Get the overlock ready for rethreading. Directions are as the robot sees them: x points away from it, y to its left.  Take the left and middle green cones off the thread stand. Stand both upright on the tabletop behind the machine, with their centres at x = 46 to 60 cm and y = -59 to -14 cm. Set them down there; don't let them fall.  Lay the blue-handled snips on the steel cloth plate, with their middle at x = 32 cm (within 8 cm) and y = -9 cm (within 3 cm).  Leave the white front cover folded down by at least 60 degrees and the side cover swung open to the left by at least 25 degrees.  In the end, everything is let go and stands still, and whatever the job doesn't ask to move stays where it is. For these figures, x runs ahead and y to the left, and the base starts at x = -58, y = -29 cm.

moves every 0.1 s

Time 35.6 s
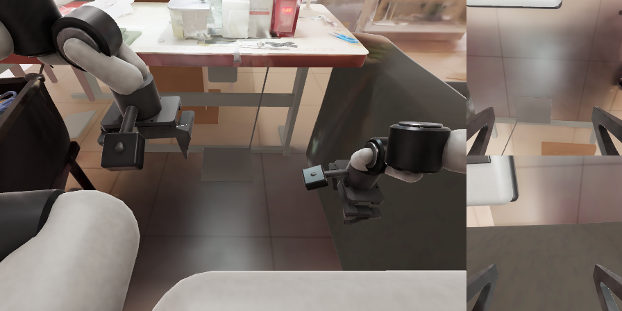C545 R565614323502600501504499600088e616526268 L469572321505600500400505498089e409524260

R500494500500498500500 L499499500
R501486503501495500500 L497498500501500501495
R501483503501494500500 L497496501501500501496
R502482503501494499500 L497496501
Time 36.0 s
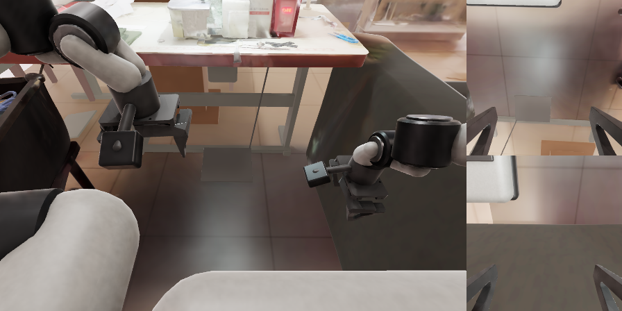C545 R565610323502600501499499600088e616522266 L469571321505600501400505498085e409525260

R502483502501494499500e496478492 L496496501501500501500
R502482502501494500500e495477491 L495497501
R504481507502496500500 L497497501501500500500
R502480508503495500500 L496496501501499500495
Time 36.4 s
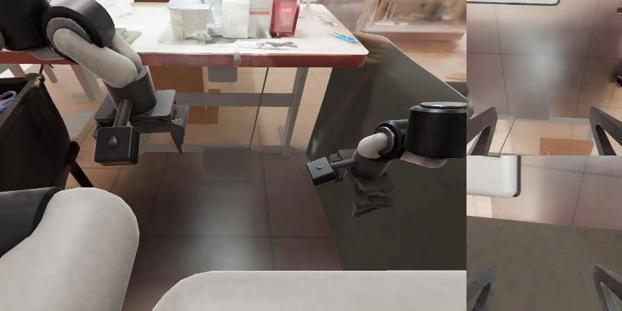C545 R563603325501600500490500599088e614515265 L466568324504600502400504497084e407525262

R504482504501495500500 L496496501501500501495
R504482504501495499500 L496496502
R503481505502495499500e495483490 L496496502501500501500
R502480505502494500500e494482490 L496497501502499501500e499508498
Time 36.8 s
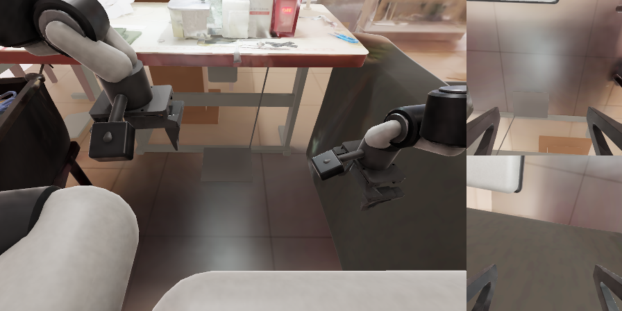C545 R565599323501600500482500598088e614511259 L467568322504600503400504497080e408527259

R503480506502495500500 L496497500
R502482505502495500500 L497497500
R503480503501495499500 L496496500500500501495
R505480504501495499500 L495495501501500501495
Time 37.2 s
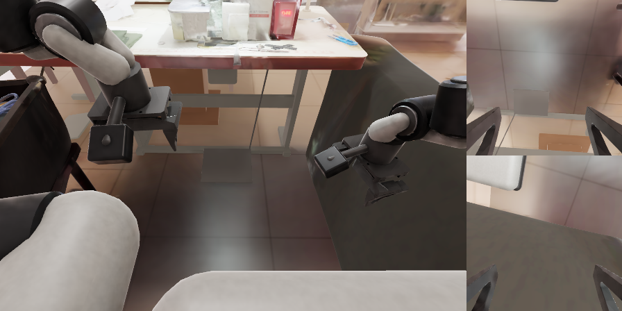C546 R567597321500600500474500597088e616510255 L469570320505600504400505496076e410532256

R504479504501495499500 L495494502
R505478504501496499500 L496494501501500501500
R505478506502495499500e495480493 L495494501
R504479505502495500500e495478494 L495497500501500502500
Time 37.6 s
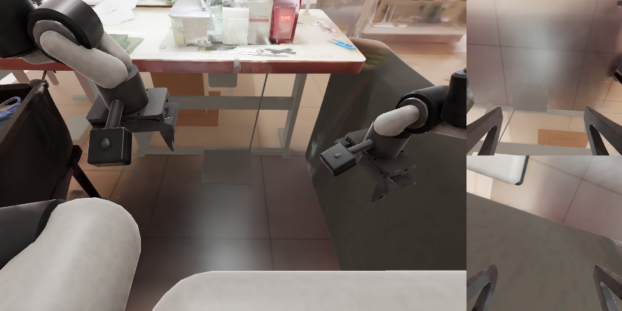C546 R563597320502600500470501595088e609511252 L462574322505600506400505497075e404537257

R501478504502495500500 L496495500
R499477506503494500500 L495495501501500502494
R502480504501495500500 L494496501501499501494
R504478505501495500500 L495494501
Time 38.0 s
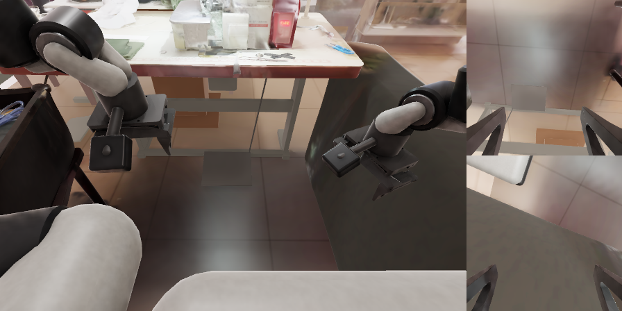C545 R566593323500600499459501591088e613506254 L465574323504600507400504494069e408537256

R505477506502495499500 L496493501
R504478505502495499500 L495495501501500501500
R504480504501495499500 L495498500
R505479505502495499500 L496495500
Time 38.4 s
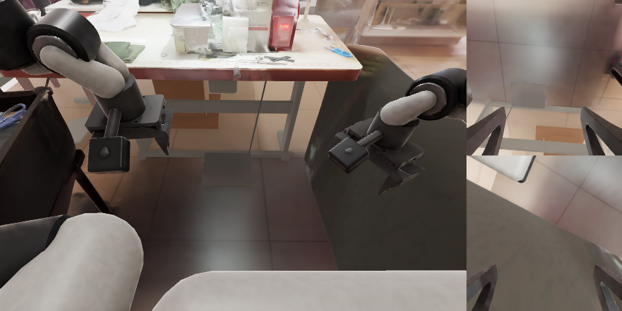C546 R567586319500600499453501588088e614502249 L465571319504600508400505494069e410535252

R505479506502495500500 L495495501501500502495
R505479504501495500500 L495495500501500502495
R505478505502496499500 L495494501
R504478504501495499500 L495493501502500501500
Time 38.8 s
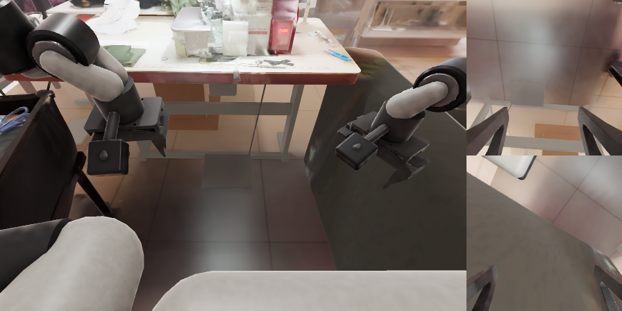C545 R565584325500600499445500584088e612503253 L461574325504599509400504494064e407538257

R504478505502495499500 L495495501
R505478504502495500500 L495495500
R504479503501495500500 L495496501501500502500
R505479504501496499500 L496495501501500502495
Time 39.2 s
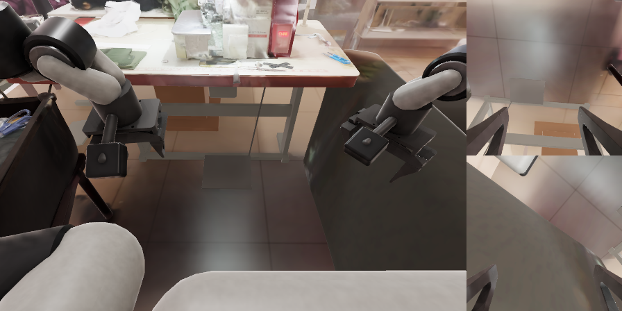C545 R567580328500600500439500579088e613502253 L462574327504599511400504493062e408540258

R503479504501496500500 L495494502501499502495
R502480503501495500500e497487496 L495497500
R503479502501495500500 L495496500501500501500
R501478502501495500500 L495494501
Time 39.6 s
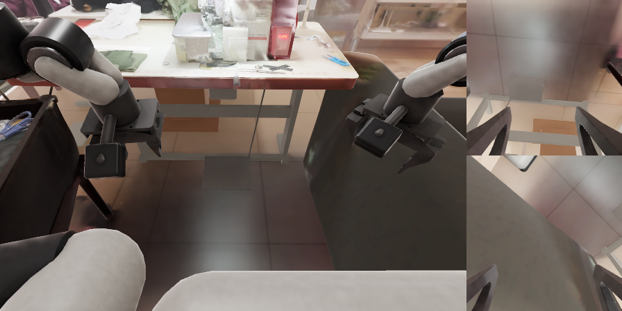C545 R568576328500600501435500576088e612501252 L461575328503599512400504493059e408540257

R500481502500494500500 L495495501
R502479504501495500500 L495495501
R501479504501495500500 L495496501501499502495
R500479502501495500500 L495496500501500502495
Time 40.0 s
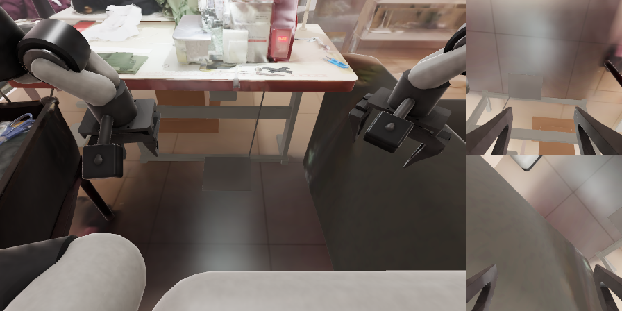C546 R565575323500600500428500570088e607503246 L455578323503599513400504493055e404544252

R501478503501495500500 L495495501
R501478502501494500500 L495494501501500502500
R502479503501495500500 L495495501
R501479502501495500500 L495495501502499501500
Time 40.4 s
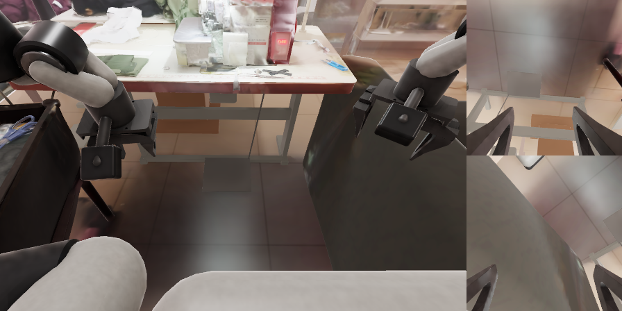C545 R568570325500600499424501564088e611500248 L458576325503599514400504492053e407543253

R501479503501495500500 L495495501
R501481503501495500500 L495497500501500502495
R501480503501495500500 L495495501501500502495
R500479503501494500500 L495495501
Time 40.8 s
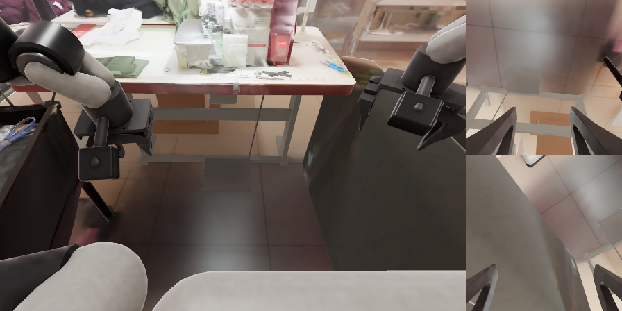C545 R568564325500600500418501558088e610500248 L457576326502599516400504491048e407543252

R500479502500494501500 L495495501
R501479503501494501500 L495495501501500501500
R501479502501495500500 L495495501
R500480502501495500500 L495495501501499502500
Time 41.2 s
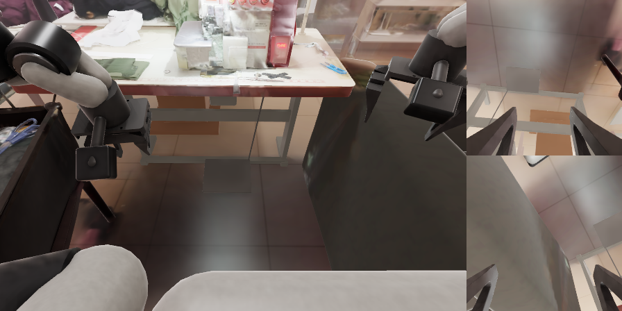C546 R568561326500600499414500550088e610501250 L455577326502599517401504490048e407545251

R500481502501494500500 L495495501501499502495
R500479502501494500500 L495494501501500502495
R500479503501495500500 L495495501
R500480502500495500500 L495495501501500502500
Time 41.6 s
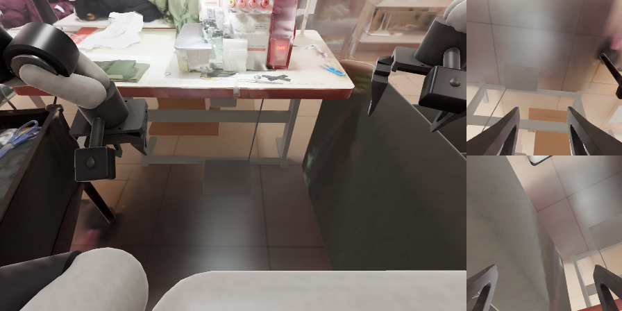C545 R568558323500600499412500547088e608500246 L454577326502598518400503493043e405546252

R501479503501494500500e494490502 L495495501502500502500
R500479502501494500500e493488501 L495495501
R500480501501495500500 L495495501
R499480501501495500500 L495495501501499501495
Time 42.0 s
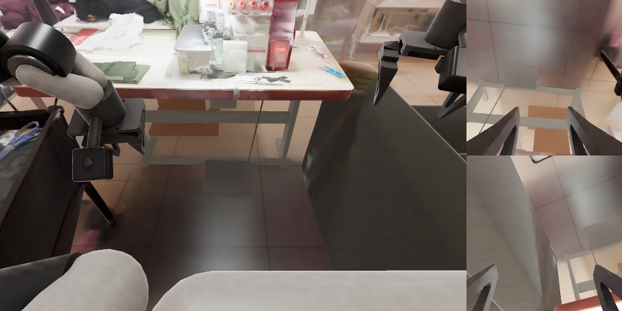C545 R569552324500600499408500540088e606498247 L453577327501598519400503493042e405546252

R500481501500495500500 L495494501501499501495
R500480503501495500500 L495495501
R499478502501495501500 L495495501501499501500
R500479502501496501500 L495495501
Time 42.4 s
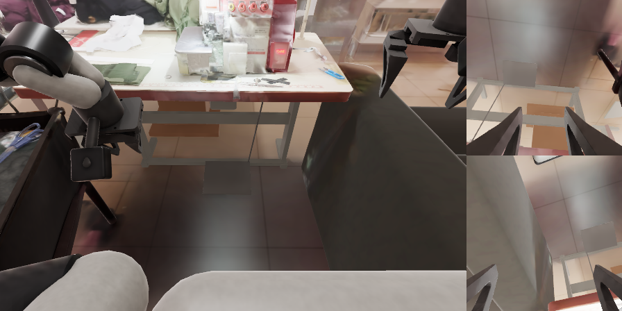C545 R570550329500600499405500531088e609500254 L453579329500598520401503489038e409549251

R501481502501496500500e492488501 L495495501502500501500
R500479502501495500500e490488501 L495495501
R499484501501497500500 L496496501
R498485501501498500500 L496496501501499501494
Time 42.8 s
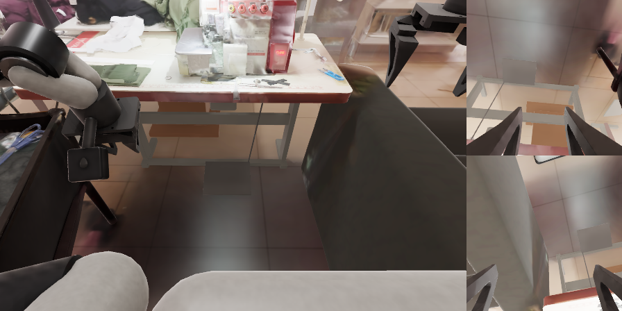C545 R571546329500600498404500527088e606498255 L452579329500598522401503489037e409550251

R500483501 L496495501501499502494
R500480502502498500500e489485499 L496496500
R499477502502497500500e487480499 L496496500
R499476502502497500500 L495495501501500501500
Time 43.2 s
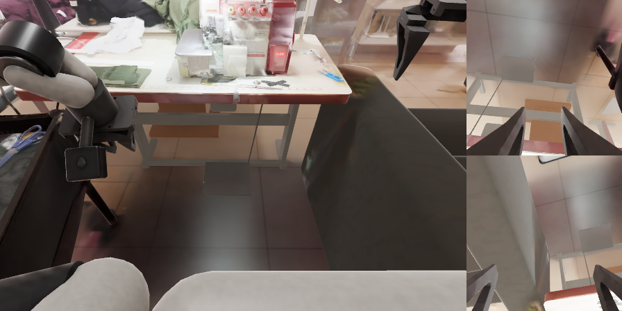C545 R569540328500600498403501525088e600493253 L449576328500597523401503488032e406548250

R497477502502497501500 L496496501
R499480501501498500500 L496495501
R499482501e477483499 L496496501501500502500
R498480502502497499500 L496496501501499502495
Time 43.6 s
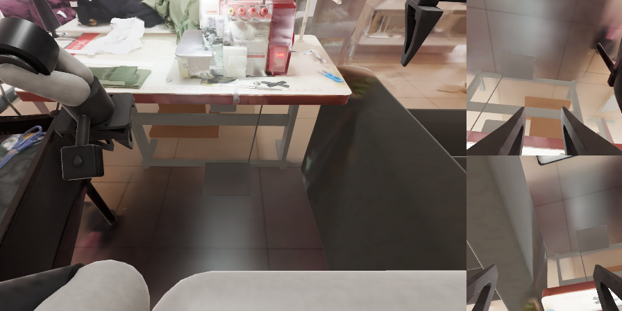C545 R570535328500600498403501523088e593488254 L448575329500597524401503488031e406548249

R495478502503497500500 L496497500500500502495
R498479501501498501500 L496495501501500501500
R500479501e467480501 L495495501
R498477502502497498500 L496495501
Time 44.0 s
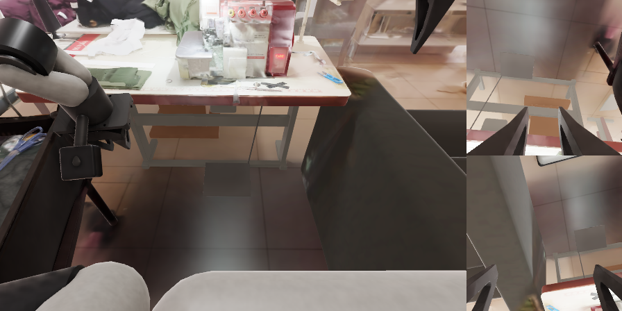C545 R571532328499600497403499523088e586484254 L447575329500597525401503488027e406549249

R493475502503496499500 L496495501501499502500
R494476503503497499500 L496496500
R497480501 L497495500
R499480502501498498500 L497495501501500501495
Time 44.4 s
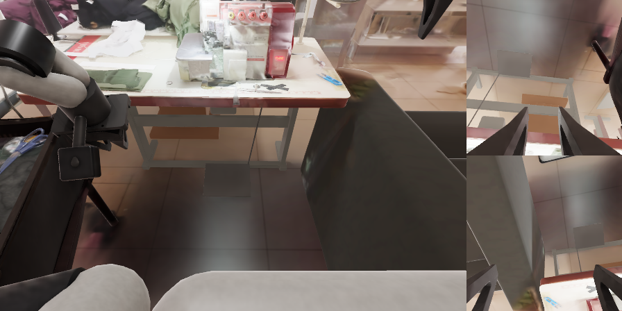C546 R572524331500600499402500519088e578477258 L447574331498597526401501486026e408546250

R496479501501497500500 L496495501501500501495
R498478501e507480499 L499493499
R499478501e509481499 L499494499501501500500
R502480499500499501500 L499494499
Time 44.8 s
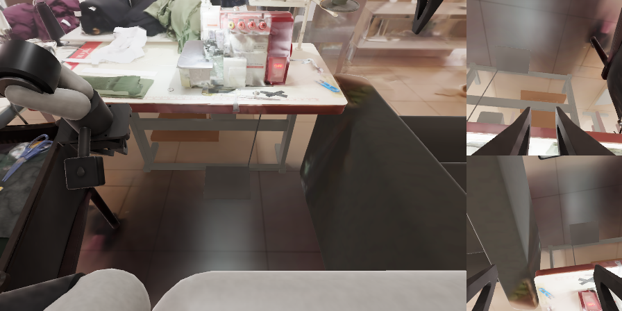C546 R570526331500600501401500517088e578480258 L446581333497596528401501487022e407551250

R503483499 L498495498
R501482499500498500500 L499496498500500501500
R501483499 L499497498
R501483500500498500500 L499496499500500500495
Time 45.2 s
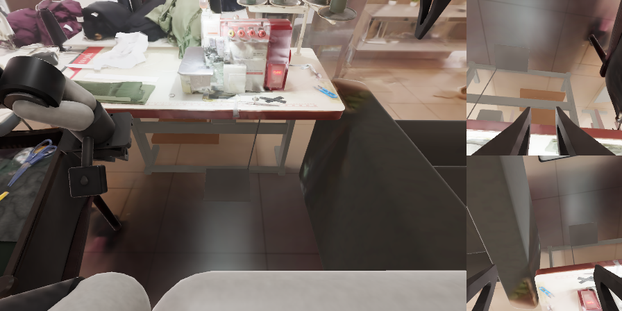C546 R572523329499600499401499515088e579476256 L445580330496596529401500485021e409548244

R501482501 L498497500500500500495
R499477501501497500500 L499496498
R501479500 L500494498500500500500
R502480500 L499495499
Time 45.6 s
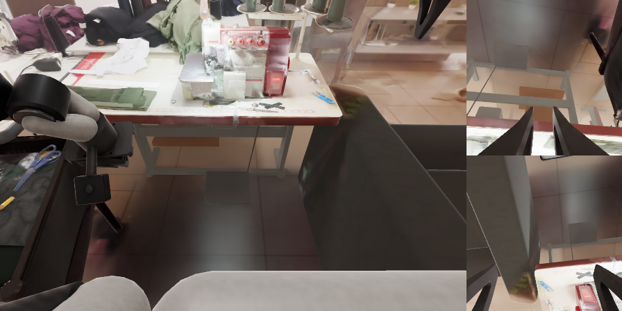C546 R574526329500600500401500514088e582480256 L446589330496595530401500486017e411553244

R502481500500498500500 L499496499500500500500
R500481500 L499495499
R500483499 L499495498e500490496
R501483499500498500500 L499496499501500500495e500491496
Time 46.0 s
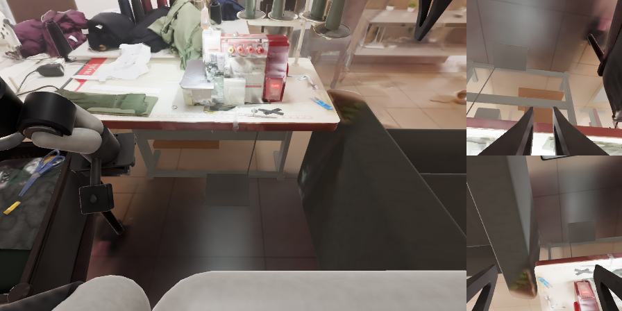C546 R571526329500600500401500513088e579480257 L441595330496596529401500485017e407554242

R501482499 L499492501502500500495
R501481499500497500500 L499487502
R501480500 L499490501
R501481499 L500494499501500500500
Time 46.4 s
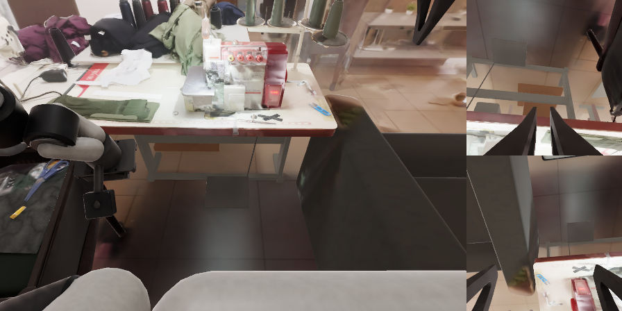C546 R572528330500600500400500510088e582481258 L441600330495595532401500484012e409556240

R502481499500498500500 L500495499e502489496
R501480500 L499496498
R500483500500498501500 L499490501
R501482499 L499486503503500501500
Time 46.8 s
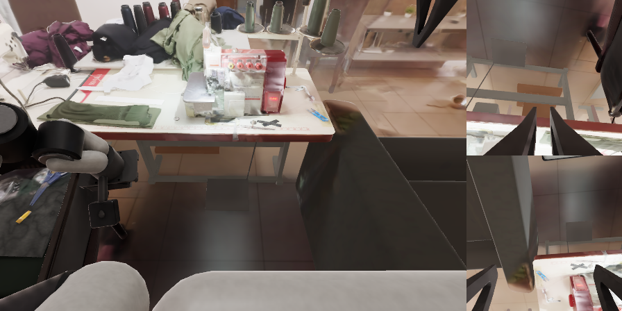C545 R574529327500600500400500509088e584481255 L441606328495595532401500484012e410559237

R501482499500498500500 L499492501
R501481499500497500500 L500493500
R500480500 L500495498
R501480499 L500494498500500500500e502488497
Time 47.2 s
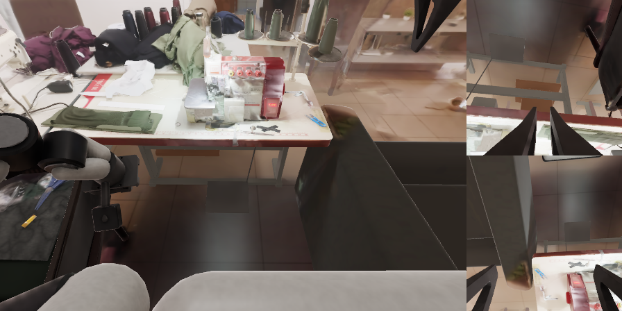C546 R574525327500600500400500507088e586477256 L441607329494594533401500483012e410556237

R502480500500498500500 L501494499e503490496
R501480500 L500491501502500500500
R501482499500498500500 L498486503503500501500
R501483499 L500490501502501500494
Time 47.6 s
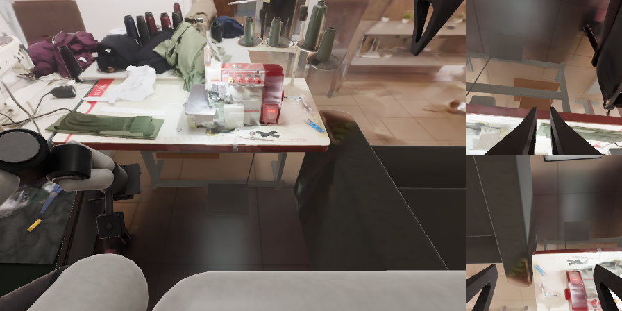C546 R574533327500600500400500505088e587485256 L439619329494594534402500482012e411566236

R501483499500498500500 L501493500501501500494
R501483500 L501495499
R500484500500498500500 L502495498500500500505
R501485499 L501495499500500500505
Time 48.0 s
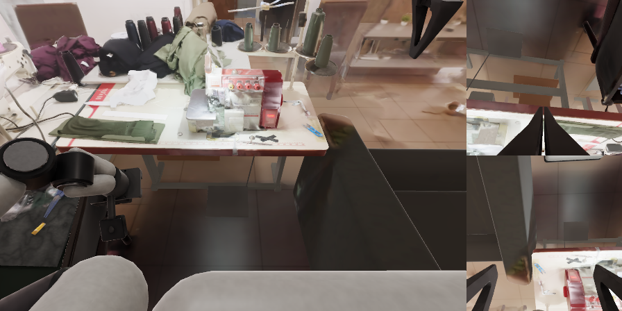C546 R578531333500600499400500503088e591482262 L441619334493593536402500481001e415564239

R500487499501498500500 L502496498500501499505
R501488500 L501496498500501500505
R500489499 L500497499500500500505
R501491499500498500500 L501498499500500500505
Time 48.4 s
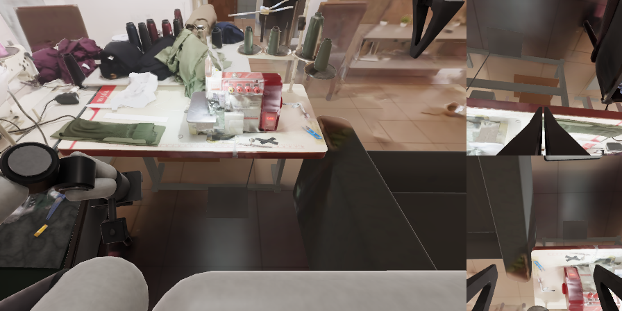C545 R574533331500600500400500503088e588485260 L438624333493593536402500482002e411567238

R500491499 L501499499e503498498
R500490499 L501498497e503497498
R501492499 L501495500
R501492499 L500495501501501501496
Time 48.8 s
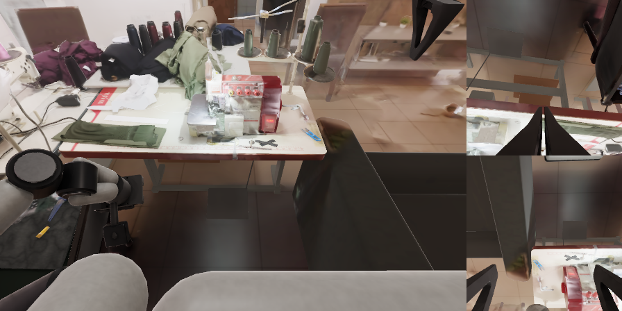C546 R573534330500600500400500502088e587485259 L436627332493593536402500481001e410569237

R500492500 L500497500
R500492500500498501500e504491501 L501498499
R500491500 L502497498
R501491499 L501496499e503497499
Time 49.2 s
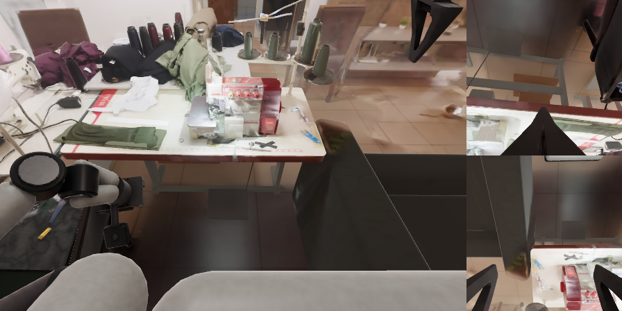C546 R576531334500600500400500501088e591482263 L439625336493593537402500482000e413565240

R500492499 L501498500e503501499
R500491499 L502497500
R500492499500498500500 L499495502
R500493499 L500496500
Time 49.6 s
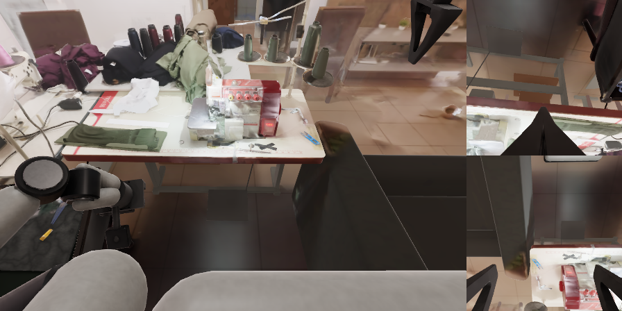C546 R576536330500600499400500500088e591487260 L438632332493593537402500482000e413572236

R500495499 L501499498e502502498
R500497500 L501501499e502505498
R501498500 L501502499
R500498500 L501502499
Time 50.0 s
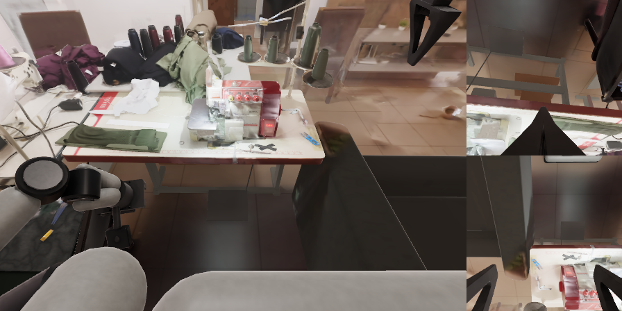C546 R577534332499600499400499501088e592485262 L439629335494593537402501483000e414570239

R500497499 L501502498
R500497499
R500497500
R500498500
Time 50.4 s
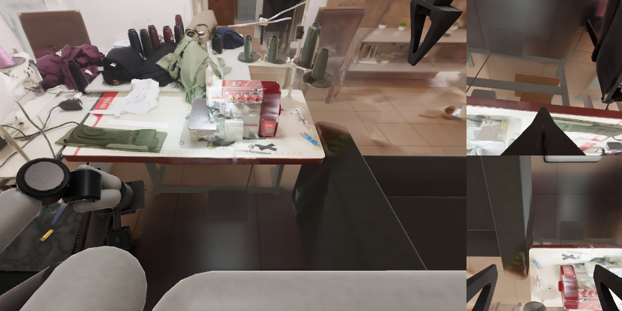C546 R577534332499600499400499500088e592485262 L440630334494593537402501483000e415570239

hold
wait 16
L505500504502502501500
L510501507504505503500
L515500508506507503500
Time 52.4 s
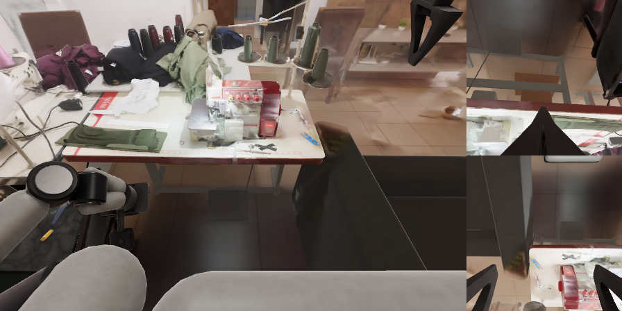C546 R577534332499600499400499500088e592485262 L440632335492592539401497485000e415570239

L514498509506507502500
L514499509505507502500
L515499509505507503500
L515498509505507503500
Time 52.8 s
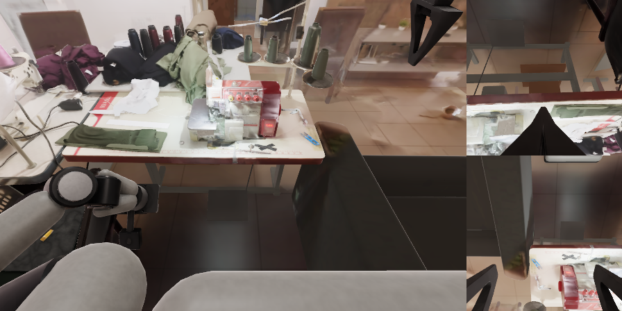C546 R577534332499600499400499500088e592485262 L446633339491588547400492495000e413567242

L514499509505507502500
L514499509505507502500
L515498509505507503500
L515497509506508503500
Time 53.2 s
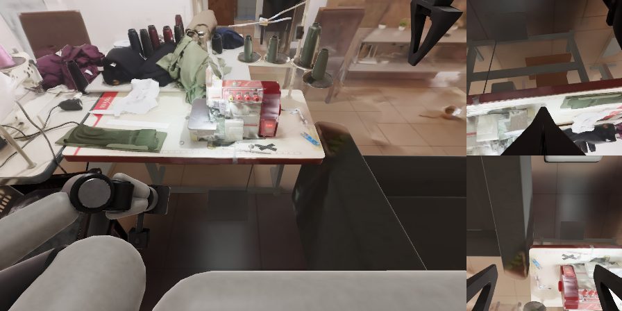C546 R577534332499600499400499500088e592485262 L451634342491584553401487503000e411563247

L514497510506508503500
L514498510505507503500
L514496511506508503500
L514492515507507503500
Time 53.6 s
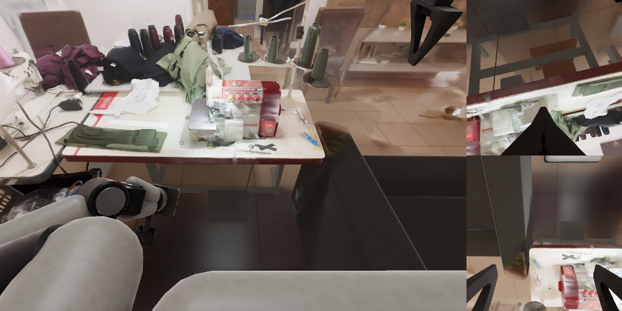C546 R577534332499600499400499500088e592485262 L456635345491579560403480513000e411562251

L514497510505506502500
L514500508505507503500
L513502508505508505500
L512503506504508505500e505505506
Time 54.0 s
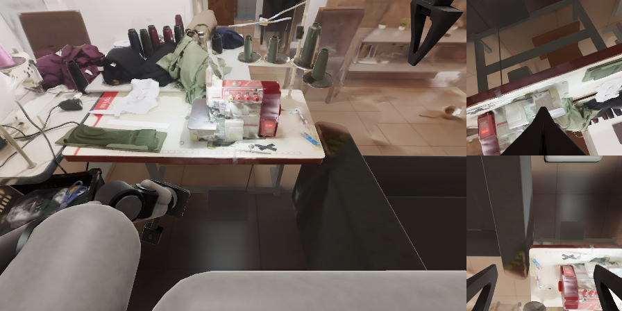C546 R577534332499600499400499500088e592485262 L461635347492575566406473520000e414568251

L511504504504508507500e504501509
L509505504504509510500
L507503504503506507500
L508505501502506506500e498470526
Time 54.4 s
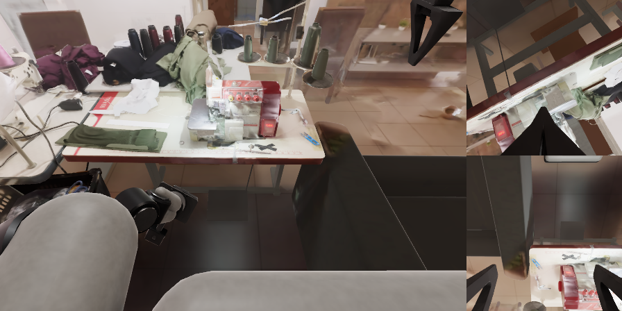C546 R577534332499600499400499500088e592485262 L467639347492571570413461530000e416569255

L508508500502508509500e500427557
L498500505504506511500e504432552
L492491516509508515500e512439550
L499491515509510515500e517455543
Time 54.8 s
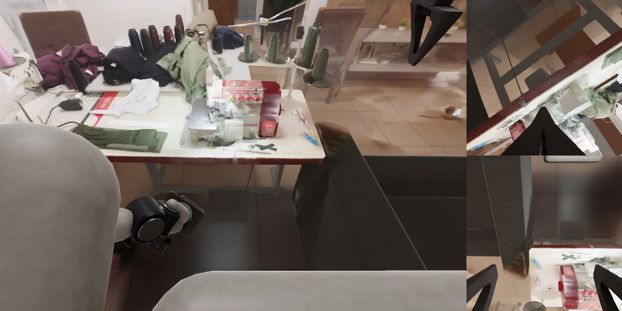C546 R577534332499600499400499500088e592485262 L469645344490570571421451538000e418552270

L502492514508509512500e516473531
L505492517507506508500
L507497512505505507500
L508504502503506507500
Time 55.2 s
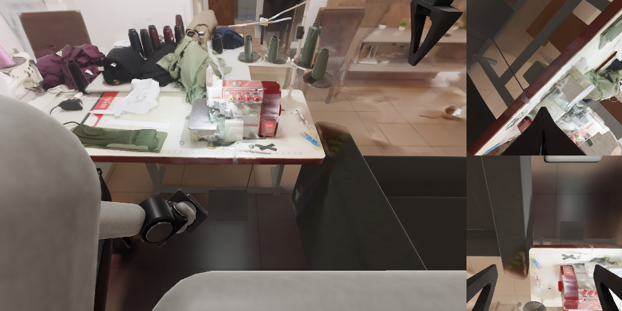C545 R575535331499600499400499499088e591486261 L469646346488563576433438541000e422548277

L506504500502505506500
L505501503502504505500
L504499506503503505500
L503502502502504505500
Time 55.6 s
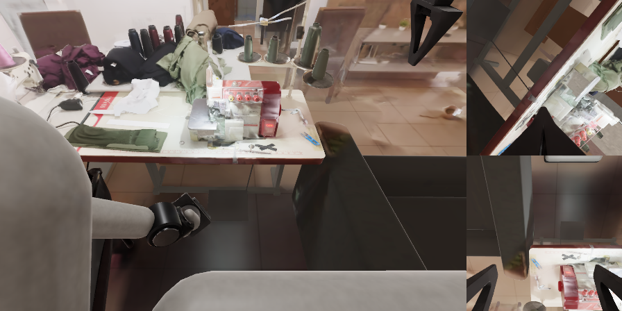C545 R575535331499600499400499499088e591486261 L471648346488560579440432543000e425547282

L502503501501504505500e512493513
L502502502502503504500e512493513
L504497507503502503500
L505498504502502503500
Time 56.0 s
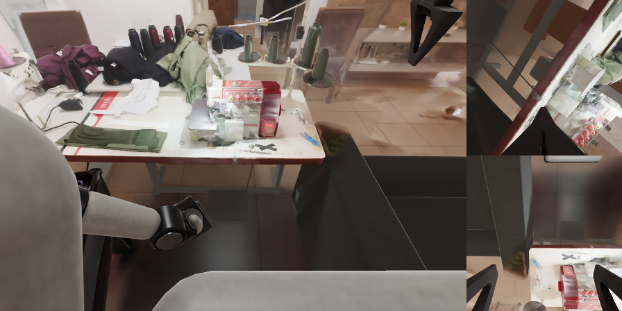C545 R575535331499600499400499499088e591486261 L472649346489558581446428544000e429546286

L502502500501502503500
L500504499500502504500e513494512
L501504500501503505500e516491515
L505500504502503504500
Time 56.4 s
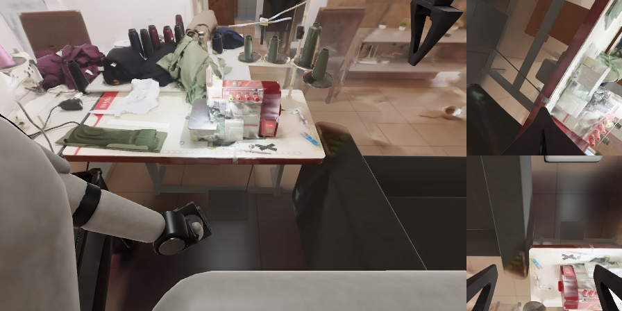C545 R575535331499600499400499499088e591486261 L473652344488557581454425547000e433545290

L506497507503502502500
L503500503502502503500
L500502502501502504500e515494511
L501502501500502503500e516491512
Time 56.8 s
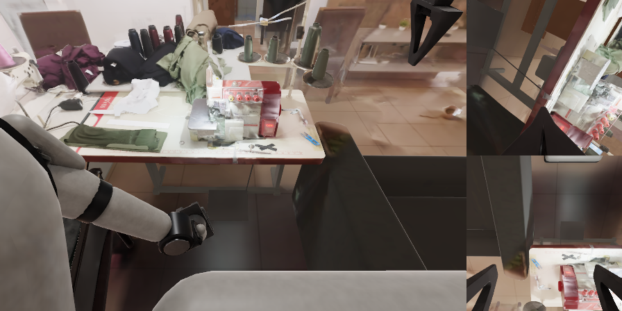C545 R575535331499600499400499499088e591486261 L474653344488556582459422547000e437545293

L502497504
L503494508
L500497503
L500498502
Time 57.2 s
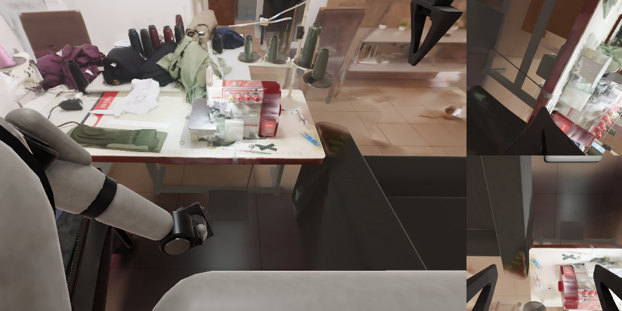C545 R575535331499600499400499499088e591486261 L474652345489555583460421547000e439544294

L500498502
L500498502
L499498502
L500498502
L500498501
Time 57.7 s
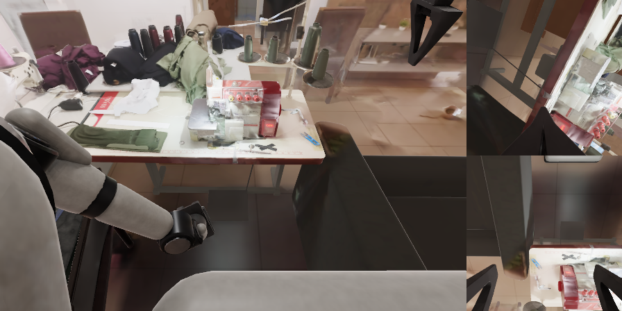C545 R575535331500600499400499499088e591486261 L474652345489555583460421547000e439544294

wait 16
B505501500
B510501500
B514502500
B517502499
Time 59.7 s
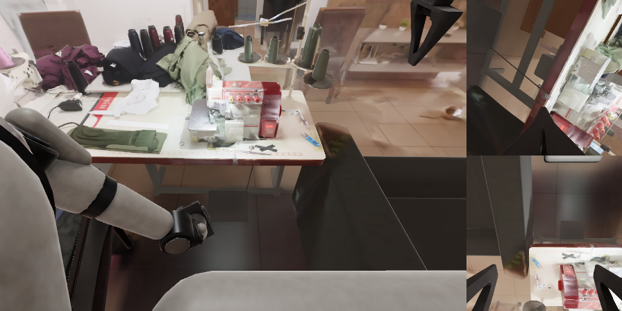C546 R577534332500600499400500500088e592485262 L476651347489555583460421547000e440543296

B518503500
B519503500
B519503500
B519502500
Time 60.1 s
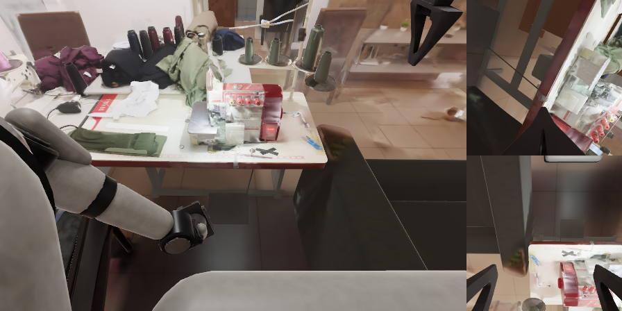C545 R576534332500600499400500499088e591485261 L475651346489555583460421547000e439543294

B518502500
B518502499
B518503499
B518503500
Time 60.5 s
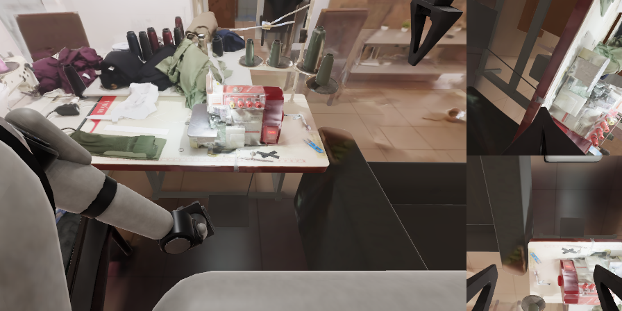C545 R575534330499600499400500501088e589485259 L474651345490555583460421547000e438543295

B519503500
B519503500
B519503500
B519503500
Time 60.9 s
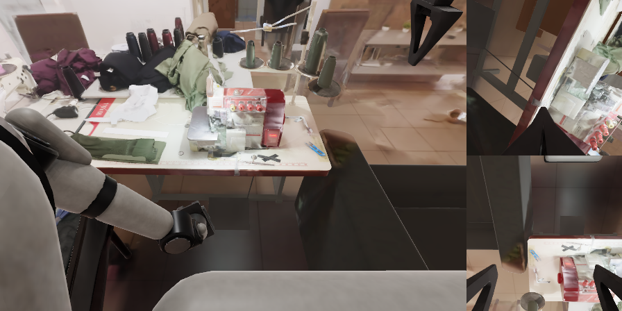C546 R574535331500600499400500500088e589486260 L473652346489555583460421547000e437544295

B518502500
B518502500
B518502500
B518503500
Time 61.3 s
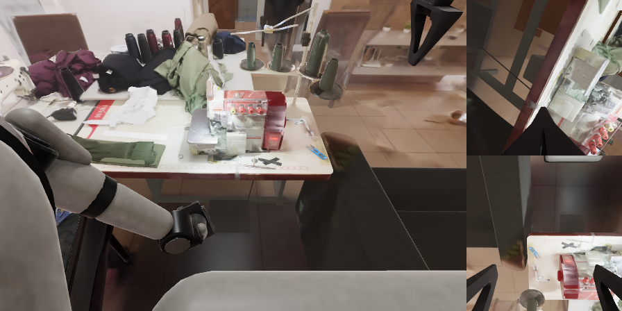C546 R574535329500600499400500500088e589486259 L473652344489555583460421547000e437544293

B519503500
B519503499
B519503499
B519503500
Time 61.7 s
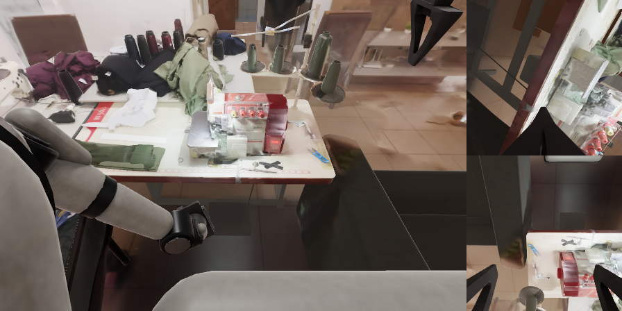C546 R572537327500600499400500501088e587488257 L472654342490555583460421547000e435546291

B518503500
B518502500
B518502500
B518502500
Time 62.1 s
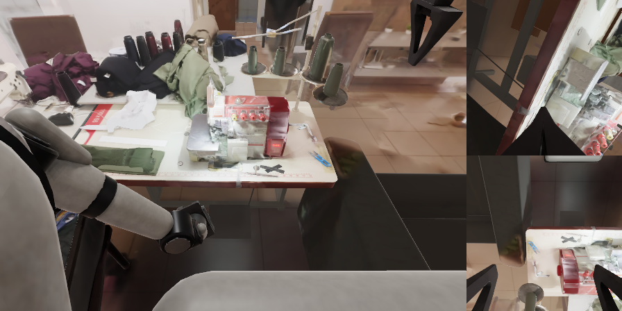C546 R577536330500600499400500500088e591486260 L476653346490555583460421547000e440545295

B519503500
B519503500
B519503500
B518503500
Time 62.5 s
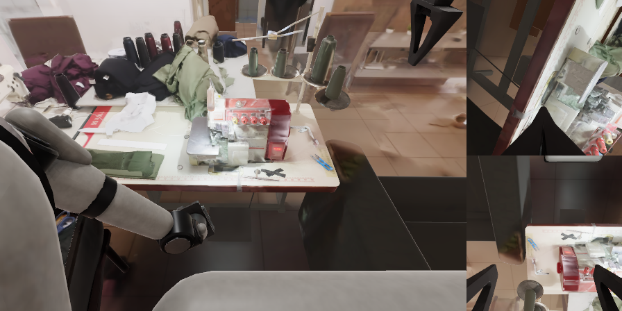C546 R575534330500600499400500500088e591485260 L475651344489555583460421547000e439543293

B518503500
B518503499
B518502499
B519502500
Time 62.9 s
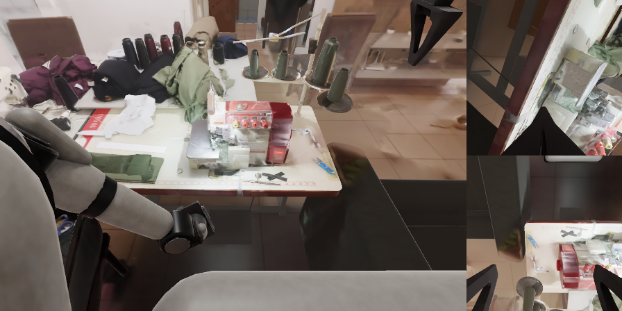C546 R574530327500600499400500500088e589481256 L474647342489555583460421547000e438539290

B519502500
B519503500
B519503500
B518503500
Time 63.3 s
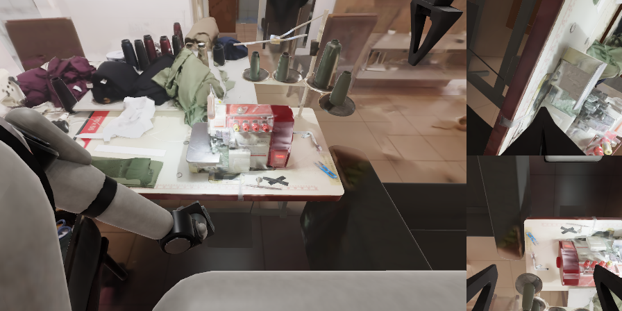C546 R576535329500600499400500500088e591486259 L475652343489555583460421547000e439544292

B518503500
B518503500
B518503500
B519502500
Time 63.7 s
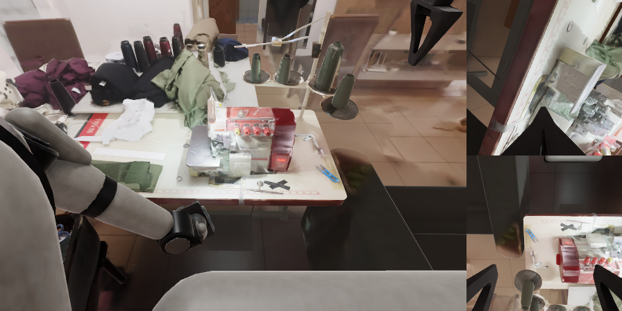C546 R576537326500600499400500499088e591487255 L475654340489555583460421546000e439546288

B519502500
B519502499
B518503499
B518503500
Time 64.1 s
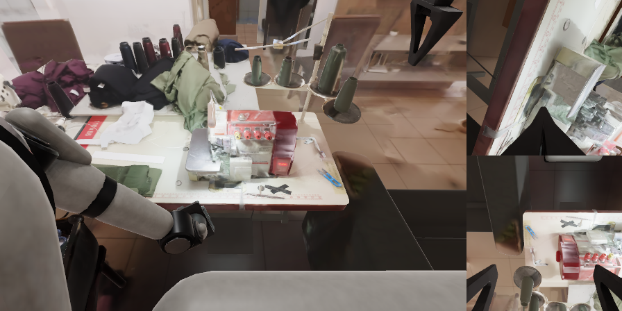C546 R574536330500600499400500501088e589486260 L473653345490555583460421547000e437545294

B518503500
B518503500
B519503500
B519503500
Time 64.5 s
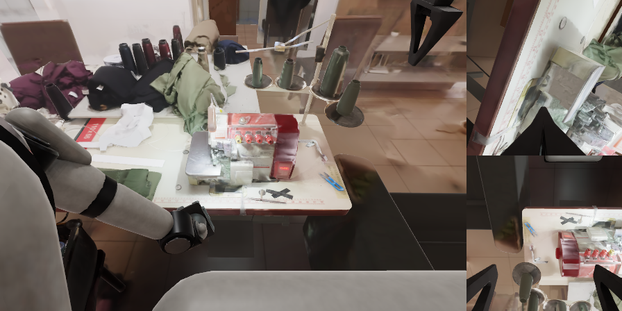C546 R575534330500600499400500501088e589485260 L474651346490555583460421547000e438543295

B519502500
B519502500
B518502500
B518503500
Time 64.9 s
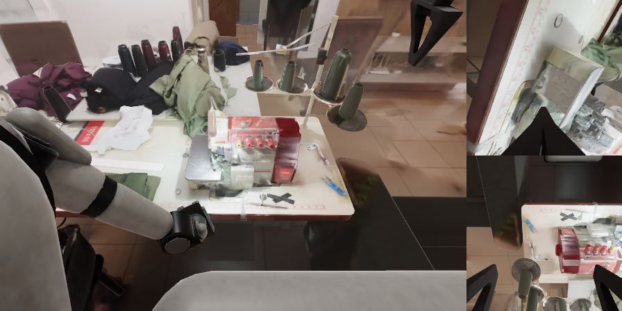C546 R576534330500600499400500501088e591485259 L476651346490555583461421547000e439543295

B518503500
B518503500
B519503499
B519503499
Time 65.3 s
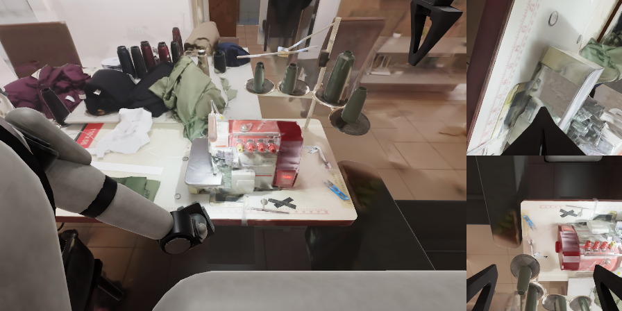C546 R575536331500600499400500499088e590487260 L474653345489555583460421547000e438545293

B519503500
B518502500
B513502500
B508501500
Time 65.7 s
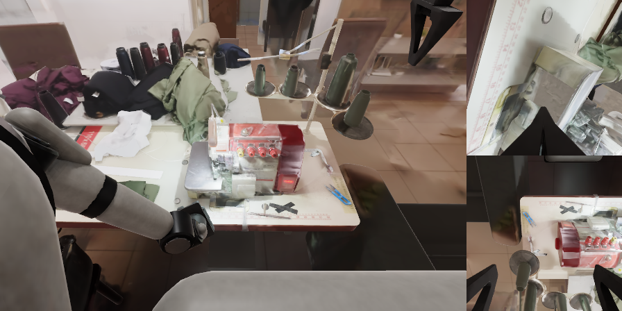C546 R575534328500600499400500500088e590484258 L474650343489555583460421547000e438543292

hold
hold
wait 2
L501502505501501501500
L502505510501501502500
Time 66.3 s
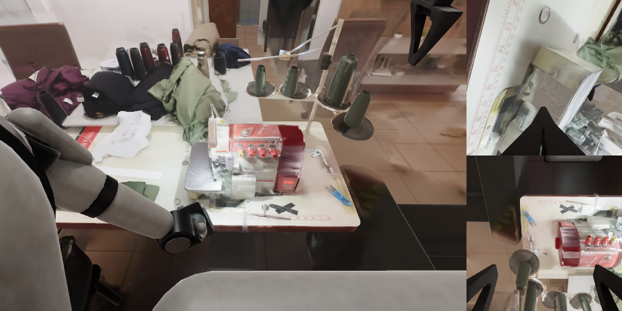C546 R576536332500600499400500500088e591487262 L475653347489554583460421546000e440545295

L503507513502501502500
L505507512501502502500e516504509
L504508511501503503500e517502510
L505507511501503503500
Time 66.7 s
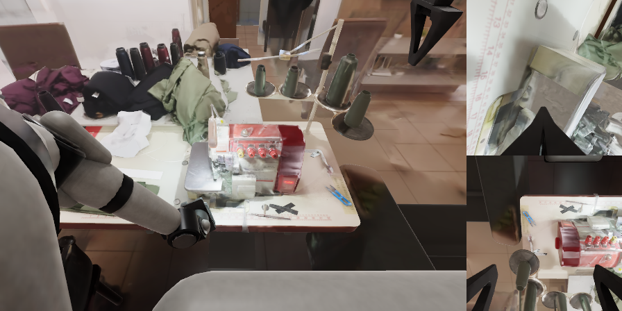C546 R576536332500600499400500500088e591487262 L476656353488551585464418545000e445548298

L505506512
L503507510500502502500
L503507509
L504506509501502501500
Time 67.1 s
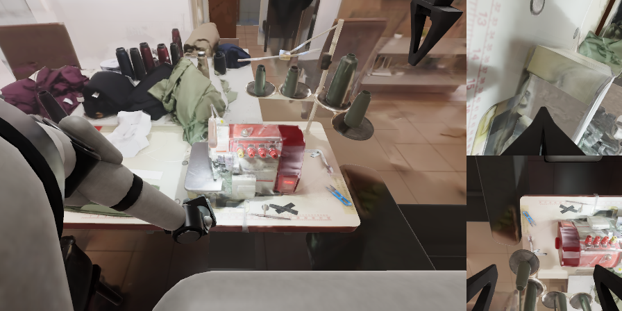C546 R576536332500600499400500500088e591487262 L477659358488550586467416544000e448551300

L504503506e511500505
L502503504e511499505
L502503505
L500502509
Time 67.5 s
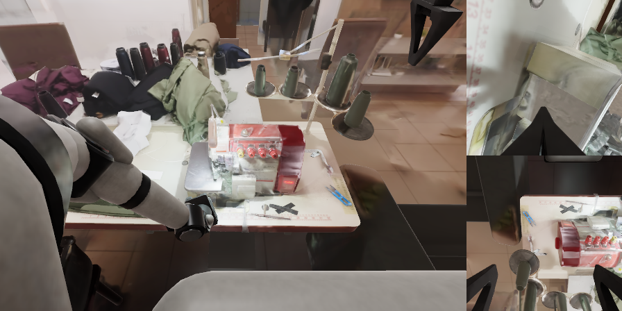C546 R576536332500600499400500500088e591487262 L477660361489549587468416543000e451552301

L501503506499501501500
L502503505
L502503504
L501502503
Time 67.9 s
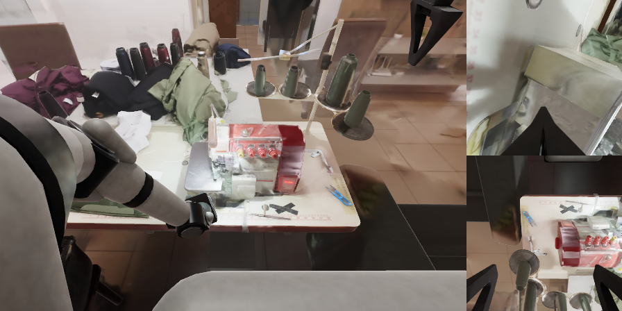C546 R576536332500600499400500500088e591487262 L477661362489549586468416544000e452553301

L501501504
L503501505
L502501505
L502502504
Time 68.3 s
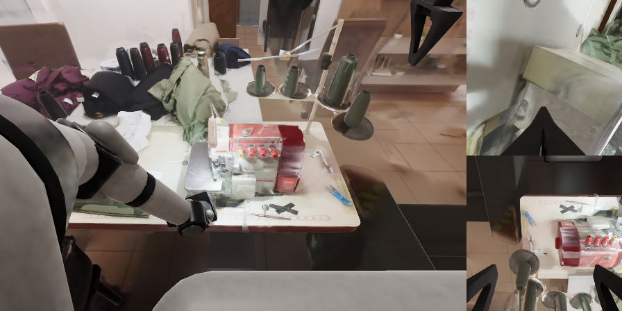C546 R576536332500600499400500500088e591487262 L477662364489549586469416544000e453554302

L502502504
L502501505
L503501506
L503501503e507499502
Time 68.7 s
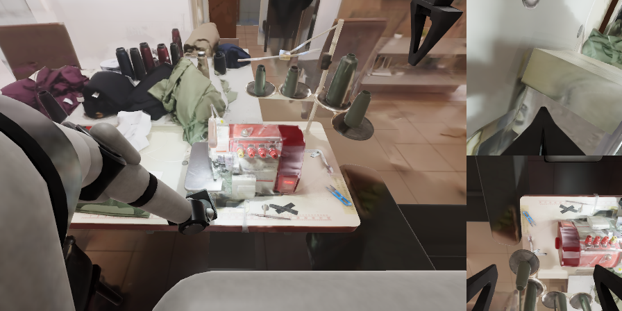C546 R576536332500600499400500500088e591487262 L477663366489549586468416544000e454555302

L502501503e507499502
L502502502
L499501504
hold
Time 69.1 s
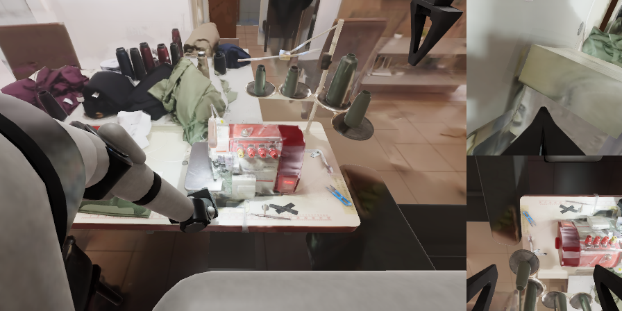C546 R576536332500600499400500500088e591487262 L477663368489549586468416544000e456555302

hold
hold
hold
hold
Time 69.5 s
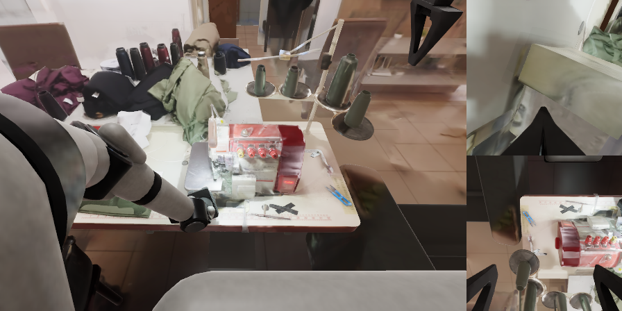C546 R576536332500600499400500500088e591487262 L478663368489549586468416544000e456555302

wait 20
L494499500
L488499499
L484498499
L481498499
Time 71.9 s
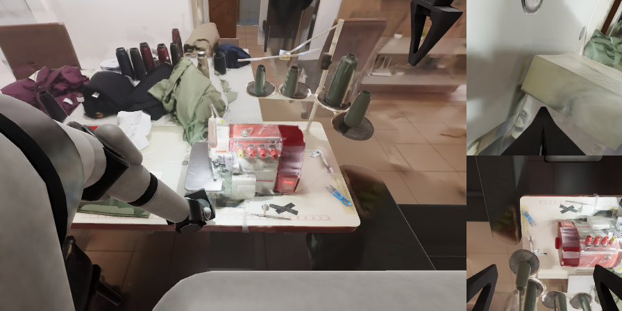C546 R576536332500600499400500500088e591487262 L475664367490550586468417545000e455555302

L482498499
L484497499
L482497500
L481497500
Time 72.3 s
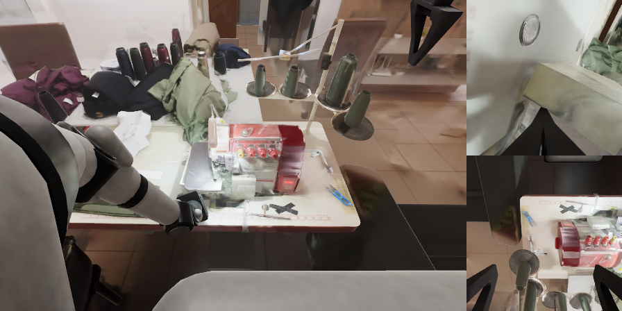C546 R576536332500600499400500500088e591487262 L469665366490550586468417545000e452554301

L482497501
L481496502
L482496502
L483496502
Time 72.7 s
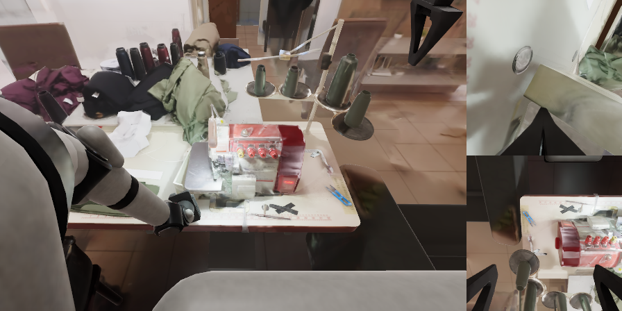C546 R576536332500600499400500500088e591487262 L463665366490550586468417545000e450554300

L487496502
L488496503
L489497503
L487497503
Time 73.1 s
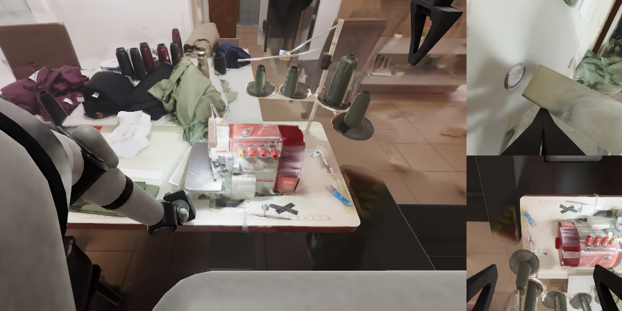C546 R576536332500600499400500500088e591487262 L460664366490550586468417545000e449553299

L487497502
L489497502
L490497502
L491497502
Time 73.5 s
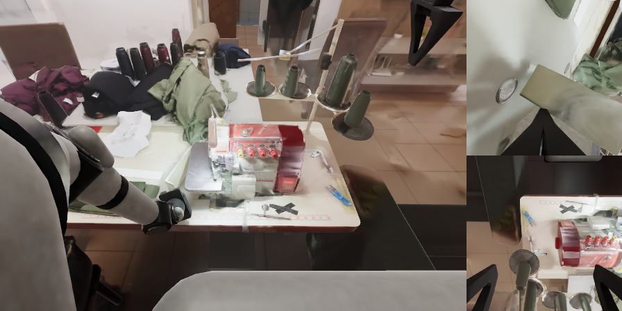C546 R576536332500600499400500500088e591487262 L457664367490550586468417545000e448553299

L491498502
L491498502
L492497501
L493498501
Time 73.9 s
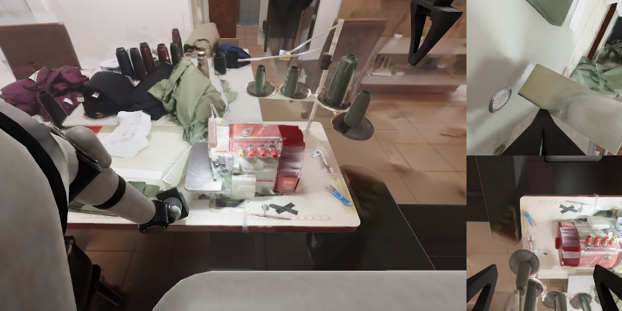C546 R576536332500600499400500500088e591487262 L455664368490550586468416544000e448553299

L492498501
L491498501
L493498500
L493498500
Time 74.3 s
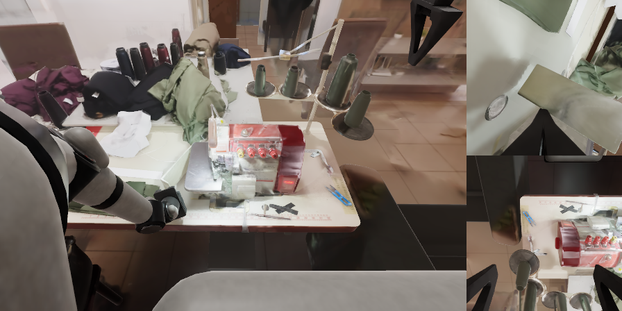C546 R576536332500600499400500500088e591487262 L453664368490550586468416544000e447553298

L493498501
L492498501
L492498501
L493499501
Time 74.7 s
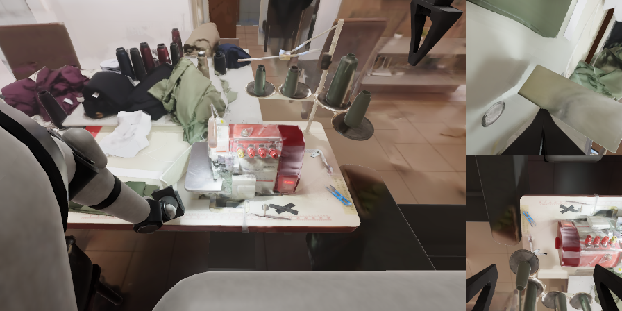C546 R576536332500600499400500500088e591487262 L451664369490549586468416544000e447553298

L495499500
L497498500
L498498500
L498498500
L498498500
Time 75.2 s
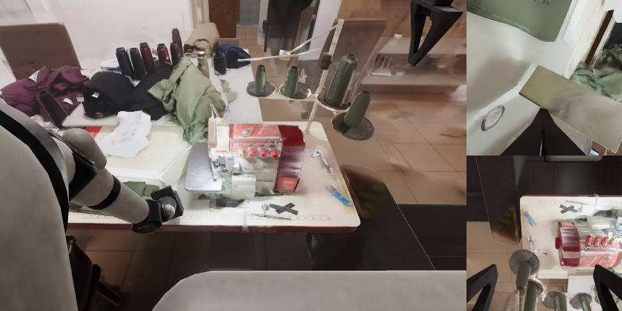C546 R576536332500600499400500500088e591487262 L450664369490549586468416544000e447554298

L498498500
L499498500
hold
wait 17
L504494494
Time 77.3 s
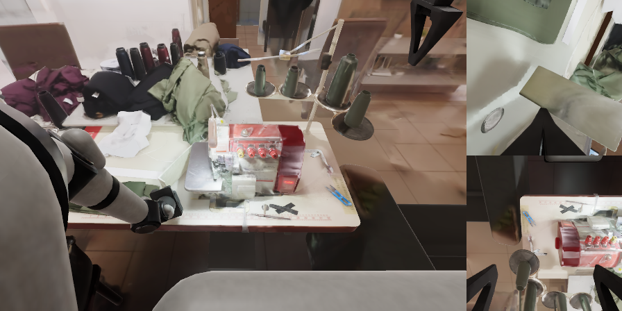C546 R576536332500600499400500500088e591487262 L450664368490550586468416545000e446553298

L508490488
L513482481
L513475477
L514471476500497498514
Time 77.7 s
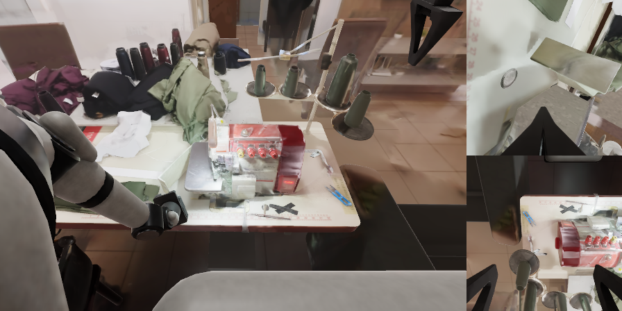C546 R576536332500600499400500500088e591487262 L456659361491551586468417546000e444547298

L516471478499496495507
L515475486498494491511
L513480491497492488505
L514483494496490486514e483488488
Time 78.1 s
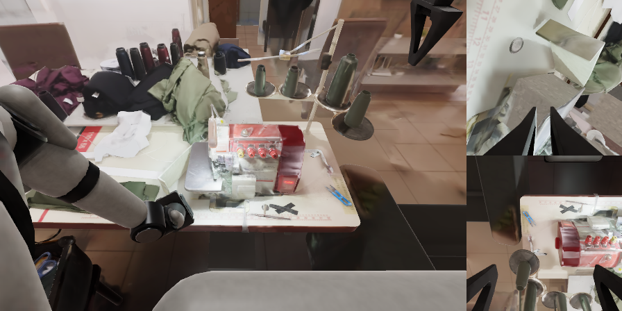C546 R576536332500600499400500500088e591487262 L462650353490554583455423545012e440537295

L519482497496490484511e483491488
L516485495495491484515
L512489491494491484510
L516486494495490484515
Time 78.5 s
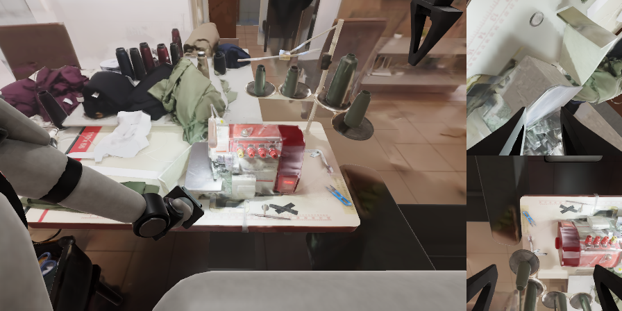C546 R576536332500600499400500500088e591487262 L469644351493563578431441541033e434534291

L521484497496490484511
L519488499497492487515
L516492500497493490511e493503495
L516494500497494491506e493505496
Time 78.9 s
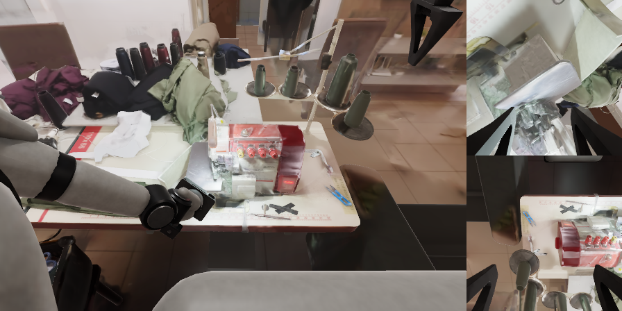C546 R576536332500600499400500500088e591487262 L475639351495565575419453535050e432533289

L513498496497495493500
L511501495497495493510
L514499498497494493510
L518496503498494492506
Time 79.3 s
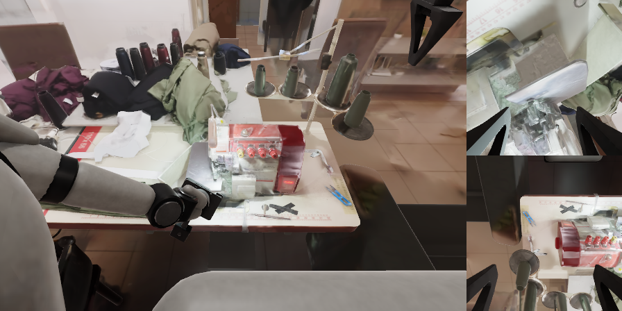C546 R576536332500600499400500500088e591487262 L480639351496569572411464529060e431535288

L519496502499494492500
L513498499499496495500
L514498499498496495510
L515497501498494494510
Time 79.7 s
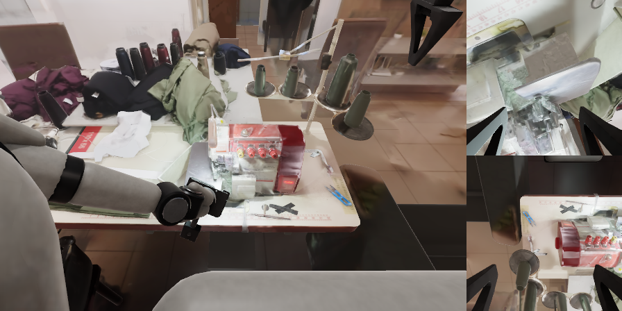C546 R576536332500600499400500500088e591487262 L485639351496571570407472524068e431537289

L519496502499494493505
L520497500498494493500
L513498500499496495500
L514497501499496495510
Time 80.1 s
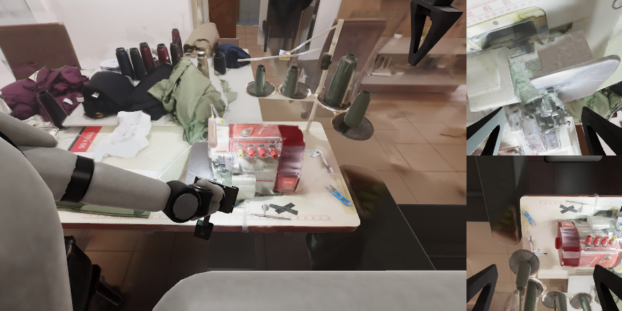C546 R576536332500600499400500500088e591487262 L490639351497572569404479518070e432539290

L515497501498494494510
L519496502498494492506
L520496501499494492500
L513498499499496495500
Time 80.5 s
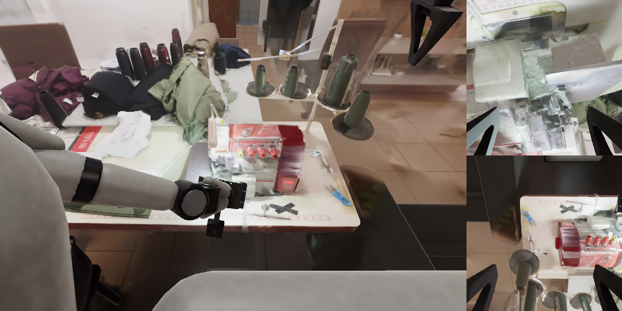C546 R576536332500600499400500500088e591487262 L494638352498574567401488510080e433542291

L514499500498497496508
L515498503498496496508
L518498505499495495500
L517500504499495495500e504514503
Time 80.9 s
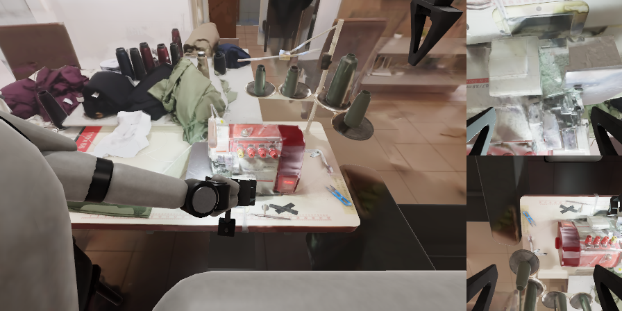C546 R576536332500600499400500500088e591487262 L501638353500575566400495505087e435545293

L512501503499496496500e503512502
L511502504499497498500
L511504506
L512502509500498499500
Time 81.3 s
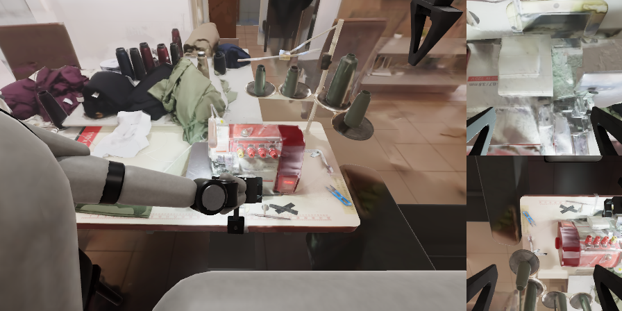C546 R576536332500600499400500500088e591487262 L505639355500576566400498502087e437549294

L510503508
L509503506499498499500
L508502506
L507502505
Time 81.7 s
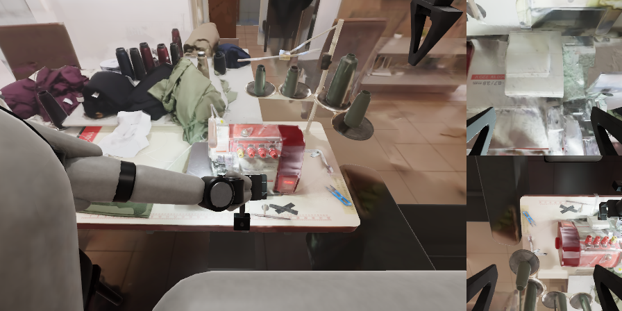C546 R576536332500600499400500500088e591487262 L508640358500576566400500501087e439552296

L505502503
L503502504
L503502505
L503503505
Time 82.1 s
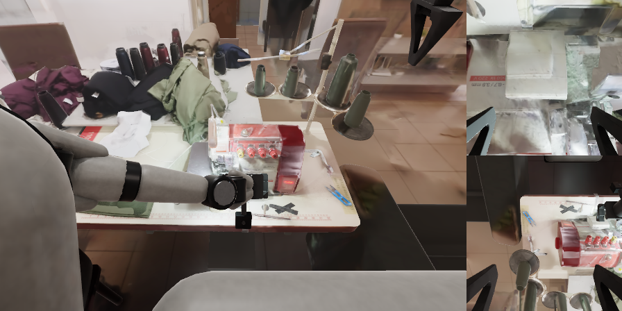C546 R576536332500600499400500500088e591487262 L509642360500576566400499500087e441553296

L504503503
L504502503
L504502504
L504502504
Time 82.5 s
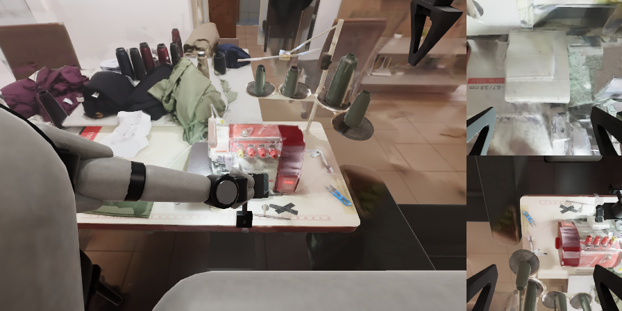C546 R576536332500600499400500500088e591487262 L510643361499576565400498500087e442554297

L504502503
L504502503
L504501504
L504501504
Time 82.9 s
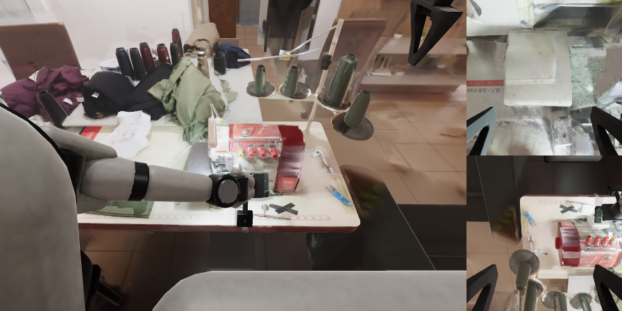C546 R576536332500600499400500500088e591487262 L510644362498576565400498500087e443555298

L504502503
L503503503
L503502503
L503500502
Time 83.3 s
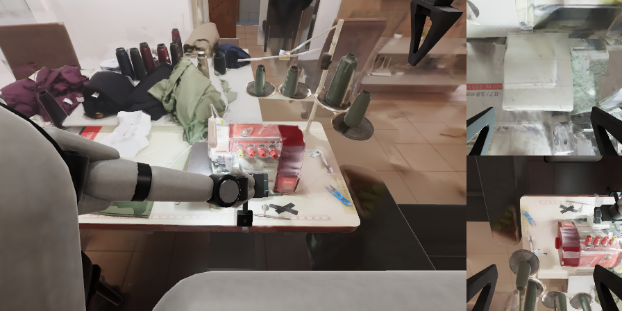C546 R576536332500600499400500500088e591487262 L510646363498576565400498500087e444556298

L504498501
L503499501
L503498501
L502499500
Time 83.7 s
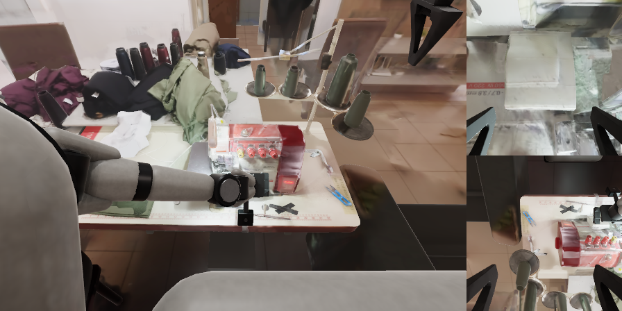C546 R576536332500600499400500500088e591487262 L511645364499576565400499500087e444557298

hold
hold
hold
hold
hold
hold
hold
hold
L500498501
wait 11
L500500501
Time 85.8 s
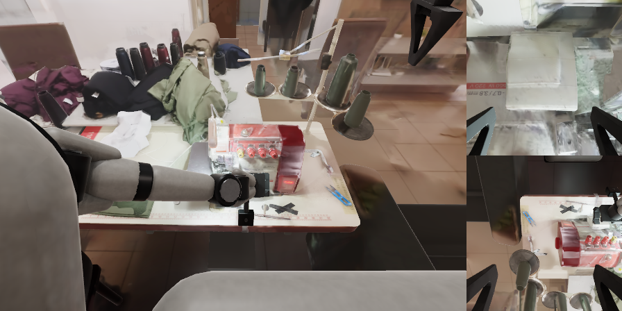C546 R576536332500600499400500500088e591487262 L511646364499576565400499500087e444557298

L501501501
L501502502
L502503502
L501503502
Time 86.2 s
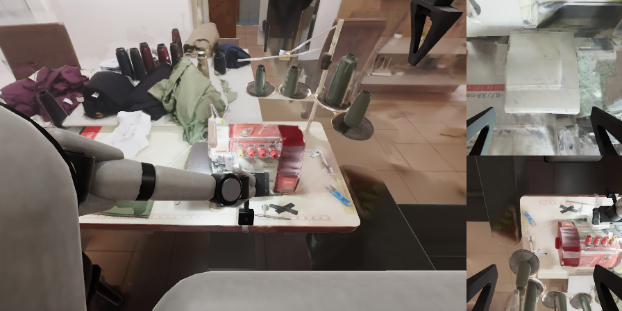C546 R576536332500600499400500500088e591487262 L511647365499576565400499500087e445558298

L501503502
hold
L500501501
L501502502
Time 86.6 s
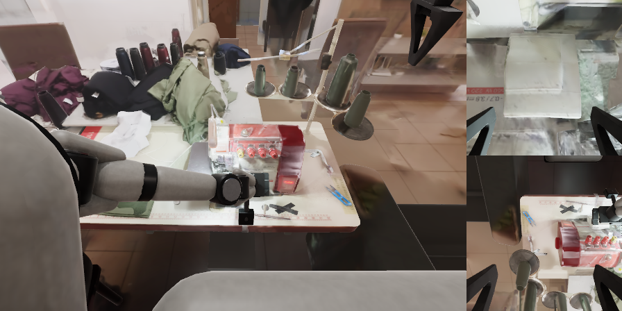C546 R576536332500600499400500500088e591487262 L511648366499576565400499500087e446558299

L501503503
L501503502
L501502502
L500502502
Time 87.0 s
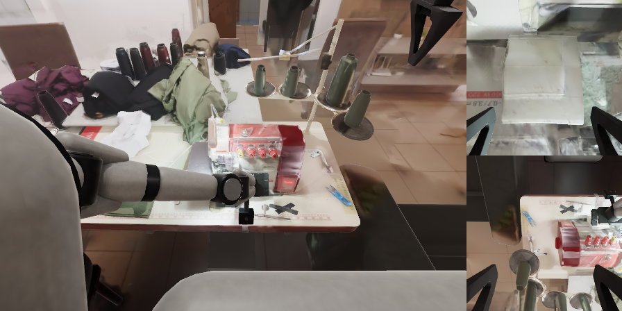C546 R576536332500600499400500500088e591487262 L511650367499576565400499499087e447559299

L500502502
L501503503
L501502503
L501501502
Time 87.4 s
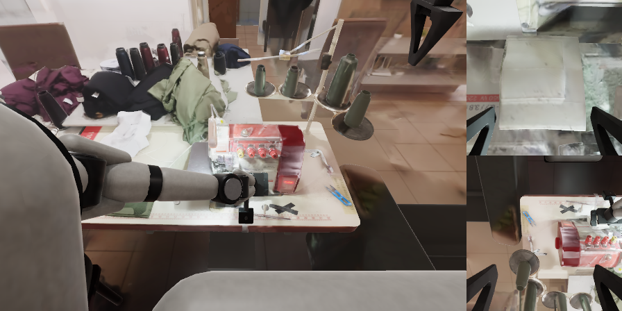C546 R576536332500600499400500500088e591487262 L511651368499576565400499499087e448560299

L501502502
L500502503
L500503503
L501502501
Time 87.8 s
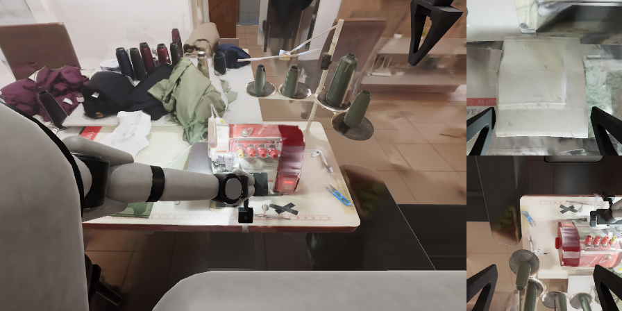C546 R576536332500600499400500500088e591487262 L511652369499576565400499499087e448561299

hold
hold
hold
hold
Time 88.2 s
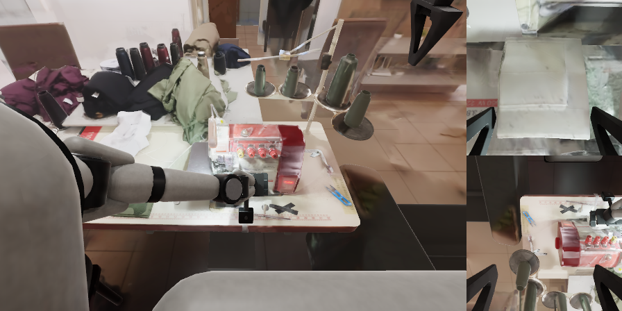C546 R576536332500600499400500500088e591487262 L512652369499576565400499500087e449562299

hold
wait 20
L500498500500500499495
L500498500500500499495
L500499500500500500495
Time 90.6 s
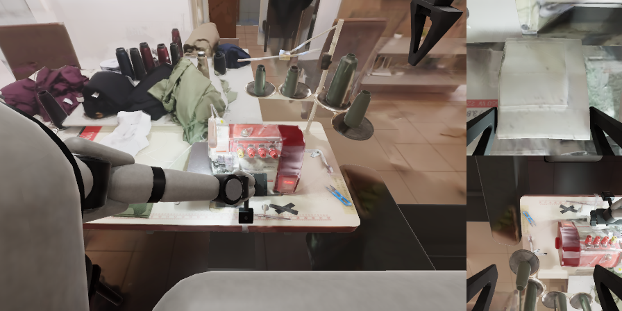C546 R576536332500600499400500500088e591487262 L512652369499576565400499500082e449562299

L501499500500500499495
L500498500500500499495
L500498500500500500495
L501498500500500500495
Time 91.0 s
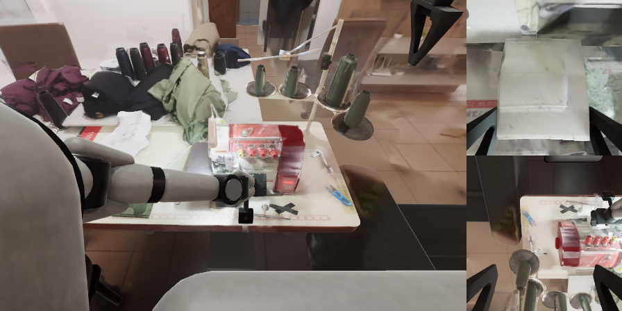C546 R576536332500600499400500500088e591487262 L511653369499576565400499500078e449562299

L501498500500500500495
L500498500500500500508
hold
hold
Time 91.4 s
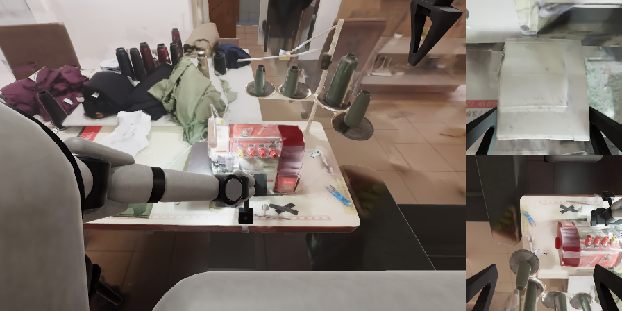C546 R576536332500600499400500500088e591487262 L511653369499576565400499500078e449562299

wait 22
L500499497499500500500
L499500493
L500499491499500499500
L500501489
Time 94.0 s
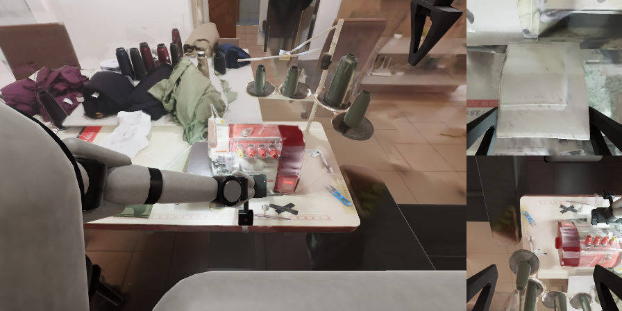C546 R576536332500600499400500500088e591487262 L511652367500577564400500500078e448561299

L500502489
L500502489498500500500
L500503489
L500504488
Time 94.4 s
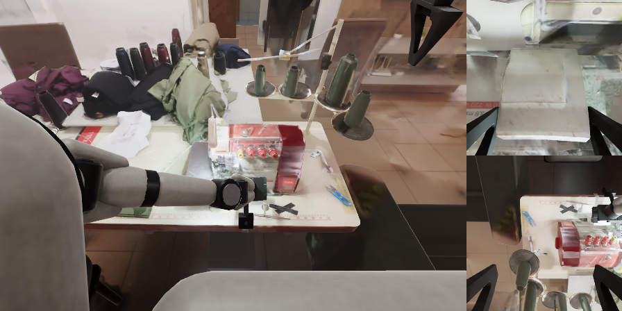C546 R576536332500600499400500500088e591487262 L511652364500577564400501500078e446561298

L499505487
L500507487
L500508487
L499509486498500501500
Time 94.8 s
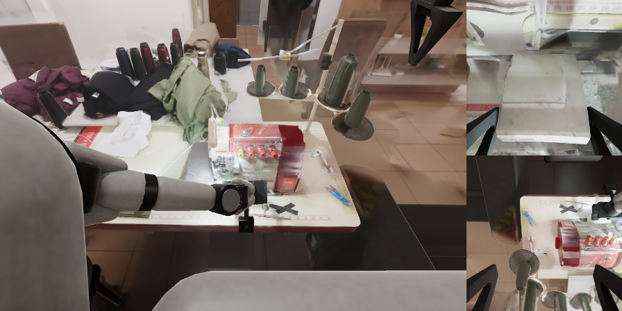C546 R576536332500600499400500500088e591487262 L512653362500576564400501500078e446562297

L499511484497501501500
L499511485497501501500
L499513484497500501500
L498514483497500501500
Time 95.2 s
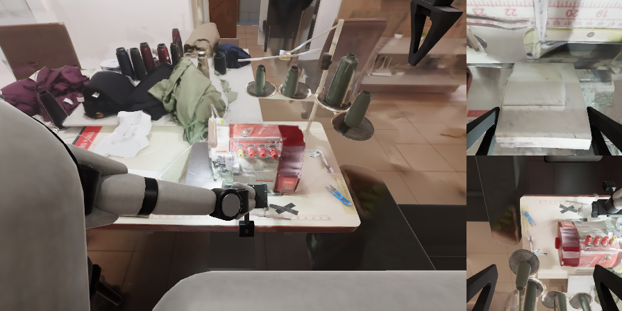C546 R576536332500600499400500500088e591487262 L512655359500577563400501499078e445563297

L499514484
L499513487
L498511490
L499509492
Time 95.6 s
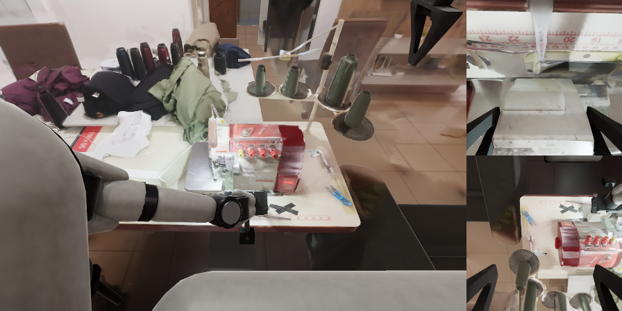C546 R576536332500600499400500500088e591487262 L512658356500578562400500499078e445564296

L499509493
L498510493
L498509494498501501500
L499507495
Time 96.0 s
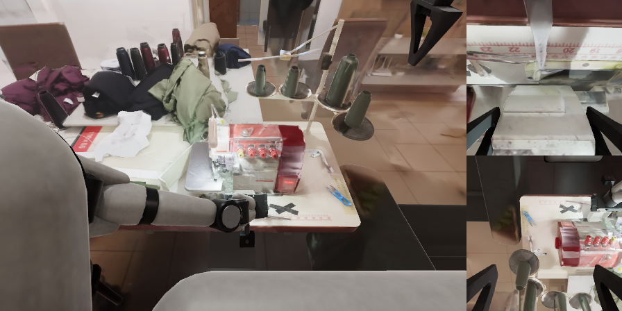C546 R576536332500600499400500500088e591487262 L512659354500579562400500499078e445565296

L499507496
L499509495
L499509495
L499508496
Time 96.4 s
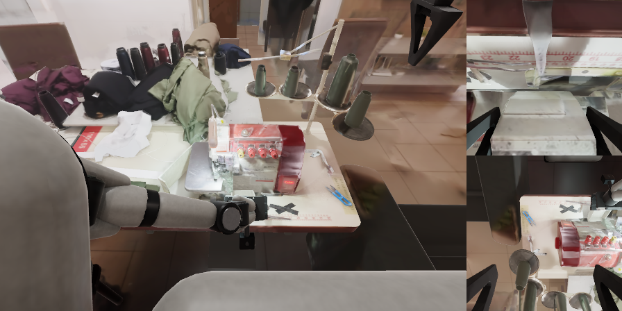C546 R576536332500600499400500500088e591487262 L512661353499579561400500499078e446566295

L499508496
L499508496
L499507497
L499507497499501500500
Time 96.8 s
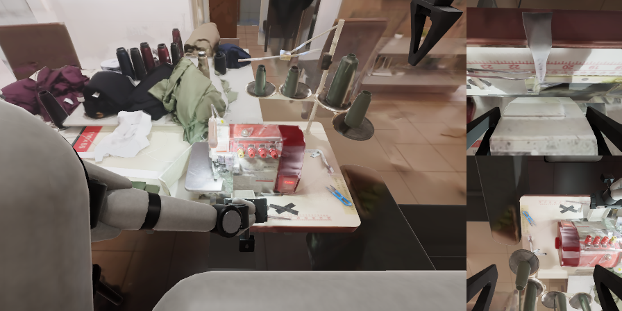C546 R576536332500600499400500500088e591487262 L512663352499579561400500499078e446567295

L499507497
L499505498
L498504499
L499503499
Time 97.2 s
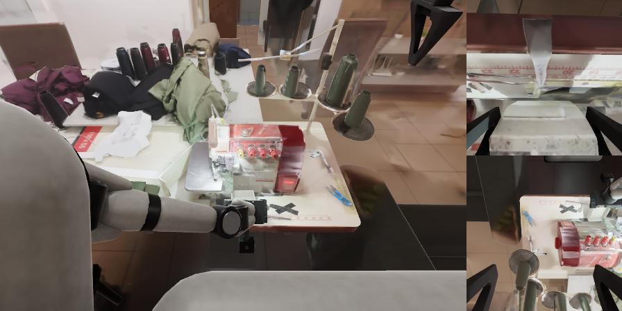C546 R576536332500600499400500500088e591487262 L512664352500580560400501499078e446567295

L499503499
L499503499
L498503499
L498503499
L499503499
L499503499
L499503499
L499503499
L499503499
L498503499
L499502499
L499501499
L499500498
L499491495499500501514
L498483492499500501511
L500474489498499500505
L498470491498497500500
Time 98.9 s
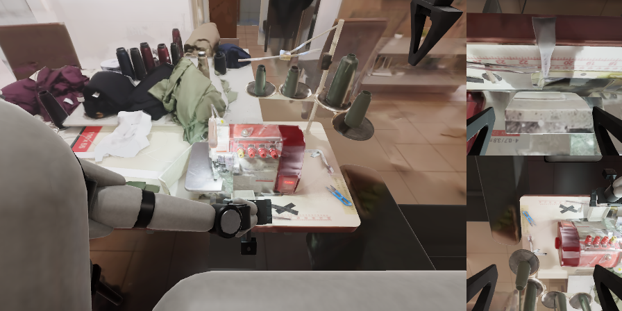C546 R576536332500600499400500500088e591487262 L513659348501581559400501499089e444564295

L500476491494493499495
L501484492490489499495
L502486495489487499495
L503488495489487498495
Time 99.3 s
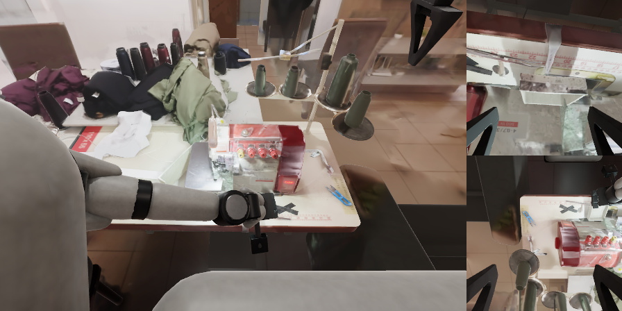C546 R576536332500600499400500500088e591487262 L515651343495589546401503484081e442561295

L504489495488487498495
L505489495488487498495
L505490494488487498495e501506499
L507491491487487497495e501508499
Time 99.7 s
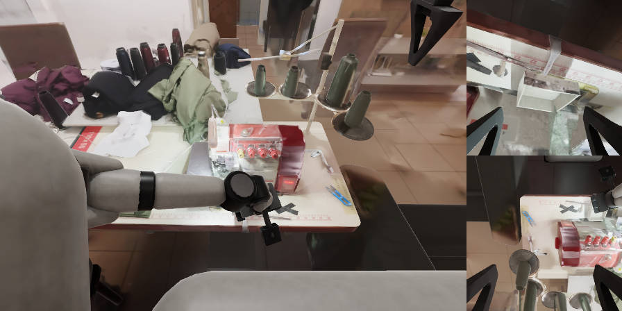C546 R576536332500600499400500500088e591487262 L516648342492594532405502468074e443562296

L507491492488487497495
L507491493488487497495
L510492496491485497495
L511494499493483497495
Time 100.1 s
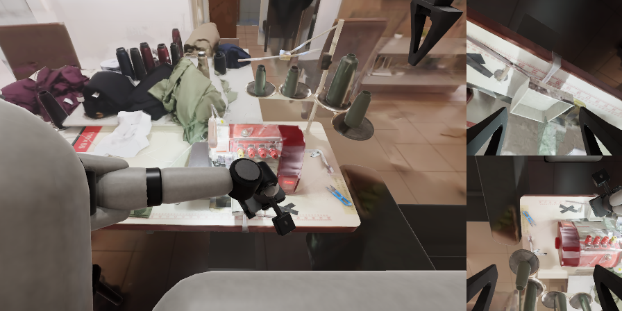C546 R576536332500600499400500500088e591487262 L520645339492599514415500447064e445566296

L514498499495483497495
L514499502497483498495
L508500502498489499495
L507500503498489499495e511499505
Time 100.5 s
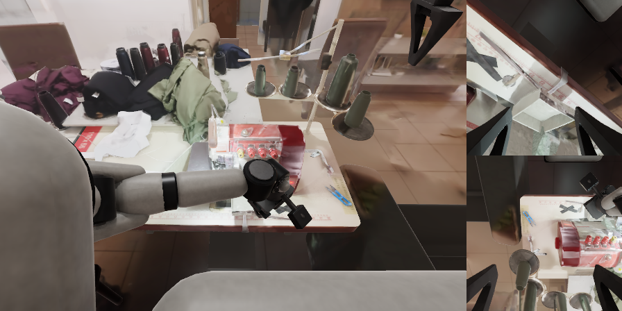C546 R576536332500600499400500500088e591487262 L525645339494599508427501432056e450570297

L507500504498486499495e513498507
L508499503498488499495
L510499502498490499500
L507501502498489499500
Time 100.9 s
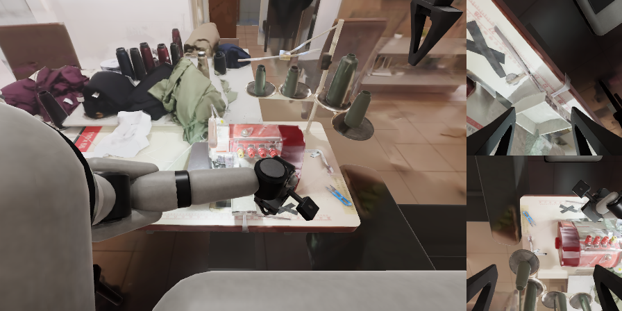C546 R576536332500600499400500500088e591487262 L529645341495600506439502421050e454571299

L507501501498489499500
L505500502499491499500e510495505
L504500502498492500500e509493506
L504499505500492500500
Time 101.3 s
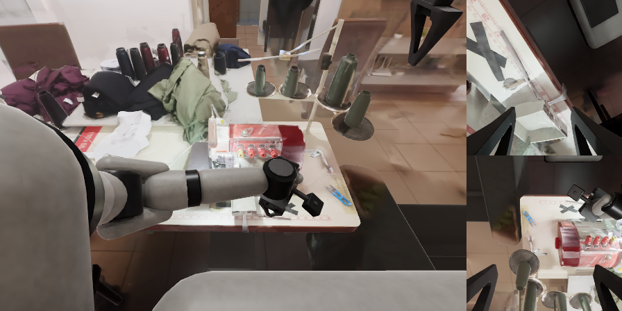C546 R576536332500600499400500500088e591487262 L531645340496600503450500413050e458571300

L505499503499492499500
L504499502499493499500
L503500503499493500500e508496504
L502499503499494500500e507494505
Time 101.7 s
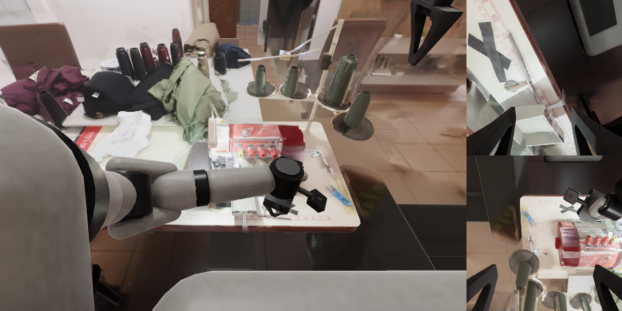C546 R576536332500600499400500500088e591487262 L533646341497600501458500409050e461572301

L503498504500495500500
L503499502500494500500
L504500502499494499500
L504500502499494499500
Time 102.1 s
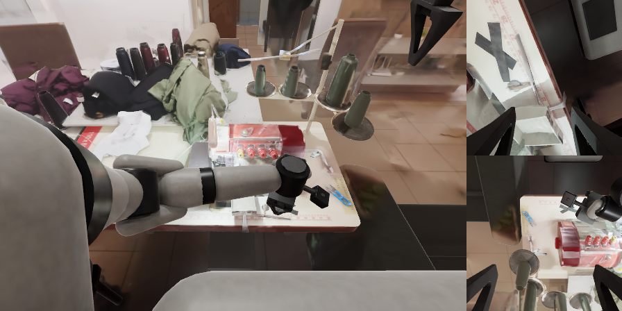C546 R576536332500600499400500500088e591487262 L535645342497600501463500407050e463572301

L503501502499493499500
L502499503500494500500e507495503
L503499503500494500500e507495504
L503498504500494500500
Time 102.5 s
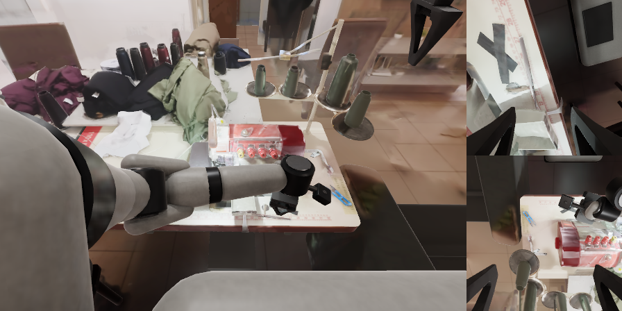C546 R576536332500600499400500500088e591487262 L537646342499600500472499404050e466572302

L503499503500496499500
hold
L498500502
L498500502
L498499502
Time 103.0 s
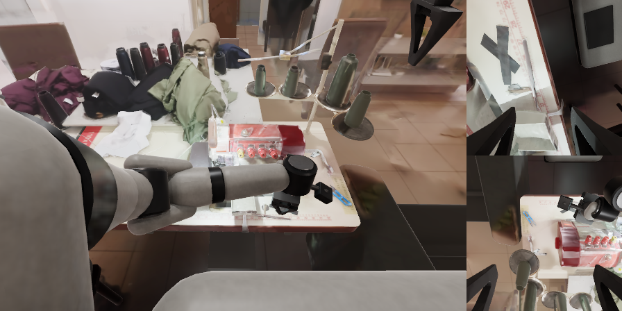C546 R576536332500600499400500500088e591487262 L538646342499600500474500404050e467572302

L498499501
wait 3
B503502494
B505502488
B506503484
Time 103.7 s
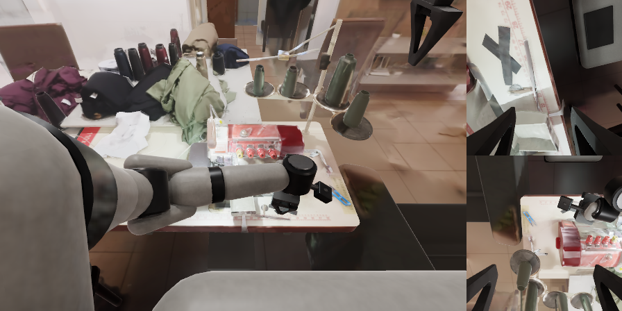C546 R576536332500600499400500500088e591487262 L538646342499600500474500403050e467572302

B507503482
B507504481
B507504481
B507504481
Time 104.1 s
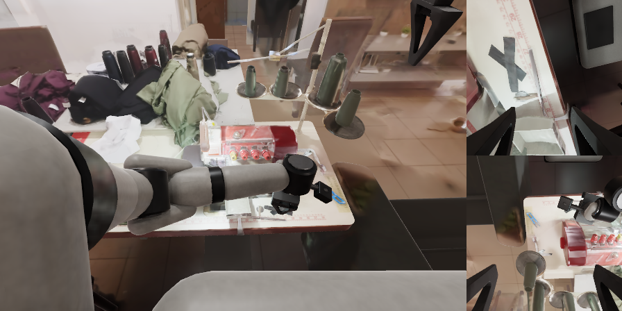C546 R576534330500600499400500500088e591485260 L537644341499600500474500403050e467571300

B507503481
B507503482
B507503482
B507504482
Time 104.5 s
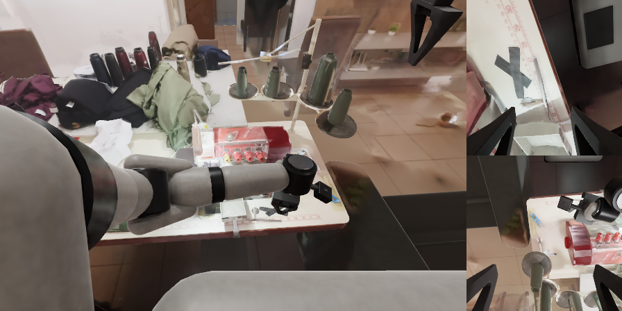C546 R574537327500600499400500500088e589488256 L535647337499600500474500403050e465574297

B507504481
B507504481
B507503481
B508503481
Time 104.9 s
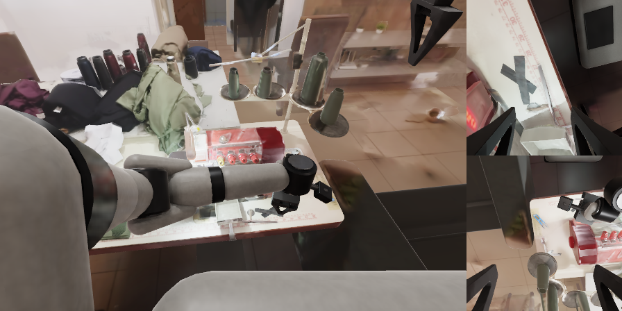C546 R574537329500600499400500499088e590487259 L536646339499600500475500403050e466573298

B508503481
B508504481
B507504482
B507504482
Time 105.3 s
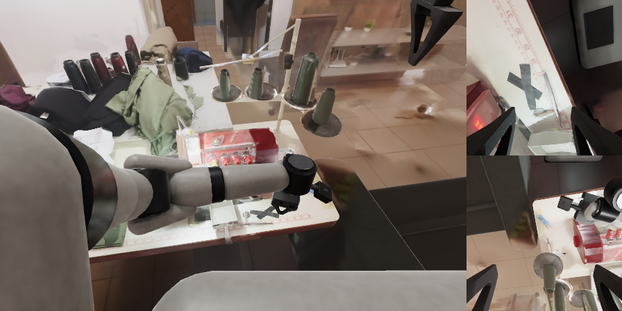C546 R575535327500600499400500501088e590486256 L536644337499600500474500404050e466571298

B507504482
B507504481
B507503481
B507503481
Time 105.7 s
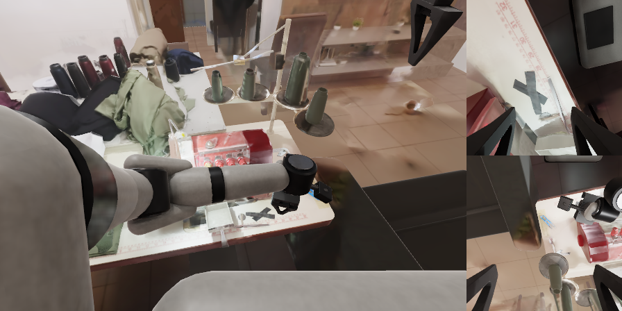C546 R573535330500600499400500499088e589485260 L534644340499600500475500403050e464571300

B507503481
B507504481
B507504481
B507504482
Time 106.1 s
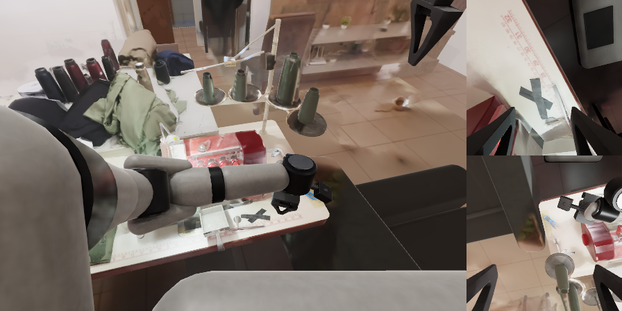C546 R573538332500600499400500500088e589488262 L535647342499600500475500403050e464574302

B507504482
B507504482
B507503481
B507503481
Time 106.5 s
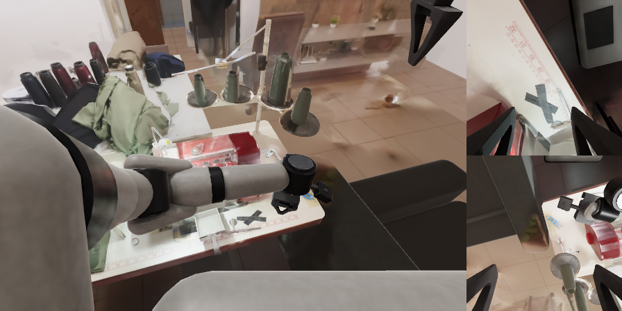C546 R577537328500600499400500500088e592488258 L538646339499600500474500403050e468573299

B507503481
B507504481
B507504481
B507504481
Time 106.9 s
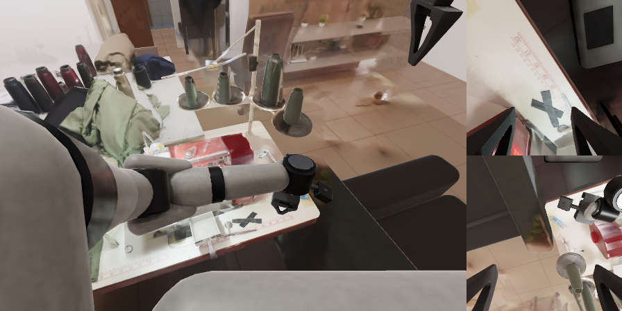C545 R573534333500600499400500500088e588485262 L535644343499600500474500403050e464571303

B507504482
B507503482
B507503482
B507503481
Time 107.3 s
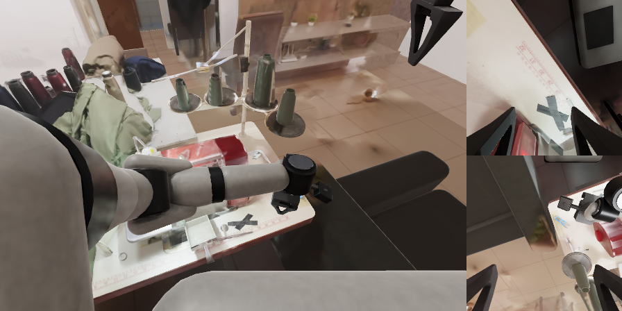C545 R573535331500600499400500498088e590486261 L535645341499600500476500403050e465571299

B507503481
B507504481
B507504481
B507504481
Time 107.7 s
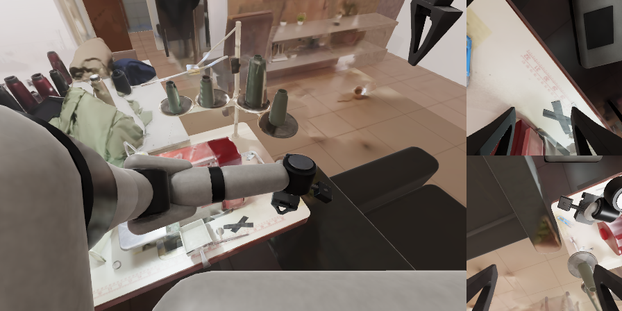C546 R573537329500600499400500501088e587488258 L534647339499600500473500404050e464574300

B507503482
B507503481
B507503482
B507503481
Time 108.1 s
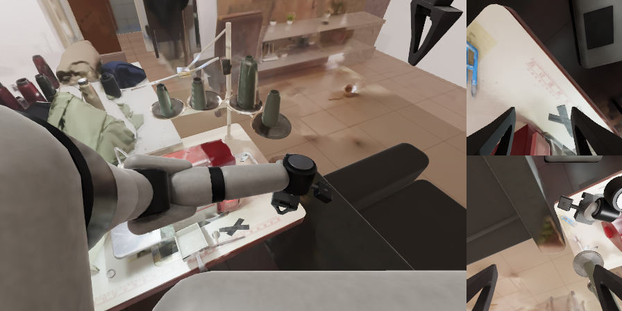C546 R575534330500600499400500501088e590485259 L537644341499600500473500404050e466571301

B507503481
B507503481
B507503481
B507503482
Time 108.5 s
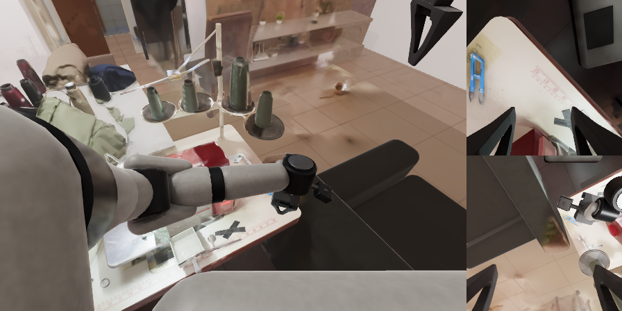C546 R575534330500600499400500501088e590485259 L537644341499600500473500404050e466571301

B507503482
B507503482
B507502481
B508502481
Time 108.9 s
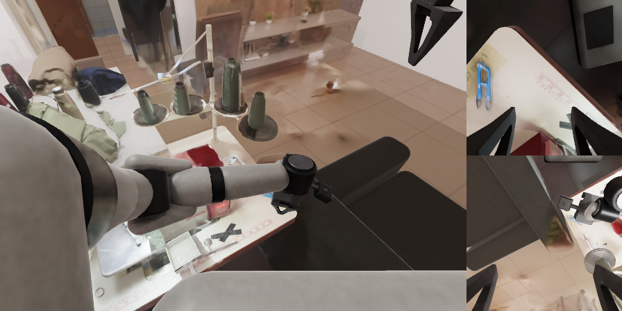C546 R574535329500600499400500500088e589486259 L535645339499600500474500403050e465572299

B508502481
B508502481
B508502481
B507502481
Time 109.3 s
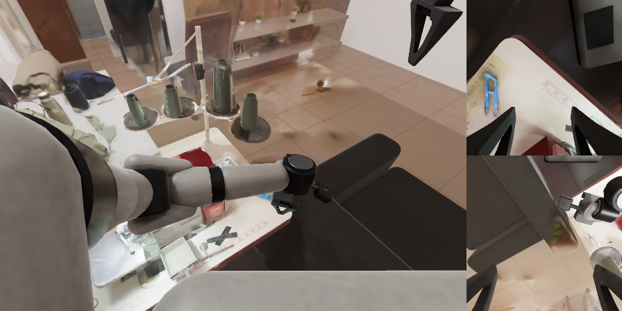C547 R575535328500600499400500500088e590486258 L536645339499600500474500403050e466572299

B507502482
B507503482
B508503481
B508503481
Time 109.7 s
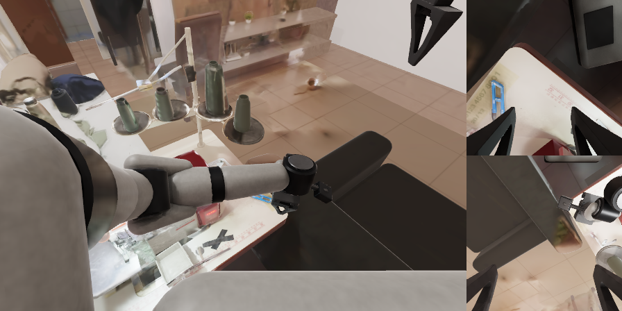C546 R577535329500600499400500501088e591486259 L538645340499600500474500404050e467572300

B508502481
B508502481
B507502481
B507502482
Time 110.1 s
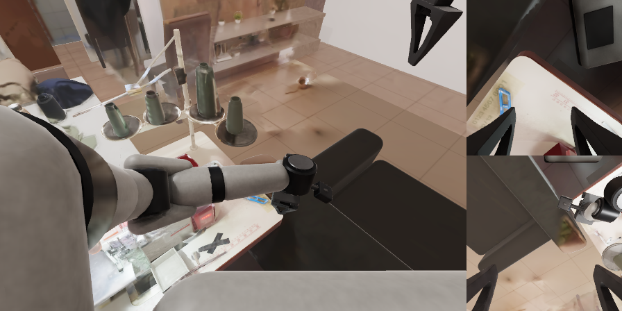C545 R574534329500600499400500500088e590485259 L536643340499600500475500403050e465570299

B507502482
B508502482
B508502481
B508503481
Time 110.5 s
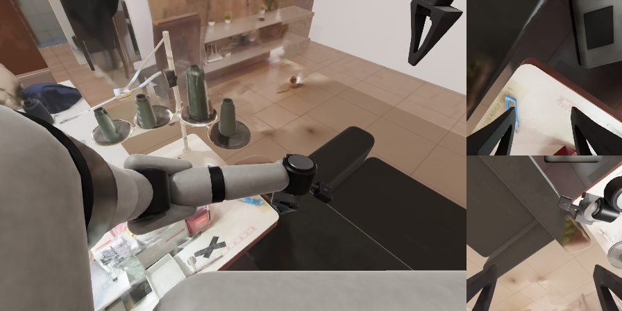C546 R572534329500600499400500500088e587485259 L534644340499600500474500403050e463571300

B508503481
B508503481
B506502487
B504501493
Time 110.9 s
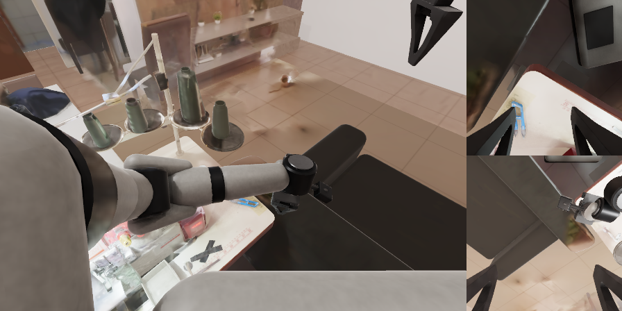C546 R577531331500600499400500500088e592482261 L539641341499600500474500403050e468568301

hold
hold
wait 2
L496502503
L492506507
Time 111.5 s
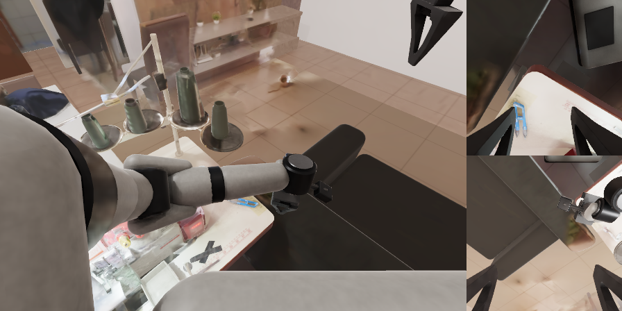C546 R577531331500600499400500500088e592482261 L539641342500600501474500403050e468568301

L490508508
L487510507
L488509507
L488509508
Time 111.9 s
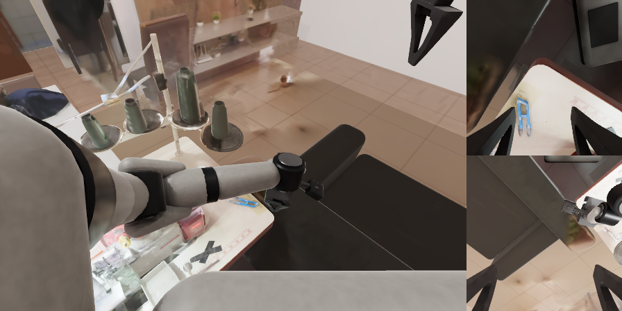C546 R577531331500600499400500500088e592482261 L535644346500600501474501403050e466569300

L489509507
L489509506
L489508506
L489509507
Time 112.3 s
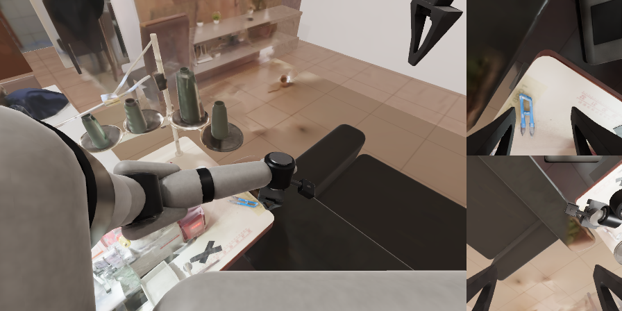C546 R577531331500600499400500500088e592482261 L531647349500600501474501403050e465569300

L489509507
L489509506
L488509507
L489509506
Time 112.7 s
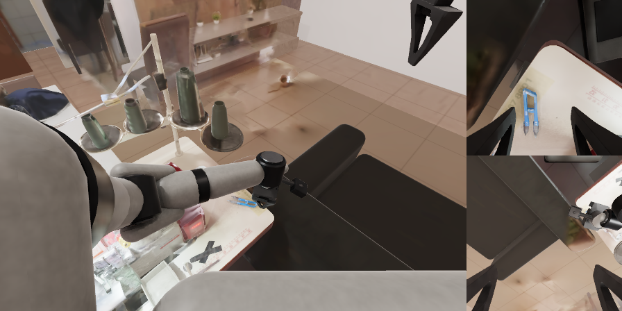C546 R577531331500600499400500500088e592482261 L527650352500600501474500403050e464570299

L489509506
L490509506
L488509507
L488509507
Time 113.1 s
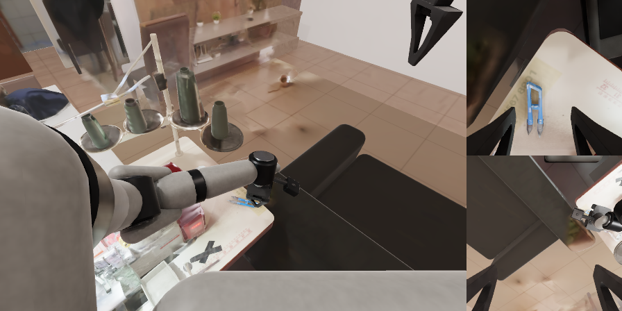C546 R577531331500600499400500500088e592482261 L523654355500600501474500403050e463571299

L489509507
L490509506
L491508505
L493507504
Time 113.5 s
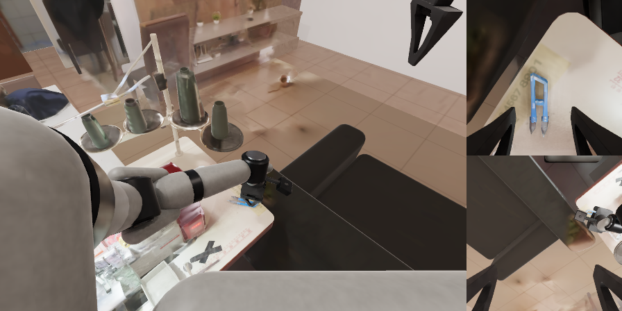C546 R577531331500600499400500500088e592482261 L520657358499600500475500403050e463571299

L494507503
L495508503
L495508503
L497506502
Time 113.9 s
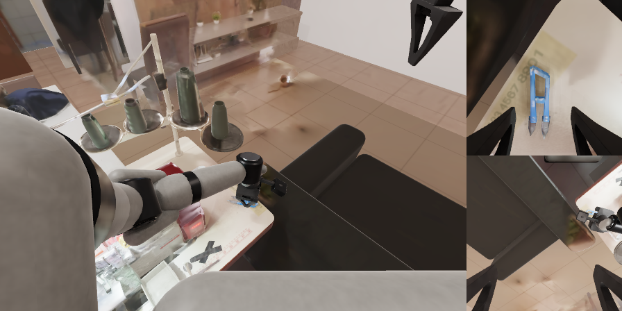C546 R577531331500600499400500500088e592482261 L516660359499600499475499403050e463572298

L499504502
L498504503
L498504503
L498503502
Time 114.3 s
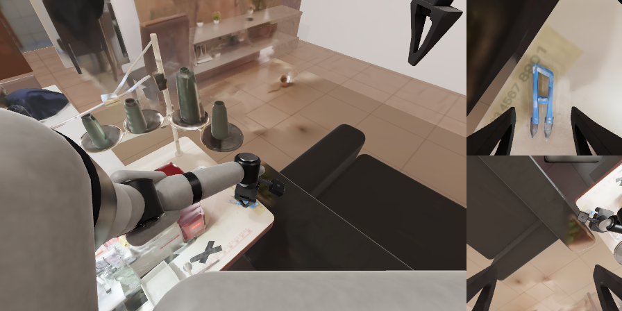C546 R577531331500600499400500500088e592482261 L515662360499600499475499403050e464573298

L500503500
L501504500
L501505500
L501505500
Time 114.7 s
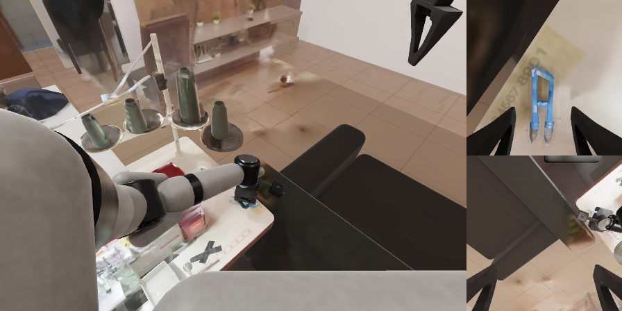C546 R577531331500600499400500500088e592482261 L515664360499600500475499403050e465573298

L500504501
L500504501
L500504500
L501504500
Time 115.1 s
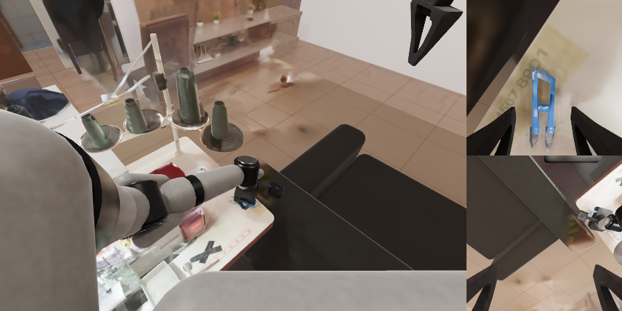C546 R577531331500600499400500500088e592482261 L515666360499600500475499403050e466574298

L501505500
L501503500
hold
hold
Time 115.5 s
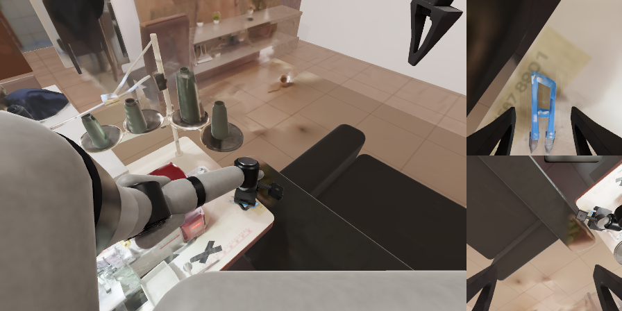C546 R577531331500600499400500500088e592482261 L515667360499600499475499403050e467574298

hold
hold
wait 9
L500499500500499500495
L500499500500499500495
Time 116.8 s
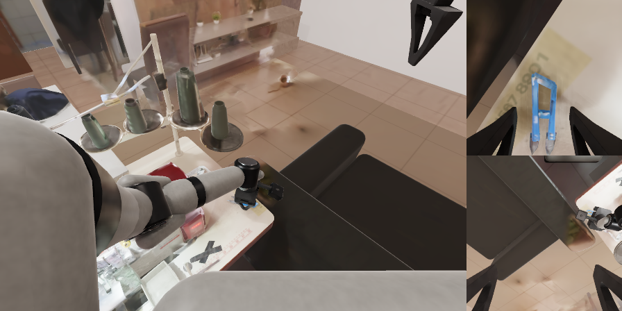C546 R577531331500600499400500500088e592482261 L515667360499600500475500403048e467575298

L500499500500500500492
L500499500500500500492
L499499500500500500492
L499498500500500500492
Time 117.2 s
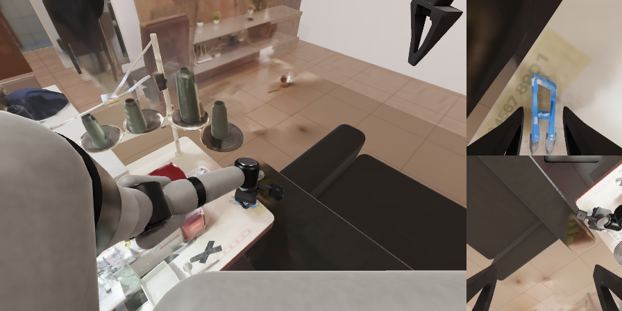C546 R577531331500600499400500500088e592482261 L515667360499600500475500403034e467575298

L499498500500500500492
L500498500500500500492
L501498500500500500492
L501498500500500500492
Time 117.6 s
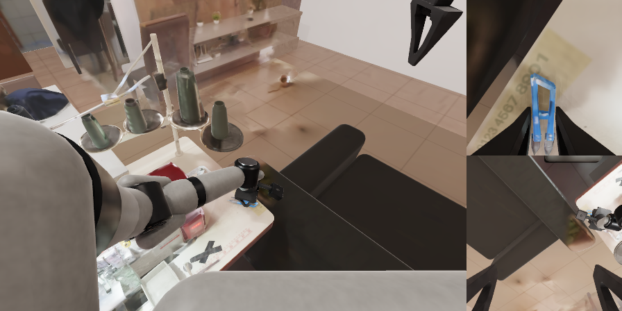C546 R577531331500600499400500500088e592482261 L515667360499600500475500403021e467575298

L500499500500500500492
L500499499499500500492
L500499500500500500493
L500499500500500500495
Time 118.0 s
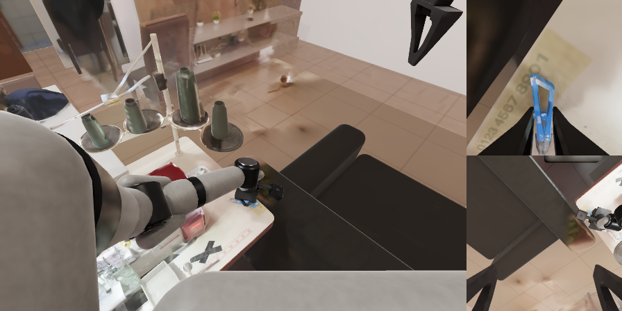C546 R577531331500600499400500500088e592482261 L515667360499600500475500403017e467574298

L500499500500500500495
L500499500500500500506
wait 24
L504485493
L508472487
L512464476
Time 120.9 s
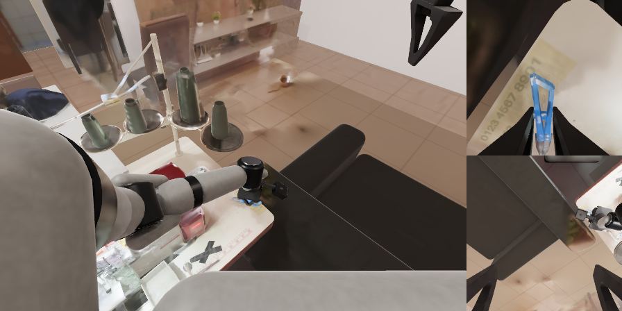C546 R577531331500600499400500500088e592482261 L518660357500600501476501403017e463573297

L508463470
L501465462499502501500
L496466459499504502500
L487467459499508503500
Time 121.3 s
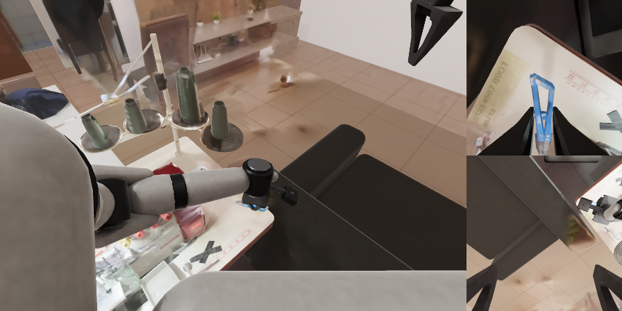C546 R577531331500600499400500500088e592482261 L520646343499600502471502404017e453567296

L480467460499510503500
L480478472499507503500
L485488482499504502500
L490492485499504502500
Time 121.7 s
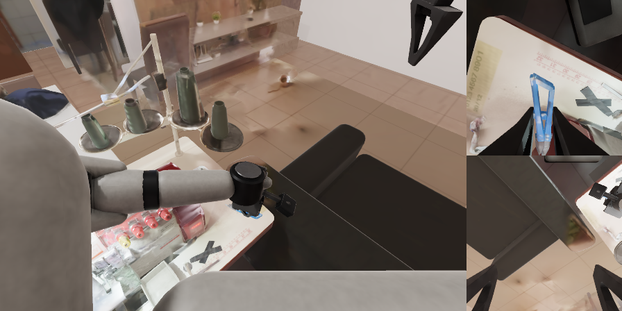C546 R577531331500600499400500500088e592482261 L514639334497600503462501407017e443559294

L494491484499505501500
L492491485499504501500
L491491485499504502500
L492491484499504502500
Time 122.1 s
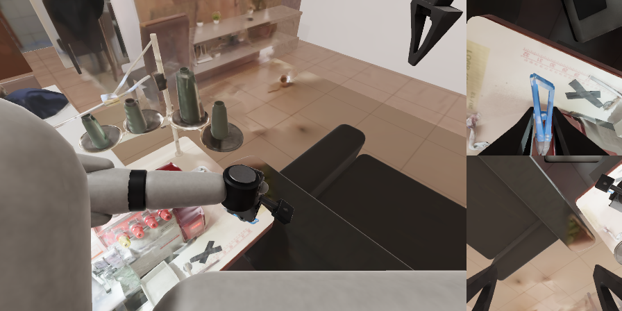C546 R577531331500600499400500500088e592482261 L511636329495600503458501409017e440556293

L495492488499503501500
L494494488500503501500
L491496486500503501500
L490496484499503501500
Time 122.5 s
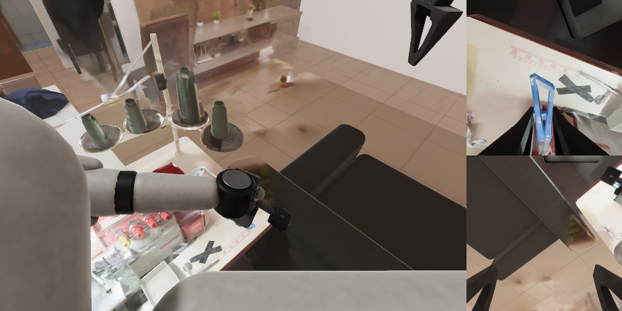C546 R577531331500600499400500500088e592482261 L507634325494600503455500411017e437553291

L489495487500503501500
L491494487500504501500
L492495486500504501500
L491495487500503501500
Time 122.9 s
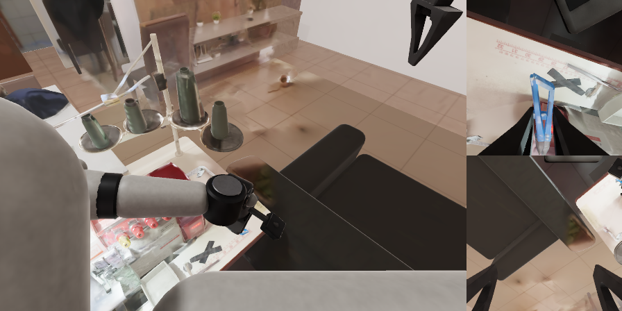C546 R577531331500600499400500500088e592482261 L504633321492600503452499412017e434550289

L495496490
L494497490500502500500
L493497488501503500500
L490499486500503500500
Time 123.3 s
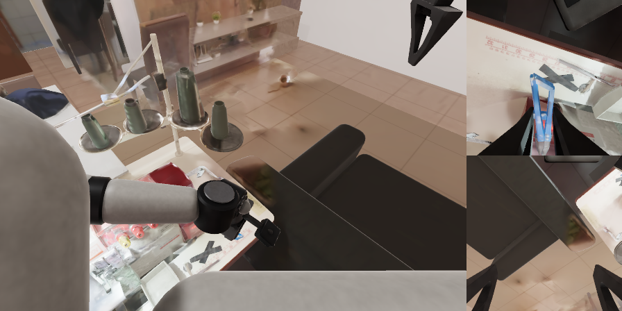C546 R577531331500600499400500500088e592482261 L500633317491600505450500413017e431547286

L490498487
L490498487500502500500
L491498485500503501500
L491498486500503501500
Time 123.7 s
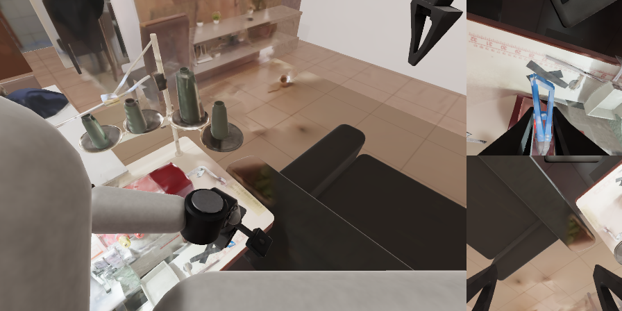C546 R577531331500600499400500500088e592482261 L495633313490599505448500414017e428545283

L493497490
L492498489500502500500
L492498487
L491498486500503500500
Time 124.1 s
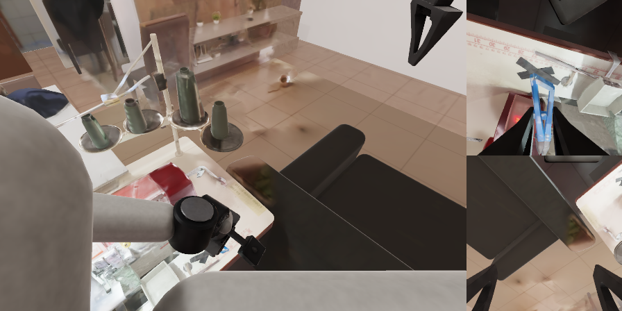C546 R577531331500600499400500500088e592482261 L492633310490599506447500415017e425542280

L491497487500503500500
L491497487500502501500e496484495
L491497487500502501500e497484495
L490497488
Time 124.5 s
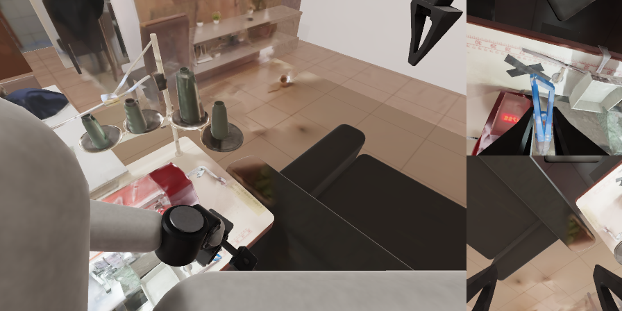C546 R577531331500600499400500500088e592482261 L488633306489599508444500417017e424538278

L491497490500502500500
L493498487
L493498487500502500500
L491497487
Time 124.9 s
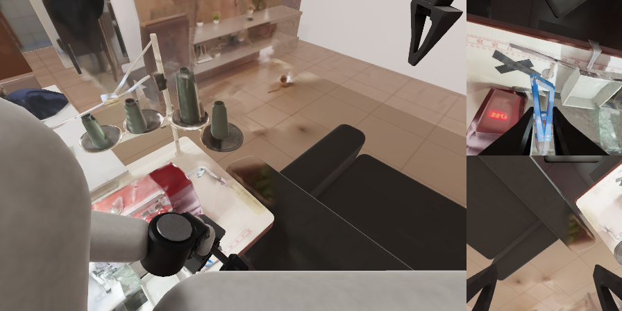C546 R577531331500600499400500500088e592482261 L483634302488599508443500418017e422534274

L491497486499502500500e498484494
L491497487500503500500e499483495
L491497488
L489498489500501501500
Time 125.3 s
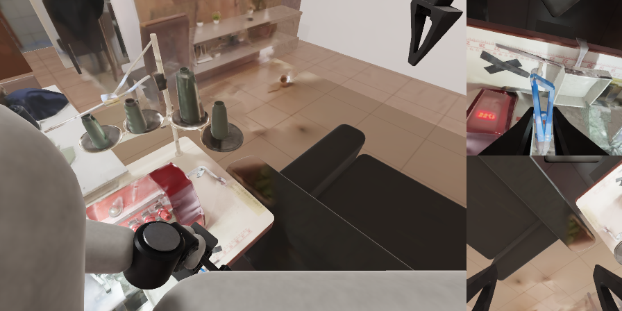C546 R577531331500600499400500500088e592482261 L479633298488599509441500420017e421530272

L492498490
L493498489500502500500
L492498488
L491498486500502500500
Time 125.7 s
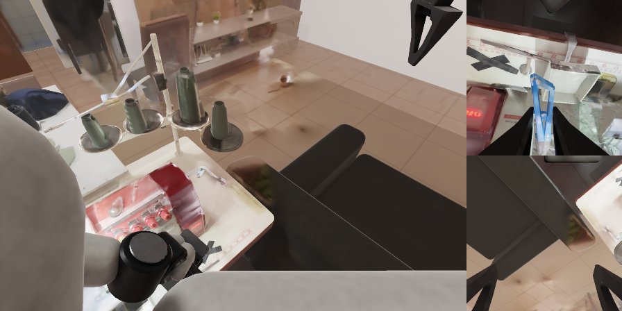C546 R577531331500600499400500500088e592482261 L474634295487599510439500421017e420527268

L492497487500502500500
L492497487499502500500
L492497488500502500500
L492497487500502500500
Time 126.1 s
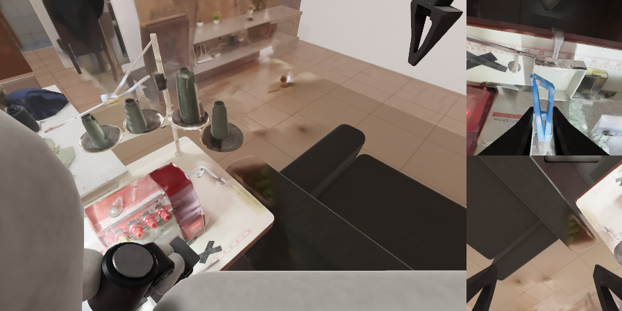C546 R577531331500600499400500500088e592482261 L470634291486598511437500422017e419523263

L494497488
L494497490500502500500
L493497489
L491498486500502500500
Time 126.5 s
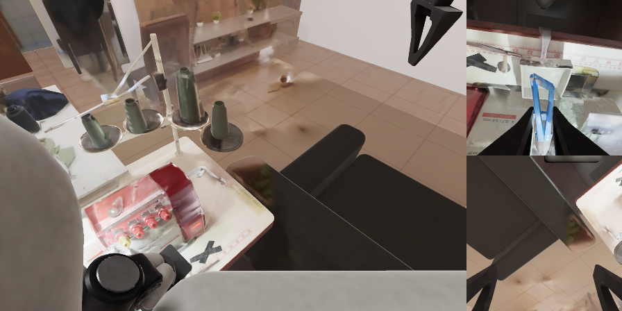C546 R577531331500600499400500500088e592482261 L467634287486598512435500424017e418521260

L490498488
L491498488500502500500
L489499488
L489499488499502501500
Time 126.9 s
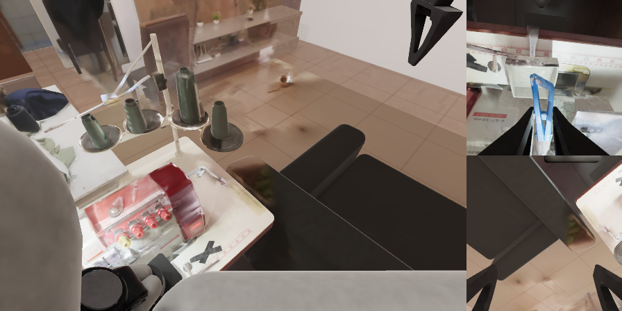C546 R577531331500600499400500500088e592482261 L463633284486598513433501425017e418517255

L491499490e497496483
L491498491500502500500e497495481
L490499485498501500500
L490499484498502500500
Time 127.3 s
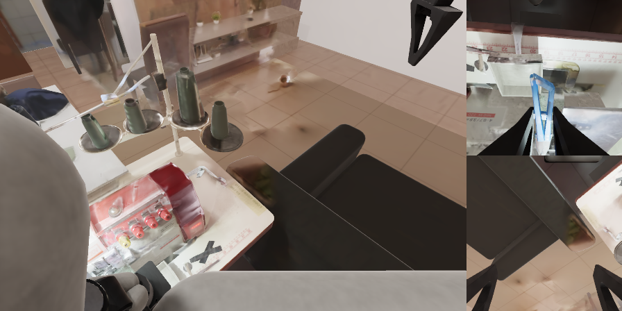C546 R577531331500600499400500500088e592482261 L458634280486598513431500428017e417515248

L490499489
L487499490500502500500
L488499488499503500500
L489499489499503500500
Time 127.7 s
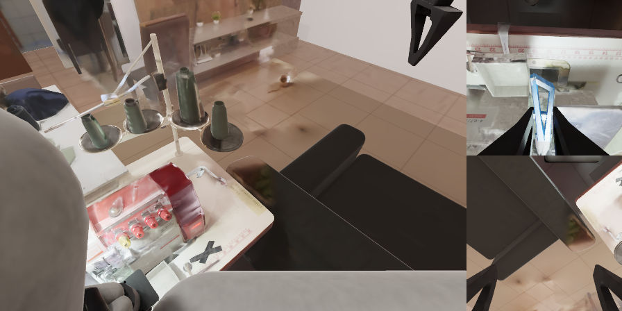C546 R577531331500600499400500500088e592482261 L453634277486598514428500431017e418511243

L491499491
L491499491499503500500
L490499491499504499500
L487499490499503499500
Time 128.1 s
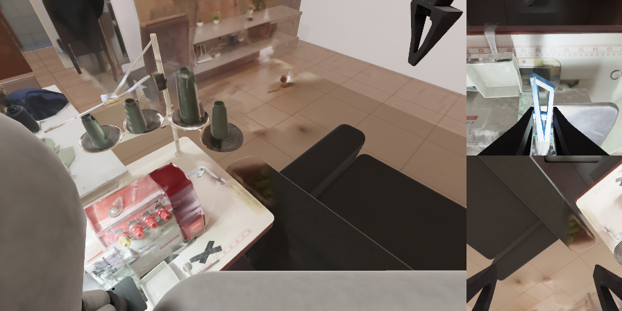C546 R577531331500600499400500500088e592482261 L449634274487598514424500435017e419509239

L487499491499503499500
L488499491499504499500
L488499491499504499500
L488499491499503499500e501493497
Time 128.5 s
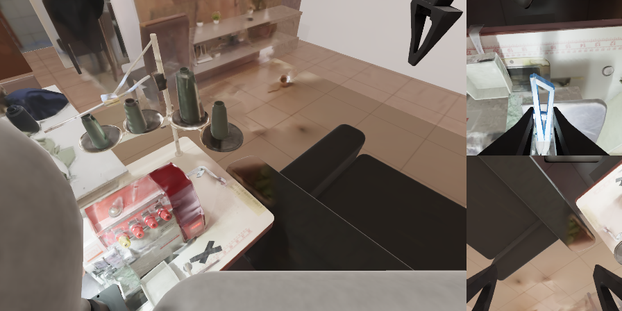C546 R577531331500600499400500500088e592482261 L443634272489598515421500439017e420507235

L492499494e500494501
L494501491497501498500
L495501487496502496500
L488499499498503497500
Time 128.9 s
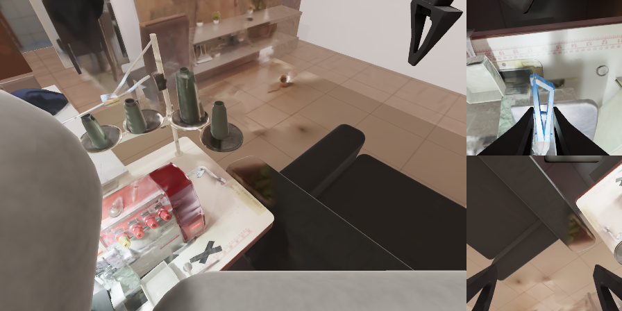C546 R577531331500600499400500500088e592482261 L439635270492599512418501443017e421505235

L484499502498502498500
L487499501498502498500
L487499500498502498500
L489498500499501497500
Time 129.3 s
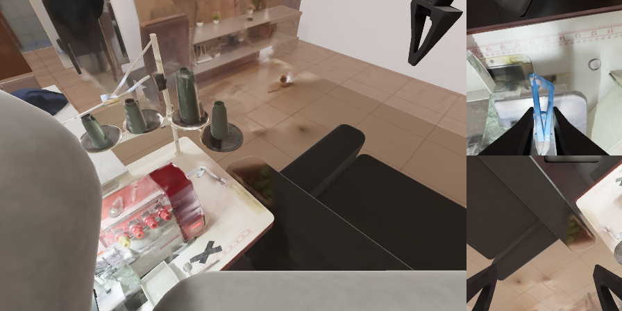C546 R577531331500600499400500500088e592482261 L433635270496599510416502446017e420505235

L489498503499500497500
L489499505498500497500
L489500508498501497500
L491501507498501496500
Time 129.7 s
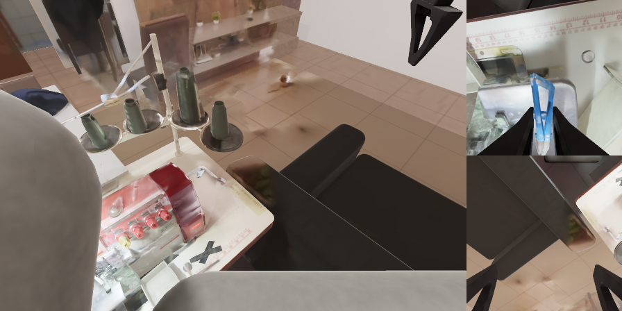C546 R577531331500600499400500500088e592482261 L427635272499600508416503446017e420505236

L493500506498501496500
L493500505498501497500
L495500504498501497500
L499500502
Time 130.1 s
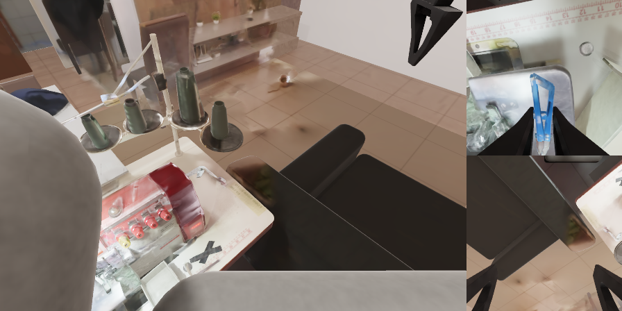C546 R577531331500600499400500500088e592482261 L423636275502600506415505447017e419506239

L499501502
L499502503499500498500
L497502504
L499502504499500498500
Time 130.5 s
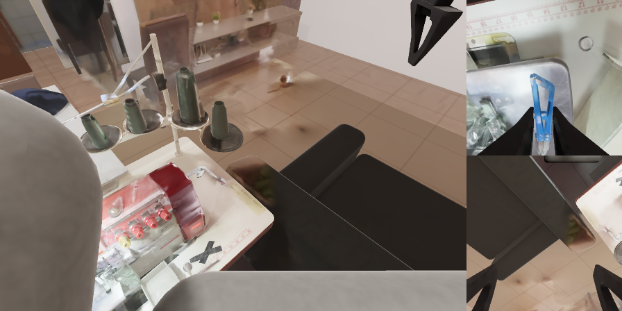C546 R577531331500600499400500500088e592482261 L421637276503600505415505447017e418508240

L500502502
L500501503
L500501502
L500501502499500498500
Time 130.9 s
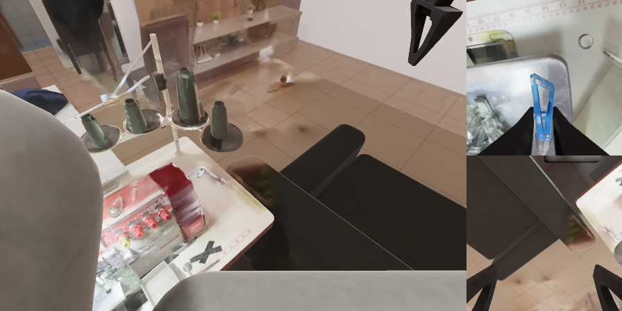C546 R577531331500600499400500500088e592482261 L420637277504600505415506447017e418509242

L500501502
L501502502
L502503501
L502503502
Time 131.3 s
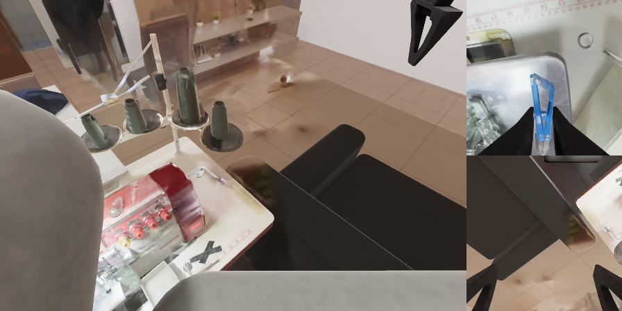C546 R577531331500600499400500500088e592482261 L419639278505600504415506448017e417510243

L501503503
L501503503
L502503501
L503503501
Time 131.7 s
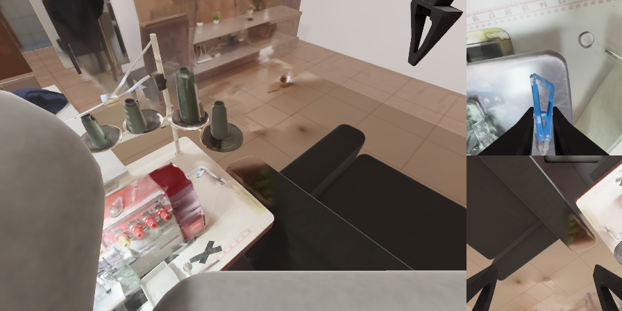C546 R577531331500600499400500500088e592482261 L419640278505600503415506448017e417511244

L503502501
L502500501
L502499501
L501499501
L502499501
L502499501
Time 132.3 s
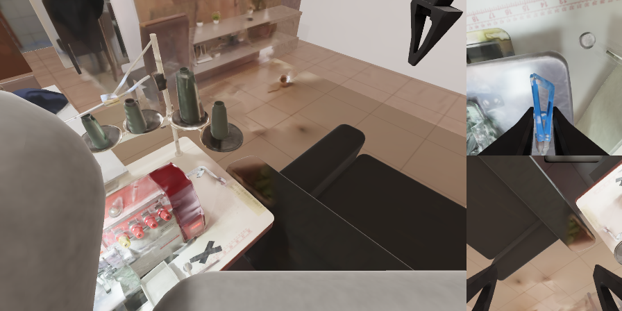C546 R577531331500600499400500500088e592482261 L419641278505600503415506448017e417512245

L502499501
L502499500
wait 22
L500498500500500500514
L500498500500500500510
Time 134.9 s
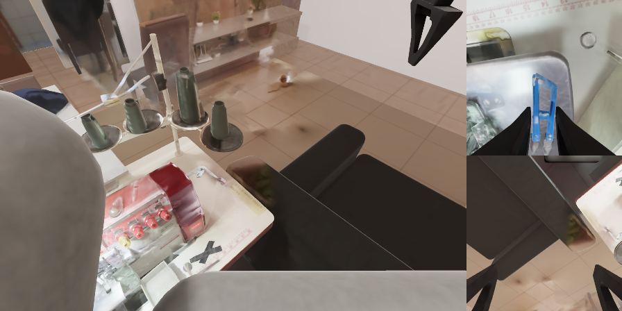C546 R577531331500600499400500500088e592482261 L419641278505600504415506447022e417512245

hold
hold
hold
hold
L500496500500500500510
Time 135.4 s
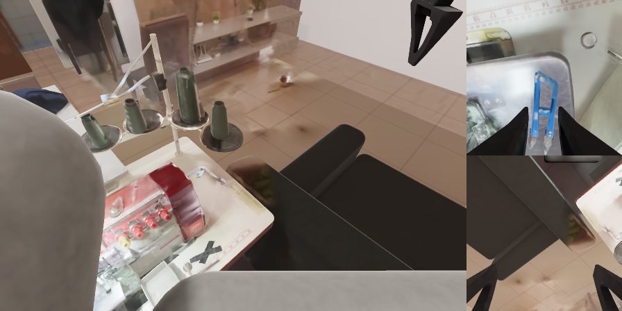C546 R577531331500600499400500500088e592482261 L419641278505600504415506447029e417511244

L499493500500500500510
L494483498501502501509
L488473496502503503500
L477465496505506507500
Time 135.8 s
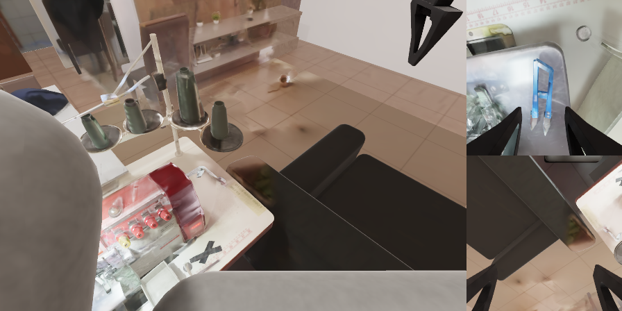C546 R577531331500600499400500500088e592482261 L418635279505600505414507449039e418508241

L470463492507509509500
L466461494509510509505
L465461499510510509505
L468460508513510507511
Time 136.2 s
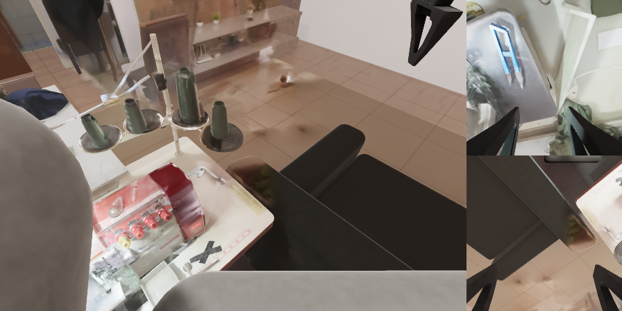C546 R577531331500600499400500500088e592482261 L404619278494598520406502465045e425499227

L470460515514510506509
L469459520515510506514
L468458524516510506510e508490492
L471461529515508505510e504492498
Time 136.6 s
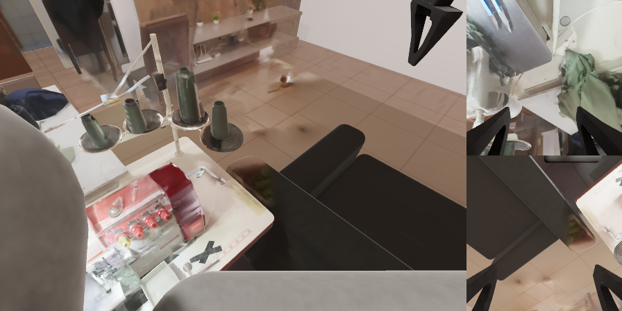C546 R577531331500600499400500500088e592482261 L396604287493591541402502479060e429495221

L477467530513506504505
L485478522509504503500
L492486518506503502500
L495490514504502502500
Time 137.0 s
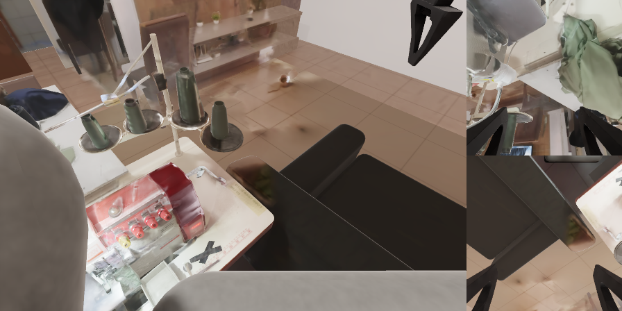C546 R577531331500600499400500500088e592482261 L390595296493585553401501485065e428495221

L495490514503501502500
L493489515504501502500
L493490515504501502500
L494490514504501501500
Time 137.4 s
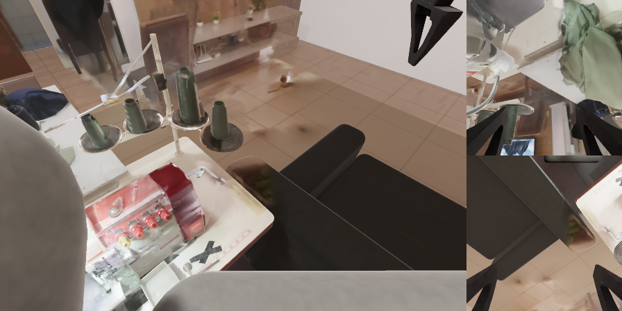C546 R577531331500600499400500500088e592482261 L389592301493582557401501487065e427496222

L495489514504501501500
L495490513503501501500
L495490514504501501500
L495490515504501501500
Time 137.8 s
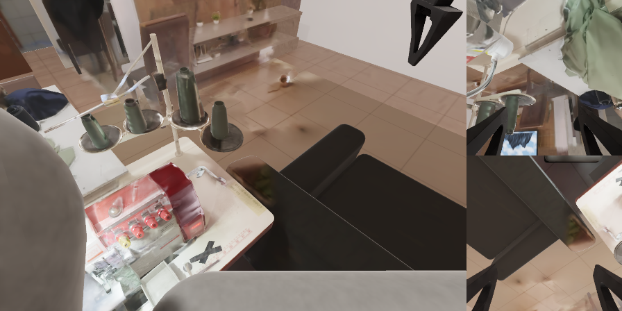C546 R577531331500600499400500500088e592482261 L388590306494579561401501489065e427496224

L496490515504501501500
L496489515504502501500
L495489515504502501500
L495490515504501502500
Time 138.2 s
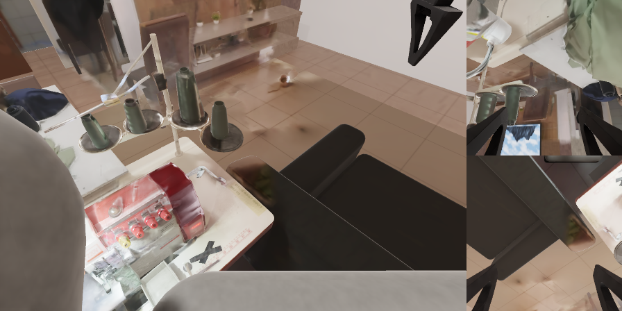C546 R577531331500600499400500500088e592482261 L388587311495576564400501492065e425497225

L496491513503501501500
L497492514503500501500
L498493515503500501500
L500494516503501501500
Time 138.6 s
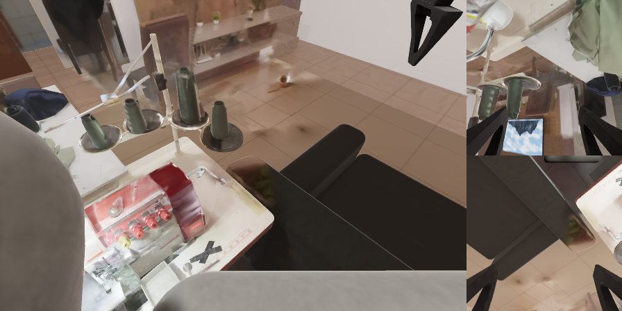C546 R577531331500600499400500500088e592482261 L389585316497574567400502494065e424497227

L499493516503501502500
L498493516503501502500
L498493516503500502500
L498493517503500502500
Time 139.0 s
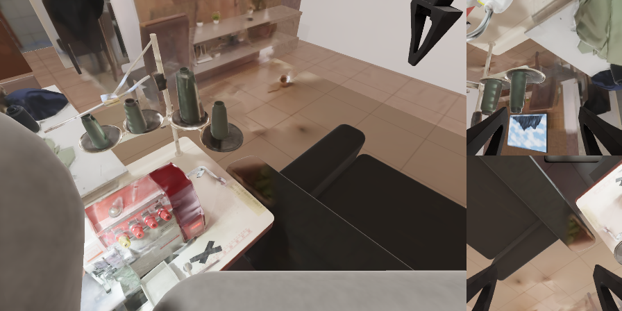C546 R577531331500600499400500500088e592482261 L391584322498572570400502496065e423498229

L497495512
L498496511502500502500
L498496512
L500496514502500501500
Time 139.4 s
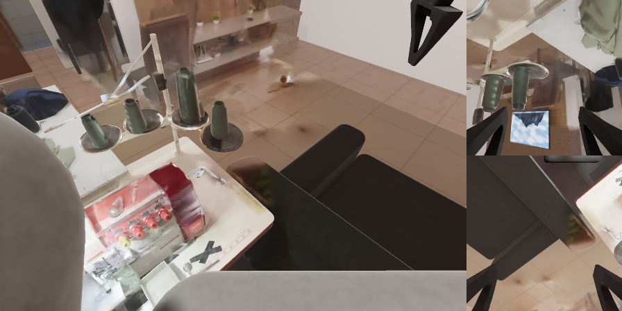C546 R577531331500600499400500500088e592482261 L392583327499570571400501498065e422499231

L500497512
L499498509501500502500
L498497510
L498497510
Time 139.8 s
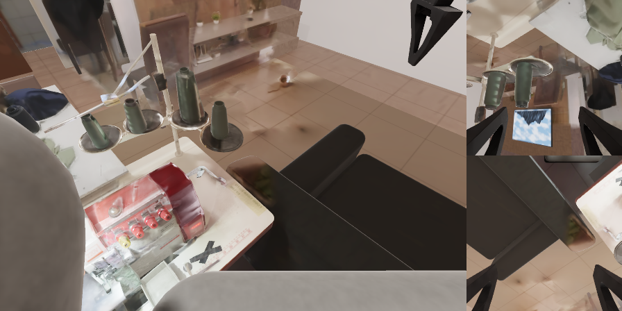C546 R577531331500600499400500500088e592482261 L394583330500569572400501499065e422500233

L498497509501500501500
L497497507
L497498506
L498498506501499501500
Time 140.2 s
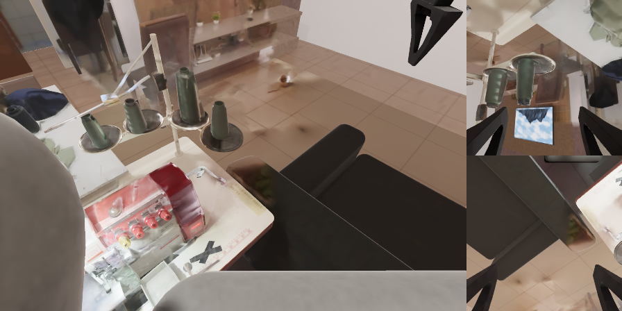C546 R577531331500600499400500500088e592482261 L395582333501568573400501500065e421500234

L497498506
L496498505
L497498506501500502500
L497498506
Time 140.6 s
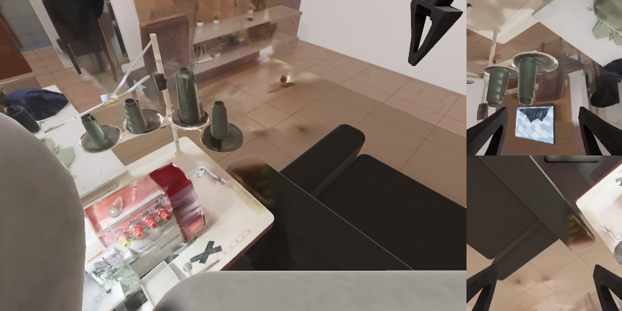C546 R577531331500600499400500500088e592482261 L396582335501568573400502500065e421501235

L496498506
L496497506
L496498505
L497498505501499502500
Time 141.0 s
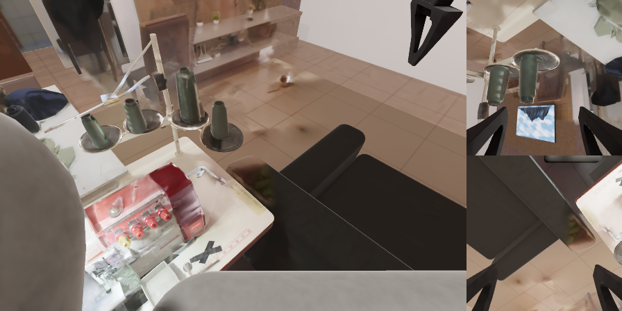C546 R577531331500600499400500500088e592482261 L396582337501567574400501501065e420501236

L497498506
L497499504
L496498503
L495498502
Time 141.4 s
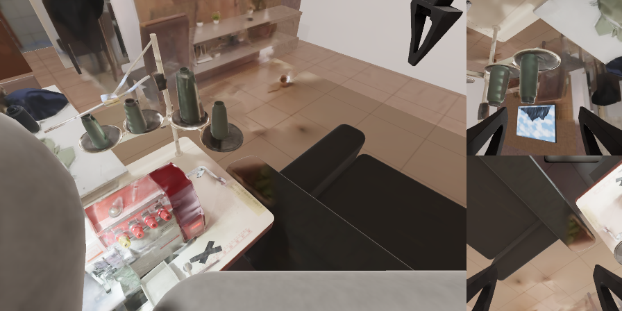C546 R577531331500600499400500500088e592482261 L397582337501567574400501501065e420501237

L495498502
L495498501
L495498501
L496498501
L497498500
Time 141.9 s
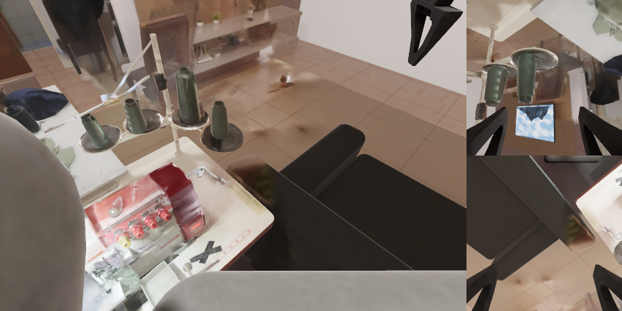C546 R577531331500600499400500500088e592482261 L396582338500567574400500500065e420501237

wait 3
B502504499
B503508497
B504512497
B505515496
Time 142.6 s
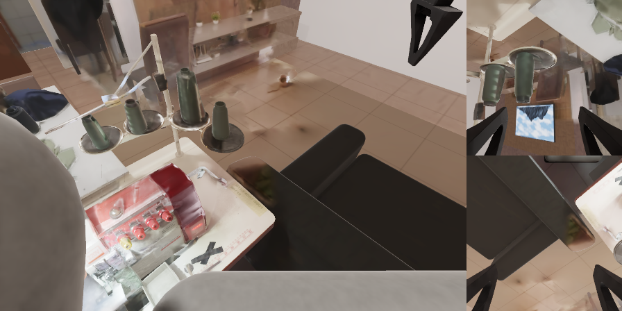C546 R577531331500600499400500500088e592482261 L395582338500567574400500500065e420501237

B505516496
B505516496
B505516496
B505516497
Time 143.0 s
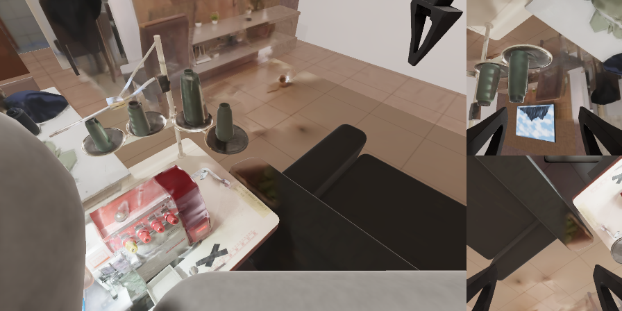C545 R577533331500600499400500500088e592484261 L395584337500567574400500500065e420503236

B505516497
B503512497
B502508498
hold
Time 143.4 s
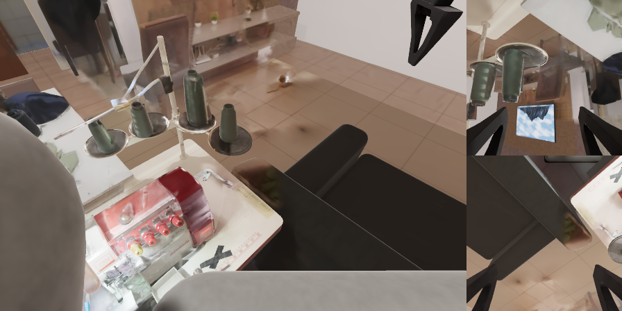C546 R574531328500600499400500499088e590482257 L393582333499567574400500499065e418501232

hold
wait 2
L503500505499501500500
L507501510497501500500
L510501513496501500500
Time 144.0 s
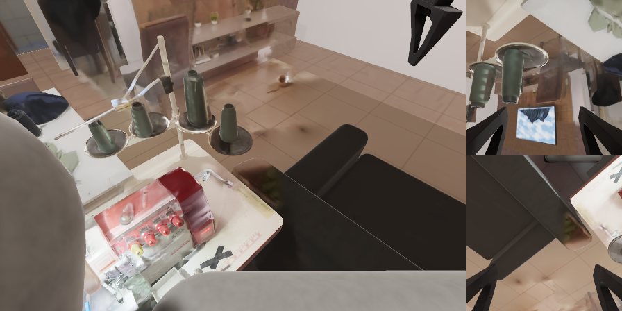C546 R574531328500600499400500499088e590482257 L394582335499569572400499500065e417502234

L511501513497501499500
L510501513497501499500
L509501513496501500500
L509501510497501500500
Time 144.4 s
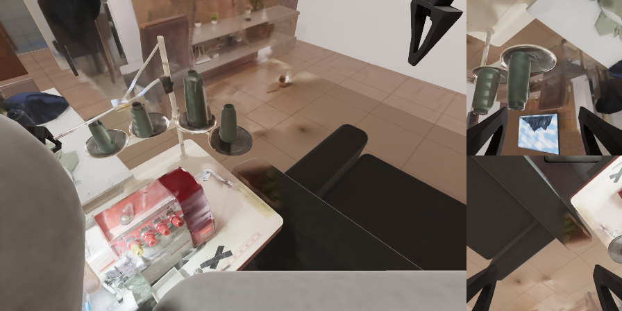C546 R574531328500600499400500499088e590482257 L397584340500573569400500501065e416503238

L509500510497501499500
L508500511497501500500
L510499514497501500500
L511500513496501500500
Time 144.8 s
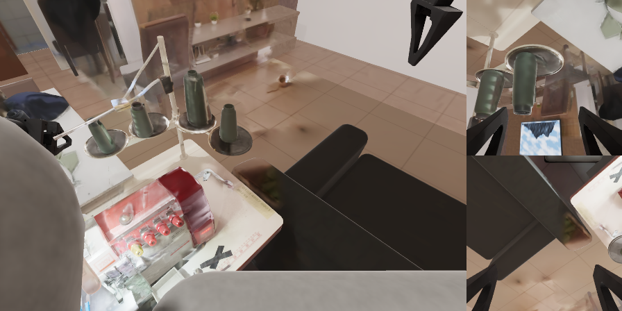C546 R574531328500600499400500499088e590482257 L400585344501576565400500502065e415504242

L510500513497501500500
L510499513497501499500
L508500510497501499500
L508500511498501500500
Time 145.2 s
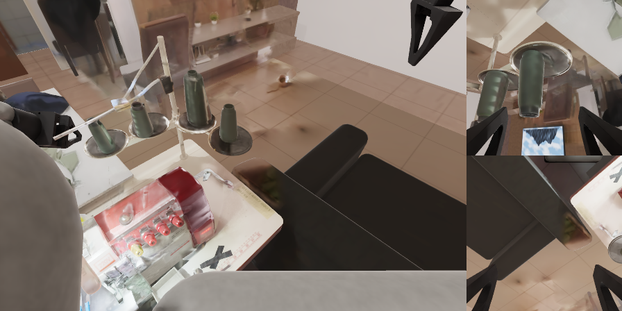C546 R574531328500600499400500499088e590482257 L403585349502579562400500503065e415506246

L508501512497501500500
L509501513497501500500
L510501513497501499500
L510503512496501499500
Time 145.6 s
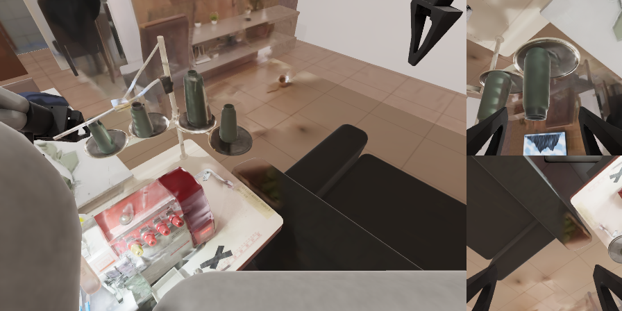C546 R574531328500600499400500499088e590482257 L406586354502581558400500504065e415508251

L509501511497501500500
L508503511
L504505511e497510510
L502505512e496511510
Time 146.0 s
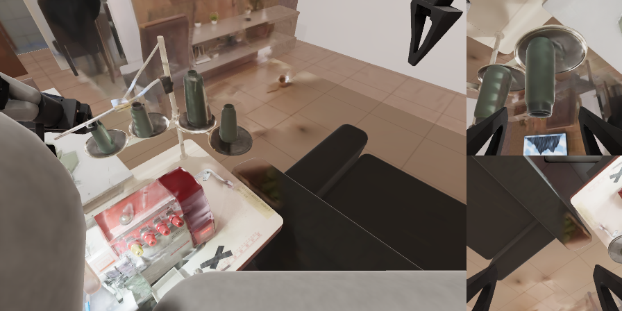C546 R574531328500600499400500499088e590482257 L408586360503581559400500504065e414511256

L504510507
L504513503497501499500
L503508506
L502502508
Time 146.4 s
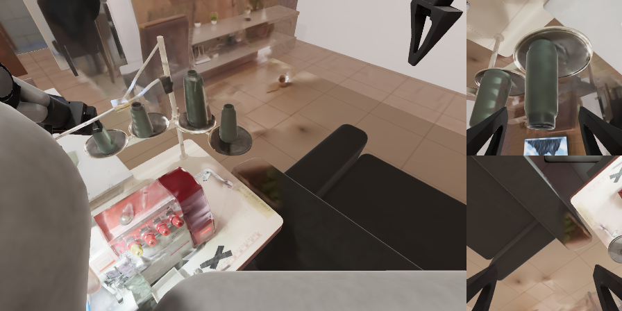C546 R574531328500600499400500499088e590482257 L408590362503582557400500504065e414514259

L502502507
L503504506
L503504504
L503502504
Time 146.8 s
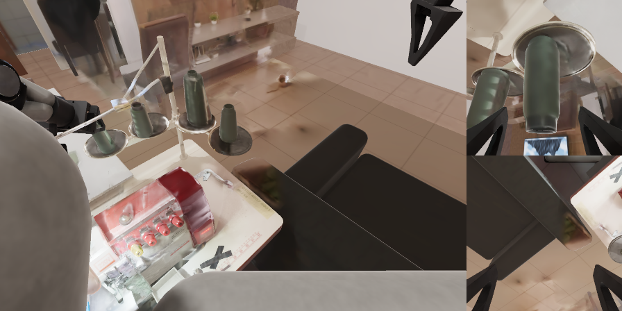C546 R574531328500600499400500499088e590482257 L408591364503582557400500504065e414516261

L502501504
L502501505
L502501505
L503502504
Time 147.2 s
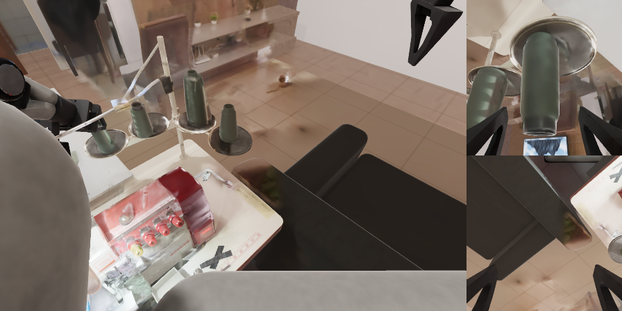C546 R574531328500600499400500499088e590482257 L408591366502582557400500504065e415517263

L503501504
L503501504
L503501503
L503501502
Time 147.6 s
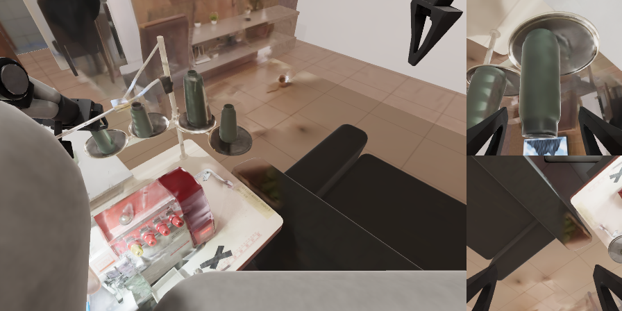C546 R574531328500600499400500499088e590482257 L408592368502582557400500504065e415518265

L503501503
L503500504
L504500503e498506502
L503500501e497505500
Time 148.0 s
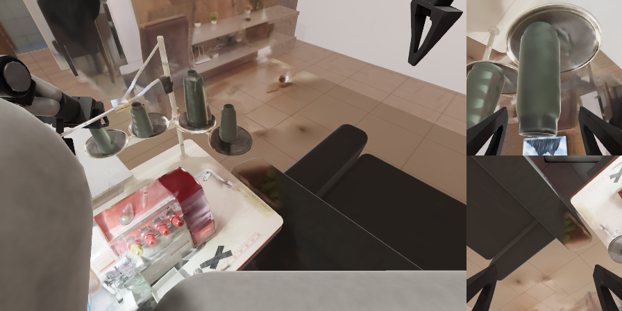C546 R574531328500600499400500499088e590482257 L408592370502582557400500504065e415520266

L504503498
L502503496
L502501497
L502500498
L502499499
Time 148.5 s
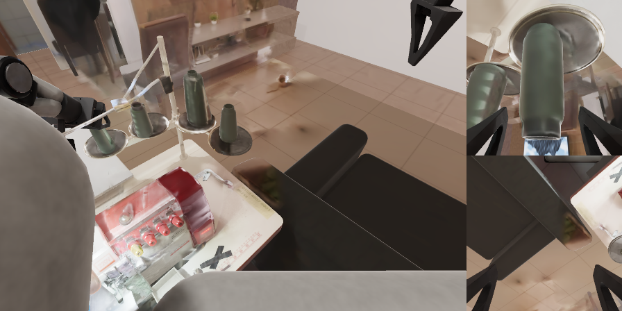C546 R574531328500600499400500499088e590482257 L409592370503582557400500505065e414521266

L502499499
hold
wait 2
L500499500500500500495
L500499500500500500495
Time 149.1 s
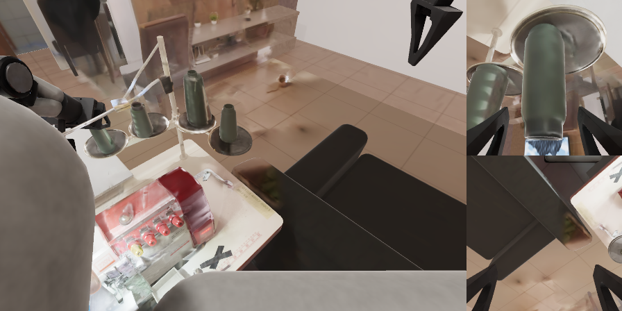C546 R574531328500600499400500499088e590482257 L409592370503582557400501505061e414521266

L500499500500500500490
L500499500500500500490
L500499500500500500490
L500499500500500500490
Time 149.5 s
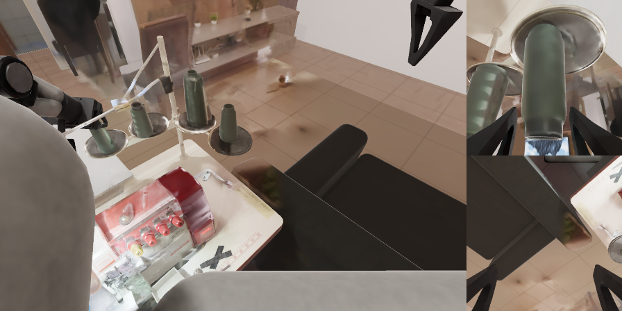C546 R574531328500600499400500499088e590482257 L409592370503582557400501505048e414521266

L500499500500500500490
L500499500500500500490
L500499500500500500490
L500499500500500500490
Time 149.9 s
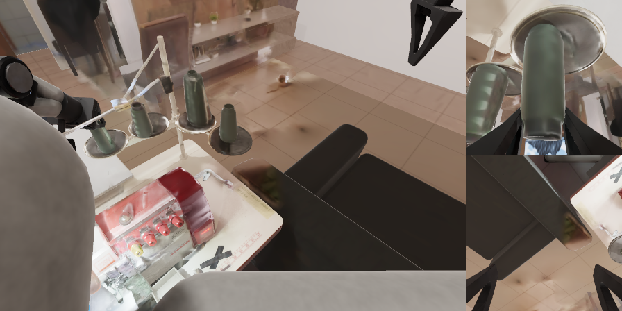C546 R574531328500600499400500499088e590482257 L409592370503582557400501505035e414521266

L500499500500500500495
L500499500500500500495
L500499500500500500495
L500499500500500500505
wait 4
L501495500
L501491500
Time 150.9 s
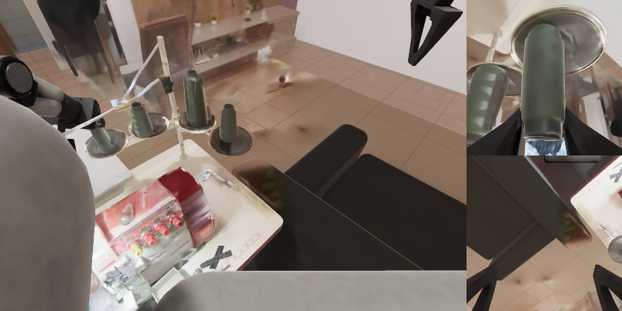C546 R574531328500600499400500499088e590482257 L409592370503582557400501505035e414521266

L500489500
L500488500
L497489496
L495491493
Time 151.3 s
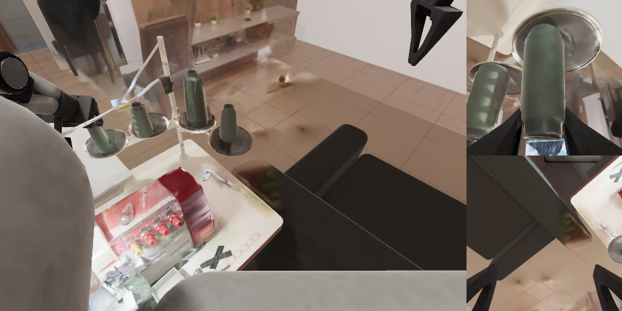C546 R574531328500600499400500499088e590482257 L409590368503583556400500505035e414519264

L491494490
L492496489
L492496488
L492497489
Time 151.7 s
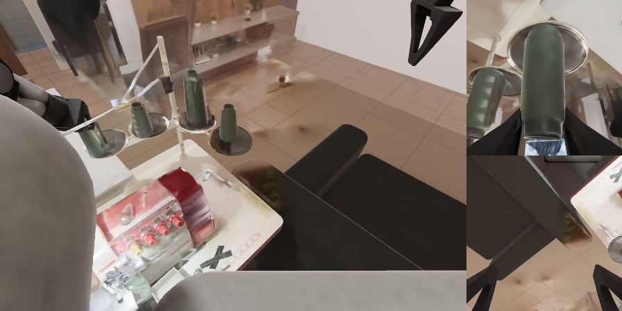C546 R574531328500600499400500499088e590482257 L405590363503583556400500505035e413517261

L492497489
L493497489
L493497488
L492497489
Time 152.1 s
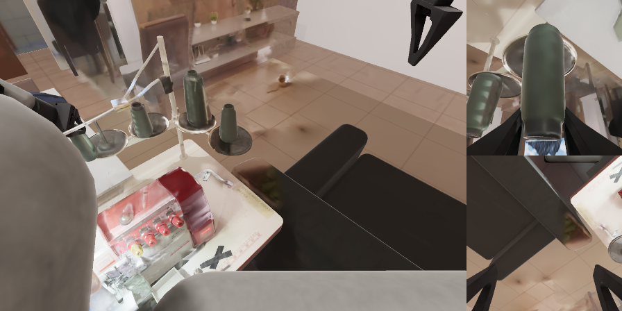C546 R574531328500600499400500499088e590482257 L402589359503583556400500505035e413514257

L492497489
L492498489
L491498488
L492497488500499501500
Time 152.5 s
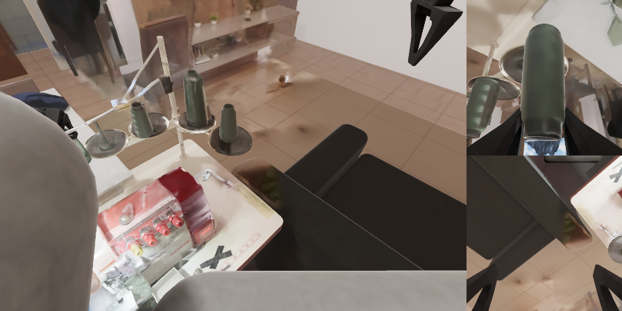C546 R574531328500600499400500499088e590482257 L399589354503583556400500505035e413513254

L492499489
L492501490
L491501489
L494502491
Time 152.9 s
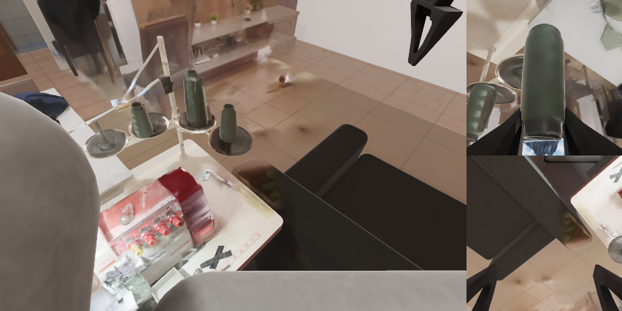C546 R574531328500600499400500499088e590482257 L396590349502583556400500504035e413511251

L496506495
L499509499
L500513499
L499514499
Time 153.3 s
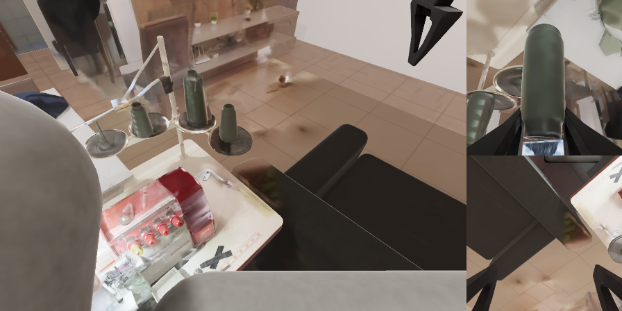C546 R574531328500600499400500499088e590482257 L396595348502583556400500505035e412512251

L498513500
L497508500
L497509501e495506500
L497511502e495508501
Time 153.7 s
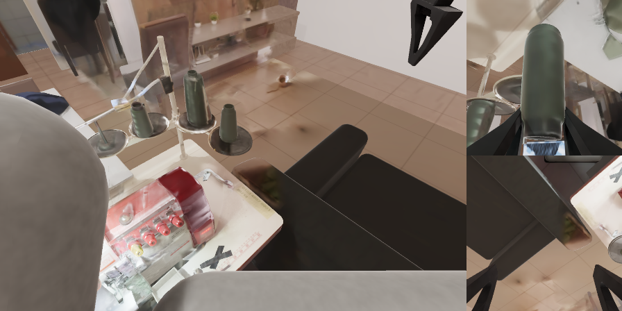C546 R574531328500600499400500499088e590482257 L396599348504583556400501505035e412514252

L497516498
L495517496
L496513501
L495510503
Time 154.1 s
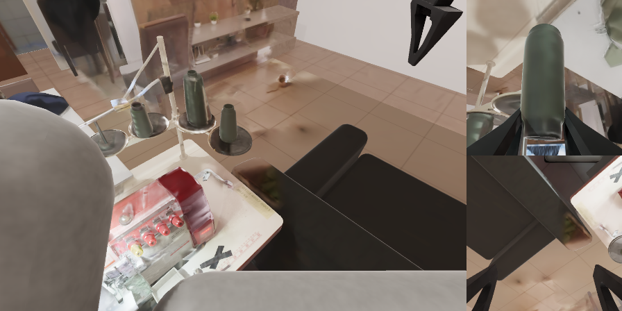C546 R574531328500600499400500499088e590482257 L396605347504583556400501506035e411518253

L497512502
L497514501
L497515501
L496514501
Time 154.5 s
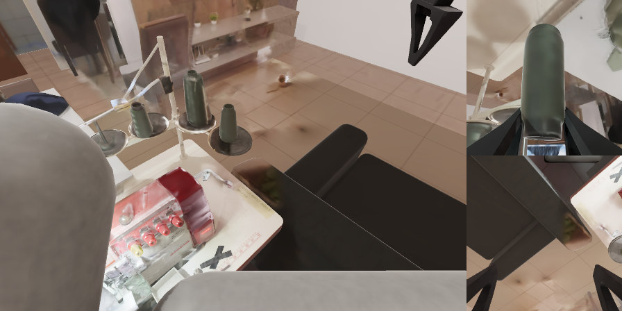C546 R574531328500600499400500499088e590482257 L396611348504583556400501506035e410521255

L496514502
L496513502
L497512502
L496512502
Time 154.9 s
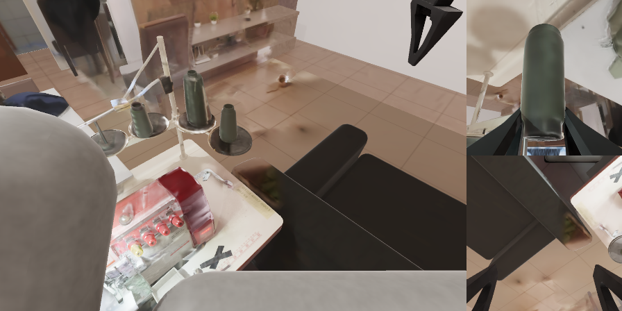C546 R574531328500600499400500499088e590482257 L396616347504583555400501506035e410524256

L496512503
L496513502
L497513503
L496511503
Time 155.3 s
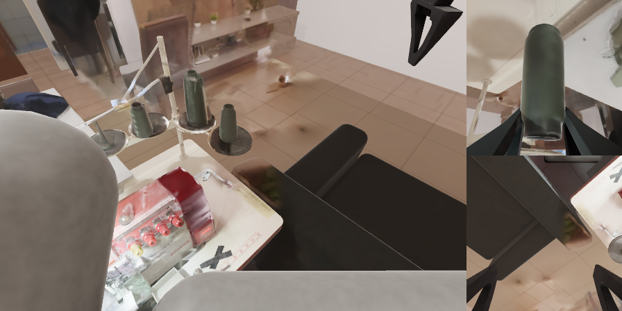C546 R574531328500600499400500499088e590482257 L396624347504584555400501506035e410529258

L498510506
L498509509e498514501
L500509510e498515501
L503514503
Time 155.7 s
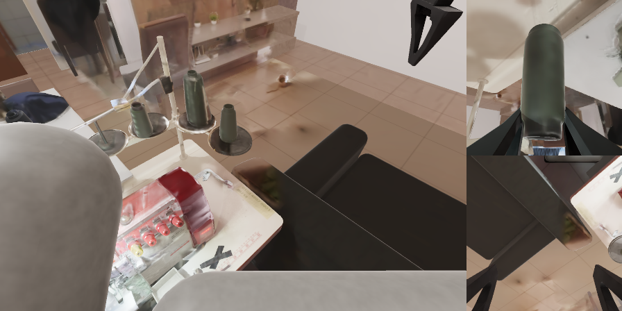C546 R574531328500600499400500499088e590482257 L396628350503582557400500505035e410534259

L503516501
L502511504
L500507508
L500506510
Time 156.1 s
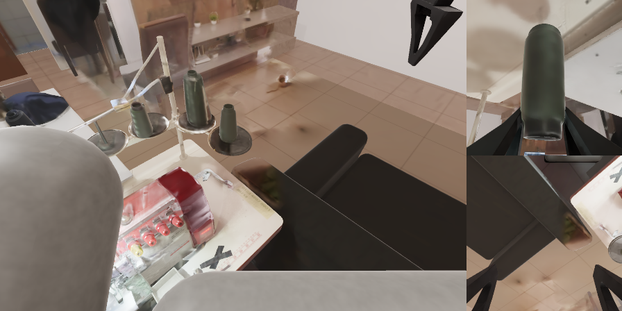C546 R574531328500600499400500499088e590482257 L399634350504583555400501506035e410539260

L502506511
L502508510
L501507510
L501506508
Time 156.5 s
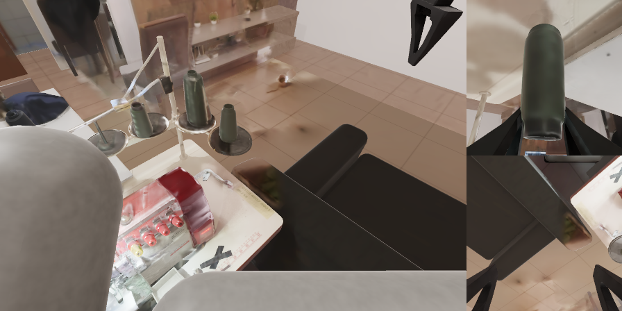C546 R574531328500600499400500499088e590482257 L401638353504583556400501506035e411543262

L501504508
L499503507
L498503507
L498504506
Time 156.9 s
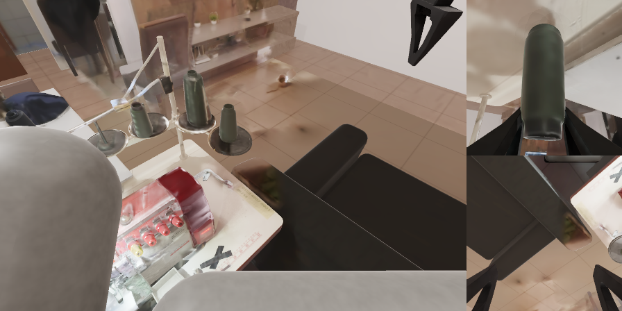C546 R574531328500600499400500499088e590482257 L402640354504583556400501506035e412545263

L498503506
L498502505
L497501505
L497501505
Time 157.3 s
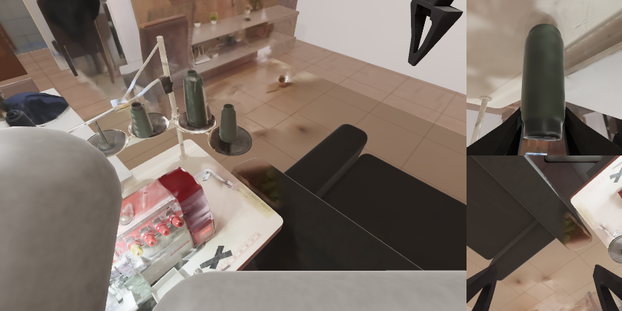C546 R574531328500600499400500499088e590482257 L403642355504583556400501506035e413547264

L497501505
L497500505
L496501504
L495501504
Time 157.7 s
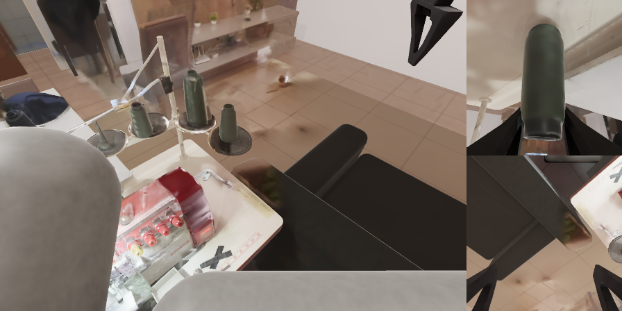C546 R574531328500600499400500499088e590482257 L404644356504583556400501506035e413549265

L496502503
L497502503
L497501503
L496501503
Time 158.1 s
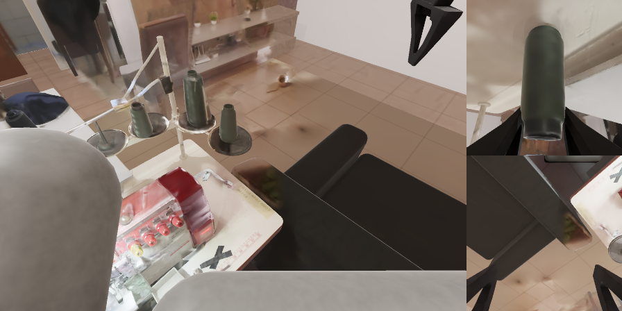C546 R574531328500600499400500499088e590482257 L404646356504583555400501506035e414551265

L496501504
L496501503
L497501502
L498500501
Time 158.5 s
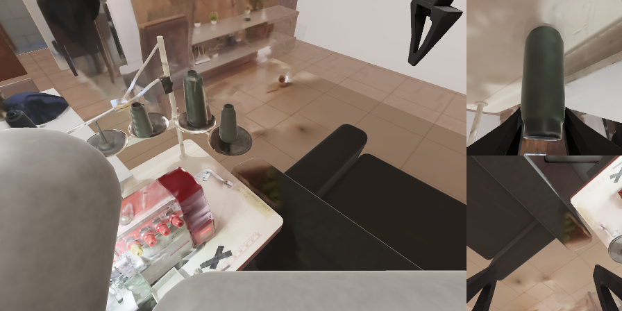C546 R574531328500600499400500499088e590482257 L403646357503583556400500505035e414551266

L498501500
hold
hold
hold
hold
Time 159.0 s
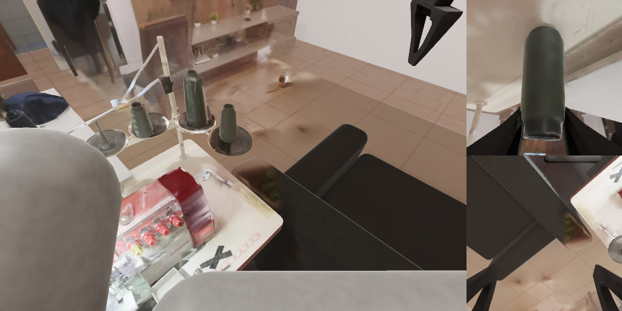C546 R574531328500600499400500499088e590482257 L403646357503583556400500505035e414552266

hold
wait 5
L500500499500500500514
hold
L500499500500500500496
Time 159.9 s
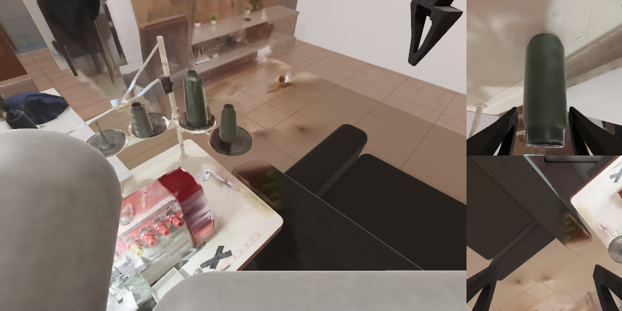C546 R574531328500600499400500499088e590482257 L403648356503583555400500505044e414552266

L500495503501500500491
L499496502
L499496502
L500497501
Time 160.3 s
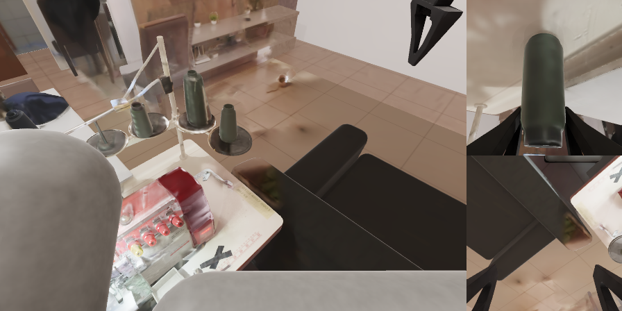C546 R574531328500600499400500499088e590482257 L403648356503583556400500505037e414552266

L500498500
L500497501
L500496500500500500518
L501496499500500500518
L500489496500500500515
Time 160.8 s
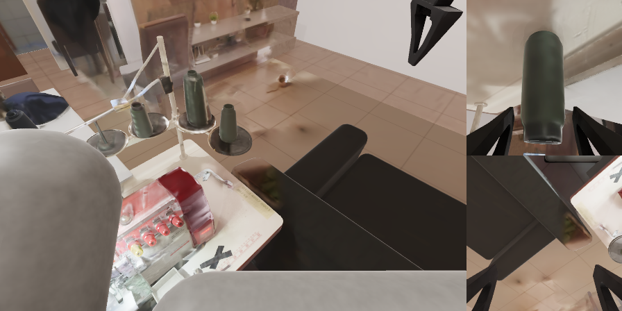C546 R574531328500600499400500499088e590482257 L403647356503583556400500505055e414551265

L500483493500500500507
L496477490
L493473489
L485467490
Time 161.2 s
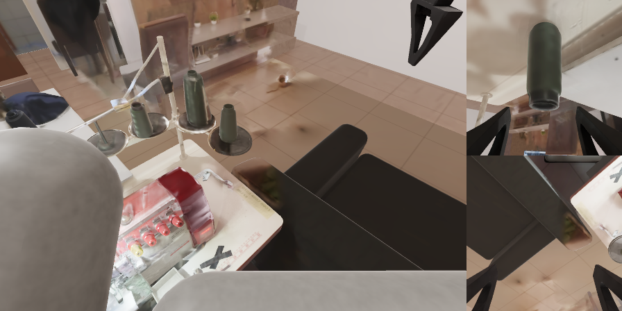C546 R574531328500600499400500499088e590482257 L403639353504583556400501505060e411544262

L478463492500500501504
L478455494500500501506
L485450494500501500505
L492446496501501500500
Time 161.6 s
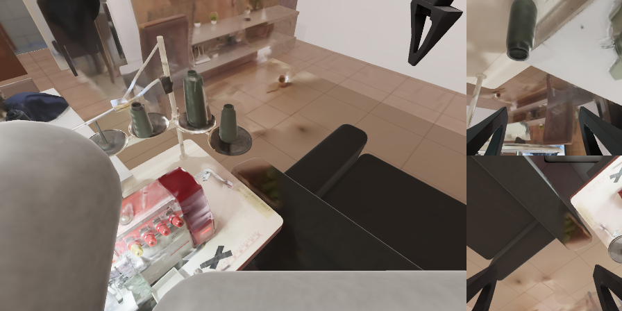C546 R574531328500600499400500499088e590482257 L394619351502582558400499505066e410529257

L494445496501501500500
L500447496503503499500
L503449497506504499500
L510454500509506498500
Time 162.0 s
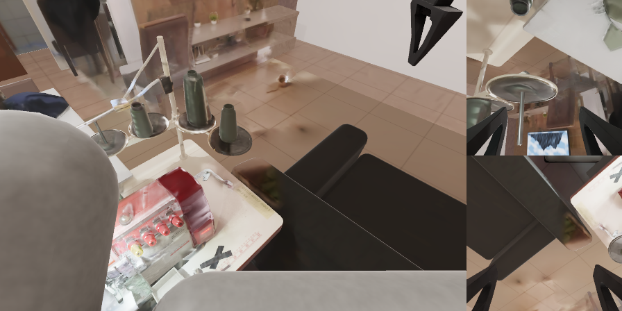C546 R574531328500600499400500499088e590482257 L394598351505577563400499509066e410517252

L516456504511507498500
L524462512509506498500
L529467518507505498500
L525476517505504498500
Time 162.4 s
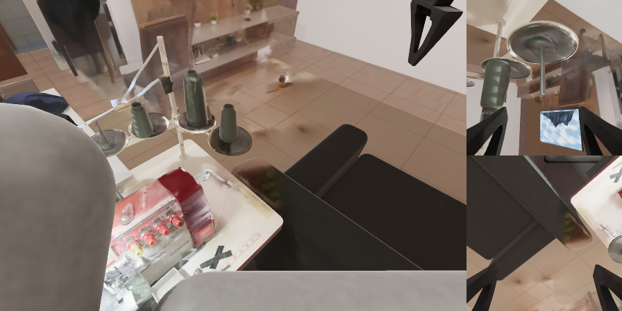C546 R574531328500600499400500499088e590482257 L401585354511570571401499516066e412511248

L520482515504502499500
L510492508
L506497503
L502499501
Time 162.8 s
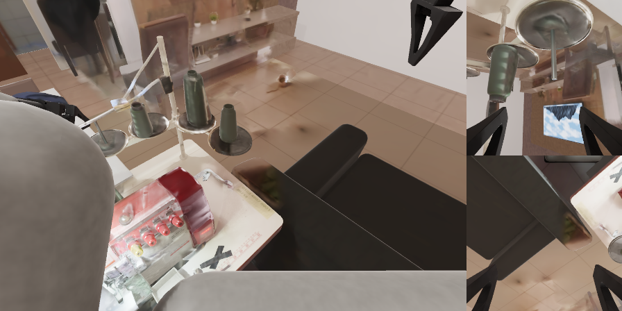C546 R574531328500600499400500499088e590482257 L406581358513567573402500518066e412511249

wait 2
L501499500
L502498500
L501498500
hold
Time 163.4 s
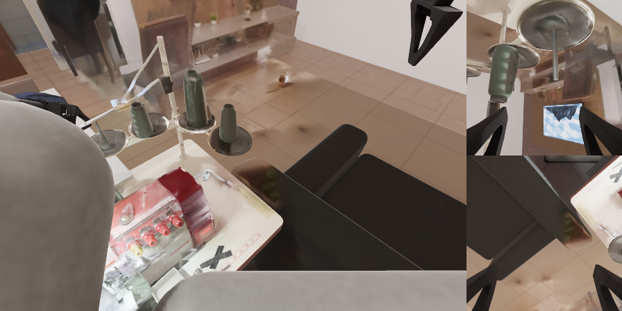C546 R574531328500600499400500499088e590482257 L407581358513567573402500518066e412511249

L499498500
hold
L505500503
L510501506500501500500
L515501508
L515501508499502500500
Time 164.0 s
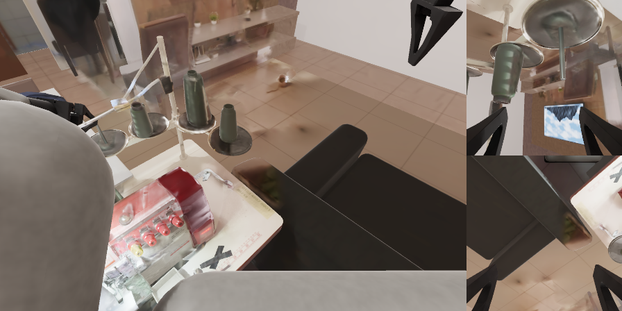C546 R574531328500600499400500499088e590482257 L410582360514568572402500519066e411512250

L514501508
L514500509500502500500
L511501506
L511502506
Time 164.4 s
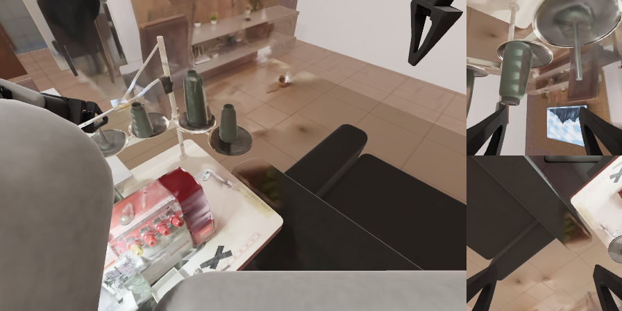C546 R574531328500600499400500499088e590482257 L415583363515568572402501520066e411514252

L512502507500502501500
L515501508
L515501508500502500500
L514501508
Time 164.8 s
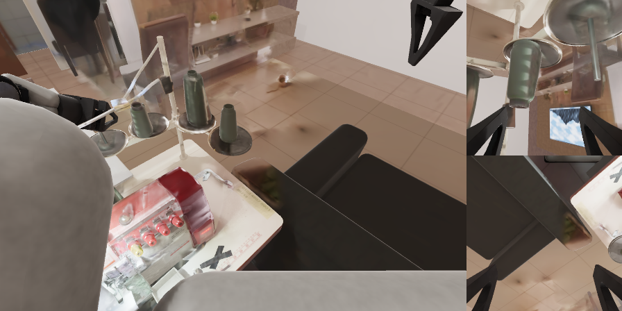C546 R574531328500600499400500499088e590482257 L420584366516568571402501522066e411517254

L514501508499502500500
L511501506
L509501508
L509502508500501501500
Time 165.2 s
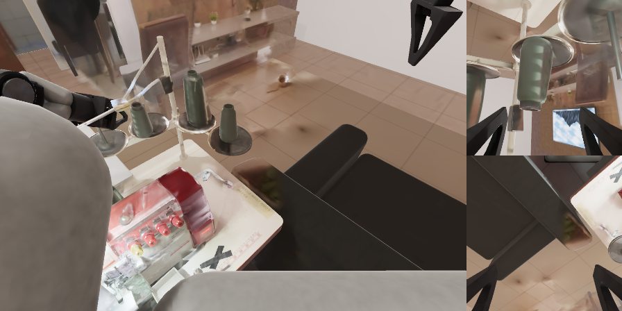C546 R574531328500600499400500499088e590482257 L424585368518569570403501523066e411519257

L511502509
L509503509500501501500
L509503510e499514508
L506501508e499512506
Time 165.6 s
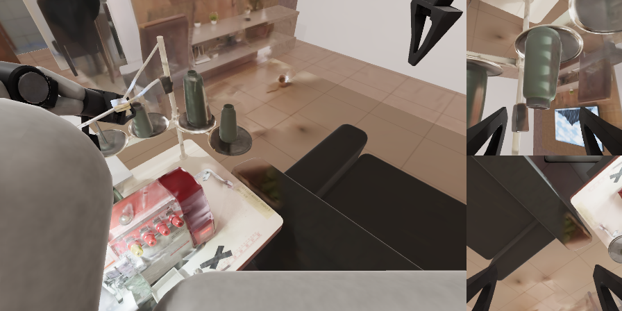C546 R574531328500600499400500499088e590482257 L429583374518568571403499525066e411523260

L506507506
L505515505
L504512508
L501507509
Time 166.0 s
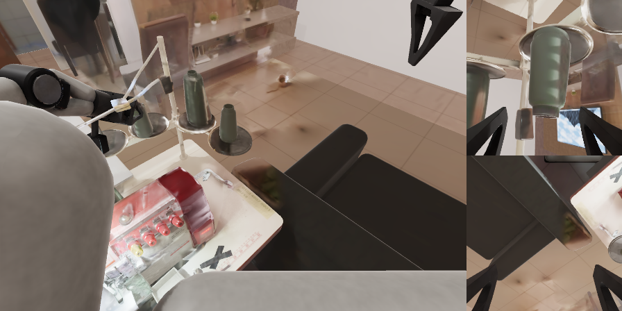C546 R574531328500600499400500499088e590482257 L431587376519569570403500526066e411528263

L501505509
L501506508
L500505507
L499505506
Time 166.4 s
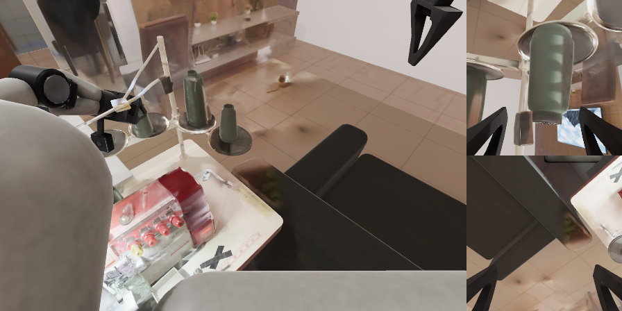C546 R574531328500600499400500499088e590482257 L433589379519569570403500526066e412531266

L499505506
L499504505
L500503505
L500502505
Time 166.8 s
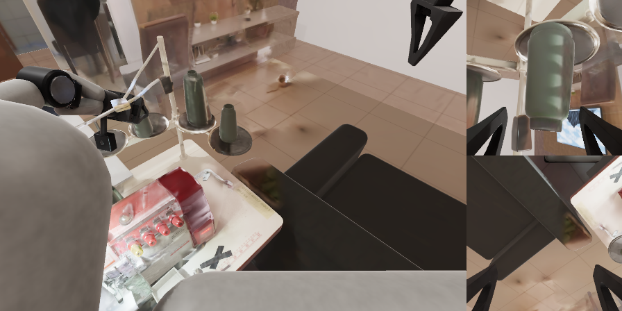C546 R574531328500600499400500499088e590482257 L433590381518569570403500525066e412533267

L500502504
L500502504
L499502505
L500503505
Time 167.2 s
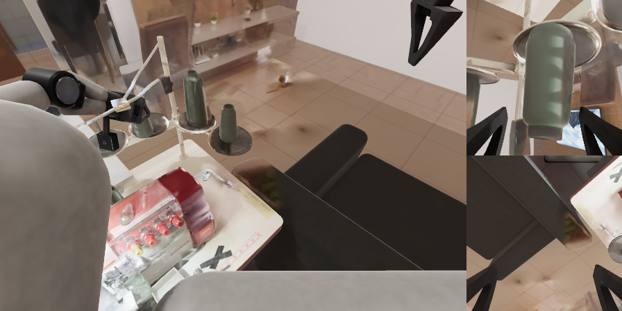C546 R574531328500600499400500499088e590482257 L433592383518569570403500525066e413535269

L500501505
L500500504
L500500505
L501501505
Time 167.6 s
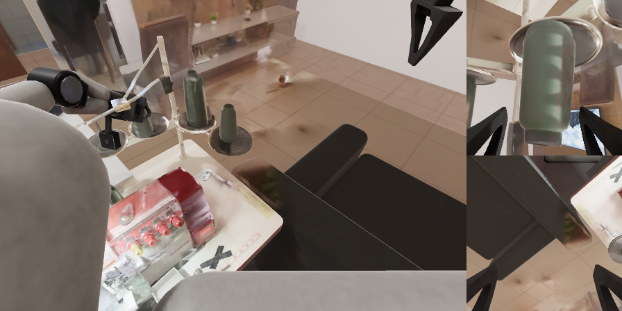C546 R574531328500600499400500499088e590482257 L433593385517569570403499524066e414537271

L502501503
hold
hold
L498499500
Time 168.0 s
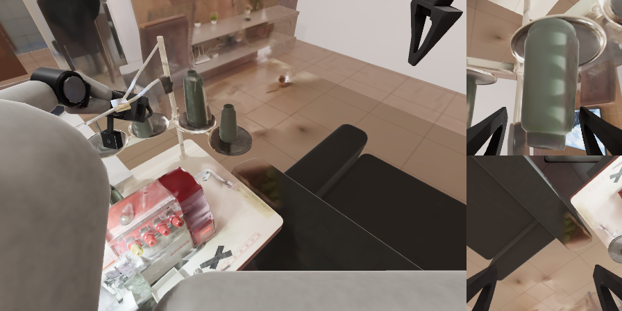C546 R574531328500600499400500499088e590482257 L434593386517569570403500525066e414537271

L498499500
hold
hold
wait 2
L500499500499501500495
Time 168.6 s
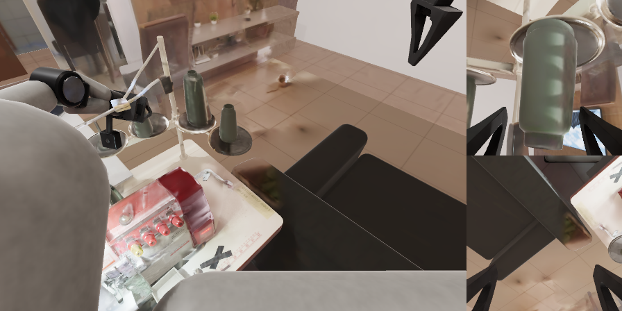C546 R574531328500600499400500499088e590482257 L433593386518569570403500525066e415537271

L500499500500501500495
L500498500500500500490
L500499500500500500490
L500499500500500500490
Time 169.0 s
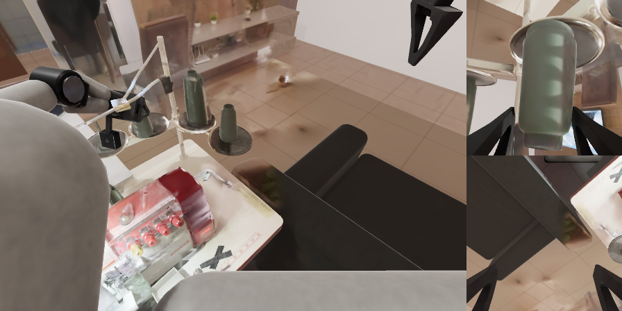C546 R574531328500600499400500499088e590482257 L433593385518570569403500525050e415537272

L500499500500500500490
L500499500500500500490
L500499500500500500490
L500499500500500500490
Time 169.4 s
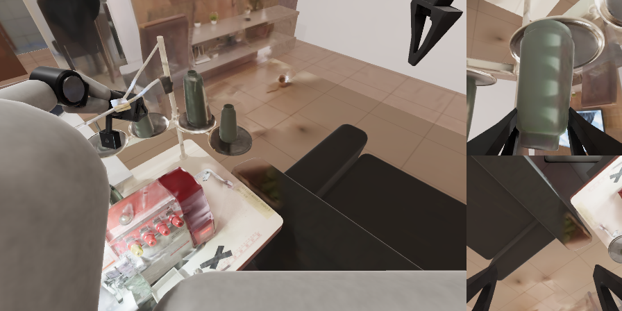C546 R574531328500600499400500499088e590482257 L433593385518570569403500525042e415537272

L500499500500500500495
L500499500500500500495
L500499500500500500495
L500499500500500500505
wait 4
L500495500
L500490500
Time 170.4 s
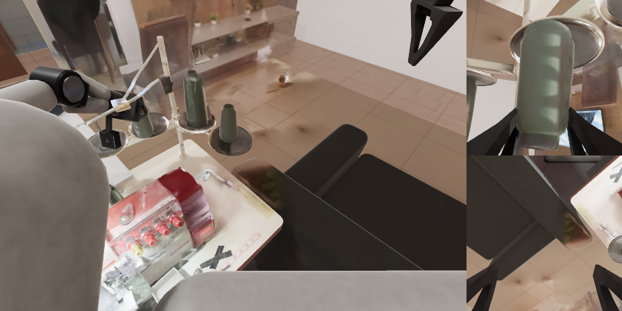C546 R574531328500600499400500499088e590482257 L433593385518570569403500525042e415537272

L500488500
L501486501
L497489497
L493492493
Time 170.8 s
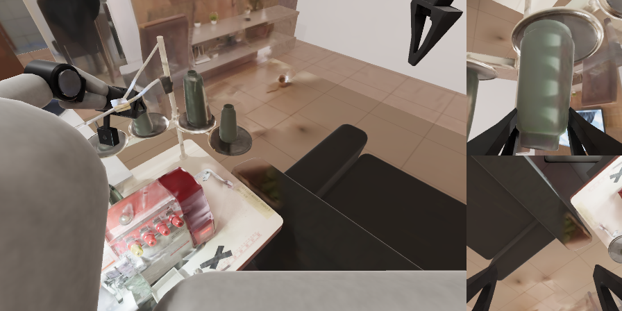C546 R574531328500600499400500499088e590482257 L433590385518570569403500526042e414535271

L489496490500499500500
L489497490500498500500
L490500489
L491500489
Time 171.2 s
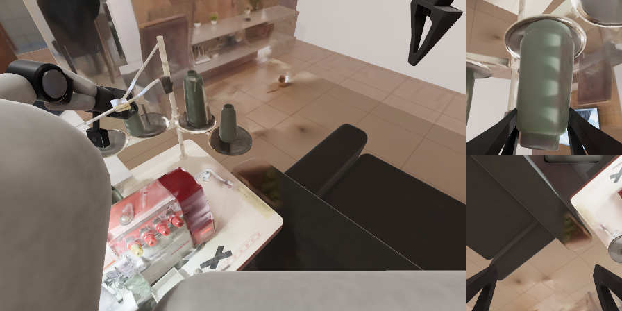C546 R574531328500600499400500499088e590482257 L428588381516569570403499524042e412532267

L490500489500499500500
L491501488
L491502487499499500500
L491502487
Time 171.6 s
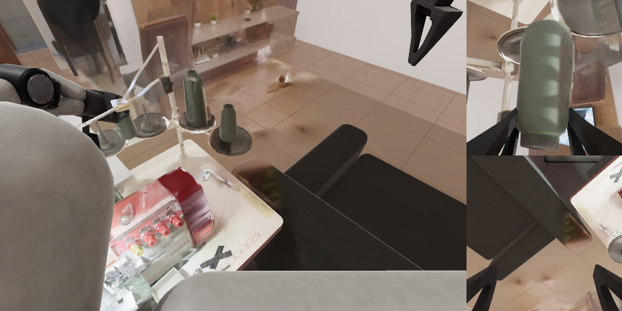C546 R574531328500600499400500499088e590482257 L424588378515569571402499522042e411529264

L491501488500499499500
L491501488
L492502487499499499500
L492501488
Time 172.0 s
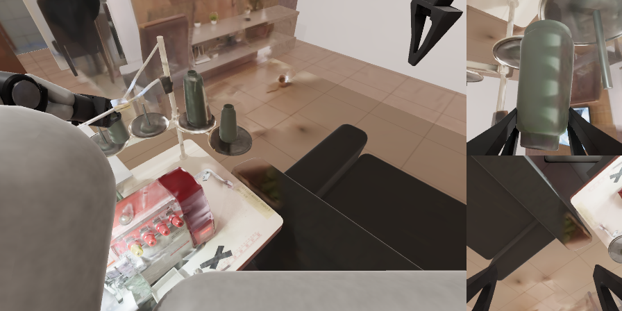C546 R574531328500600499400500499088e590482257 L419588373514569571402499520042e410525260

L492501488500499500500
L491501488
L491502487
L491501488499499499500
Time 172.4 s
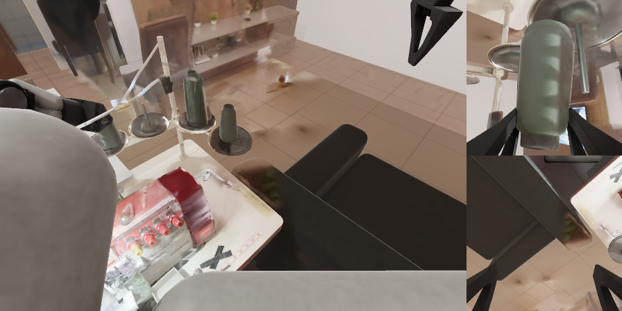C546 R574531328500600499400500499088e590482257 L415588369512569572402499518042e410522257

L492501487
L492501487499499499500
L491501487
L492501488
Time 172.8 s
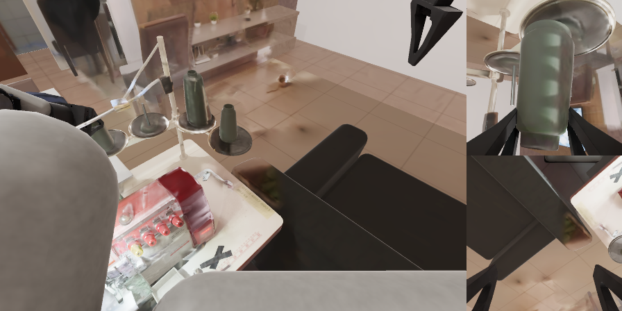C546 R574531328500600499400500499088e590482257 L411588365511569572401499516042e410518254

L492501488500499500500
L492501488
L491501488499499499500
L491500488
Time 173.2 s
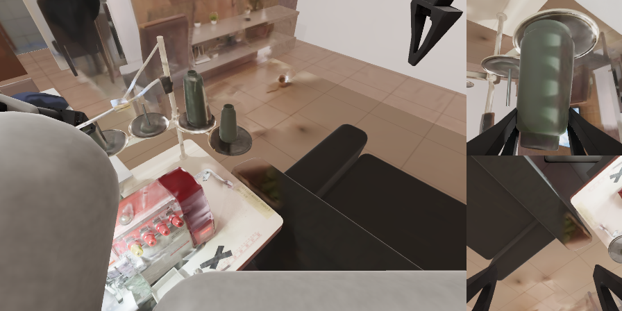C546 R574531328500600499400500499088e590482257 L407588361510569572401499515042e410515252

L490501488500498499500
L490502487
L490502487
L492500488499499500500
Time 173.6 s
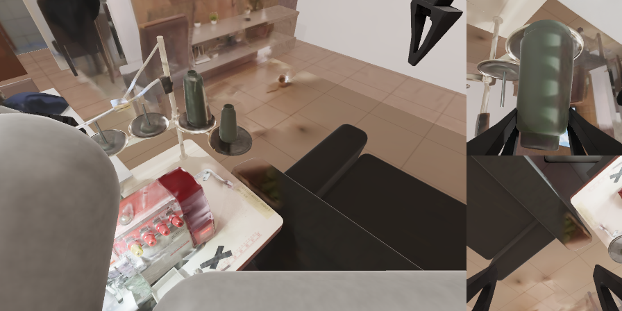C546 R574531328500600499400500499088e590482257 L403589357509569572401499513042e411513250

L491500488
L490500488
L491500488500499499500
L490501487
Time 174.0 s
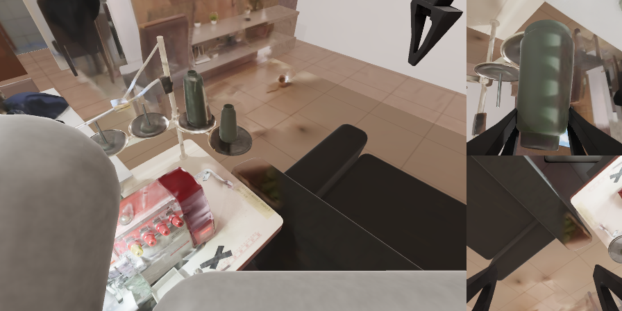C546 R574531328500600499400500499088e590482257 L400588353508569572401499512042e411511248

L489502487499498499500
L489501488
L488501488
L487502487500498500500
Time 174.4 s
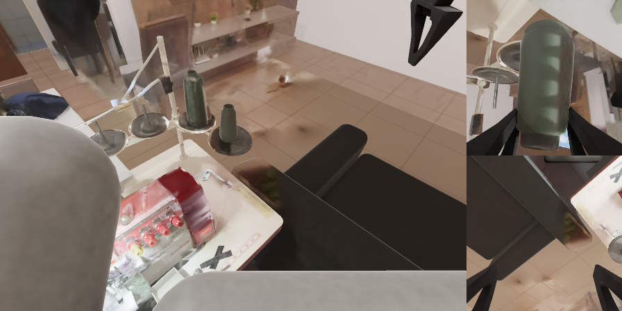C546 R574531328500600499400500499088e590482257 L396589348507569572401499510042e412509247

L489506489
L491510490
L493513492
L493514491
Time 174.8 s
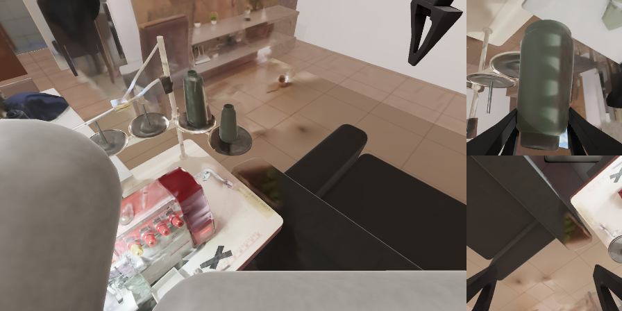C546 R574531328500600499400500499088e590482257 L392592346506568573400499509042e412509247

L494511492
L497513495
L499515498
L501517498
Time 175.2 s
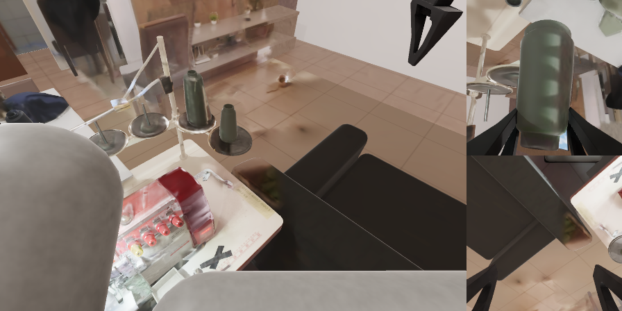C546 R574531328500600499400500499088e590482257 L391597344506569573400499509042e411512248

L500516498
L498516497
L498515497
L500516497
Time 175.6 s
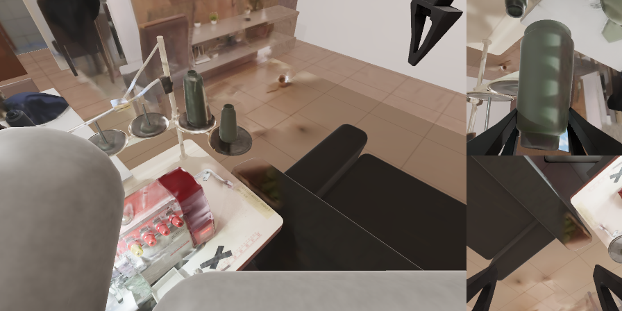C546 R574531328500600499400500499088e590482257 L391603344507569572400500509042e410515249

L499516498
L499517498
L498517498
L498516499
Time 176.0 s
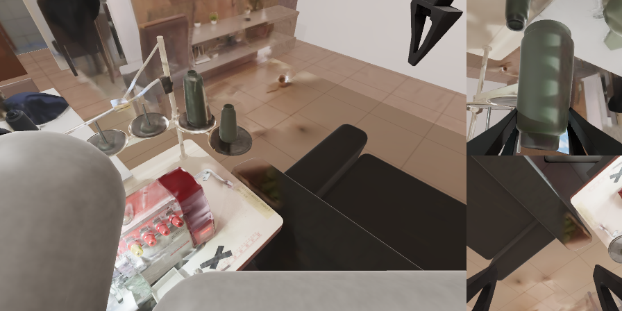C546 R574531328500600499400500499088e590482257 L391609344507569572400500509042e410519251

L498515499
L499515499
L498514500
L498514500
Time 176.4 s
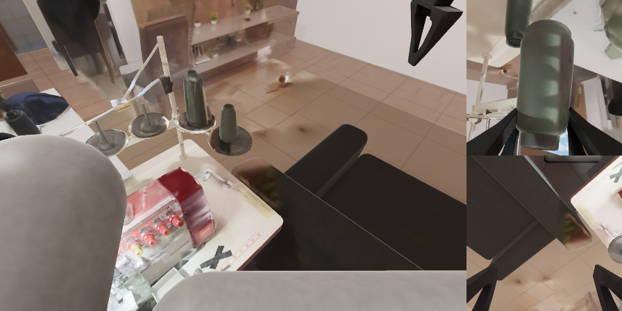C546 R574531328500600499400500499088e590482257 L391615343507570572400501509042e409523252

L498513501
L499513502
L498513502
L499513501
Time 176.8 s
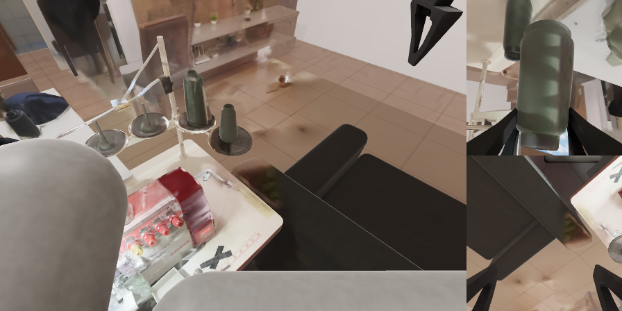C546 R574531328500600499400500499088e590482257 L391621343507569572400501509042e409528253

L498513501
L498514501
L498513501
L499513501e496515497
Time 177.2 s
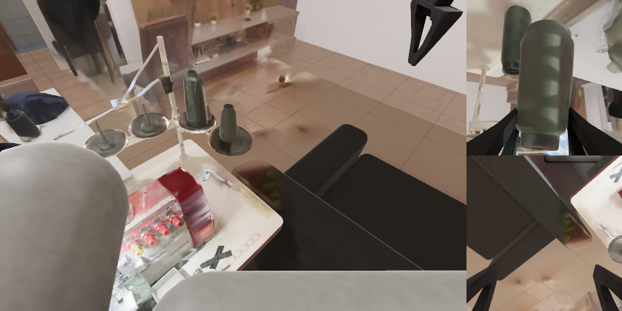C546 R574531328500600499400500499088e590482257 L391627344507569572400500509042e408533254

L499513501e496515496
L501520492
L500524489496499500500
L499518497
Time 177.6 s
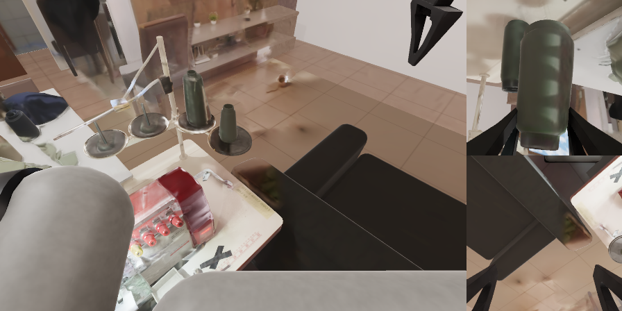C546 R574531328500600499400500499088e590482257 L391634343507570571400501509042e408539253

L498512502
L498509502
L499510499
L499510499
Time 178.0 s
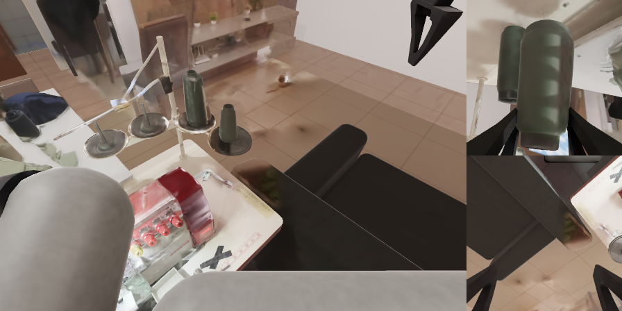C546 R574531328500600499400500499088e590482257 L391637344507569572400500509042e408543253

L499509499
L499507500
L499506500
L499505500
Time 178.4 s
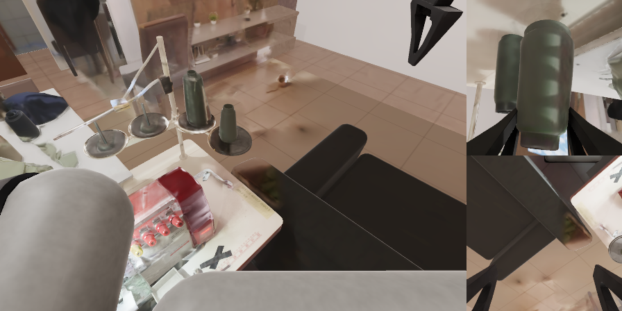C546 R574531328500600499400500499088e590482257 L391641344506569572400500508042e409547254

L500505500
L499504500
L499504499
L500503499
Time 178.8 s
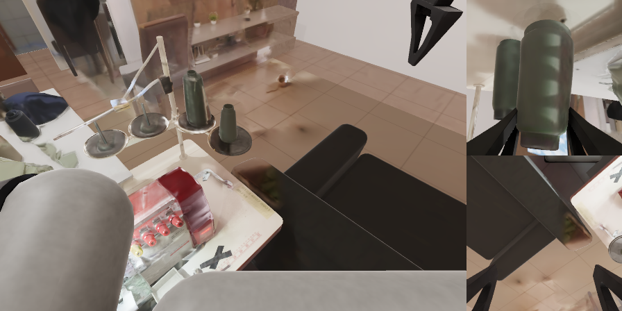C546 R574531328500600499400500499088e590482257 L390643344505569572400499508042e409549254

L500503499
L500503500
L500504500
L500504499
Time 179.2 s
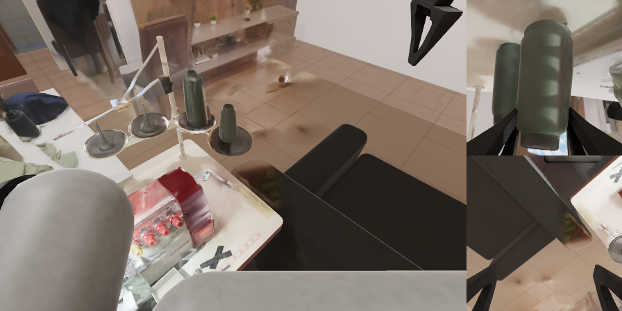C546 R574531328500600499400500499088e590482257 L390644344505569572400499508042e409551254

L500504499
L500504499e501508496
L500504500e501509497
L503506497
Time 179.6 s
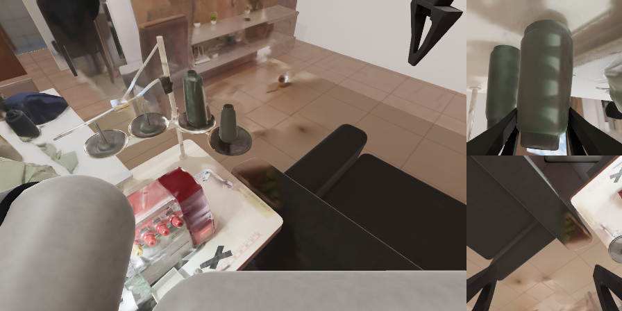C546 R574531328500600499400500499088e590482257 L389645344504569573400498508042e409553253

L505505496
L501502497
L501502497
L501502497
L500502497
L500501497
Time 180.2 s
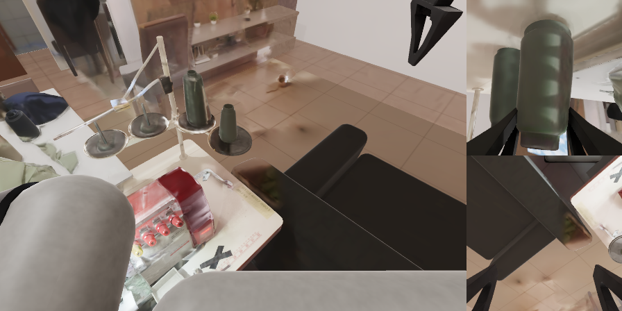C546 R574531328500600499400500499088e590482257 L390646344505569572400499508042e410554253

hold
hold
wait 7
L501499500500500500507
hold
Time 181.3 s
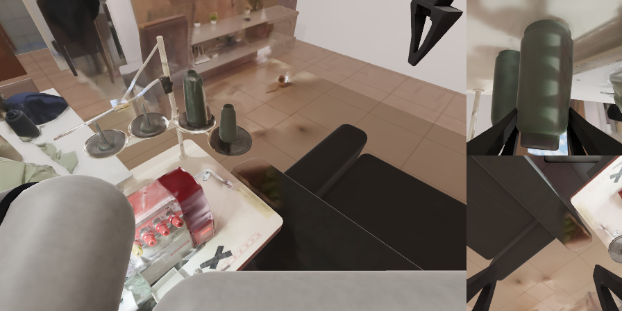C546 R574531328500600499400500499088e590482257 L390647344506569572400499508042e410554253

hold
hold
hold
L499498500500500500514
L500497500500500500513
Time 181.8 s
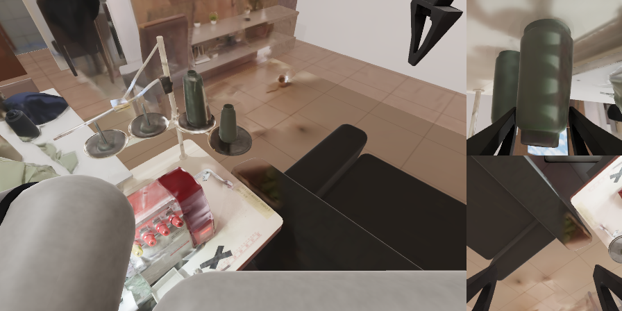C546 R574531328500600499400500499088e590482257 L390647344506569572400500508050e410553253

L500489498500500500514
L500482496500500500507
L497473495
L495468495
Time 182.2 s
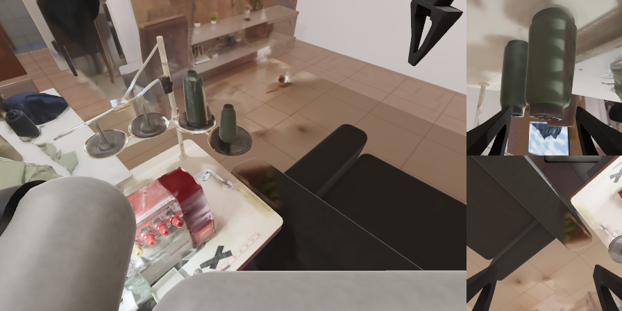C546 R574531328500600499400500499088e590482257 L392640341508570571400501509060e408545252

L495459494
L494450496
L489445494498498502500
L487446491496497502500
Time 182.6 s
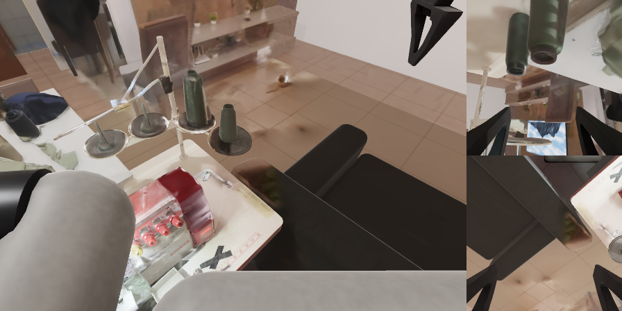C546 R574531328500600499400500499088e590482257 L390623338506572570400501507060e408526252

L489458490496498502500
L493471491497499501500
L498486495
L502497497
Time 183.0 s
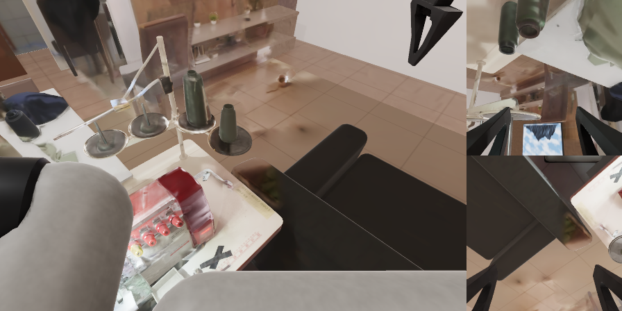C546 R574531328500600499400500499088e590482257 L386612335502574568400498505060e410515251

L503500499
L503500499
L503499499
L502499499
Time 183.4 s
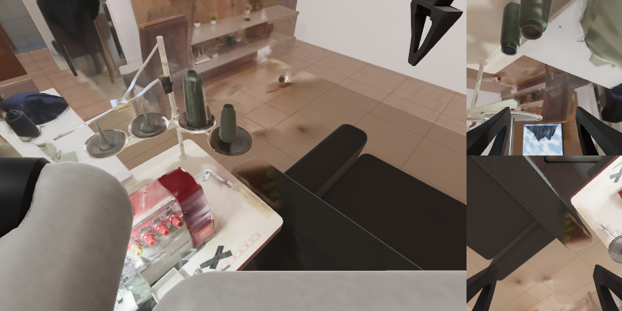C546 R574531328500600499400500499088e590482257 L387612335503574567400499505060e410515251

hold
hold
hold
hold
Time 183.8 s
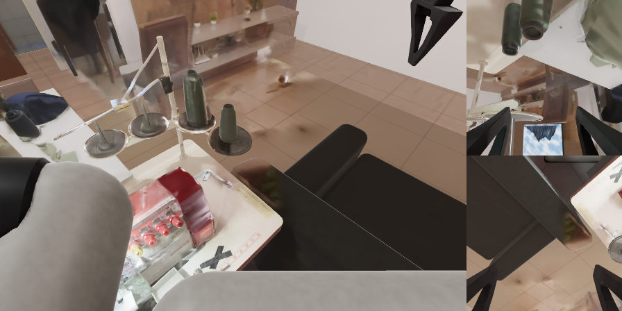C546 R574531328500600499400500499088e590482257 L387613335503574567400500505060e410515251

hold
hold
hold
hold
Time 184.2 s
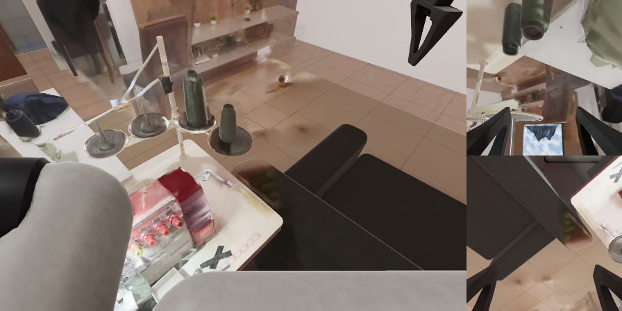C546 R574531328500600499400500499088e590482257 L387613335503574567400500505060e410515251

hold
hold
hold
hold
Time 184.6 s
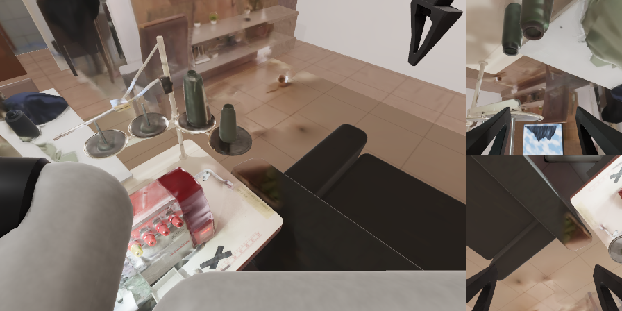C546 R574531328500600499400500499088e590482257 L387613335503574567400500505060e410515251

done
